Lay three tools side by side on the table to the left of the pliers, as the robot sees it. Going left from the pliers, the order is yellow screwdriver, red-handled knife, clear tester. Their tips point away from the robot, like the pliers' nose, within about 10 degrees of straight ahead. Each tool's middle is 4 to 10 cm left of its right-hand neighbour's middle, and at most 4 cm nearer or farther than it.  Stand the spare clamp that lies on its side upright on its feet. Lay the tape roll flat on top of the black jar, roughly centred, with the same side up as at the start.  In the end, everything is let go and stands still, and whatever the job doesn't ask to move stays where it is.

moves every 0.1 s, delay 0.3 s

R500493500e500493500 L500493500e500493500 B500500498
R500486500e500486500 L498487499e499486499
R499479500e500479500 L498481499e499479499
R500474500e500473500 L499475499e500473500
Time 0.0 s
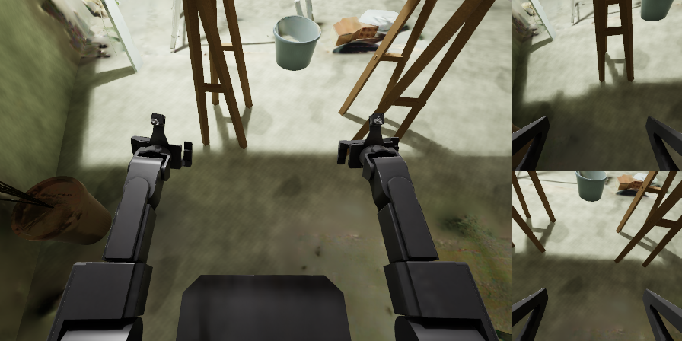C561 R573633348508555583599488498099e578607231 L437632348491554583598517499100e431606231

R500469500e500469500 L499470499e500469500
R500465500e500465500 L499466499e500465500
R499462500e500461500 L499462500e500461500
R498459501e499458500 L499458501e500458500
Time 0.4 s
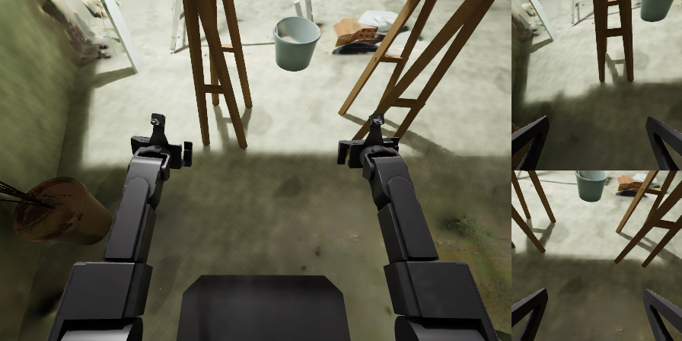C560 R573630348508555583599488499099e580604231 L438629347491555583598517500100e432604230

R500458501e499454500 L499458501e500454500
R500458501e499450500 L499459500e501450499
R499458501e498446499 L499459500e502446498
R499458501e497442499 L499459500e503442498
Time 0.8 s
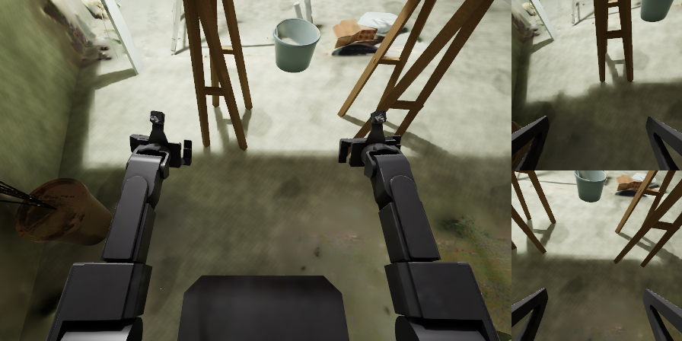C560 R574629349508556582599488498099e580606232 L439628349491555583598517499100e432606232

R498458501e495439499 L498458500e504439498
R499457502e494435499 L498458501e506435498
R499464502e493438499 L499465501e507439498
R499470503e492442499 L499471502e508442498
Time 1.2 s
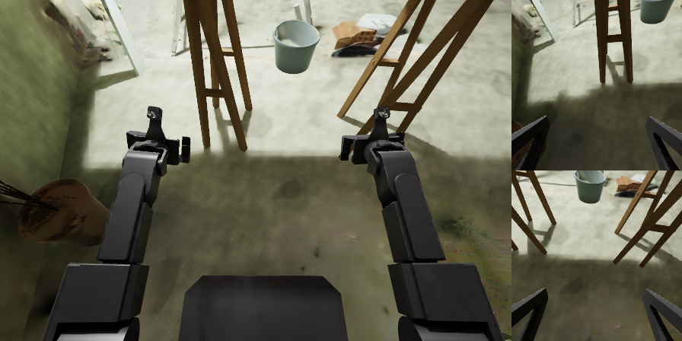C560 R573625350508556582599488498099e580606234 L438624350491556583598518499100e430605233

R499469502e492438499 L499470501e508438498
R499472501e492441499 L499473501e508441498
R499468502e492437498 L499469501e508437498
R499471501e492440499 L499472501e508440498
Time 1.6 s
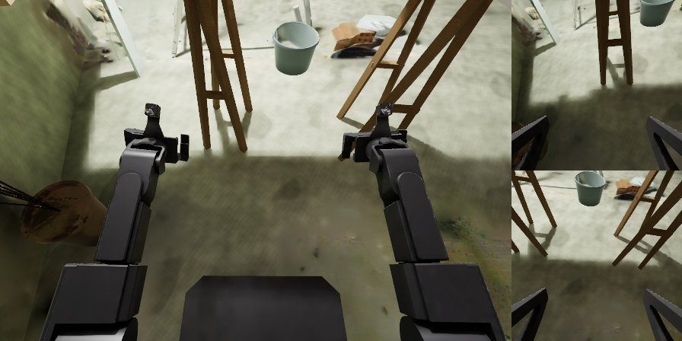C561 R576624346509556583599488497099e583606229 L441623346491555583598518499100e432605230

R499467502e492436499 L499468501e508436498
R499470501e492439498 L499471501e508439498
R499473502e492442498 L499473501e508442498
R499469502e491438498 L499470501e508438498
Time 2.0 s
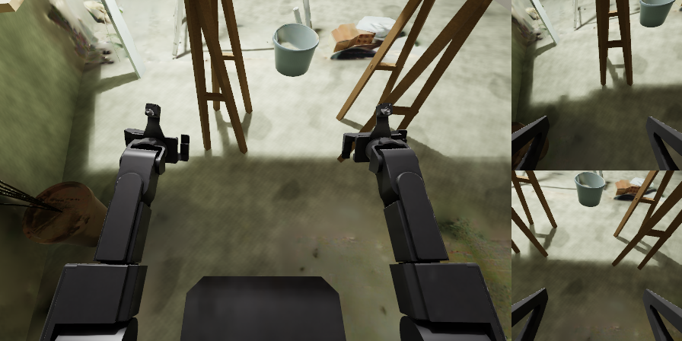C560 R573619352508556582599488499099e581601235 L437618350490555583598518500100e430600234

R499472501e491441499 L498473501e508441498
R499468501e491437498 L498469501e508437498
R499471501e491440499 L498472501e508440498
R499467502e491436499 L498468501e508436498
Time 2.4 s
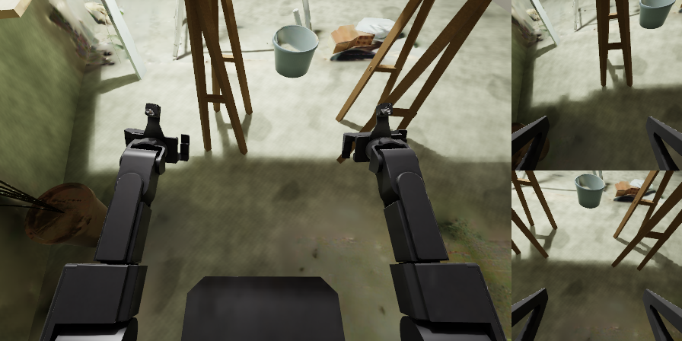C560 R571622346508556583599488498099e579604229 L435621345490555583598518500100e427603228

R499470502e491439499 L498471501e508439498
R499473502e491442498 L498473501e508442498
R499469502e491438498 L498470501e508438498
R499472501e491441498 L498473501e508441498
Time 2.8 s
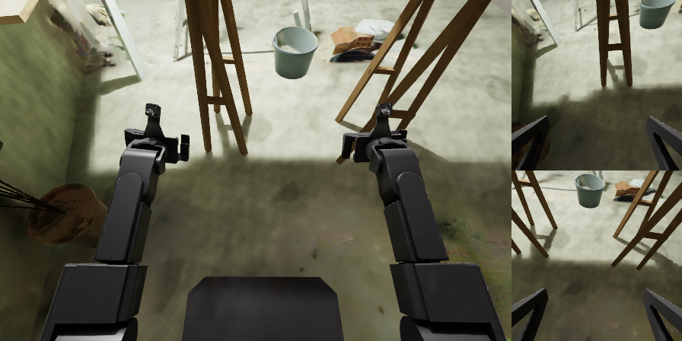C560 R574624347509556582599488497099e581606230 L439624348492555583598518498100e429606231

R499468501e491437498 L498469501e508437498
R499472501e491440498 L499472501e508440498
R499467502e491436498 L499468501e508436498
R499471501e491439498 L498471501e508439498
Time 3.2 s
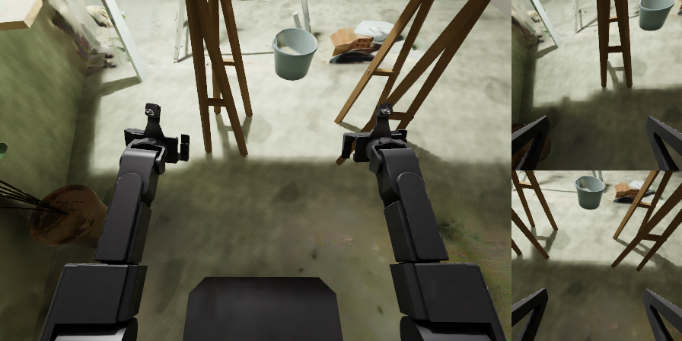C560 R573622349508556583599488499099e581604233 L437622349490555583598518500100e429604232

R499473502e491442498 L498473501e508442498
R499469502e491438498 L498469501e509438498
R499472501e492441498 L498473501e509441498
R499468502e491437498 L498469501e509437498
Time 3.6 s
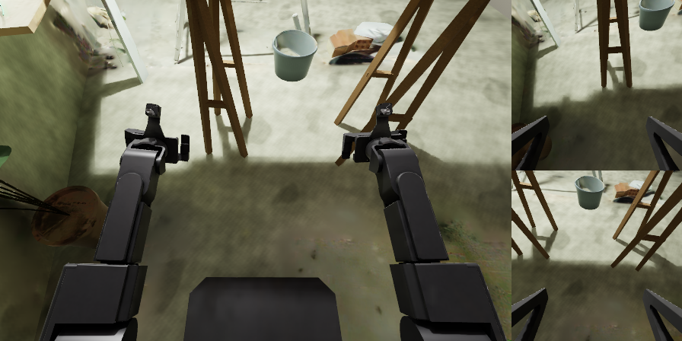C561 R572623350508556583599488498099e579605233 L436623349491555583598518499100e428605233

R499472501e491440498 L497472501e509440498
R499470502e491438498 L497470501e509438498
R500473501e491441498 L498473501e509441498
R499475502e491444498 L498476501e509445498
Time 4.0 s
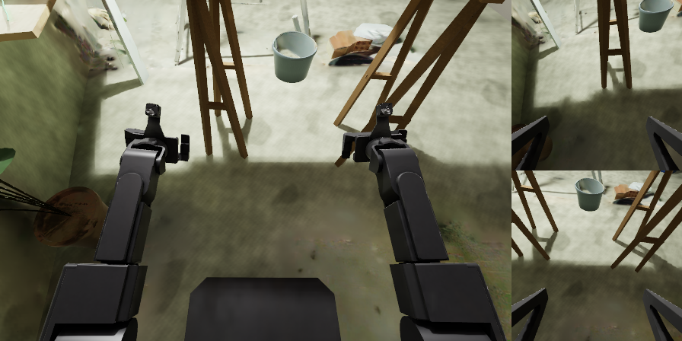C560 R570627351508556582599488498099e578609234 L435626350491555583598518499100e426608234

R499478501e491447499 L498479501e509447498
R499482500e492450499 L498483500e508450498
R500483500e492453498 L497485499e507453498
R499484500e492456499 L498485499e507456498
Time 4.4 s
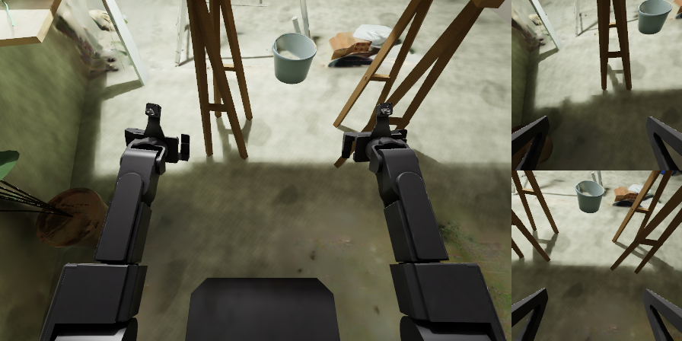C561 R571625352508555583599488498099e579607235 L436624351491554584598518499100e427607234

R499484500e492459499 L499484499e507459498
R499483500e493462499 L499484499e507462498
R500483500e495464499 L500483500e507465499
R501483500e496467499 L501483500e506468499
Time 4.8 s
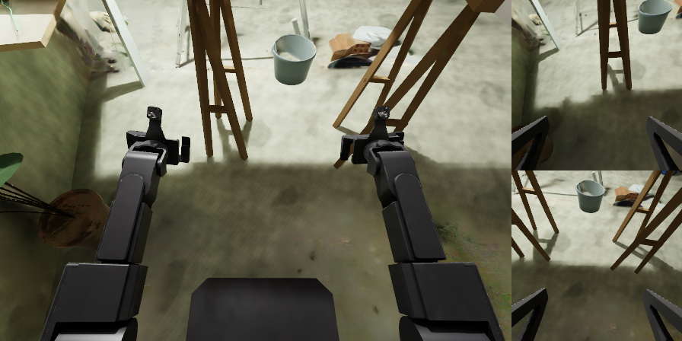C560 R572629352507555583599488499099e580608235 L436628350490555583598518500100e429607233

R501483499e496470499 L501483500e504470499
R500483500e497473499 L500483500e503473499
R500483500e498475500 L500483500e502475500
R500483500e499478500 L500483500e502478499
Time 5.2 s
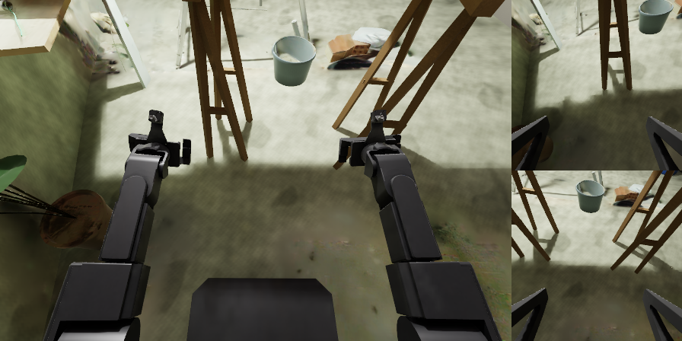C560 R572627349509556583599488497099e576603232 L436626351492554584598517498100e427602234

R500483500e499481500 L500483500e501481500
R500485500e499484500 L500485500e501484500
R500488500e499487500 L500488500e501487500
R500491500e499490500 L501491500e501490500
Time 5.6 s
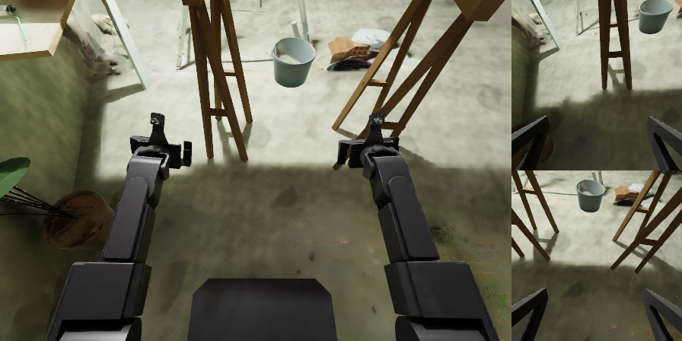C560 R571631348509556582599488497099e576606231 L435631350492555583598517498100e427606233

R500494500 L501494501
R500496500 L501496501
R500498500 L501498501
L501498500
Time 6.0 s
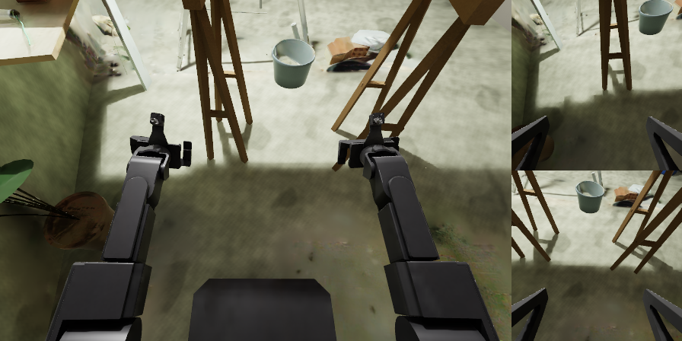C560 R574632348507556583599488499099e581607231 L438631347490555583598517500100e433606230

L501498501
L501498501
L501498501
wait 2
R496490501500499500500 L502490501498501500500
R492482501499498500500 L503481501495503500500
R483460504500495501492 L506458505491506501489
R476444507500492502492 L507437510488507502489
R473430512502491502488 L506421517491508503485
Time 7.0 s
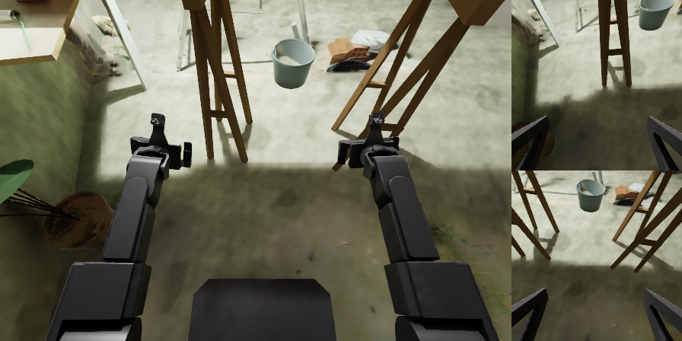C561 R574629349507558581599488500099e581605234 L440630348492561579598517497100e432604235

R473426514503492501493 L510422515490509501492
R473429510502492501490 L509430511488509502487
R472432508502491501494 L507431511488509503492
R472432509502491502490 L508433510487509502486
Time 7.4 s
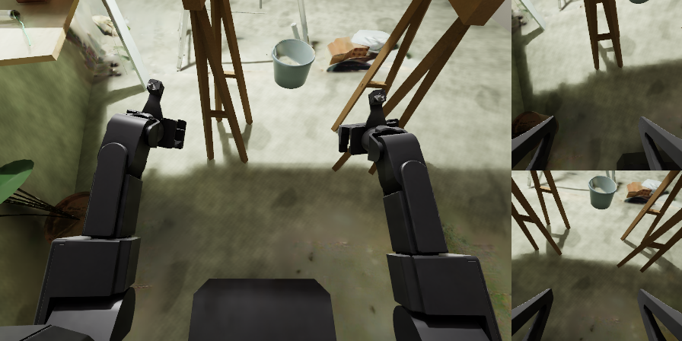C561 R566610351498562578599491509084e581604240 L444609349499579562597514483079e425597249

R472433509501491502493 L499435509487509507492
R471433508501491502490 L492438504483509511487e418341562
R470434507501491502494 L498435504482510509492e457348553
R470434507501491501490 L499434505482509508486e485361541
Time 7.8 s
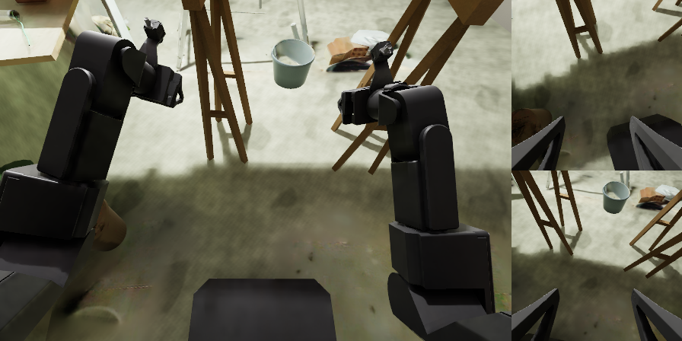C561 R557588353489565575598494520071e580600254 L451585353510589545595505468061e408572271

R471435506501491501493e543449557 L492436510484505508492e503377527
R475443506502492502489e569434553 L487458512491501506492
R492457504502493491494 L489478510496499504500
R489464502500494497500 L496494502494500502500e506475504
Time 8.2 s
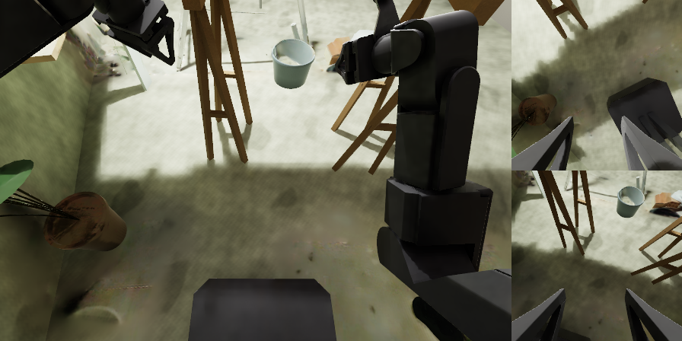C561 R543564355473566570595505531058e583590271 L456559353511598519587500451044e394526288

R485477500500495498500e522457523 L500492502496501502500e507473503
R492475501500497498493e520457520 L499488506
R493476500499496497493 L499498502
R491472502501496498500
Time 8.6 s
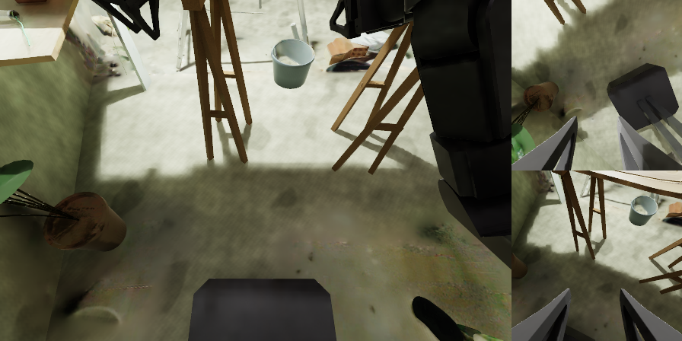C561 R538550356471566569593500538051e599570287 L453554354507599513587501451041e395509291

R493480502499497499500e509467513 Le503480499
R496487502e511469510 Le504475499
R502489504 L494495502501499503500
R500492502499499499500 L500496501
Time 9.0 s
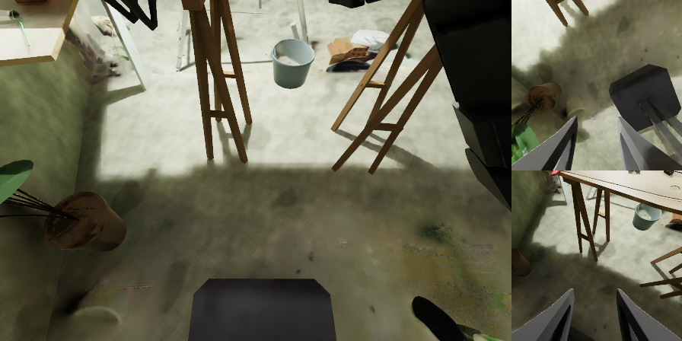C561 R533541356467567566590501544044e603558293 L455555354509599511587498451041e396505291

R499494502e510478503 Le504480498
R499492503e512472504 Le505476498
R504490503501500497500 L496498500
R502493502 L501498501
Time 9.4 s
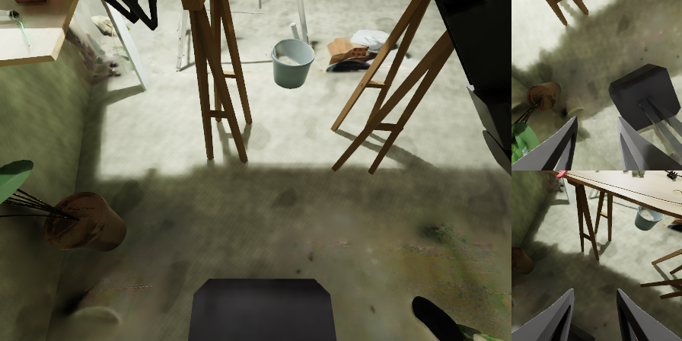C561 R532538356465568565589502545044e605550296 L454554355508599512587499451041e397500291

R500495502498499499500e508478502
R500495502e511473502 Le506479499
R507495503501502498500 Le506480499
R506501502 L496496502
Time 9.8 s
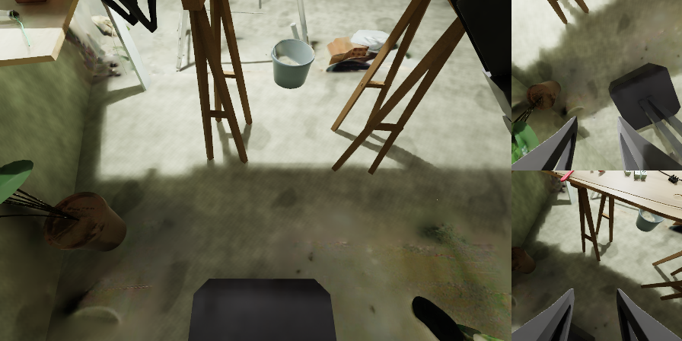C561 R530535356464568564588503547044e607544297 L453553355506599513587501452041e398495290

R503503500
R503503500
R503503500
R502502500
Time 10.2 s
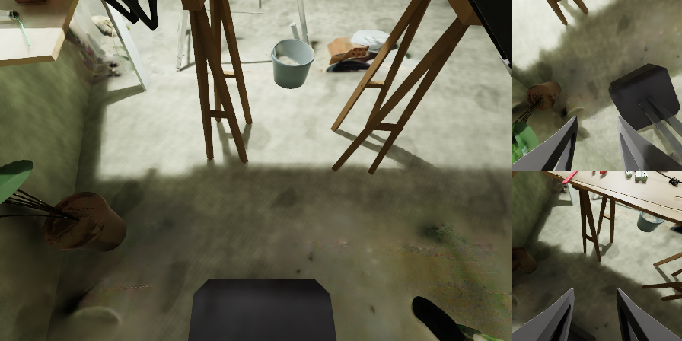C561 R531533357466567566589501546044e609539298 L453553355506599513587501451041e400492290

L500501498
hold
hold
hold
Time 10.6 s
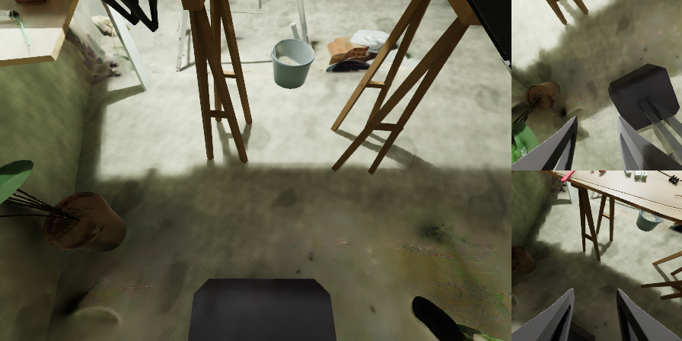C561 R532534357466568565589500545044e609539297 L453554355506599512588500452041e400492290

hold
hold
B505501500
B510501500
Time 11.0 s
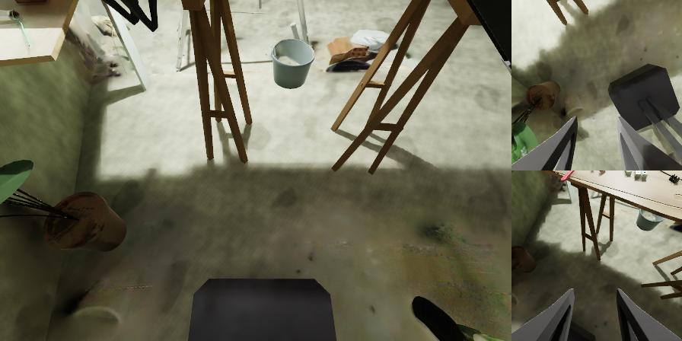C561 R532534357466568565589500545044e609539298 L453553355506599512588500452041e400492291

B515502500
B518503500
B520503500
B520504500
B520503500
B520504500
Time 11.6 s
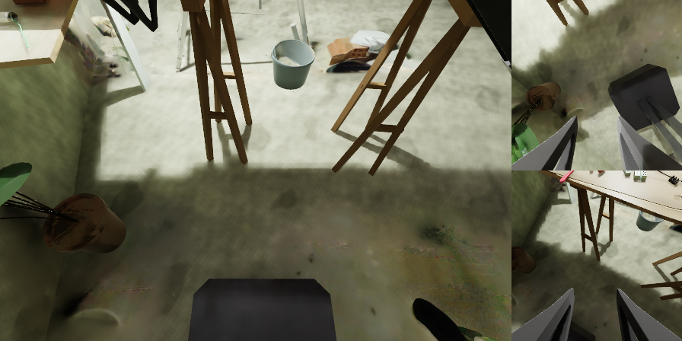C560 R528540360467568565589500545044e605545300 L449559359506599512587500451041e395497294

B521504500
B521504500
B521504500
B521503500
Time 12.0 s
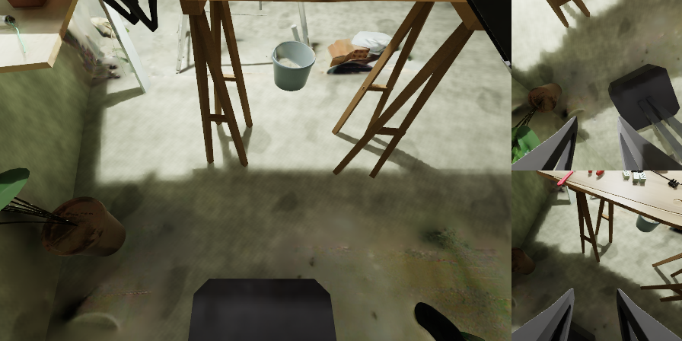C561 R530536359466568565589500546044e607541300 L451556357506599512588500452041e398494292

B520503500
B520503500
B520504500
B520504500
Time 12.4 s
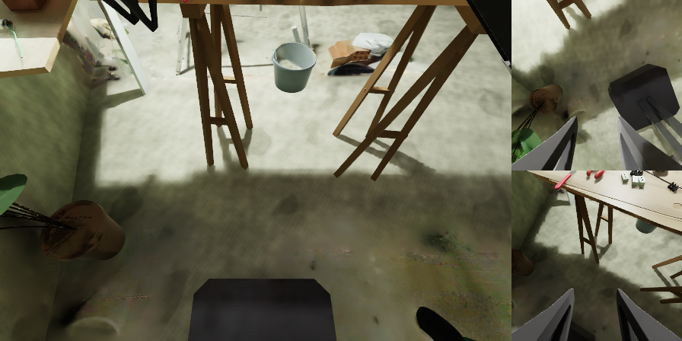C560 R530535356466568565589500545044e607541296 L451555354506599512588500452041e397493289

B520504500
B521504500
B521504500
B521504500
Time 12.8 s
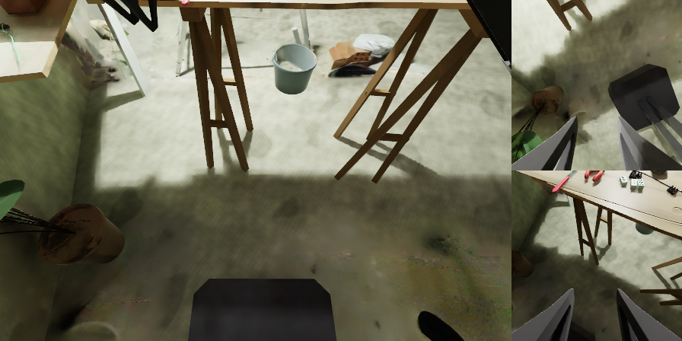C560 R536535359466568565589500546044e613540299 L457554357506599512588500452041e404493292

B521504500
B520504500
B520503500
B520503500
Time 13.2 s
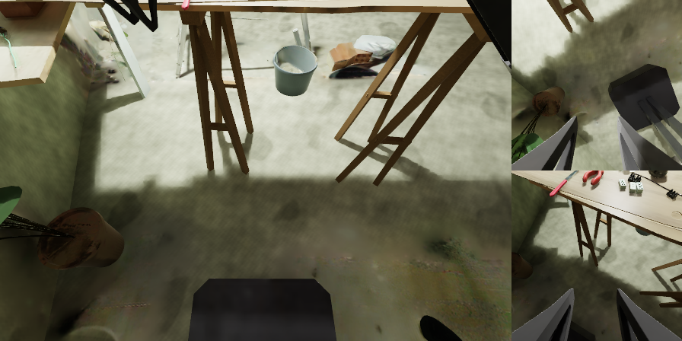C560 R532535357467568566589500545044e608540296 L453555355506599512587500451041e399493291

B520503500
B520504500
B521504500
B521504500
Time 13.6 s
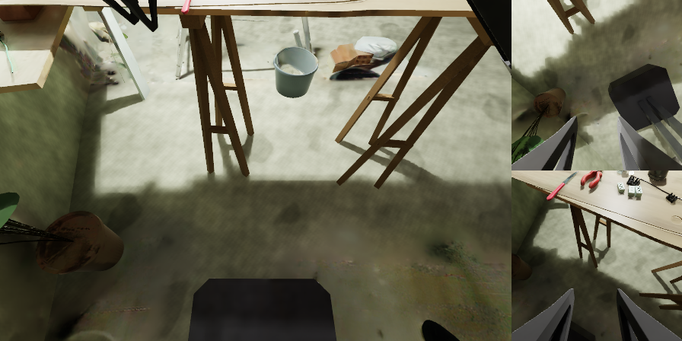C560 R534533360467568565589500545044e610539300 L455553358506599512587500452041e401491293

B521504500
B521504500
B520504500
B520504500
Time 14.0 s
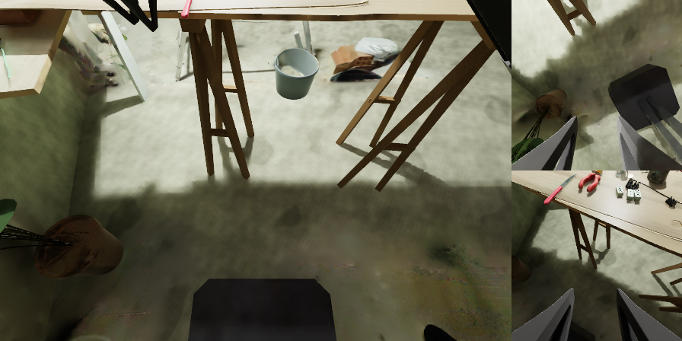C560 R531537359467568565589500545044e608542299 L453556358506599512587500451041e399494293

B520503500
B520503500
B520503500
B521504500
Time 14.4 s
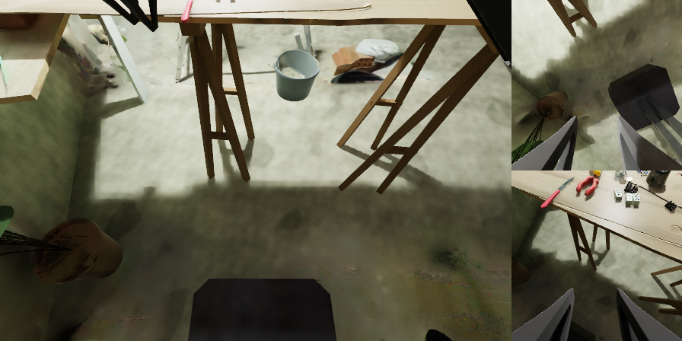C560 R533536355467568566590500544044e610541294 L455555354507599512587500450041e400494290

B521504500
B521504500
B521504500
B520504500
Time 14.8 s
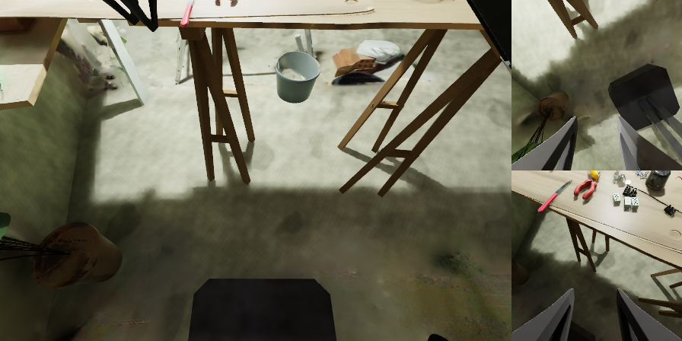C561 R530536357467568566590500545044e606541297 L451555356507599512587500451041e397494292

B520504500
B520504500
B520503500
B520503500
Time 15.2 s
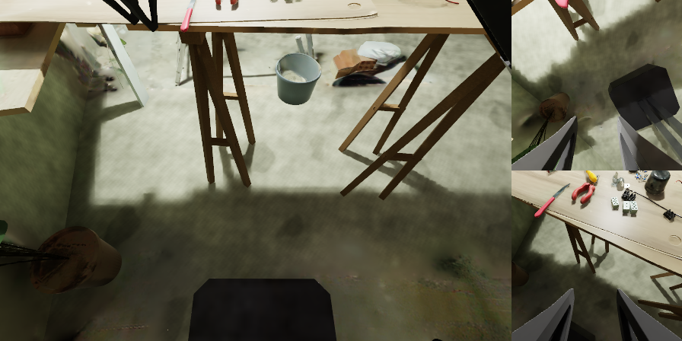C560 R533534358467568566590500545044e610539297 L455554356507599512587500451041e401492292

B521503500
B521504500
B521504500
B521504500
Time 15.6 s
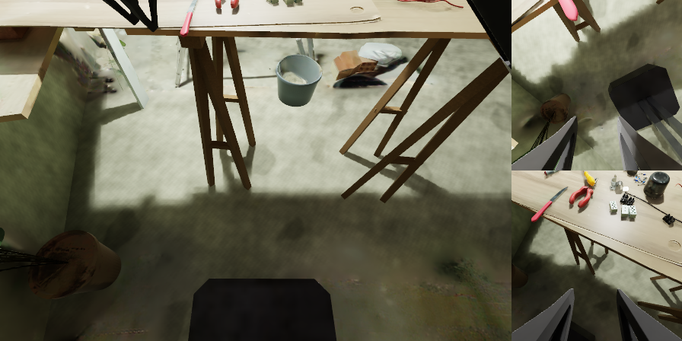C560 R530536354466568565589500545044e607541295 L452555352506599512588500452041e398494287

B520504500
B520504500
B520504500
B520504500
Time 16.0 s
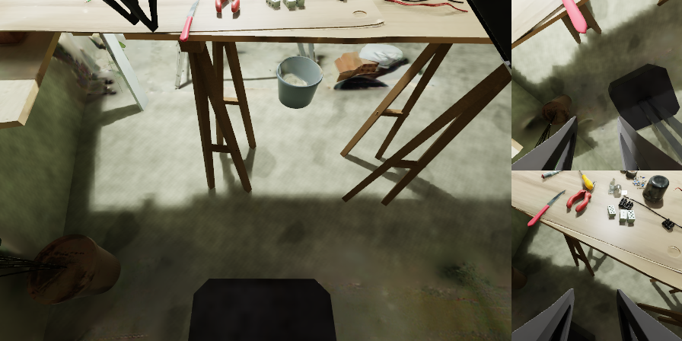C560 R531536355467568565589500545044e608541295 L453555353506599512587500452041e399494288

B520503500
B521503500
B521503500
B521504500
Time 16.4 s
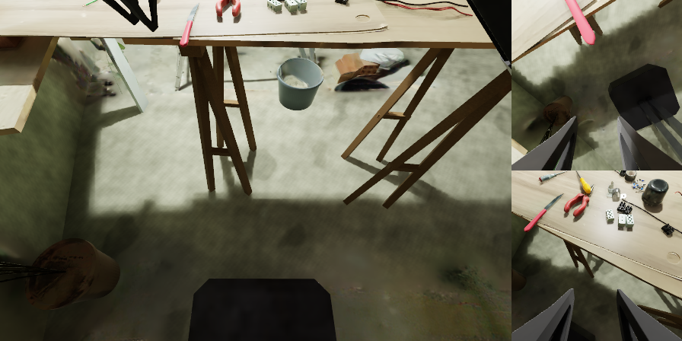C561 R532536356467568565589500545044e609542296 L453556354506599512587500451041e399494289

B521504500
B520504500
B520504500
B520504500
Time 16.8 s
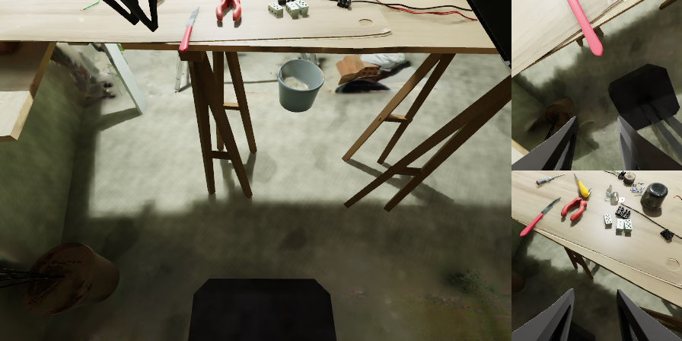C560 R530541357467568565589500545044e607546297 L451560355506599512587500451041e397499290

B520504500
B520504500
B521504500
B521503500
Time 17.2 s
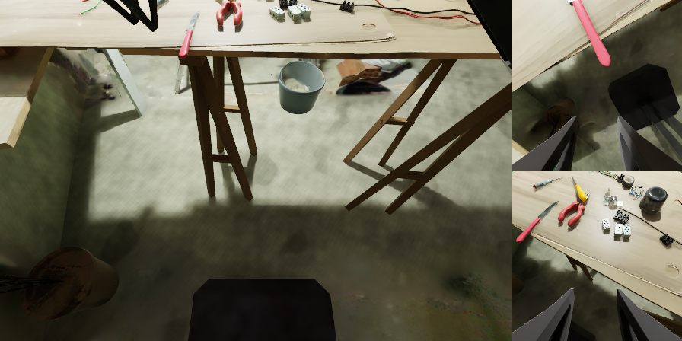C560 R530535357467568565589500545044e607540297 L451554356506599512587500451041e397493291

B521503500
B521503500
B520504500
B520504500
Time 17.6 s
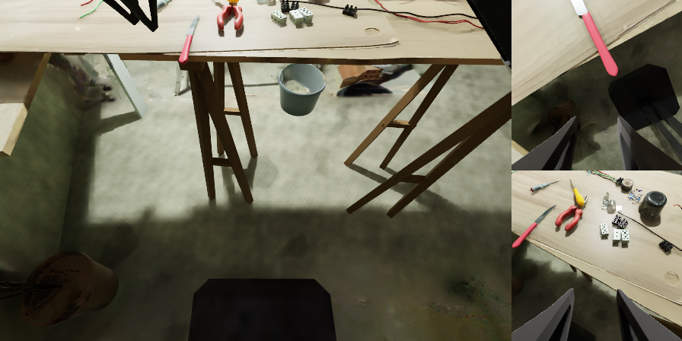C560 R529534356467568565589500545044e606540295 L451554354506599512587500451041e397492289

B520504500
B520504500
B520504500
B520504500
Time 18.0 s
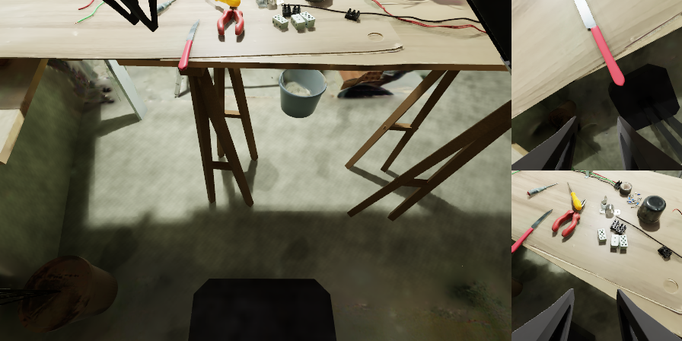C560 R529535357466568565589500546044e607540298 L451554354506599512588500452041e398493289

B521504500
B521503500
B521503500
B521503500
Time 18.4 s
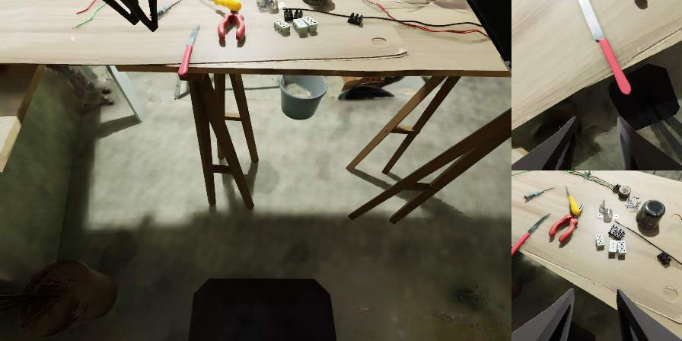C560 R530537358466568565589500546044e608542298 L451557355506599512588500452041e398495290

B520504500
B520504500
B520504500
B520504500
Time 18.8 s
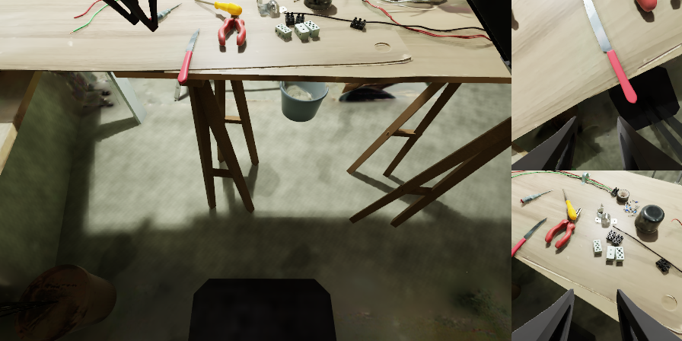C560 R531540358466568565589500546044e608545299 L452559356506599512588500452041e399498291

B520504500
B521504500
B521504500
B521503500
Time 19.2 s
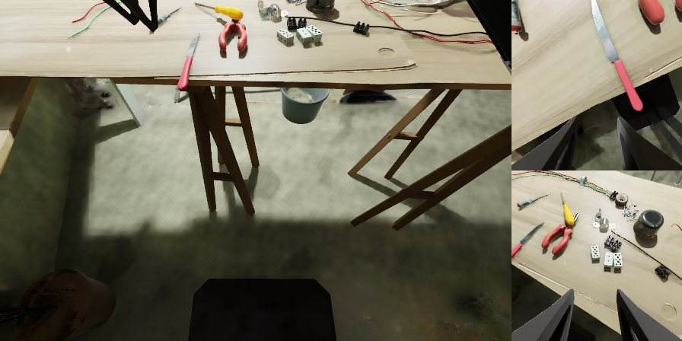C560 R527537355467568565589500545044e604542295 L448556353506599512587500451041e394494288

B521503500
B520503500
B520504500
B520504500
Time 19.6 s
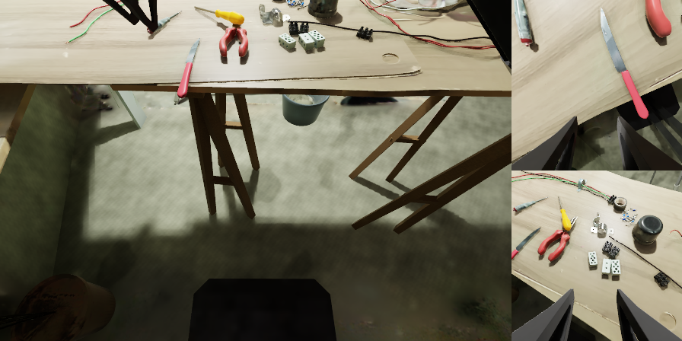C560 R525535356467568565589500545044e602540296 L446554354506599512587500452041e393493289

B520504500
B520504500
B521504500
B521504500
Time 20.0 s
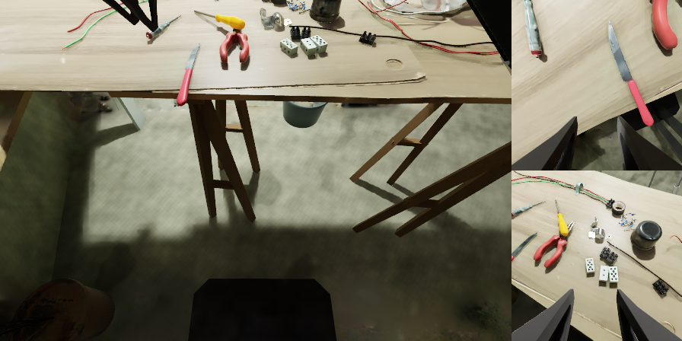C560 R533536357467568565589500545044e610541297 L454555355506599512587500451041e401494291

B521504500
B521503500
B520503500
B520503500
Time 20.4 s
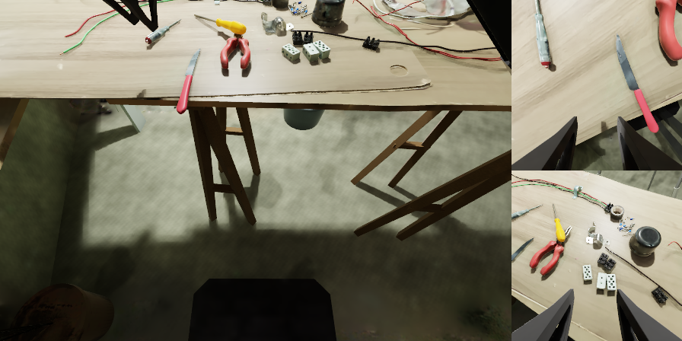C561 R531537357467568565589500545044e607542297 L452556355506599512587500451041e398494291

B520504500
B520504500
B520504500
B521504500
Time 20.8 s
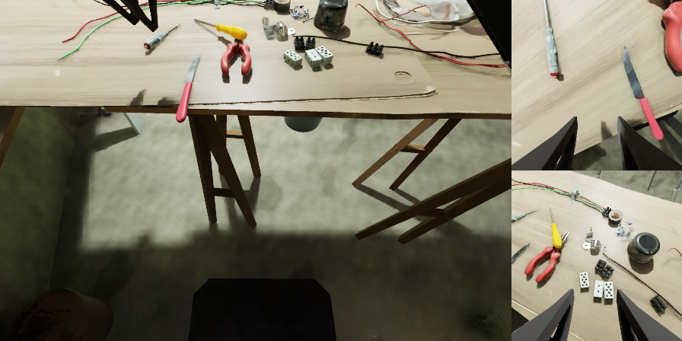C560 R532535355467568566590500544044e609541294 L454555353507599512587500451041e399493289

B521504500
B521504500
B521504500
B520503500
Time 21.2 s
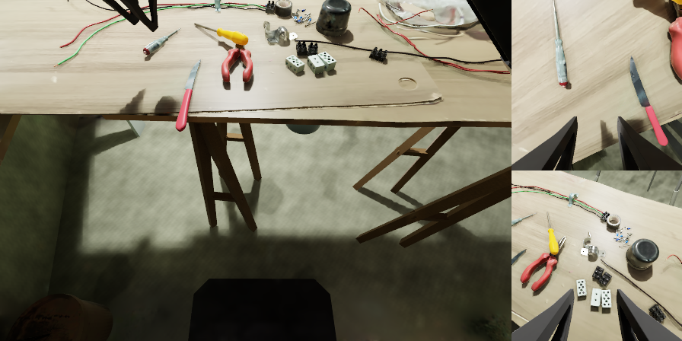C561 R531534356467568566590500544044e607539295 L452553355507599512587500451041e398492290

B520503500
B520503500
B520504500
B520504500
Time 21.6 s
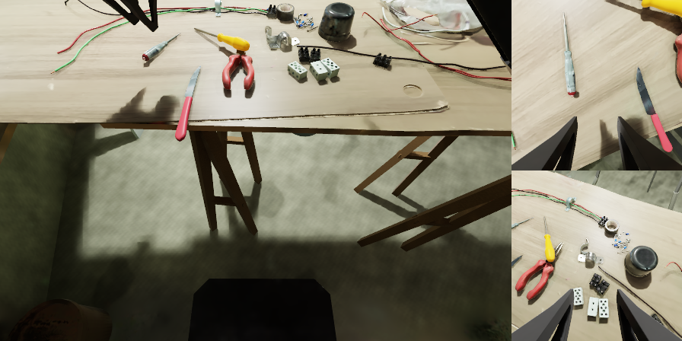C560 R532537352467568565589500545044e608542292 L453556351506599512587500451041e399495286

B521504500
B521504500
B521504500
B521504500
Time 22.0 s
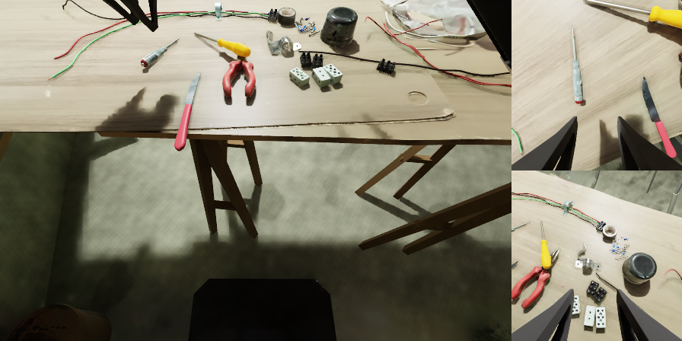C561 R528537357467568565589500545044e604543296 L449557355506599512587500451041e395495290

B520504500
B520503500
B520503500
B515503500
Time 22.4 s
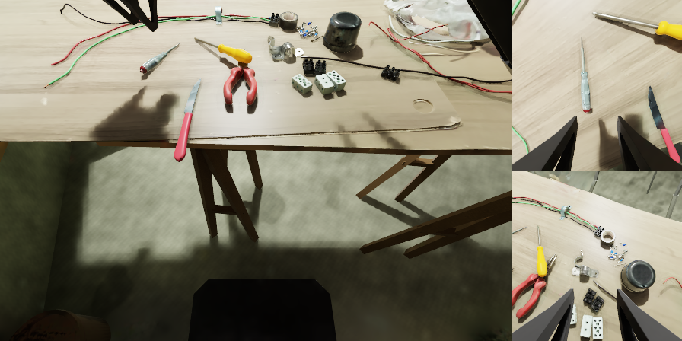C561 R532535356466568565589500546044e610540297 L454554353506599512588500452041e400493288

B511502500
B506502500
hold
hold
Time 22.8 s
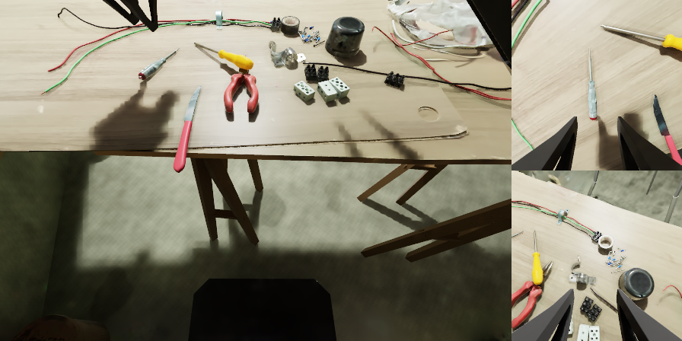C559 R530535357466568565589500545044e607541297 L451555355506599512587500452041e398493290

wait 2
L497505498
L495510495500499500500
L492518491499498500500
L490522490499497500500e494501495
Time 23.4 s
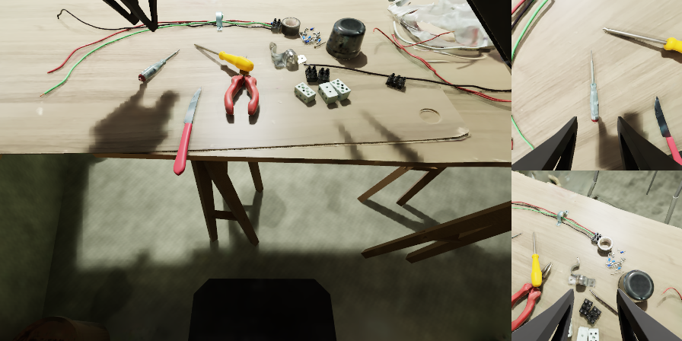C559 R530535356466568565589500545044e607541296 L452555354507599513587500451041e397493289

L489525490498497501500e496501496
L492519489
L496510494
L497509496
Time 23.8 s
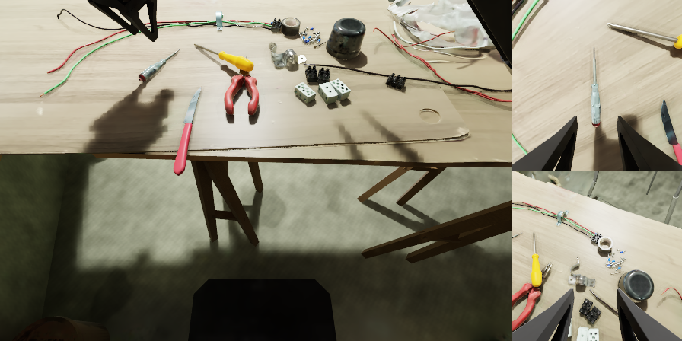C559 R530535356466568565589500545044e607541296 L449562352506599513589501454041e396494288

L497510498
L497513497
L497513497
L496510497
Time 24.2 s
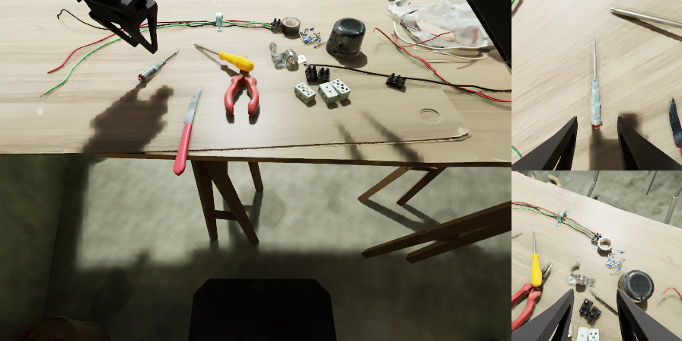C559 R530535356466568565589500545044e607541296 L449564351507599513589500454041e396495288

L496510498e501498500
L497510498e501498500
L497506497
hold
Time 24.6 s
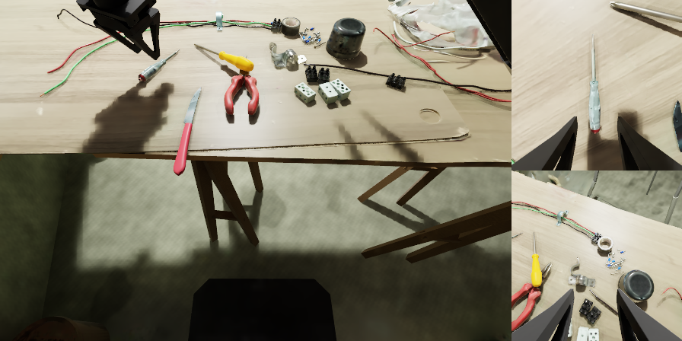C559 R530535356466568565589500545044e607541296 L448567351507599514589500454041e396496289

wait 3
L500508498
L500518497
L499519496
L498520494
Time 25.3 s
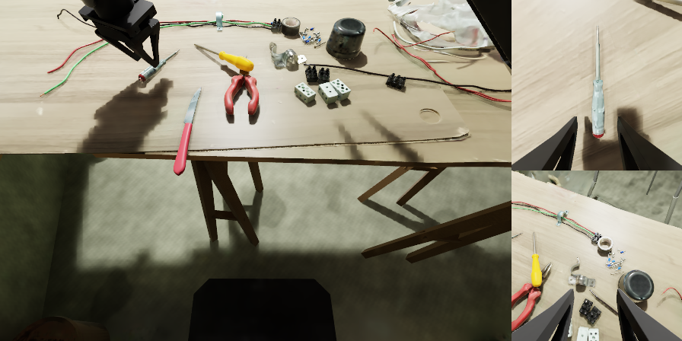C559 R530535356466568565589500545044e607541296 L448569351506599513589501455041e396496289

L497512497499500501489
L497507498500500501489
L498505498500500500494
L498505497
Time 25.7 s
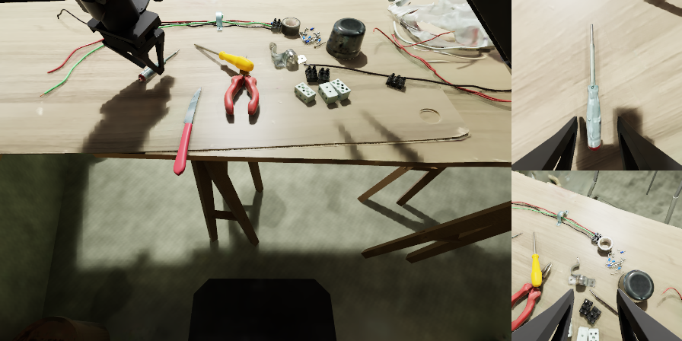C559 R530535356466568565589500545044e607541296 L448574350507599513589500454036e396498290

L497505497
L497504498
L497503498499500501472
L498501499499500501472
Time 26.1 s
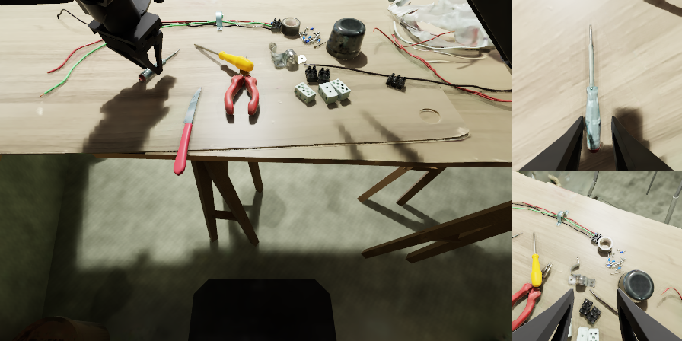C559 R530535356466568565589500545044e607541296 L448574350507599514589500454029e396498290

L499501500500500500485
L499500500500500500486
L498500500499500500486
L499501500499500500486
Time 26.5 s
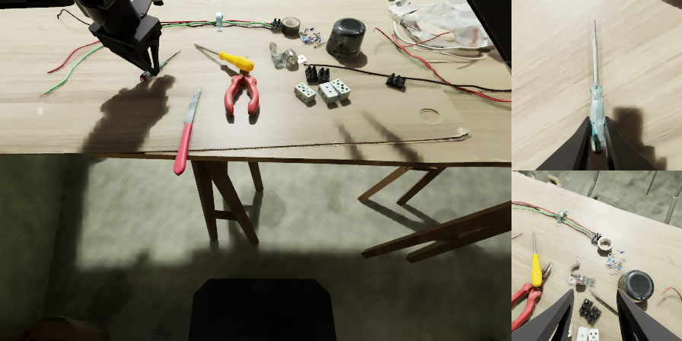C559 R530535356466568565589500545044e607541296 L448575350507599513589500454015e396498289

L499491500
L499482500
L500473502
L501467505
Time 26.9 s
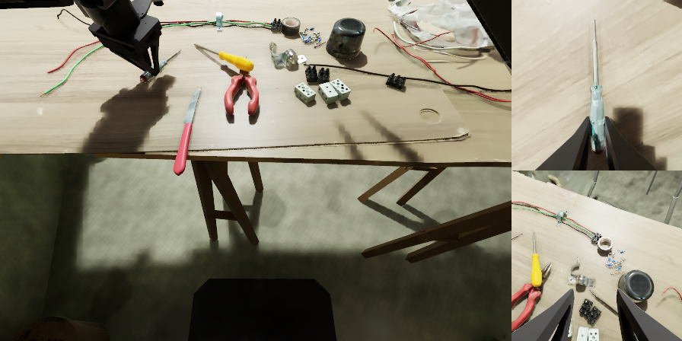C559 R530535356466568565589500545044e607541296 L448575349507599512589500454015e396498289

L502475504
L503485503
L503492502
L503492502
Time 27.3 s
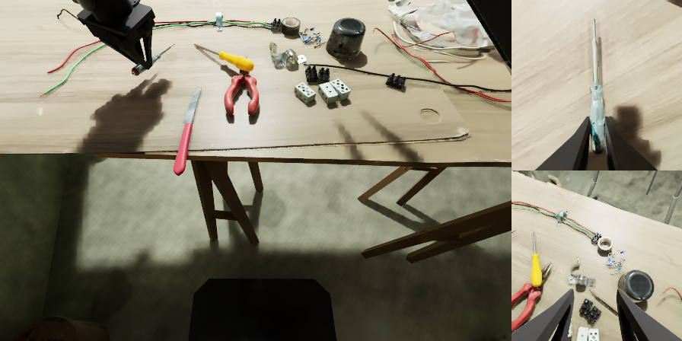C559 R530535356466568565589500545044e607541296 L447569349505599511589501455015e395496288

L504492502
L504492502
L503492502
L502494502
L502496501
L501498500
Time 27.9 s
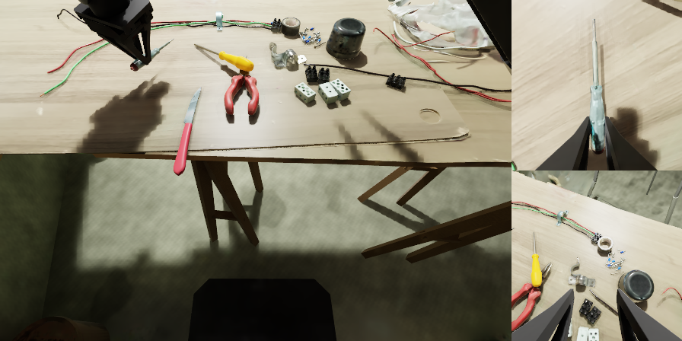C559 R530535356466568565589500545044e607541296 L447567349506599512589500455015e395495288

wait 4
L500500497500497500490
L499500494500495500490
L498500486500491500490
L495501481500486500490
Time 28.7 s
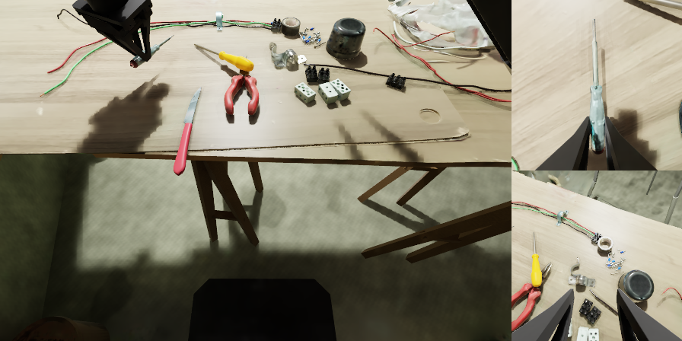C559 R530535356466568565589500545044e607541296 L447567349506599512590500456015e395494287

L494501477500485500490
L496502476500485500490
L497504477501486500490
L498506480500487500490
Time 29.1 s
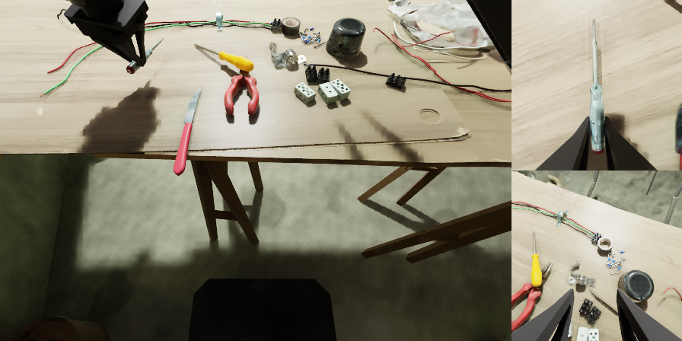C559 R530535356466568565589500545044e607541296 L445567344503599513597501475015e393494285

L499506485499493499490
L500510492500498499490
L498515494499498500490
L497517493498498500490
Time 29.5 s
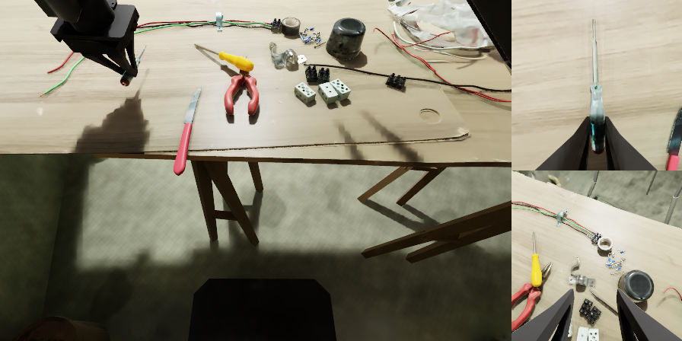C559 R530535356466568565589500545044e607541296 L444567338500599515600501493015e391495284

L498514494
L499513495
L498512496
L499512497
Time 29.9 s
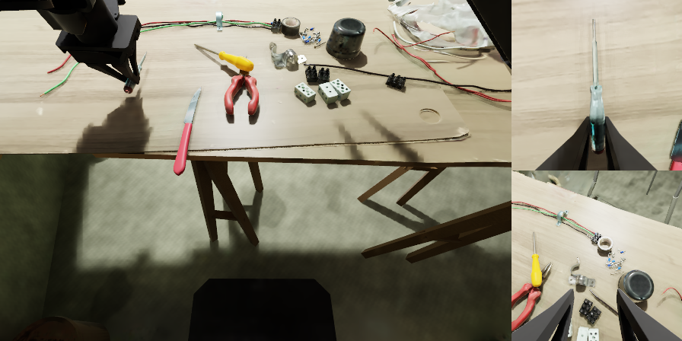C559 R530535356466568565589500545044e607541296 L444571337500599516600500495015e391497284

L498511497
L498508497498499500526
L498505498499499500526
L498504499499499500523
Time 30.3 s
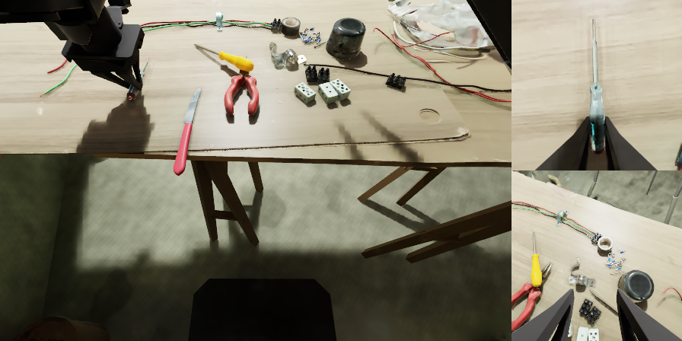C559 R530535356466568565589500545044e607541296 L444574336501599516600500495015e391499284

L498504499499499500505
L498504499
L498505498
L499504498
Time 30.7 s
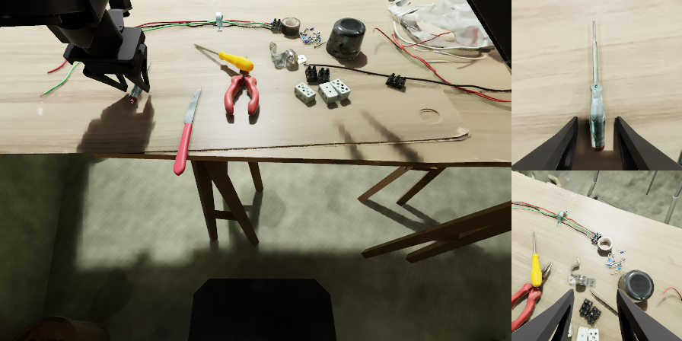C559 R530535356466568565589500545044e607541296 L444574336501599515600500495040e391499284

L499502499
hold
hold
hold
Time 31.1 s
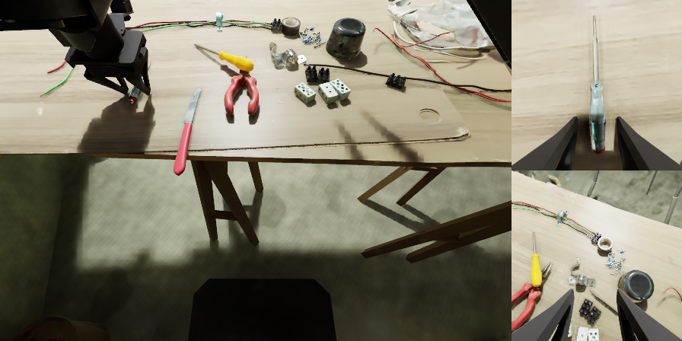C559 R530535356466568565589500545044e607541296 L444575336501599515600500496040e390500284

L499491500
L499483500
L506468495498500500500
L513456490496500500500
L529468477492502501500
L542486466487503501500
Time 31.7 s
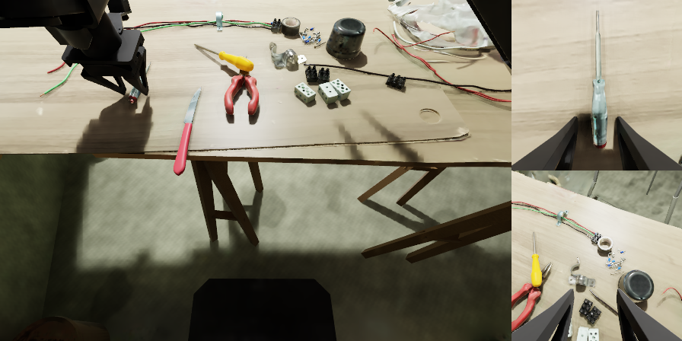C559 R530535356466568565589500545044e607541296 L443571334500599510600500498040e391497284

L550497459484506501500
L547498460485504500500e526507527
L543501460485503500500e526514527
L543503460485504500500
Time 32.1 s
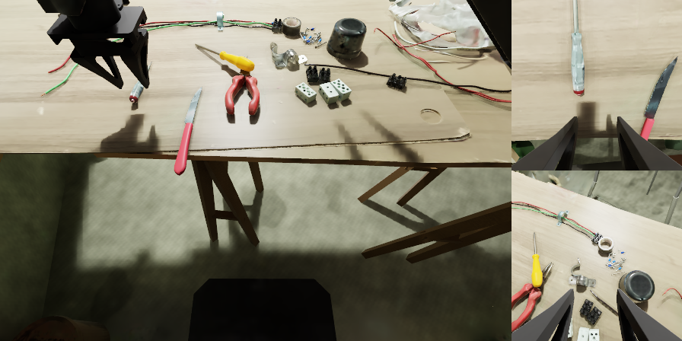C559 R530535356466568565589500545044e607541296 L455563322500600493600500501040e397493288

L530509473490504500500
L519515487496504500500
L506515494
L504508496
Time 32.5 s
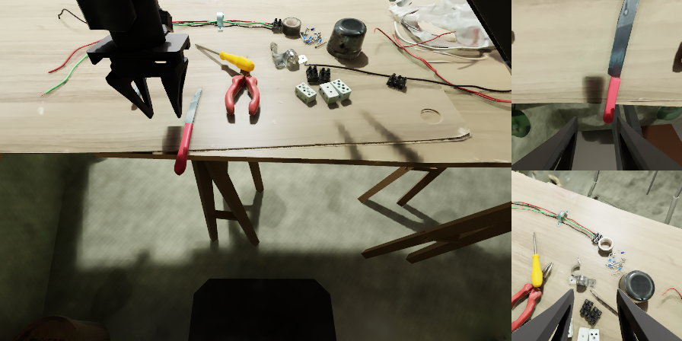C559 R530535356467568565589500545044e607541296 L469565308500596473600500499040e405497296

L504502499
L504500499e502505502
L503499499e502504502
L504500498
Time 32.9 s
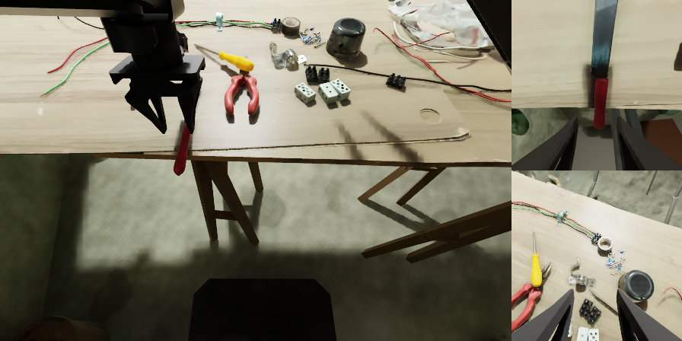C559 R530535356466568565589500545044e607541296 L470569307500596472600500500040e407501299

L503499497
L503499497
L503499498
L502499499
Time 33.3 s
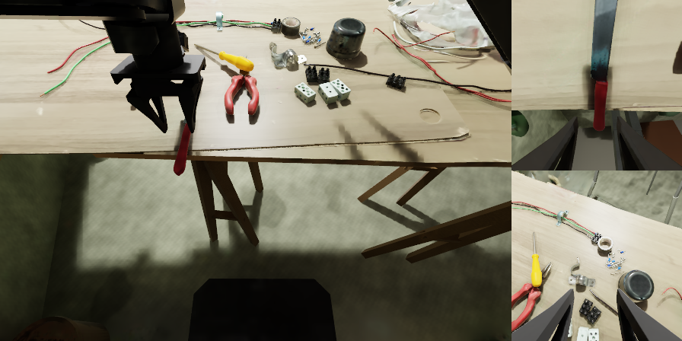C559 R530535356466568565589500545044e607541296 L470569307500596472600500500040e407502299

hold
hold
hold
L500509498
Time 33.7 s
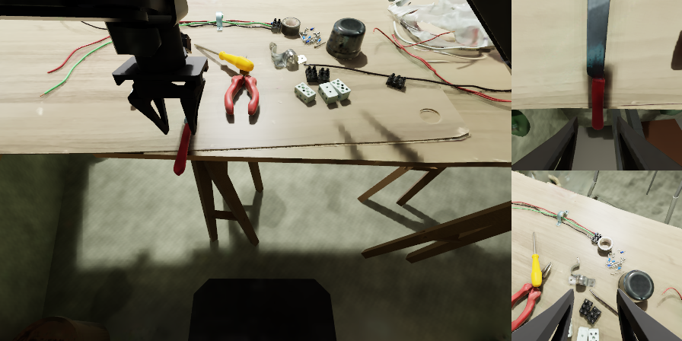C559 R530535356466568565589500545044e607541296 L470569307499596472600500499040e407504299

L500519496500501500500
L500520495
L500514498
L500506501500500500487
L500503501500500500487
L499501502500500500492
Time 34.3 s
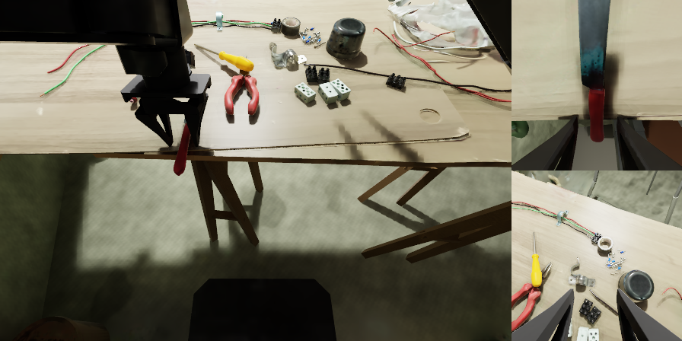C559 R530535356466568565589500545044e607541296 L471575305499596471600500498040e407508300

L498501502
L498501502
L498501502
L498501502500499500474
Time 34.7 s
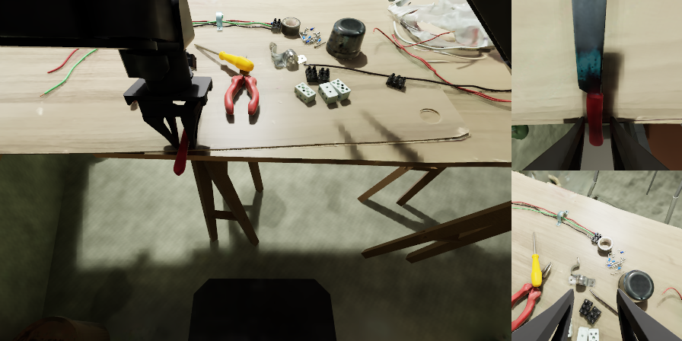C559 R530535356466568565589500545044e607541296 L471576305500596471600499497026e407508300

L498501501500499500474
L499501500500500500487
L499500500500499501487
L499500500500499501487
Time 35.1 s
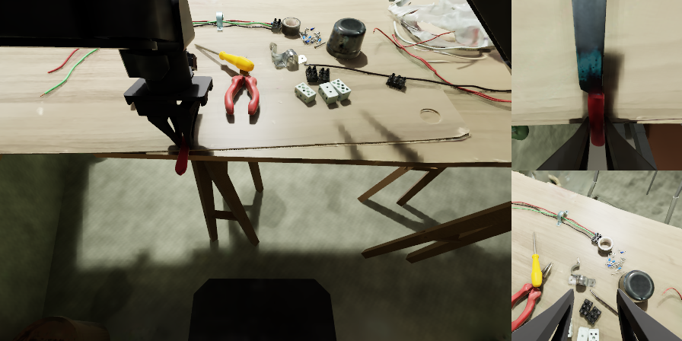C559 R530535356466568565589500545044e607541296 L471576305500596471600499497014e407508300

L500491500
L499482500
L500474501
L500469503
L501479502
L501489500
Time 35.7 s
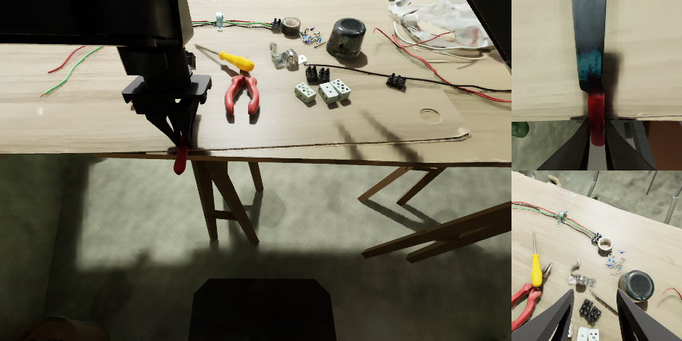C559 R530535356466568565589500545044e607541296 L471572305499596471600500498014e407506300

L501495498
L501495498
L501495498
L501495498
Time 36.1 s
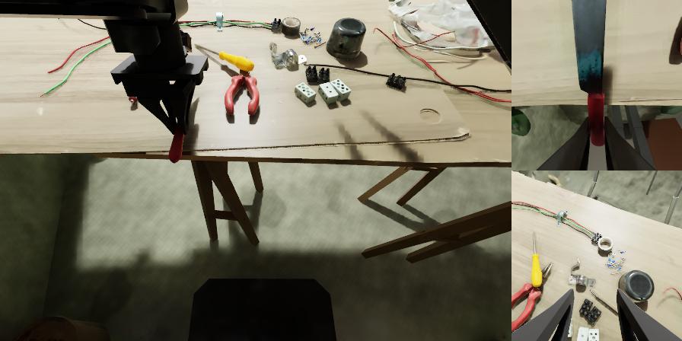C559 R530535356466568565589500545044e607541296 L471568306499596472600500498014e407502299

L500495499
L500496499
L500497500
hold
hold
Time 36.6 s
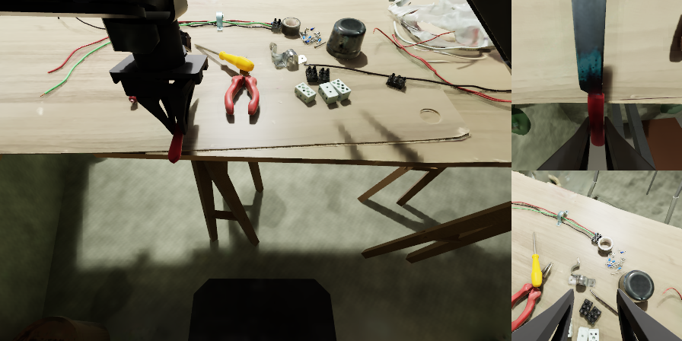C559 R530535356466568565589500545044e607541296 L471568306499596472600500498014e407502299

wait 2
L497500508
L494500517500501500490
L488500531501500500490
L484500541
L480500543501496501490
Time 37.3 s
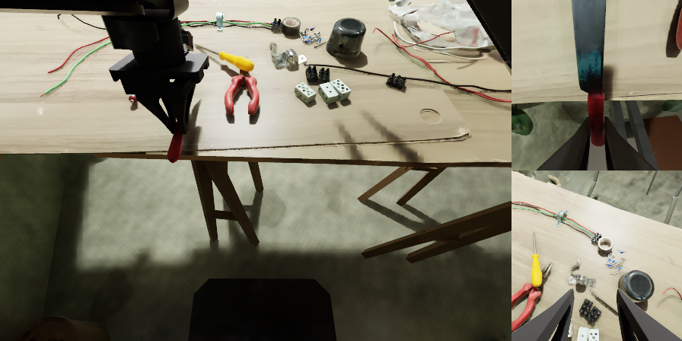C559 R530535356466568565589500545044e607541296 L471567306499595470600499494014e407500299

L486501530501496502490
L486501530501497502490e505489500
L487502532e507488501
L484501536501497501490
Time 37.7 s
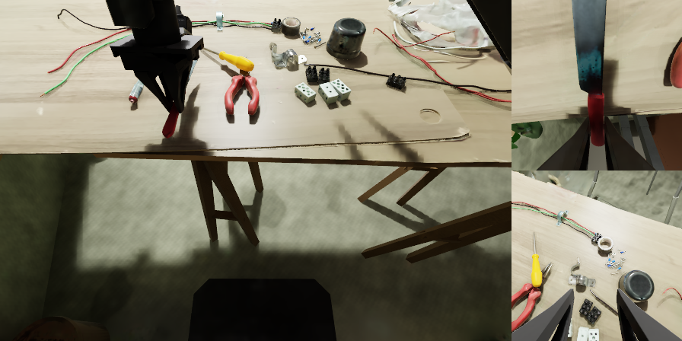C559 R530535356466568565589500545044e607541296 L466567318499595470600499493014e408496298

L489501530
L493507521
L495511515
L497514509e508500505
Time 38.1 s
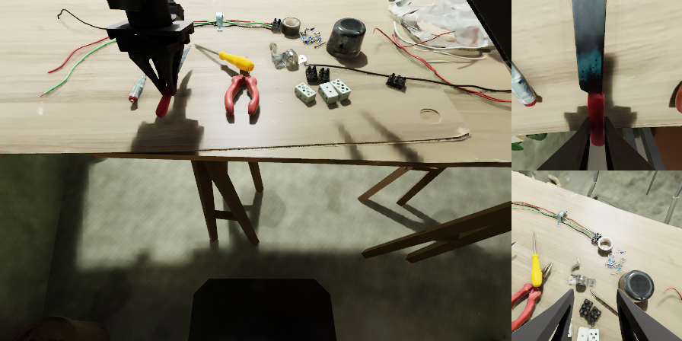C559 R530535356466568565589500545044e607541296 L462568328499595470600498491014e409493298

L497515507e508500505
L497510505
L498507507
L499508505
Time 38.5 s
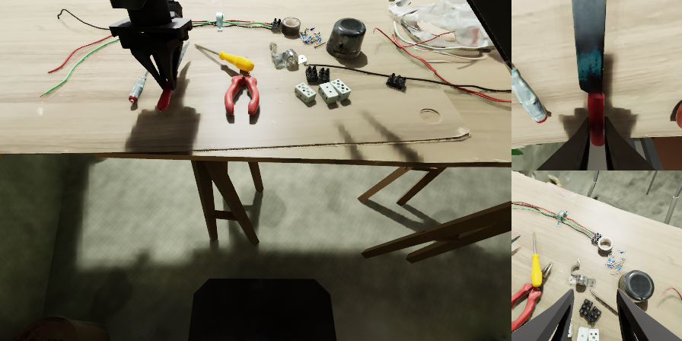C559 R530535356466568565589500545044e607541296 L461572331499595469600499492014e410494299

L500510504
L500512503
L500509503
L499505504501500501524
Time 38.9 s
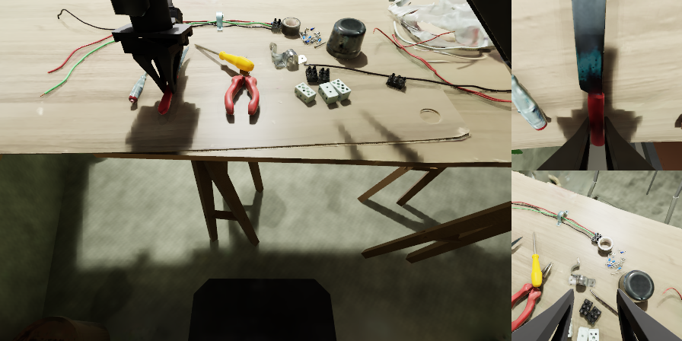C559 R530535356466568565589500545044e607541296 L461573332499596471600499493014e411494299

L499504504501500501524
L500503504501500501521
L500503503
L500504503
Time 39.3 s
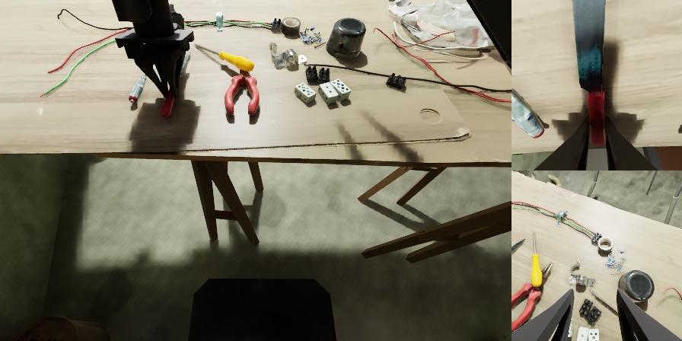C559 R530535356466568565589500545044e607541296 L461574332499596471600499493033e411495300

L499503502
L499502501
hold
hold
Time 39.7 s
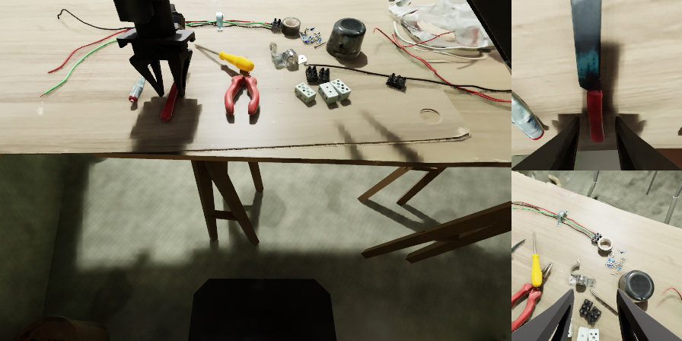C559 R530535356466568565589500545044e607541296 L461575333498596471600500492037e412495300

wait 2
R493503500497498497500 L500491500
R485508500493497494500 L500481500
R467517502485494489500e475469523 L490465503505502499500
R453523502480491485500e463455530 L480452507511504498500
R452525506479491481500 L459459507518506496500
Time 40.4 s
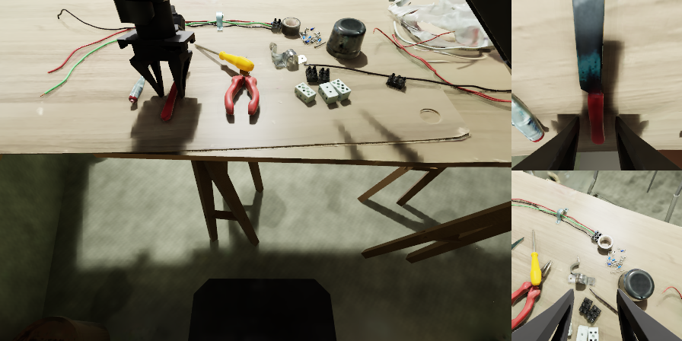C559 R529537356469572562589499546044e604537299 L460574332498595470600500492037e410493298

R452528507478491482500 L444475507522508495500
R454529509478492481500 L440484502522508495500
R455528509478493480500e423440516 L443485502522508495500
R457526511480494480500e409442508 L460485500517507496500
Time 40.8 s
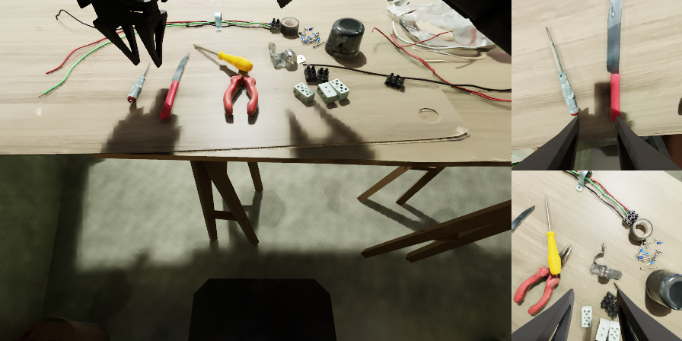C559 R508548355478593531579498561044e587520308 L447560339500600494598499482037e400488288

R459524514482495479500 L471489498511503497500
R473523515488499485500 L490493498505503498500
R486521517495501490500 L499494497
R500513512497503495500e469495494 L501495497
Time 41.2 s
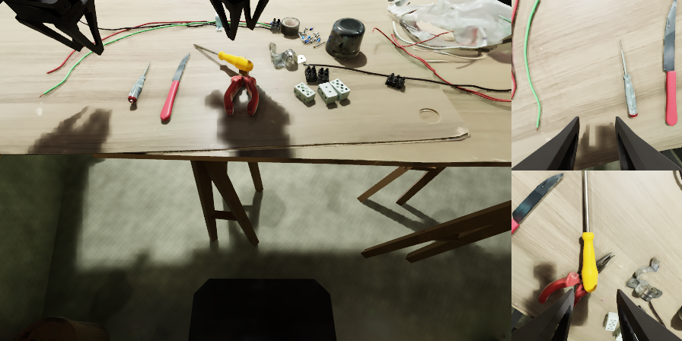C559 R488560353501600495567503574044e558503313 L428557340505598518597500474037e384491272

R506508511500504497500e484494496 L501495497
R504500506 L501495497
R500497502 L500495498
R498497500 L499497499
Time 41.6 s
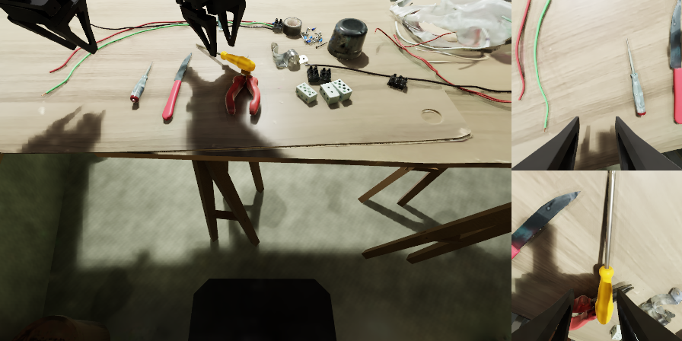C559 R484567356509599489568502573044e538499311 L429557341505598519596500472037e382491270

R498498500
R498498500
R499498500
R499498501
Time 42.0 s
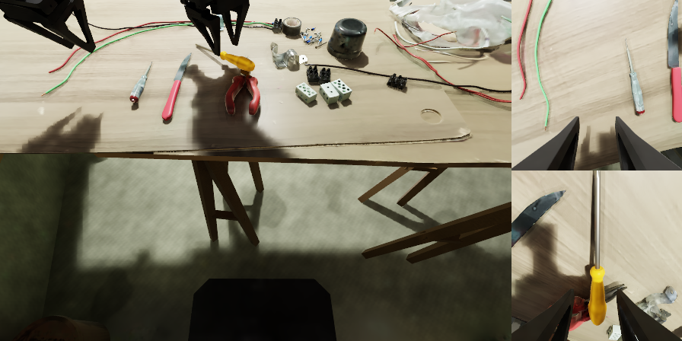C559 R485567357510599489568501573044e538498311 L428556340505598520596500472037e382491269

hold
hold
hold
hold
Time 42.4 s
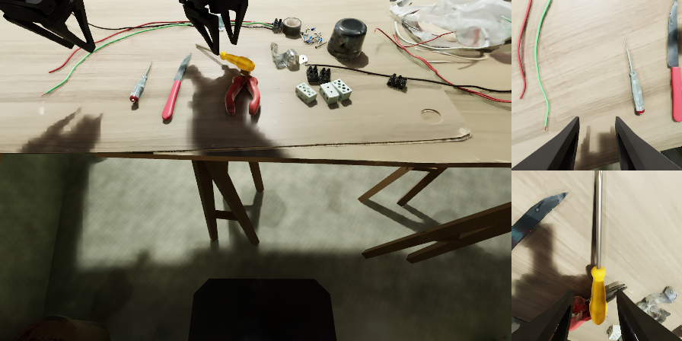C559 R484567357510599490568501573044e537498311 L428556340506598520596500472037e382491269

R502509499500499500500
R505518498
R506519498500498499500
R505520496
R505512498499500500487
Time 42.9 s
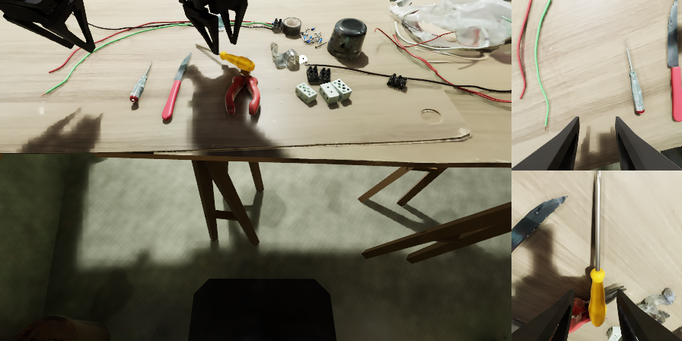C559 R484568357509599491568500574044e537498311 L428556340506598520596500472037e382491269

R504506499499500500487
R505504499499500500493e500498500
R504504500e500498500
R505502501
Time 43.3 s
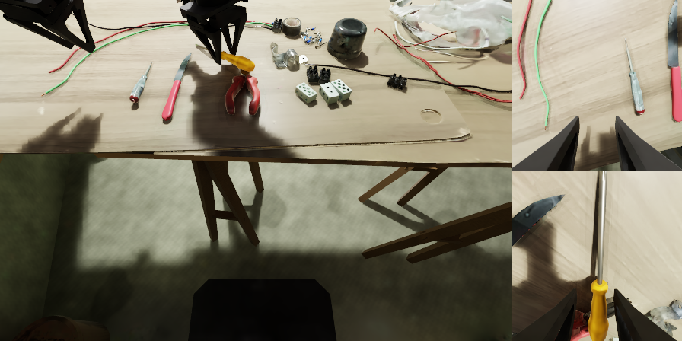C559 R484572357509599491567500575030e537500311 L428556340506598520596500472037e382491269

R502498501
R501499500500500500470
R501499500500500500470
R501499500500500500483
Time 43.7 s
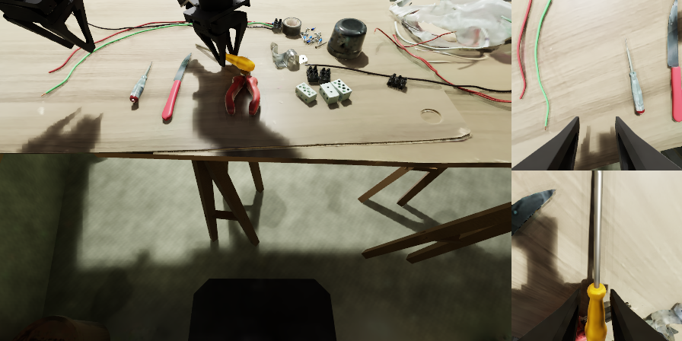C559 R485574357510599490567501574030e537500311 L428556340506598520596500472037e382491269

R501499500500500500486
R501499500500500500486
R501499500500500500486
R501490500
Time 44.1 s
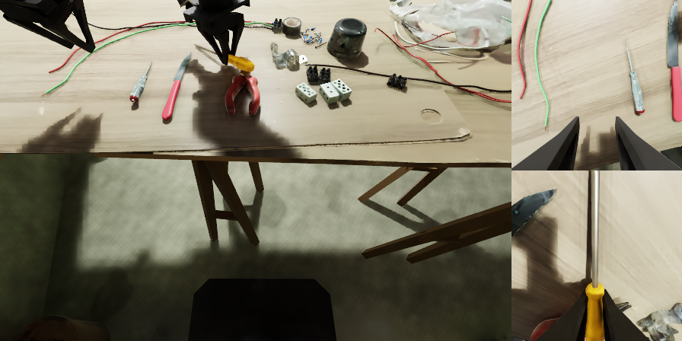C559 R485573357510599490567501575015e537499311 L428556340506598520596500472037e382491269

R501481500
R499475501
R497474500
R497485499
R498494499
hold
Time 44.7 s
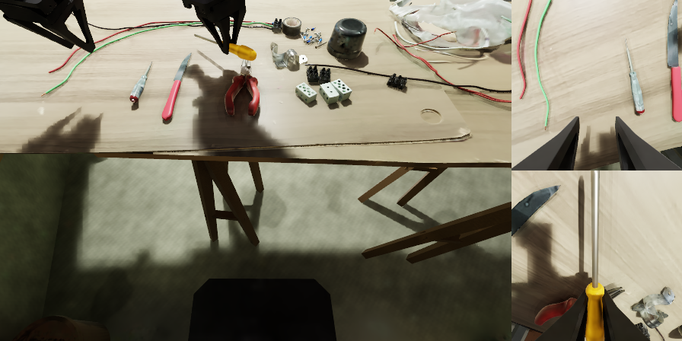C559 R486566357511599491567500575015e538496310 L428556340506598520596500472037e382491269

R499500498
R498500499
R498500499
hold
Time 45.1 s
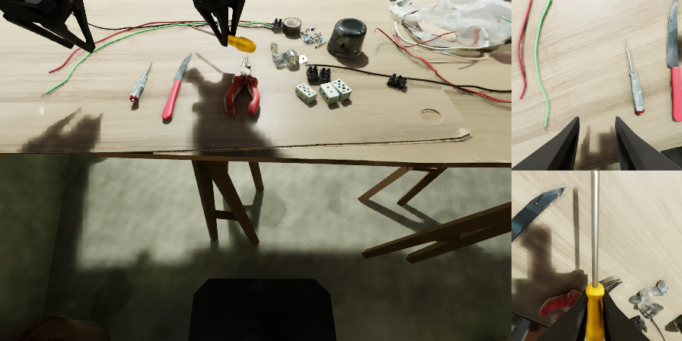C559 R486564357510599491567500575015e538494310 L428556340506598520596500472037e382491269

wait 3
R498500497500503500490
R497500495500505500490
R494500489501509500490
R492500485502514501490
R492497483502514501490
R493496483502515500490
R494497484503516500490
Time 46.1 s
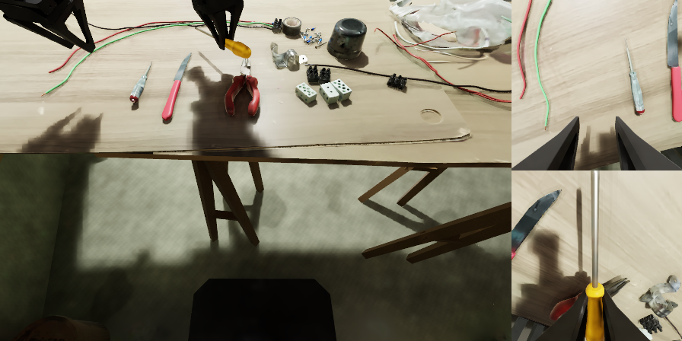C559 R484565354508599490579500562015e538494310 L428556340506598520596500472037e382491269

R492498483503515501490e504501501
R490498482502514501490e504505503
R490500483502514502490
R492504483501515501490
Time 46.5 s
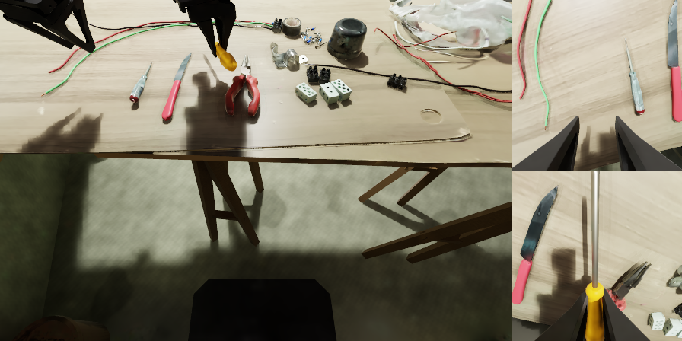C559 R482564348505600492592498539015e539492310 L428556340506598520596500472037e382491269

R490502480501515501490
R489505481502515501490e498518505
R487508479501513501490e497525506
R488516483499507502490
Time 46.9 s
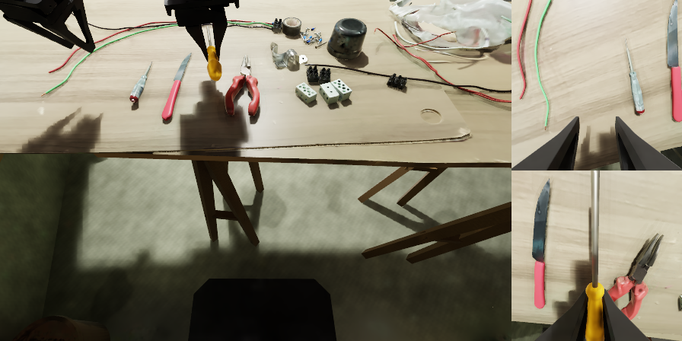C559 R480564344501600496599499513015e540495310 L428556340506598520596500472037e382491269

R491517490
R496514496
R497512497501500500490
R497507498
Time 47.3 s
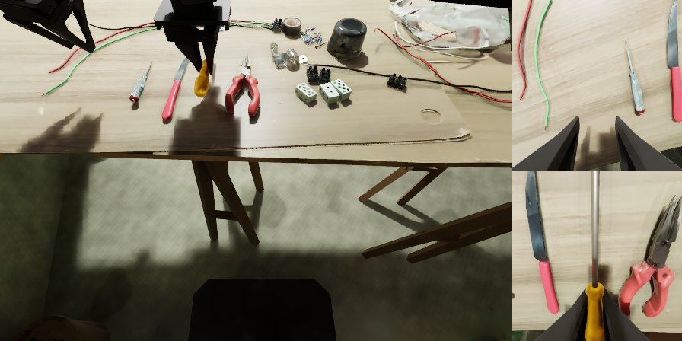C559 R477568339499600495600501499015e540501312 L428556340506598520596500472037e382491269

R497506497
R498506498
R498508498
R498509498
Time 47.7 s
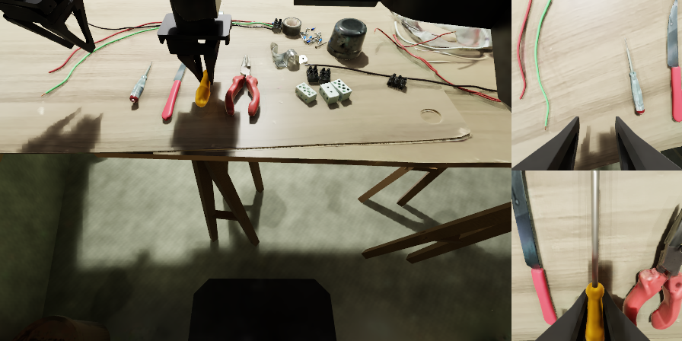C559 R477572338499600496600501498015e540505313 L428556340506598520596500472037e382491269

R498508499
R498505499
R498502500
R498500500
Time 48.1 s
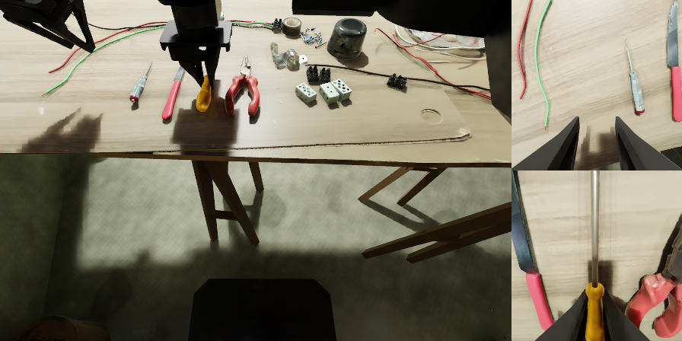C559 R477575338499600496600501498015e540507313 L428556340506598520596500472037e382491269

hold
hold
hold
R498500499
hold
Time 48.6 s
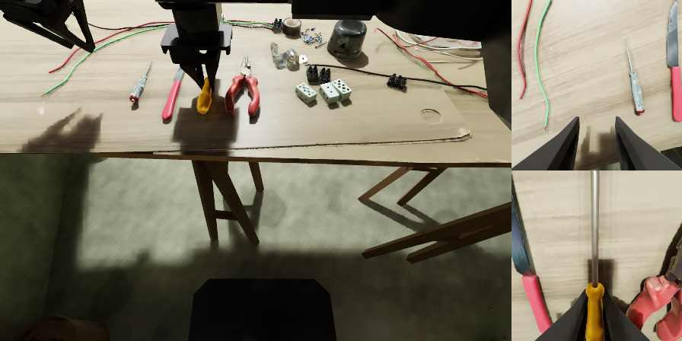C559 R477575338499600496600501498015e539508313 L428556340506598520596500472037e382491269

hold
hold
hold
R500500500500500500525
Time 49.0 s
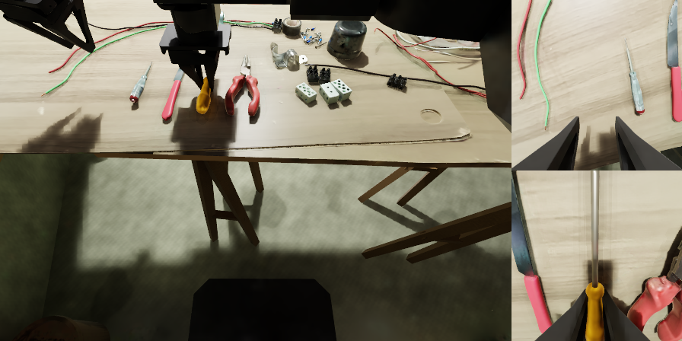C559 R476575338499600496600500499015e539508313 L428556340506598520596500472037e382491269

R500500500500500500525
R500500500500500500522
hold
hold
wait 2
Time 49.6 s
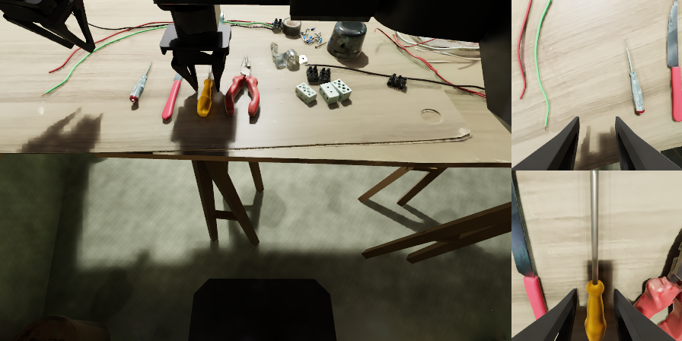C559 R476575338500600496600500499038e539507313 L428556340506598520596500472037e382491269

R500490500
R500480500
R508466509500494500500
R517457519501488500500
R537472537503483499500
R550491548503479499500
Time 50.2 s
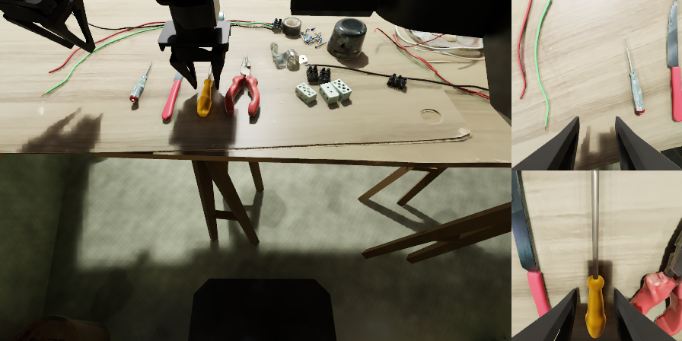C559 R475570337498600494600502505038e541504313 L428556340506598520596500472037e382491269

R556503550502478498495
R554501551502478499495
R551499551502479500494
R552501551502480500500
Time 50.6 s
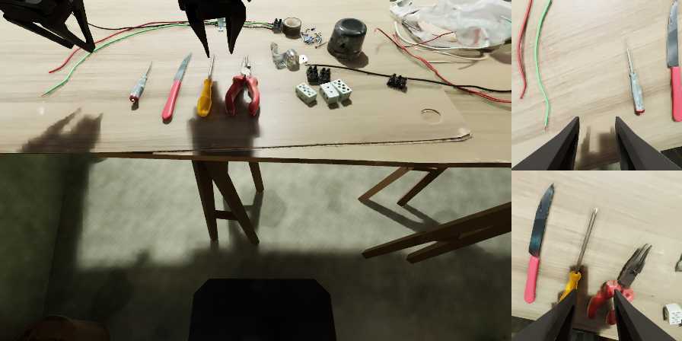C559 R488563351499600497591502541037e550496312 L428556340506598520596500472037e382491269

R543509539501488499500e507503501
R533515529501497499500e499503501
R520511516
R510506508
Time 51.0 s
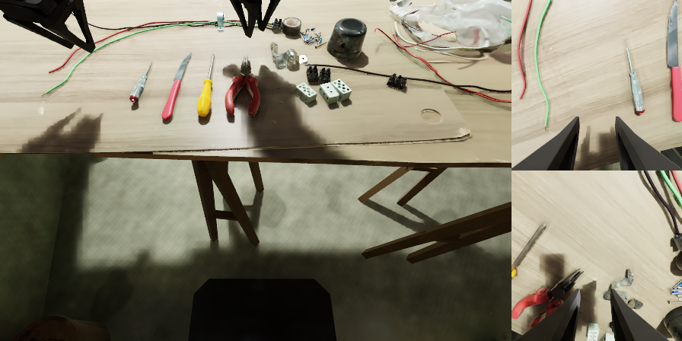C559 R503565367498600499572502569031e557497313 L428556340506598520596500472037e382491269

R505503503
R505502502
R505500503
R505500503
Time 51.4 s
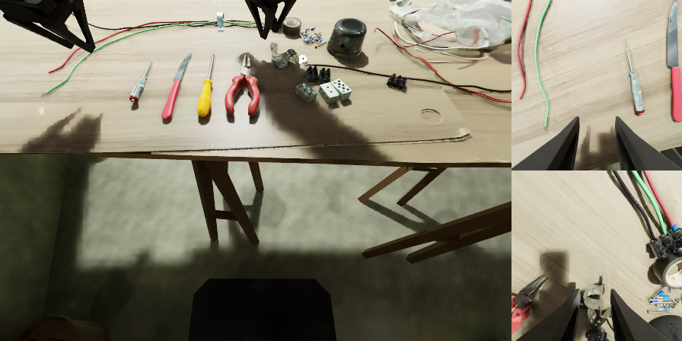C559 R506568370499600500571501570031e557498313 L428556340506598520596500472037e382491269

R505500503
R504500502
R503499502
R502499501
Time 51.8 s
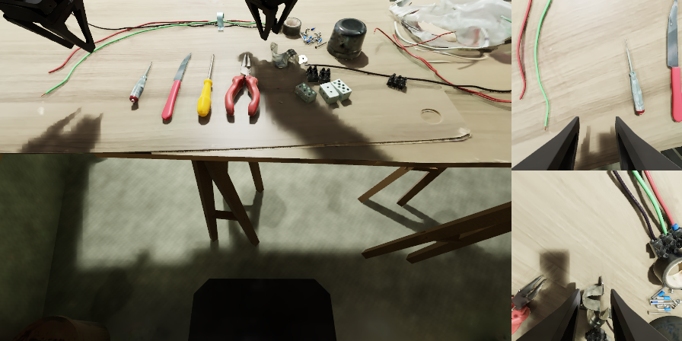C559 R507568370499600500571500570031e557498313 L428556340506598520596500472037e382491269

R502499501
hold
hold
R502509500
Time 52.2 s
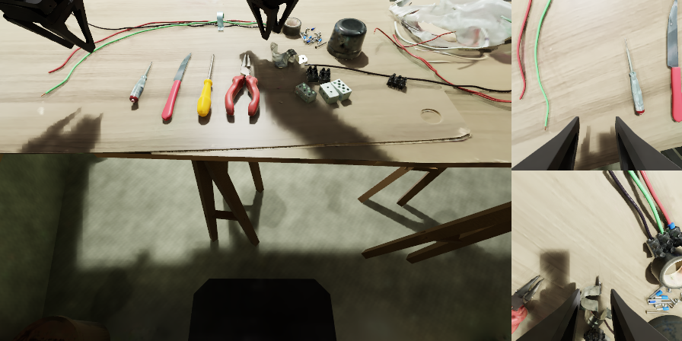C559 R507568371500600500572500570031e557499313 L428556340506598520596500472037e382491269

R503518501
R504517500
R503512500
R502506502
R501503502500500500488e496497500
R501502500500500500488e496497500
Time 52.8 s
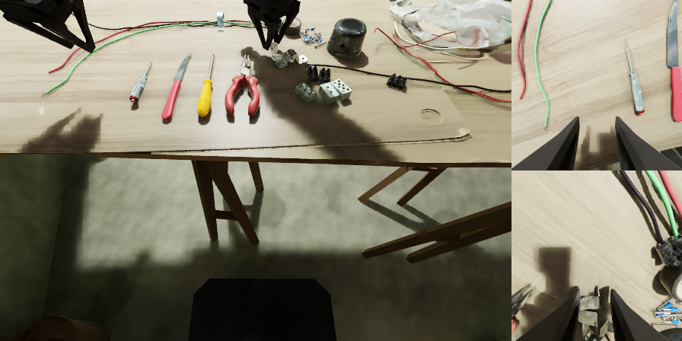C559 R508574370500600499572501570031e557501314 L428556340506598520596500472037e382491269

R501499501500500500494
R497497500
R498497500
R498497500
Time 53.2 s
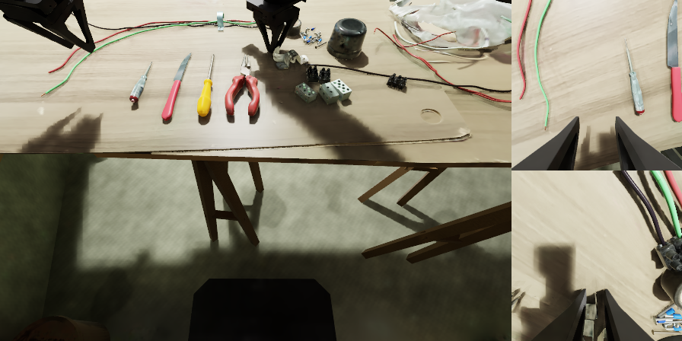C559 R509576371500600499572501569019e557502314 L428556340506598520596500472037e382491269

R498497500500500500481
R498497500500500500481
R498497500501500500493
R499498500
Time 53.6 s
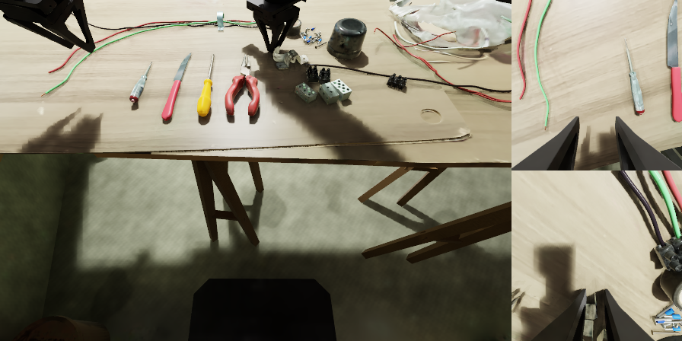C559 R509576371500600499572501570007e557502314 L428556340506598520596500472037e382491269

R500498500
hold
R498499503
R495499506
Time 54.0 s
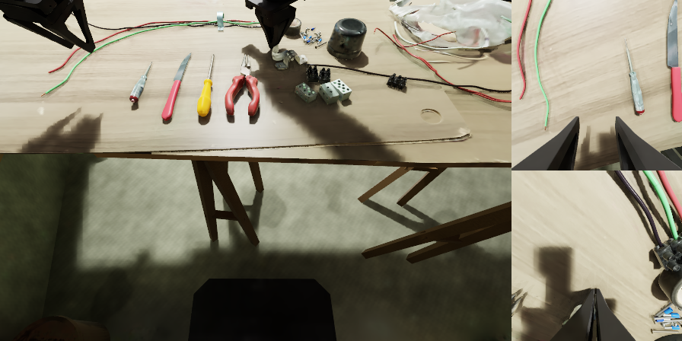C559 R509575371500600500572500569002e556501314 L428556340506598520596500472037e382491269

R493500509
R494500509
R497503508
R498503505
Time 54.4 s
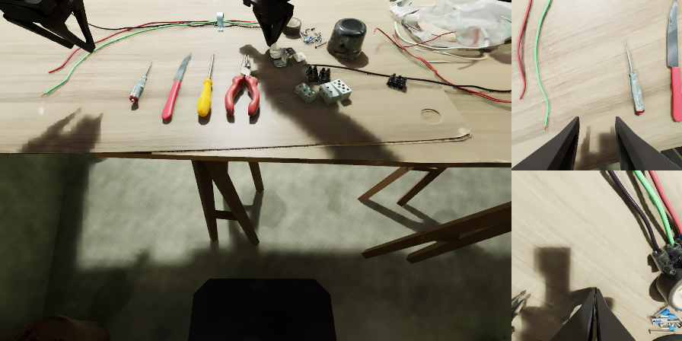C559 R506574373500600501571500570002e554502314 L428556340506598520596500472037e382491269

R497503505
R495503505
R495503506
R497503503
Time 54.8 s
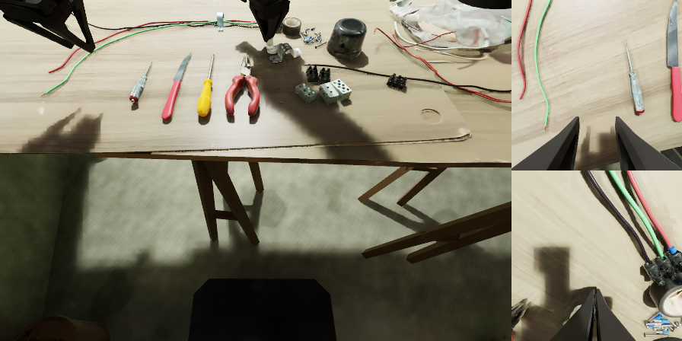C559 R506574376500600501571499570002e550503314 L428556340506598520596500472037e382491269

R500503502
R501503500
R500503499
R500503499
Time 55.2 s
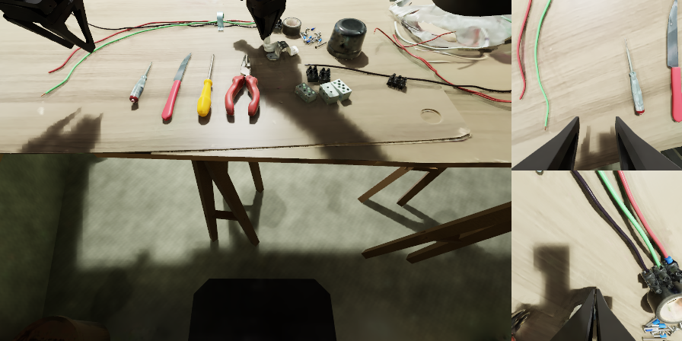C559 R504574377500600501572499570002e547504314 L428556340506598520596500472037e382491269

R500503499
R500503499
hold
hold
hold
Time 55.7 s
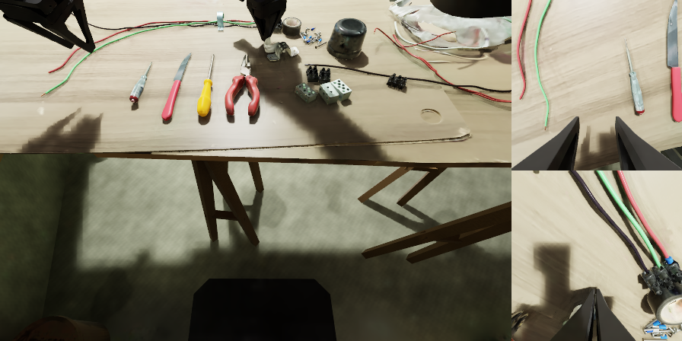C559 R504575377500600501572499570002e547504314 L428556340506598520596500472037e382491269

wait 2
R503499497
R506499494
R507499491
R507497492
R505497492
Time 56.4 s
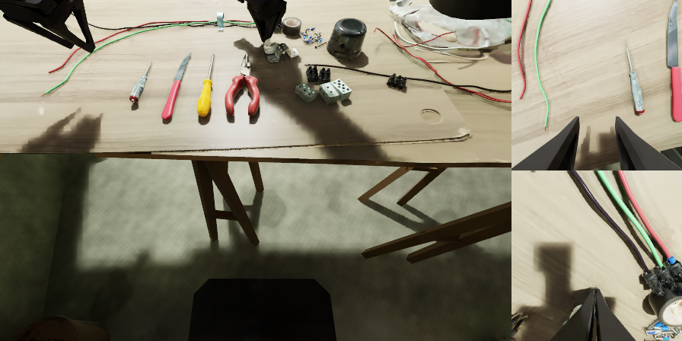C559 R505576376500600500573500569002e548504314 L428556340506598520596500472037e382491269

R503497494
R505497494
R506497495
R507497494
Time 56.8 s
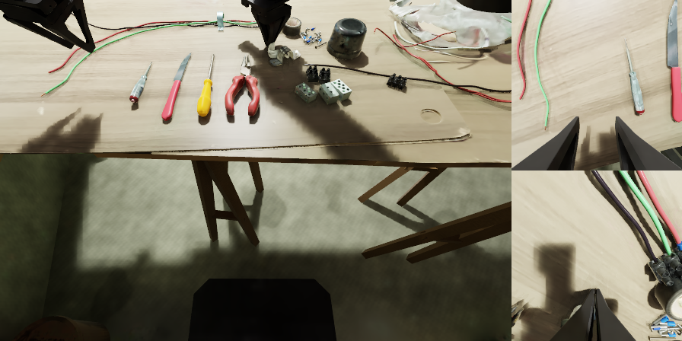C559 R507576373500600500572501569002e553503314 L428556340506598520596500472037e382491269

R505497496
R502496498
R501496500
R501496500
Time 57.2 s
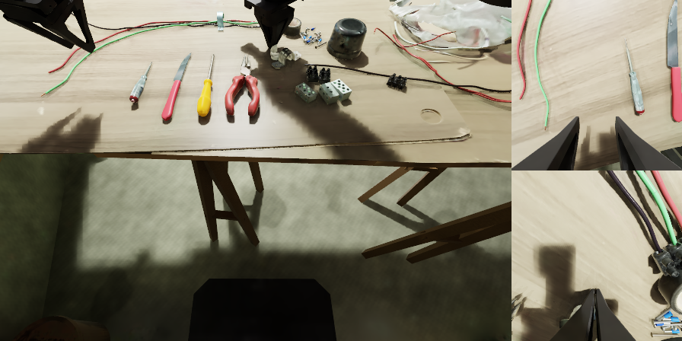C559 R508576372499600499572501569002e555502314 L428556340506598520596500472037e382491269

R502496500
R502496500
R502497500
R502499500
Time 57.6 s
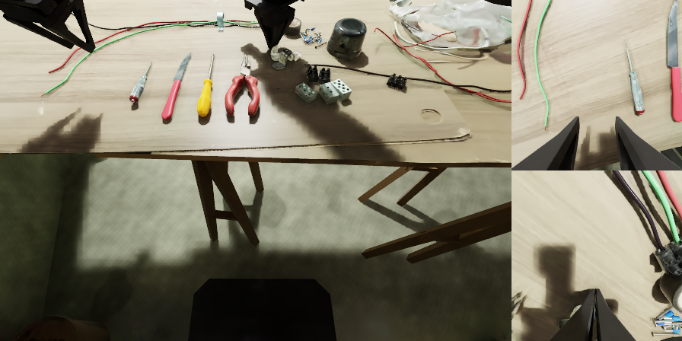C559 R508576372499600500572501569002e556502314 L428556340506598520596500472037e382491269

hold
hold
hold
hold
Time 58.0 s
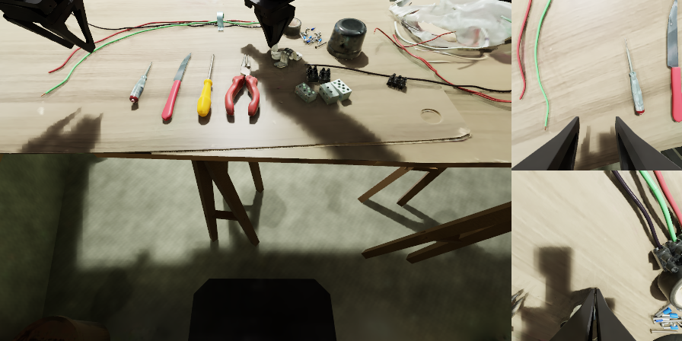C559 R508575372500600500572500570002e556501314 L428556340506598520596500472037e382491269

R501497501501501502498
R501496501502501503498
R503495501501506504498
R504495501501510504498
R503496500501512504498
R503496500500512504498
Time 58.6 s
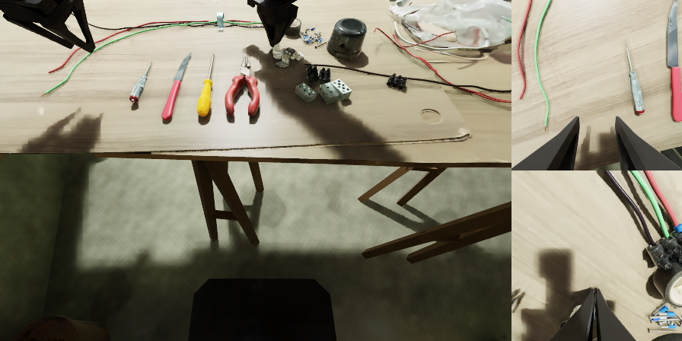C559 R510575373498600502575500566002e558501313 L428556340506598520596500472037e382491269

R503497500500512503498
R503497500501512503498
R501497499500507502498
R499498499501505504498
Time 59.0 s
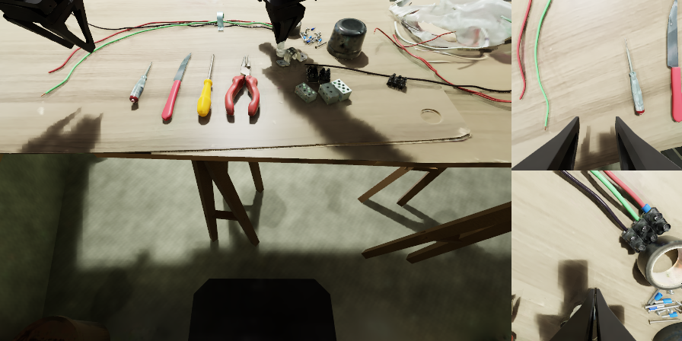C559 R513574374495600505587502550002e562500313 L428556340506598520596500472037e382491269

R499500501502507505498
R500502498502504505498
R498505498502501505498
R495504496500499503498
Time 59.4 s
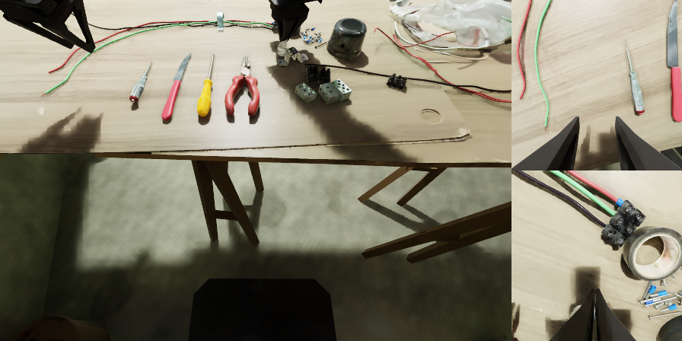C559 R515574374492599508592504540002e565500313 L428556340506598520596500472037e382491269

R495504496
R495503496e503507501
R495503497e503507501
R496504497
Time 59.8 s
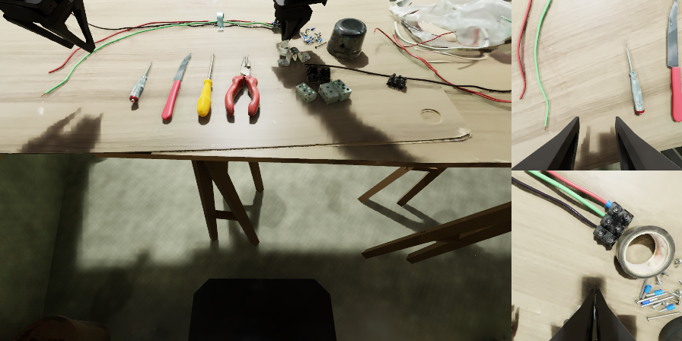C559 R515574375489599512592506539002e568500313 L428556340506598520596500472037e382491269

R498503498
R499502499
hold
hold
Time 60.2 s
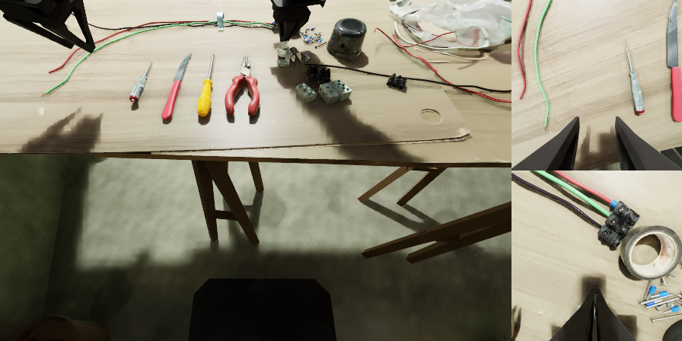C559 R514574374489599511592506539002e568501313 L428556340506598520596500472037e382491269

hold
hold
hold
hold
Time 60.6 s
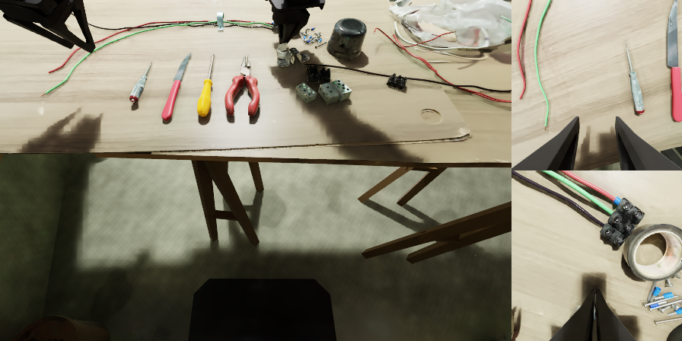C559 R514575374488599510592507539002e568502313 L428556340506598520596500472037e382491269

R500500504
R500500508
R496500512501495500498
R489499512501490500498
R485499509501486500498
R485499508501484499498
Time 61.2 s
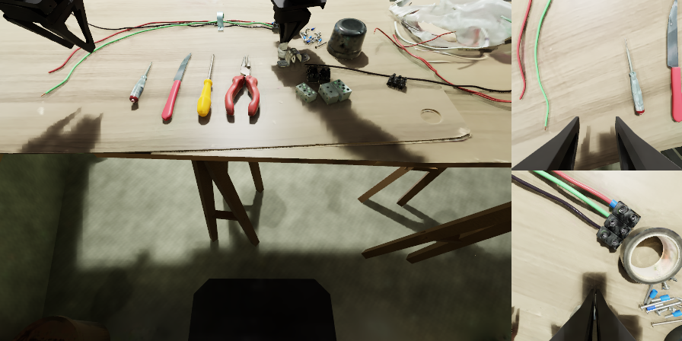C559 R514575376487599509590508543002e567503313 L428556340506598520596500472037e382491269

R487499505501485499498
R488500503501486499498
R491500501500490499498
R493500502501493499498
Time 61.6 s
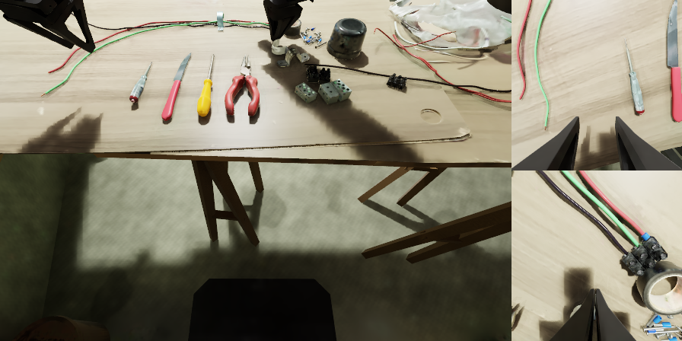C559 R508575378484599507577508563002e562505314 L428556340506598520596500472037e382491269

R492500501501492499498
R491500500501490500498
R491500500501492499498
R493500501500495499498
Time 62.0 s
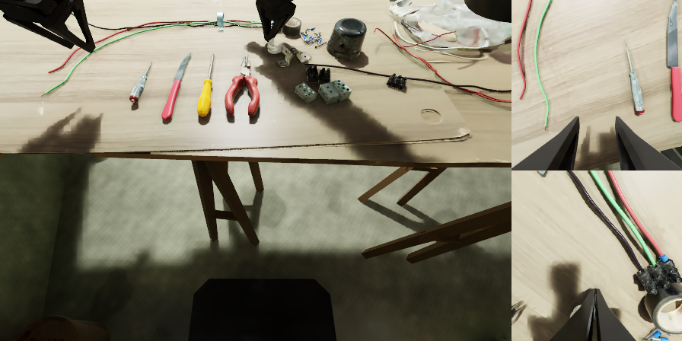C559 R505575377483599504568508573002e558506314 L428556340506598520596500472037e382491269

R493500501500494499498
R495500501501497500498
R497500501
hold
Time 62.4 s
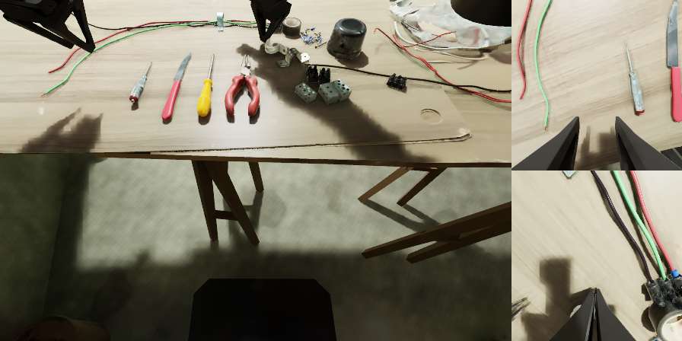C559 R503575377483599502559508580002e555506314 L428556340506598520596500472037e382491269

R498499500
R498499500
hold
hold
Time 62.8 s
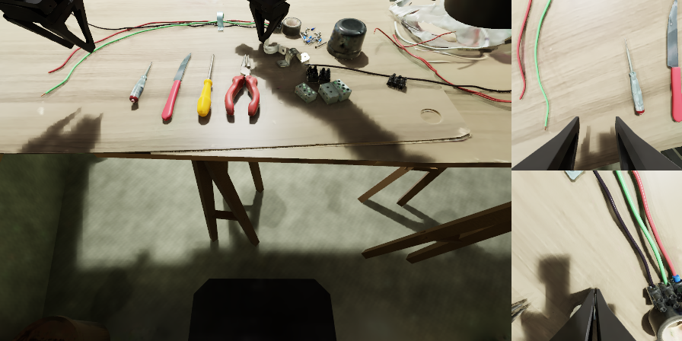C559 R503575377483599503559508580002e554507314 L428556340506598520596500472037e382491269

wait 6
R499500499500499499514
R499500499500499499514
R499500500499500500512
R501499501
R501498501
R502498502
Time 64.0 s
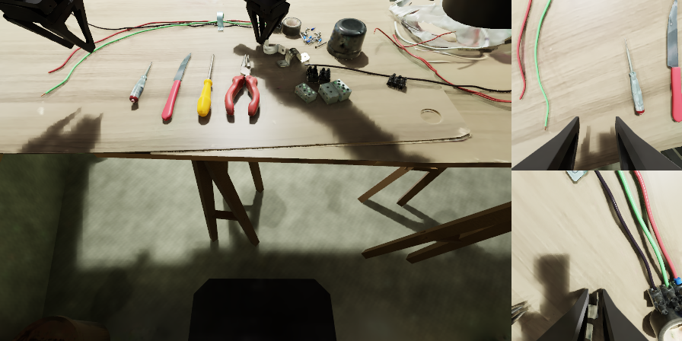C559 R502575377484599503558507581015e554507314 L428556340506598520596500472037e382491269

R502499501
R502490501500501500508
R501482501500500500508
R501479498501487497511
R502479497503476494508
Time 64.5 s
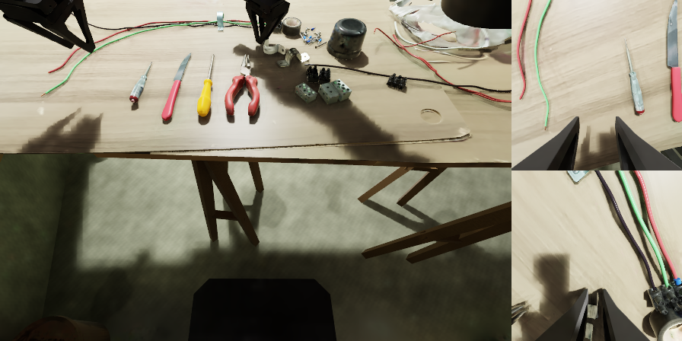C559 R502575377484599502559507581018e553506314 L428556340506598520596500472037e382491269

R504486500504474492508
R503491498504472491505
R504494499504472490506
R505493500504473490500
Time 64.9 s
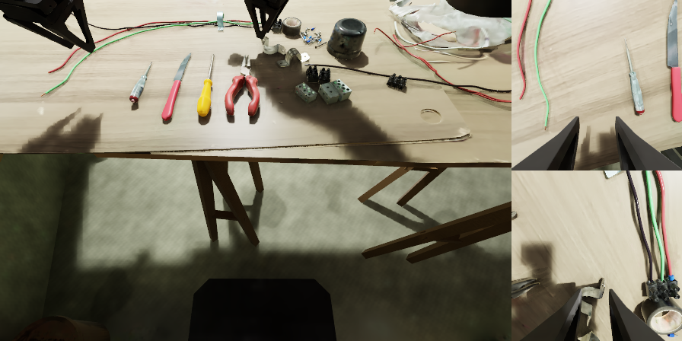C559 R503569374490600500532503595030e550504314 L428556340506598520596500472037e382491269

R505493501504473491506
R505493500504473491500
R505492501504474491506
R503490499503472491500
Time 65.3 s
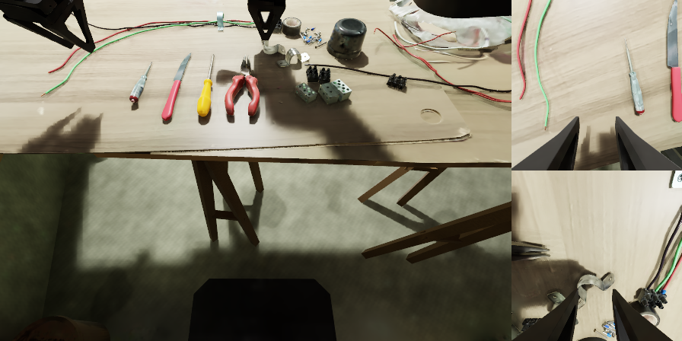C559 R504569372503600502487498599037e541504313 L428556340506598520596500472037e382491269

R495487496502473495506
R490487491501468495500e513474497
R488495488500472496500
R494505488500481496500
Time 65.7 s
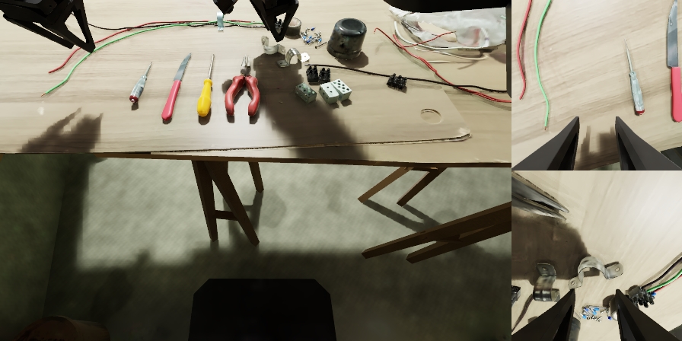C559 R510568373516598512453497588043e535500311 L428556340506598520596500472037e382491269

R503509495500492496500
R506508498499497498500e497495498
R503505500e495495498
R506499501501500496500
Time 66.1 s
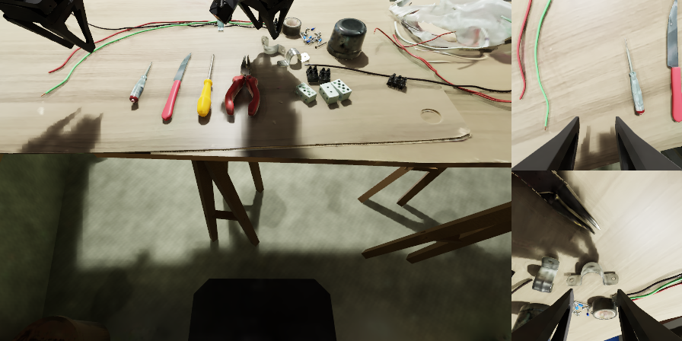C559 R506567369516597517430499572045e537495310 L428556340506598520596500472037e382491269

R499495500
R497496499
R497497499
R497496499
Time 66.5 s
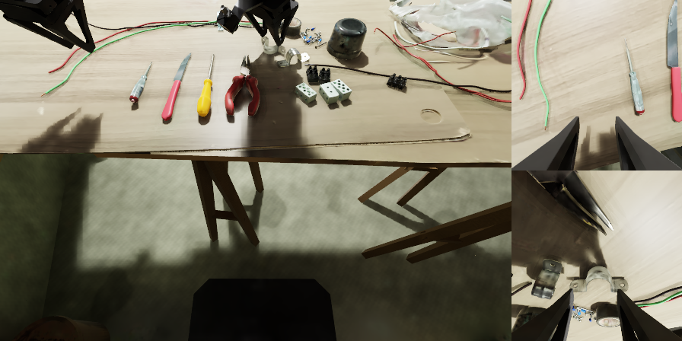C559 R508570370518597516431501572045e537495310 L428556340506598520596500472037e382491269

R498496500
R498497500
hold
hold
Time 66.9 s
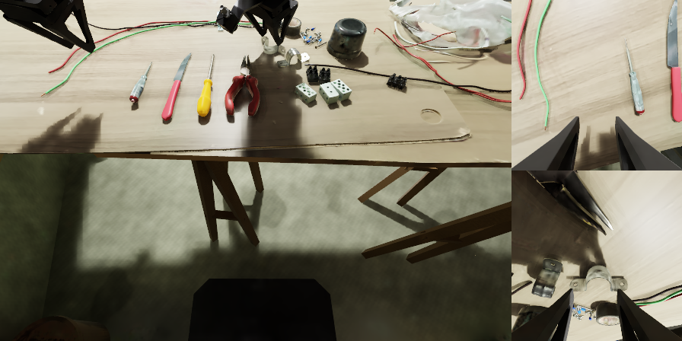C559 R508569370517597516431500572045e537495310 L428556340506598520596500472037e382491269

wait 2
R500500500502500499500
R499500499504499497500
R495504494505499495500
R498505494508500490500e496499499
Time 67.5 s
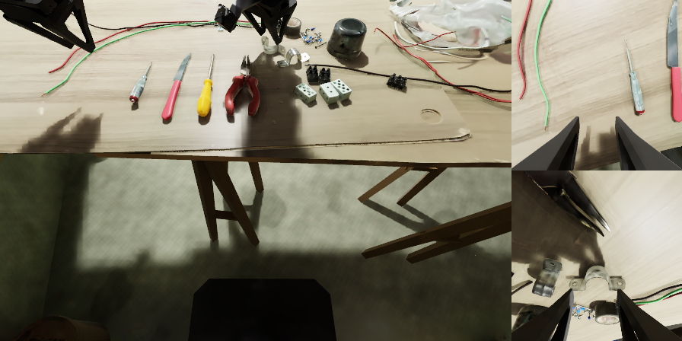C559 R508569370519596519430500572045e536495310 L428556340506598520596500472037e382491269

R500511496507499492500e494501499
R507510501507499490500
R502507499504499493500
R502508500503499495500
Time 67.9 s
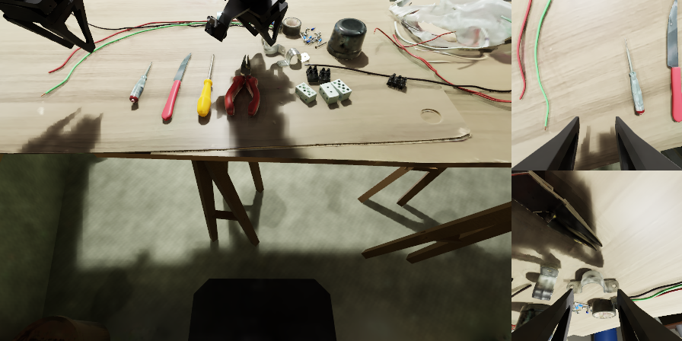C559 R505571369527592528430499571045e536495310 L428556340506598520596500472037e382491269

R501509500
R503511499
R505512500
R504508500
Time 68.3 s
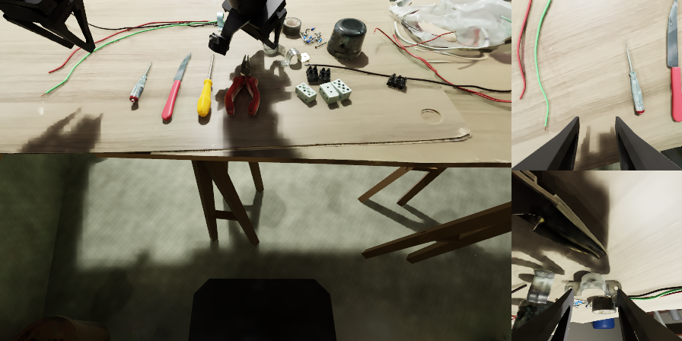C559 R505572369531590532429499571045e534496310 L428556340506598520596500472037e382491269

R504505500
R504503500
R504503500
R504503500
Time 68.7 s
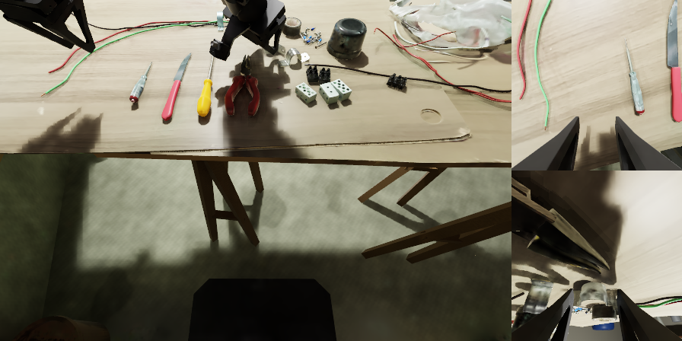C559 R505574369531590532429499571045e534497310 L428556340506598520596500472037e382491269

R503503500
R502502500
hold
hold
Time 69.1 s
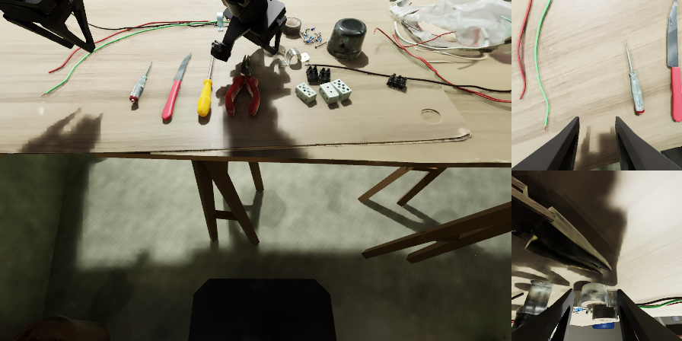C559 R506575369532589532429500571045e534497310 L428556340506598520596500472037e382491269

hold
R500499500500500500460
R500499500500500500460
R500499500500500500469
R500499500500500500472
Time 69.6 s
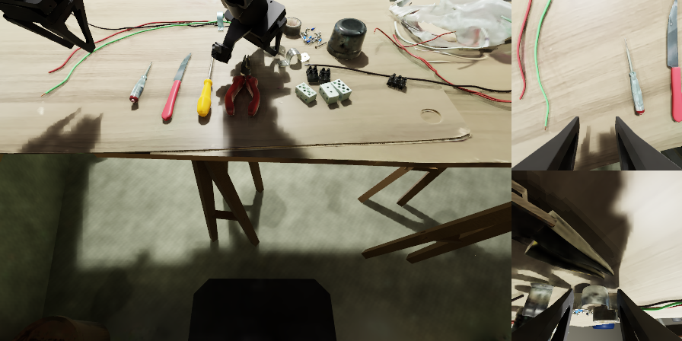C559 R506575369532589532429500571031e534498310 L428556340506598520596500472037e382491269

R500499500500500500472
R500499500500500501472
R500496500498500503490
R500492499495500505490
R500483500491501509490
R499476501489501513490
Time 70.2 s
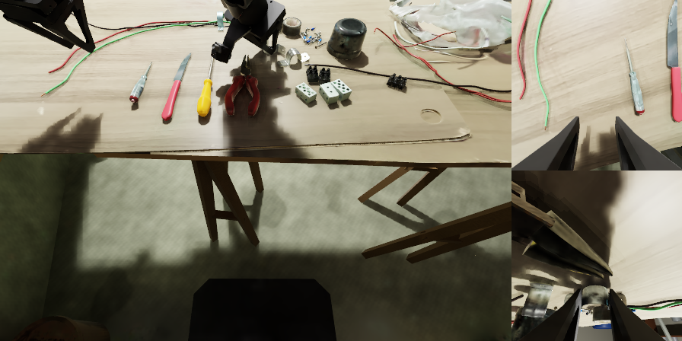C559 R506575369531590532429500570029e535497310 L428556340506598520596500472037e382491269

R499475504493502511490
R502477506496502507490
R502486506499502504490
R502492505
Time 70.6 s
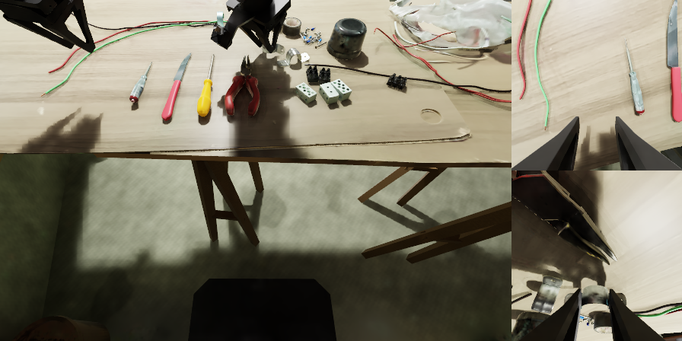C559 R505570367518597517428501569029e536495310 L428556340506598520596500472037e382491269

R499495502
R500495502
R500495502
R500495502e497495498
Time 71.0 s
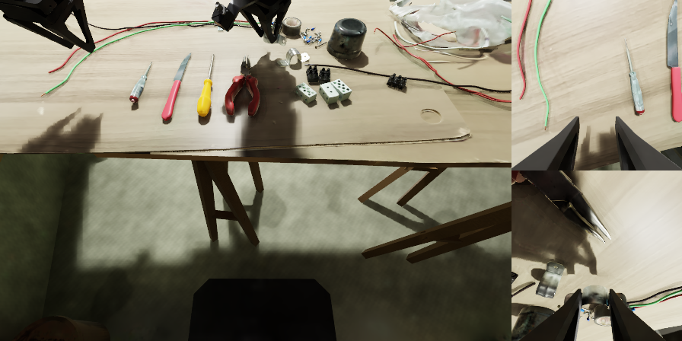C559 R506568368516598515429501570029e536493309 L428556340506598520596500472037e382491269

R500495502e497495498
R503496502
hold
hold
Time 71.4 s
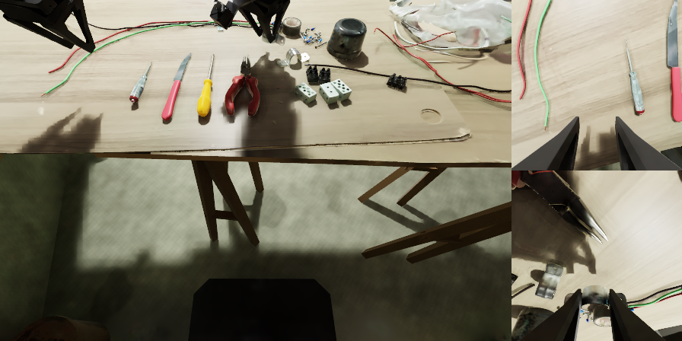C559 R506567369515598515429499571029e536493309 L428556340506598520596500472037e382491269

hold
R499501500499502502490
R498501500498504505490
R498499503498508509490
R497501503496511514490
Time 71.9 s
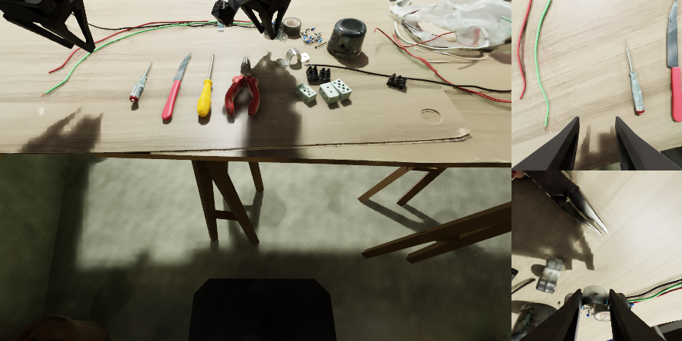C559 R505567368514598515430499571029e536492309 L428556340506598520596500472037e382491269

R501502506496513516490
R502501507496514515490
R501501506496514515490e515505504
R498501506496514515490
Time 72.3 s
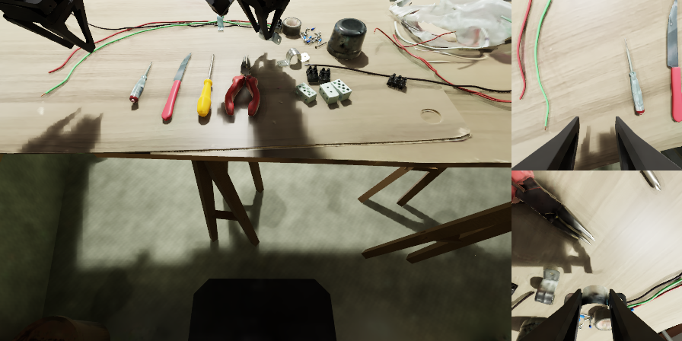C559 R503567369500599510440492580029e539494310 L428556340506598520596500472037e382491269

R508502507497513511490
R505502507496514514490
R505504504495513514490
R498504501495512515490
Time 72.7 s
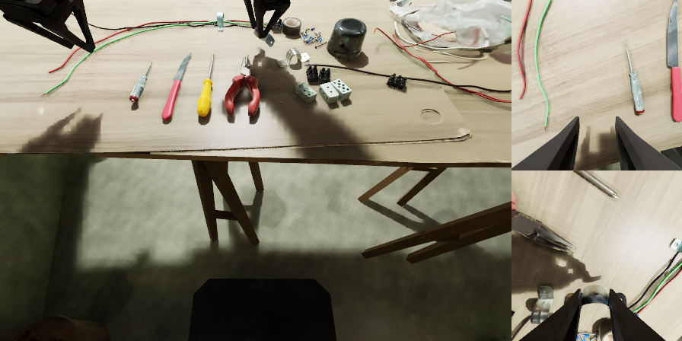C559 R500566371479598507459485590029e547496312 L428556340506598520596500472037e382491269

R497504499495511514490
R497504498495510514490
R497504498495510515490
R496503498495511515490
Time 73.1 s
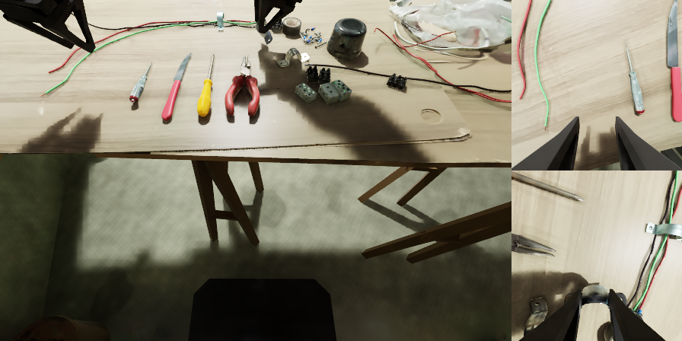C559 R501566374461592508481484597029e557499313 L428556340506598520596500472037e382491269

R497504498494511515490
R495504496494510515490
R495504497495511515490
R495504496495510515490
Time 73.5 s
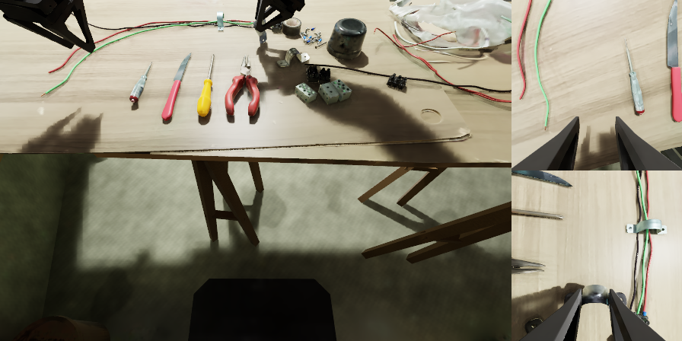C559 R500566376444582512501487599029e567503313 L428556340506598520596500472037e382491269

R494505495495509515490
R494507497495510515490
R495509494496505509490e514519498
R497509493498500503490e507514499
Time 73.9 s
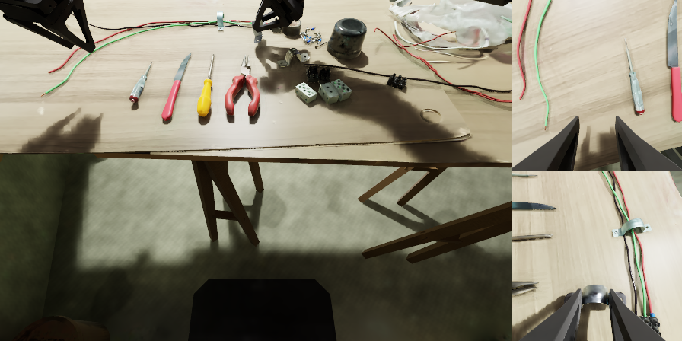C559 R499567378431570519521494598029e575509313 L428556340506598520596500472037e382491269

R497506496
R498506498500500502490
R498507498
R500507498
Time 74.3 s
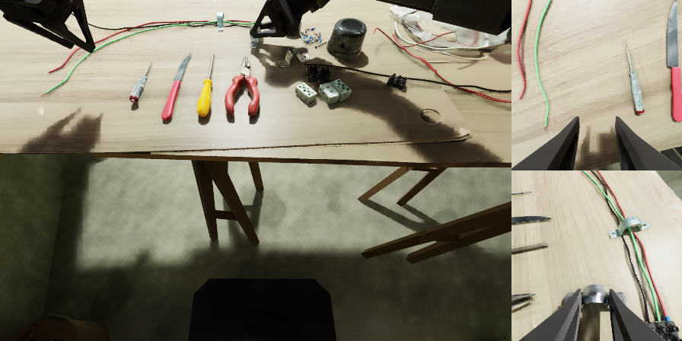C559 R498570377427565521526499597029e579514312 L428556340506598520596500472037e382491269

R500503498
hold
hold
R500500499499500500519
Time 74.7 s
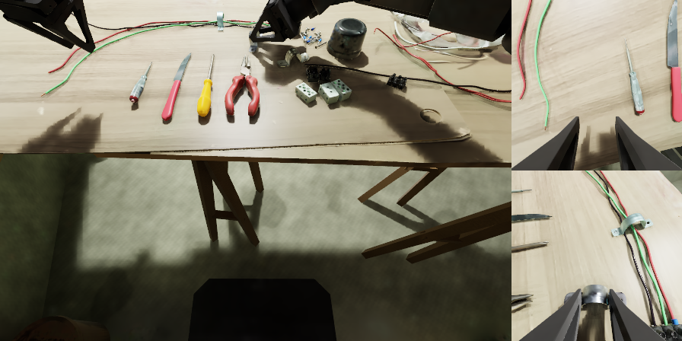C559 R498572377426564521526499597029e579516312 L428556340506598520596500472037e382491269

R500500499499500500519
R499500499500500500518
hold
hold
hold
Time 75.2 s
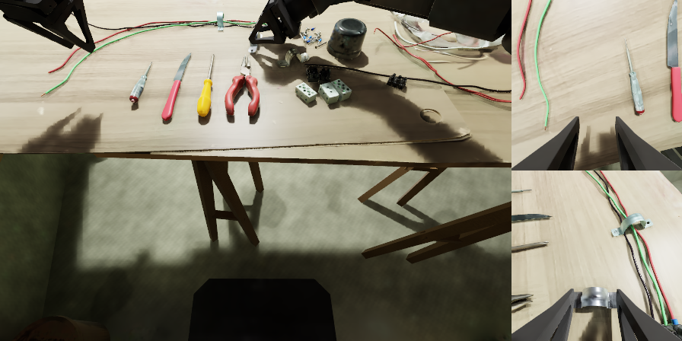C559 R498572377426564521526499596046e579516312 L428556340506598520596500472037e382491269

hold
R500491499
R500484500
R507469505498504497500
R514455512498507494500
R528465521497512487511
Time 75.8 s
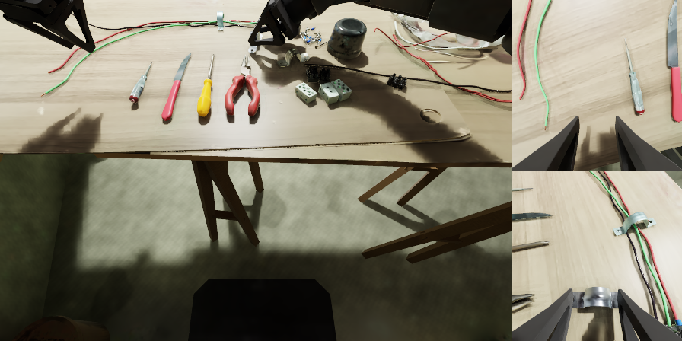C559 R498571376426565519526501597046e579514312 L428556340506598520596500472037e382491269

R538486526493517482511
R542503527491518479513e489490502
R543509530491519478508e481496504
R522508521495513488506
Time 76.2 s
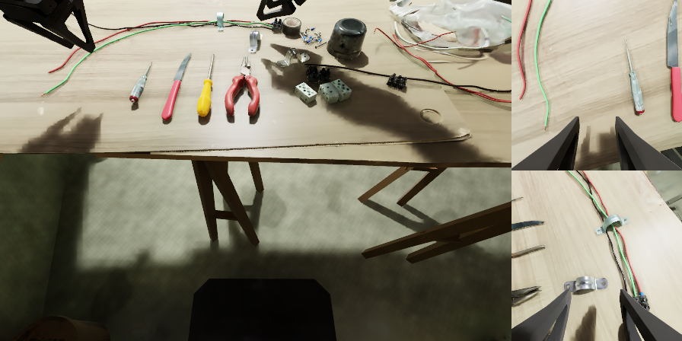C559 R507561381442578523541503591056e579507311 L428556340506598520596500472037e382491269

R508511513499507496500
R504513505499503498500
R502512502
R500505502
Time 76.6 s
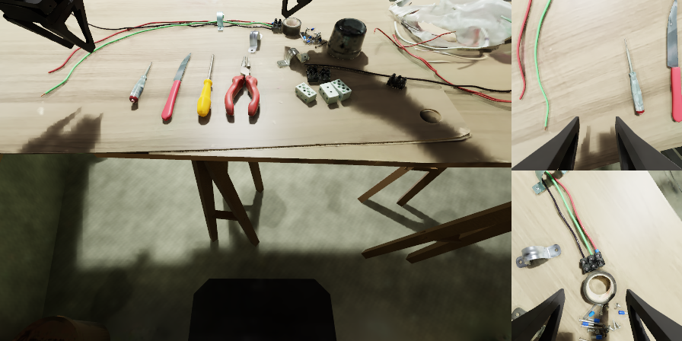C559 R519565389464590525557501582064e575506312 L428556340506598520596500472037e382491269

R500501502
R500501502
R500501502
R500501502
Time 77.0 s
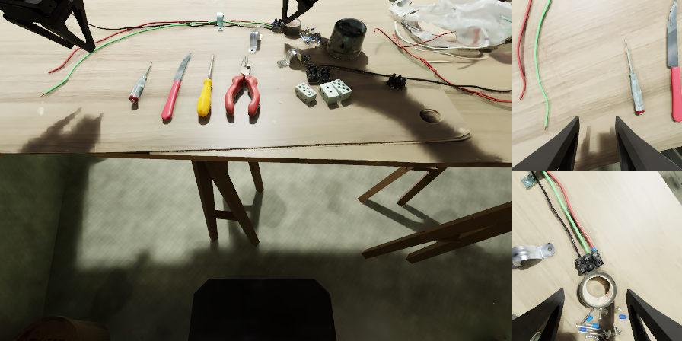C559 R520568389464590524558501582064e574508313 L428556340506598520596500472037e382491269

hold
hold
hold
hold
hold
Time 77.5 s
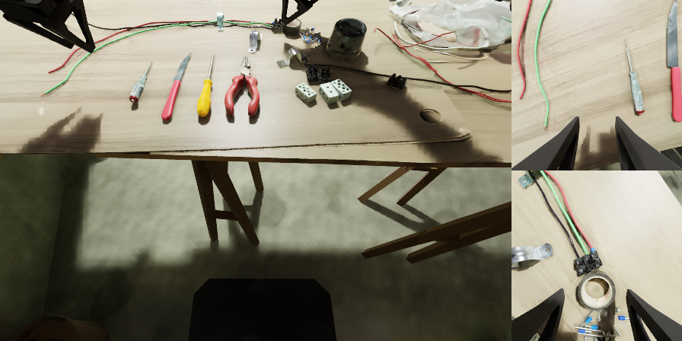C559 R520568390465591524558501581064e574508313 L428556340506598520596500472037e382491269

hold
R500504500
R500508500
R500511499
R500509499
R500507499
R500506500
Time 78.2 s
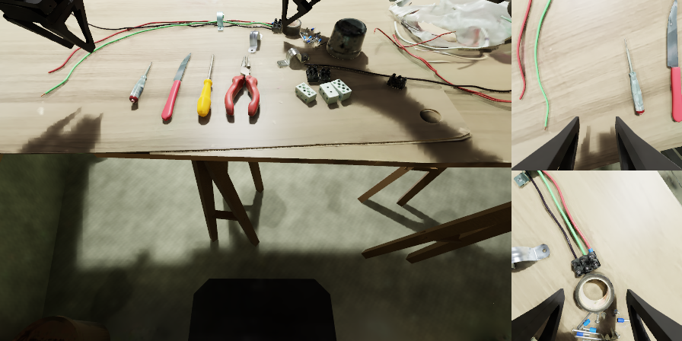C559 R520570390465590525558500581064e573508313 L428556340506598520596500472037e382491269

R500508499
R500509499
R500507499
R500503500
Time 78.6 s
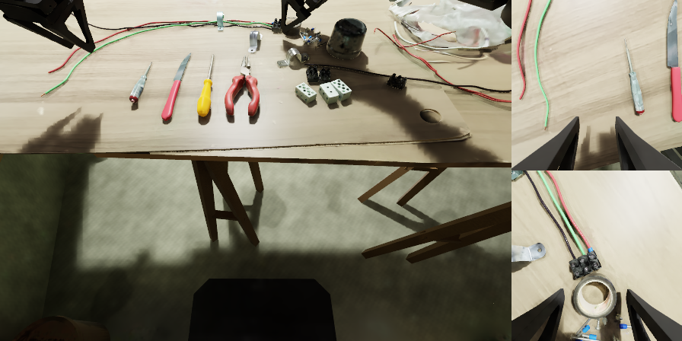C559 R520573390465590525558500581064e573510313 L428556340506598520596500472037e382491269

hold
hold
hold
hold
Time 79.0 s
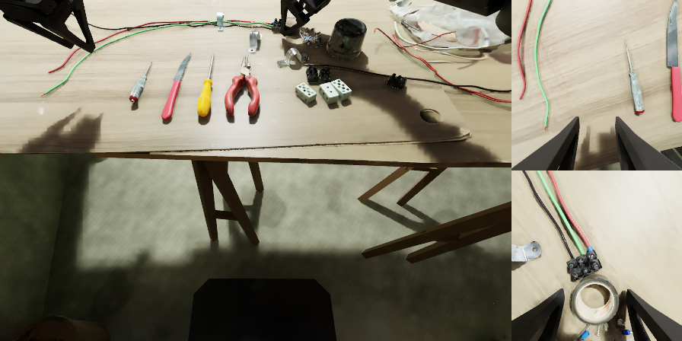C559 R519574390465591525558500581064e573511313 L428556340506598520596500472037e382491269

R501500499500500500460
R501500499500500500460
R500500499500500500460
R501500499500500500460
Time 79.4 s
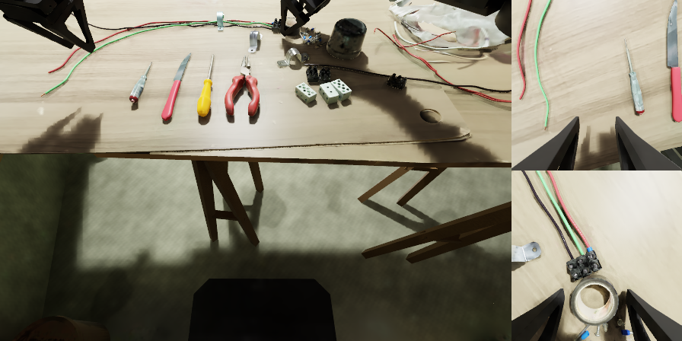C559 R519574390465591525558500581051e573511313 L428556340506598520596500472037e382491269

R501500499500500500460
R500500499500500500460
R500492499
R500485499
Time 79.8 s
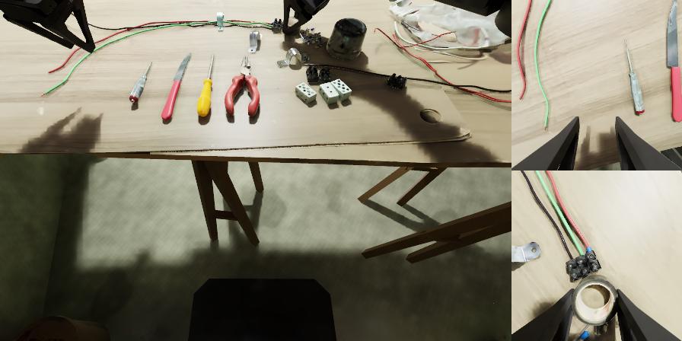C559 R519574390465591525558500581043e573511313 L428556340506598520596500472037e382491269

R500466500
R500449502
R500449505503500502490
R499460504502500503490
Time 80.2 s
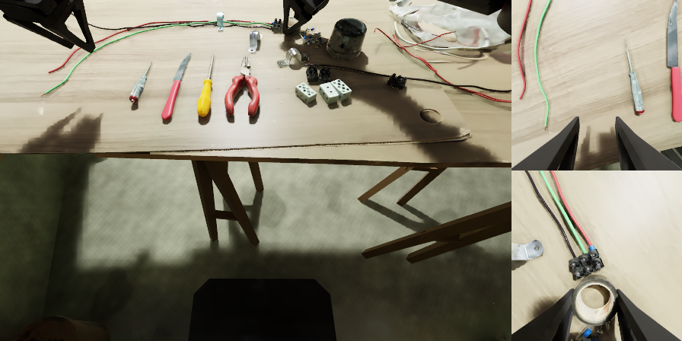C559 R520573388467592522558501582043e573509313 L428556340506598520596500472037e382491269

R499481501
R500491502
R500493502
R500493502
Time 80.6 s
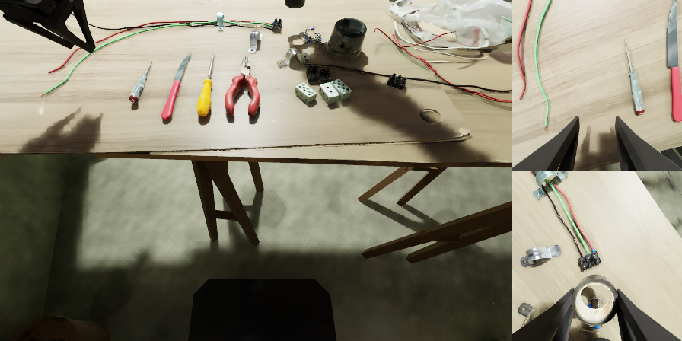C559 R519560389466591524557500582043e574503312 L428556340506598520596500472037e382491269

R500493502
R500494502
R502495502
R502496502
R501497501
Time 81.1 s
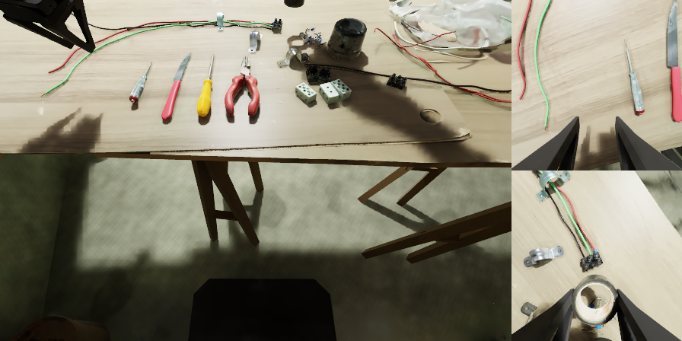C559 R519559389465591524558501582043e574503312 L428556340506598520596500472037e382491269

R501497501
R501498501
hold
hold
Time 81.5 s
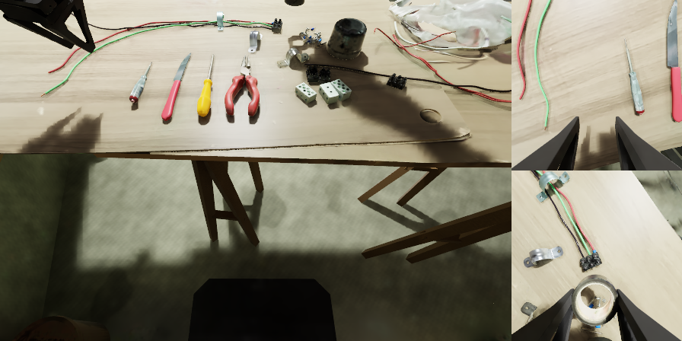C559 R519559389465591524558501582043e574503312 L428556340506598520596500472037e382491269

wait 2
R506496496
R512493492
R522492484
R524494477
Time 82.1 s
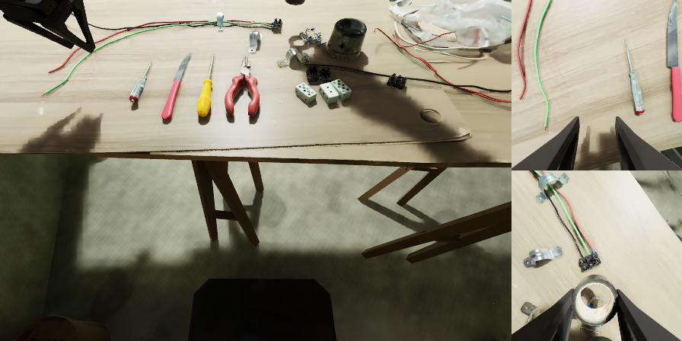C559 R520558390465590524559501581043e577502311 L428556340506598520596500472037e382491269

R523497475
R522500475
R522503475
R523504476e534505484
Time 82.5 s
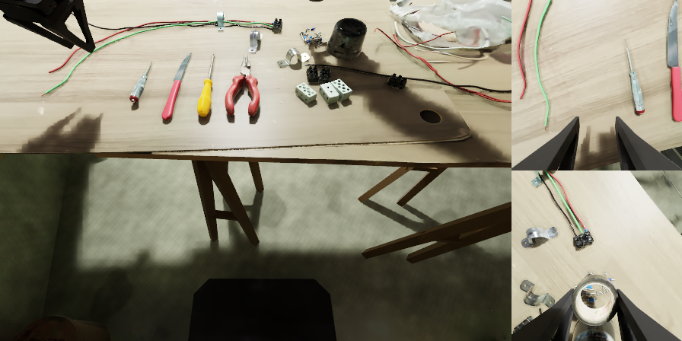C559 R532555384465590525560501580043e589500307 L428556340506598520596500472037e382491269

R515504483e523506489
R507506486
R506513485
R509514485
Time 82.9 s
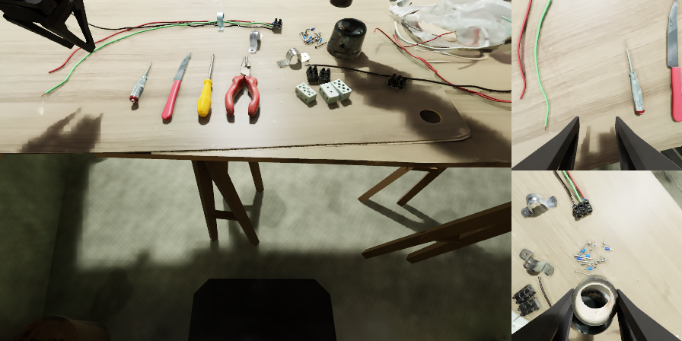C559 R543553378465590526560500580043e601500301 L428556340506598520596500472037e382491269

R511512488
R507511490
R503510491
R500512494
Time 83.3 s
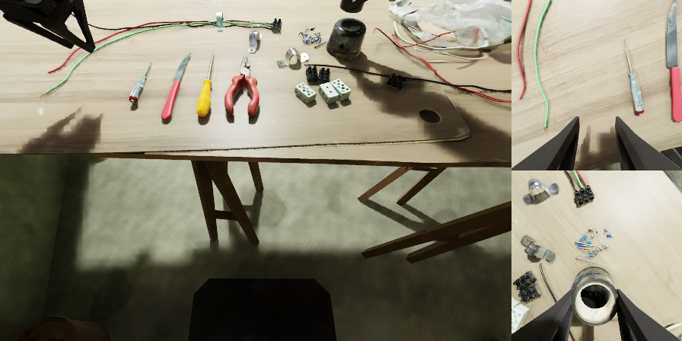C559 R546555374464590526559501581043e606501298 L428556340506598520596500472037e382491269

R498514495
R498517496
R498517495
R499515495
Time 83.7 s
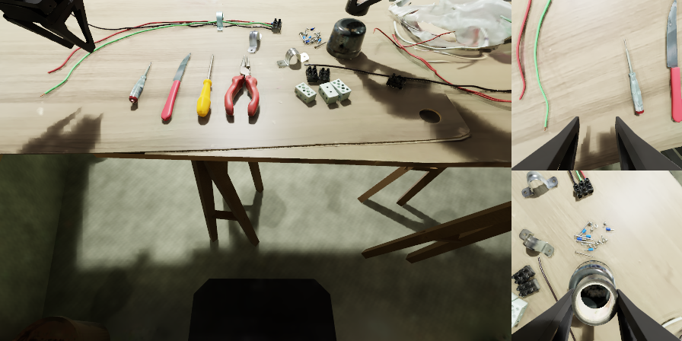C559 R547556373464590526559500581043e608501297 L428556340506598520596500472037e382491269

R499512495
R499510496
R499509496
R499509496
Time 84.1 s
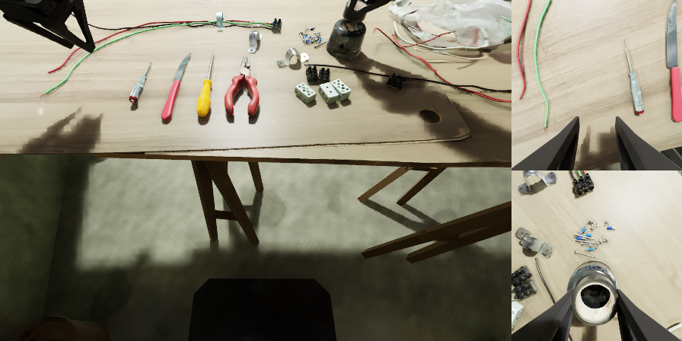C559 R547558373464590526559501581043e608503297 L428556340506598520596500472037e382491269

R498507496
R499503498
hold
hold
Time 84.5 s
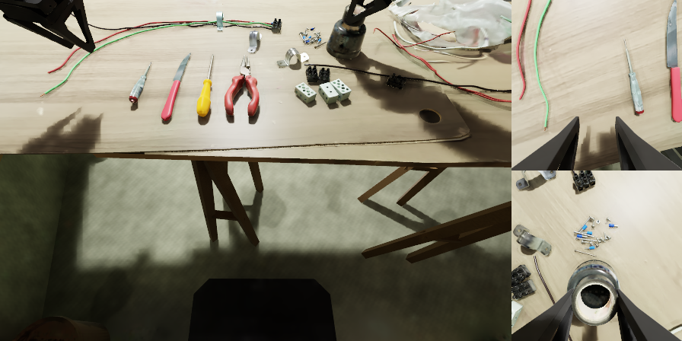C559 R547561372465590524558501581043e608503298 L428556340506598520596500472037e382491269

hold
R499500500500500499523
R499500500500500500523
R499500500500500500522
R499499500500500500505
hold
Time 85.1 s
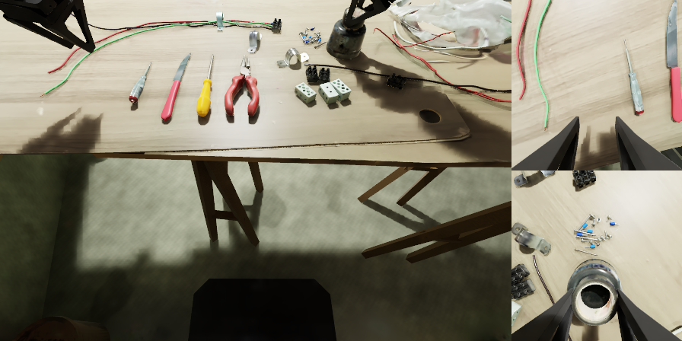C559 R547561372465591525558500581060e608503298 L428556340506598520596500472037e382491269

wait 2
R500493500
R500487500
R501471499
R502456498
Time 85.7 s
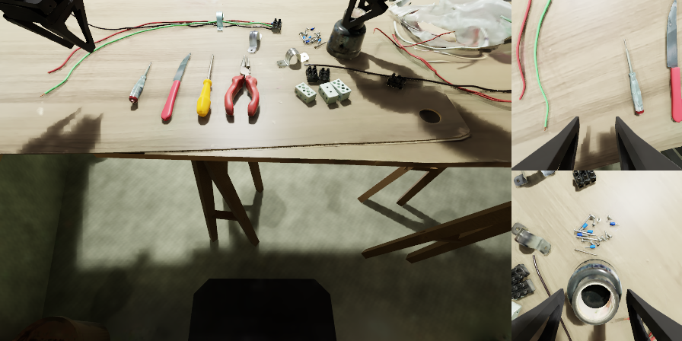C559 R547561372466591524558500581064e608502297 L428556340506598520596500472037e382491269

R509453490503500501500
R519460481503501502500
R517477482
R508486490
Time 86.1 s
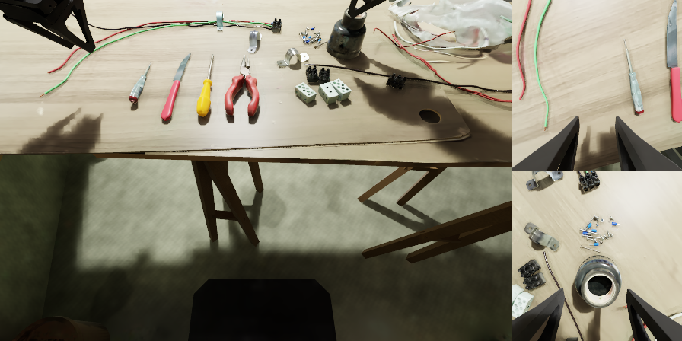C559 R548550370466591524558500582064e610499295 L428556340506598520596500472037e382491269

R501490494
R502489494
R504489497
R503490500
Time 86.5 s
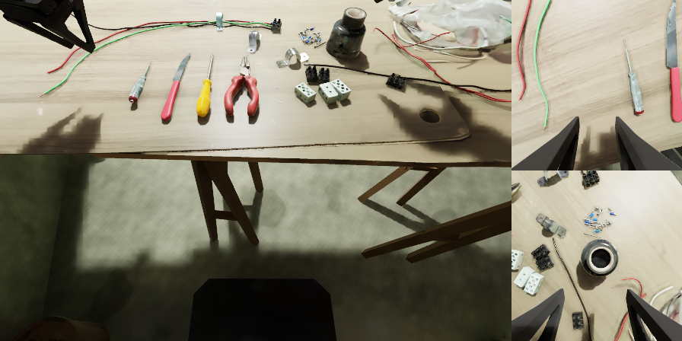C559 R553547364466591524558500581064e615496290 L429556340506598520596500472037e382491269

R500491501
R500491501
R500491501
R500491501
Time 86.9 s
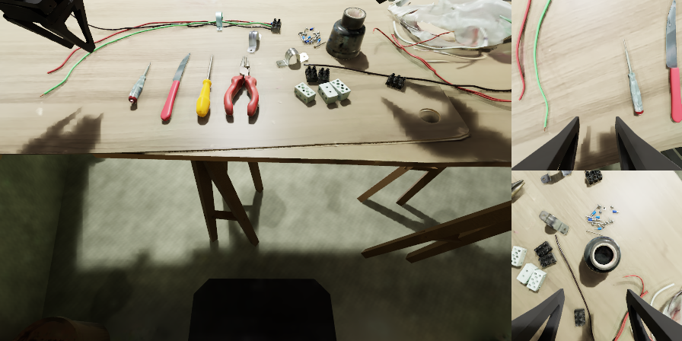C559 R554546364466591524558500581064e616496289 L428556340506598520596500472037e382491269

R500493501
R501496501
R501498500
R501498500
hold
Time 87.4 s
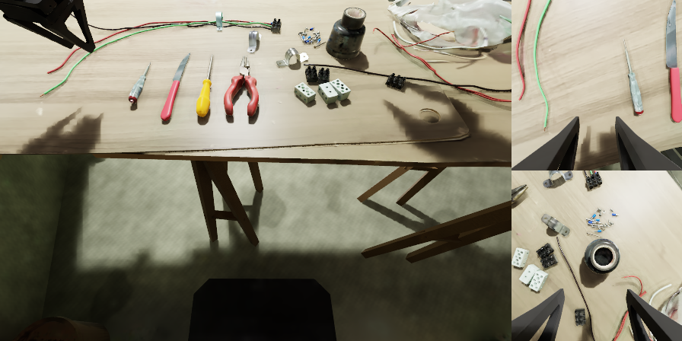C559 R553544364465590525558500581064e616496289 L428556340506598520596500472037e382491269

hold
hold
hold
hold
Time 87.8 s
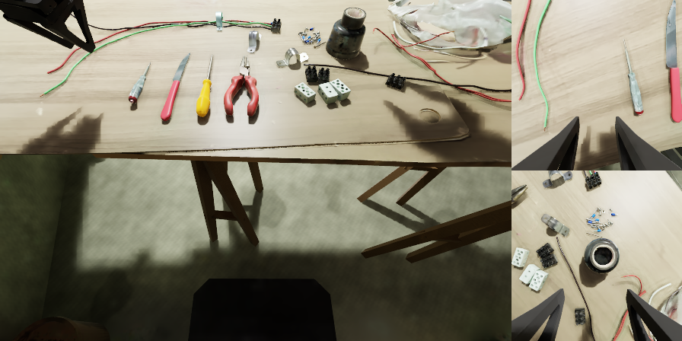C559 R554544364465590525558500581064e616496289 L428556340506598520596500472037e382491269

hold
hold
hold
hold
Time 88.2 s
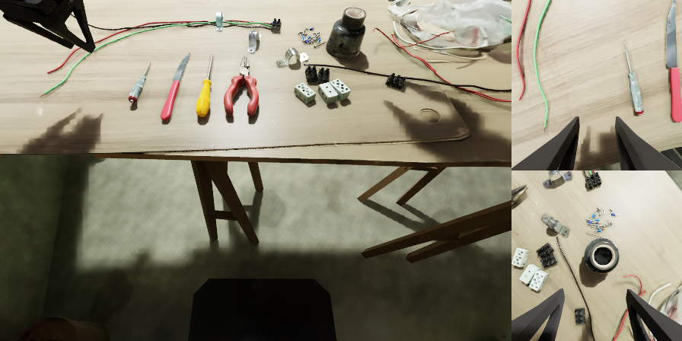C559 R554544364465590525558500581064e616496289 L428556340506598520596500472037e382491269

hold
hold
hold
hold
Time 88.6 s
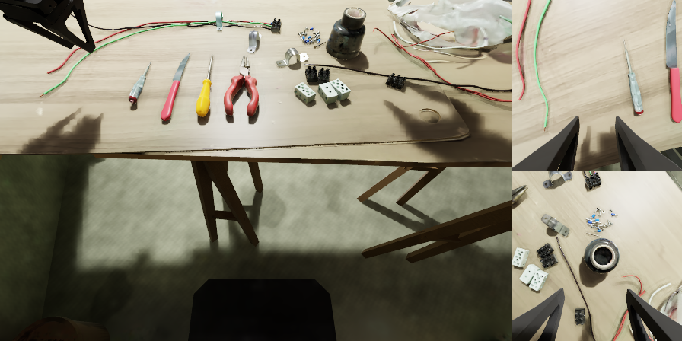C559 R554544364465590525558500581064e616496289 L428556340506598520596500472037e382491269

done
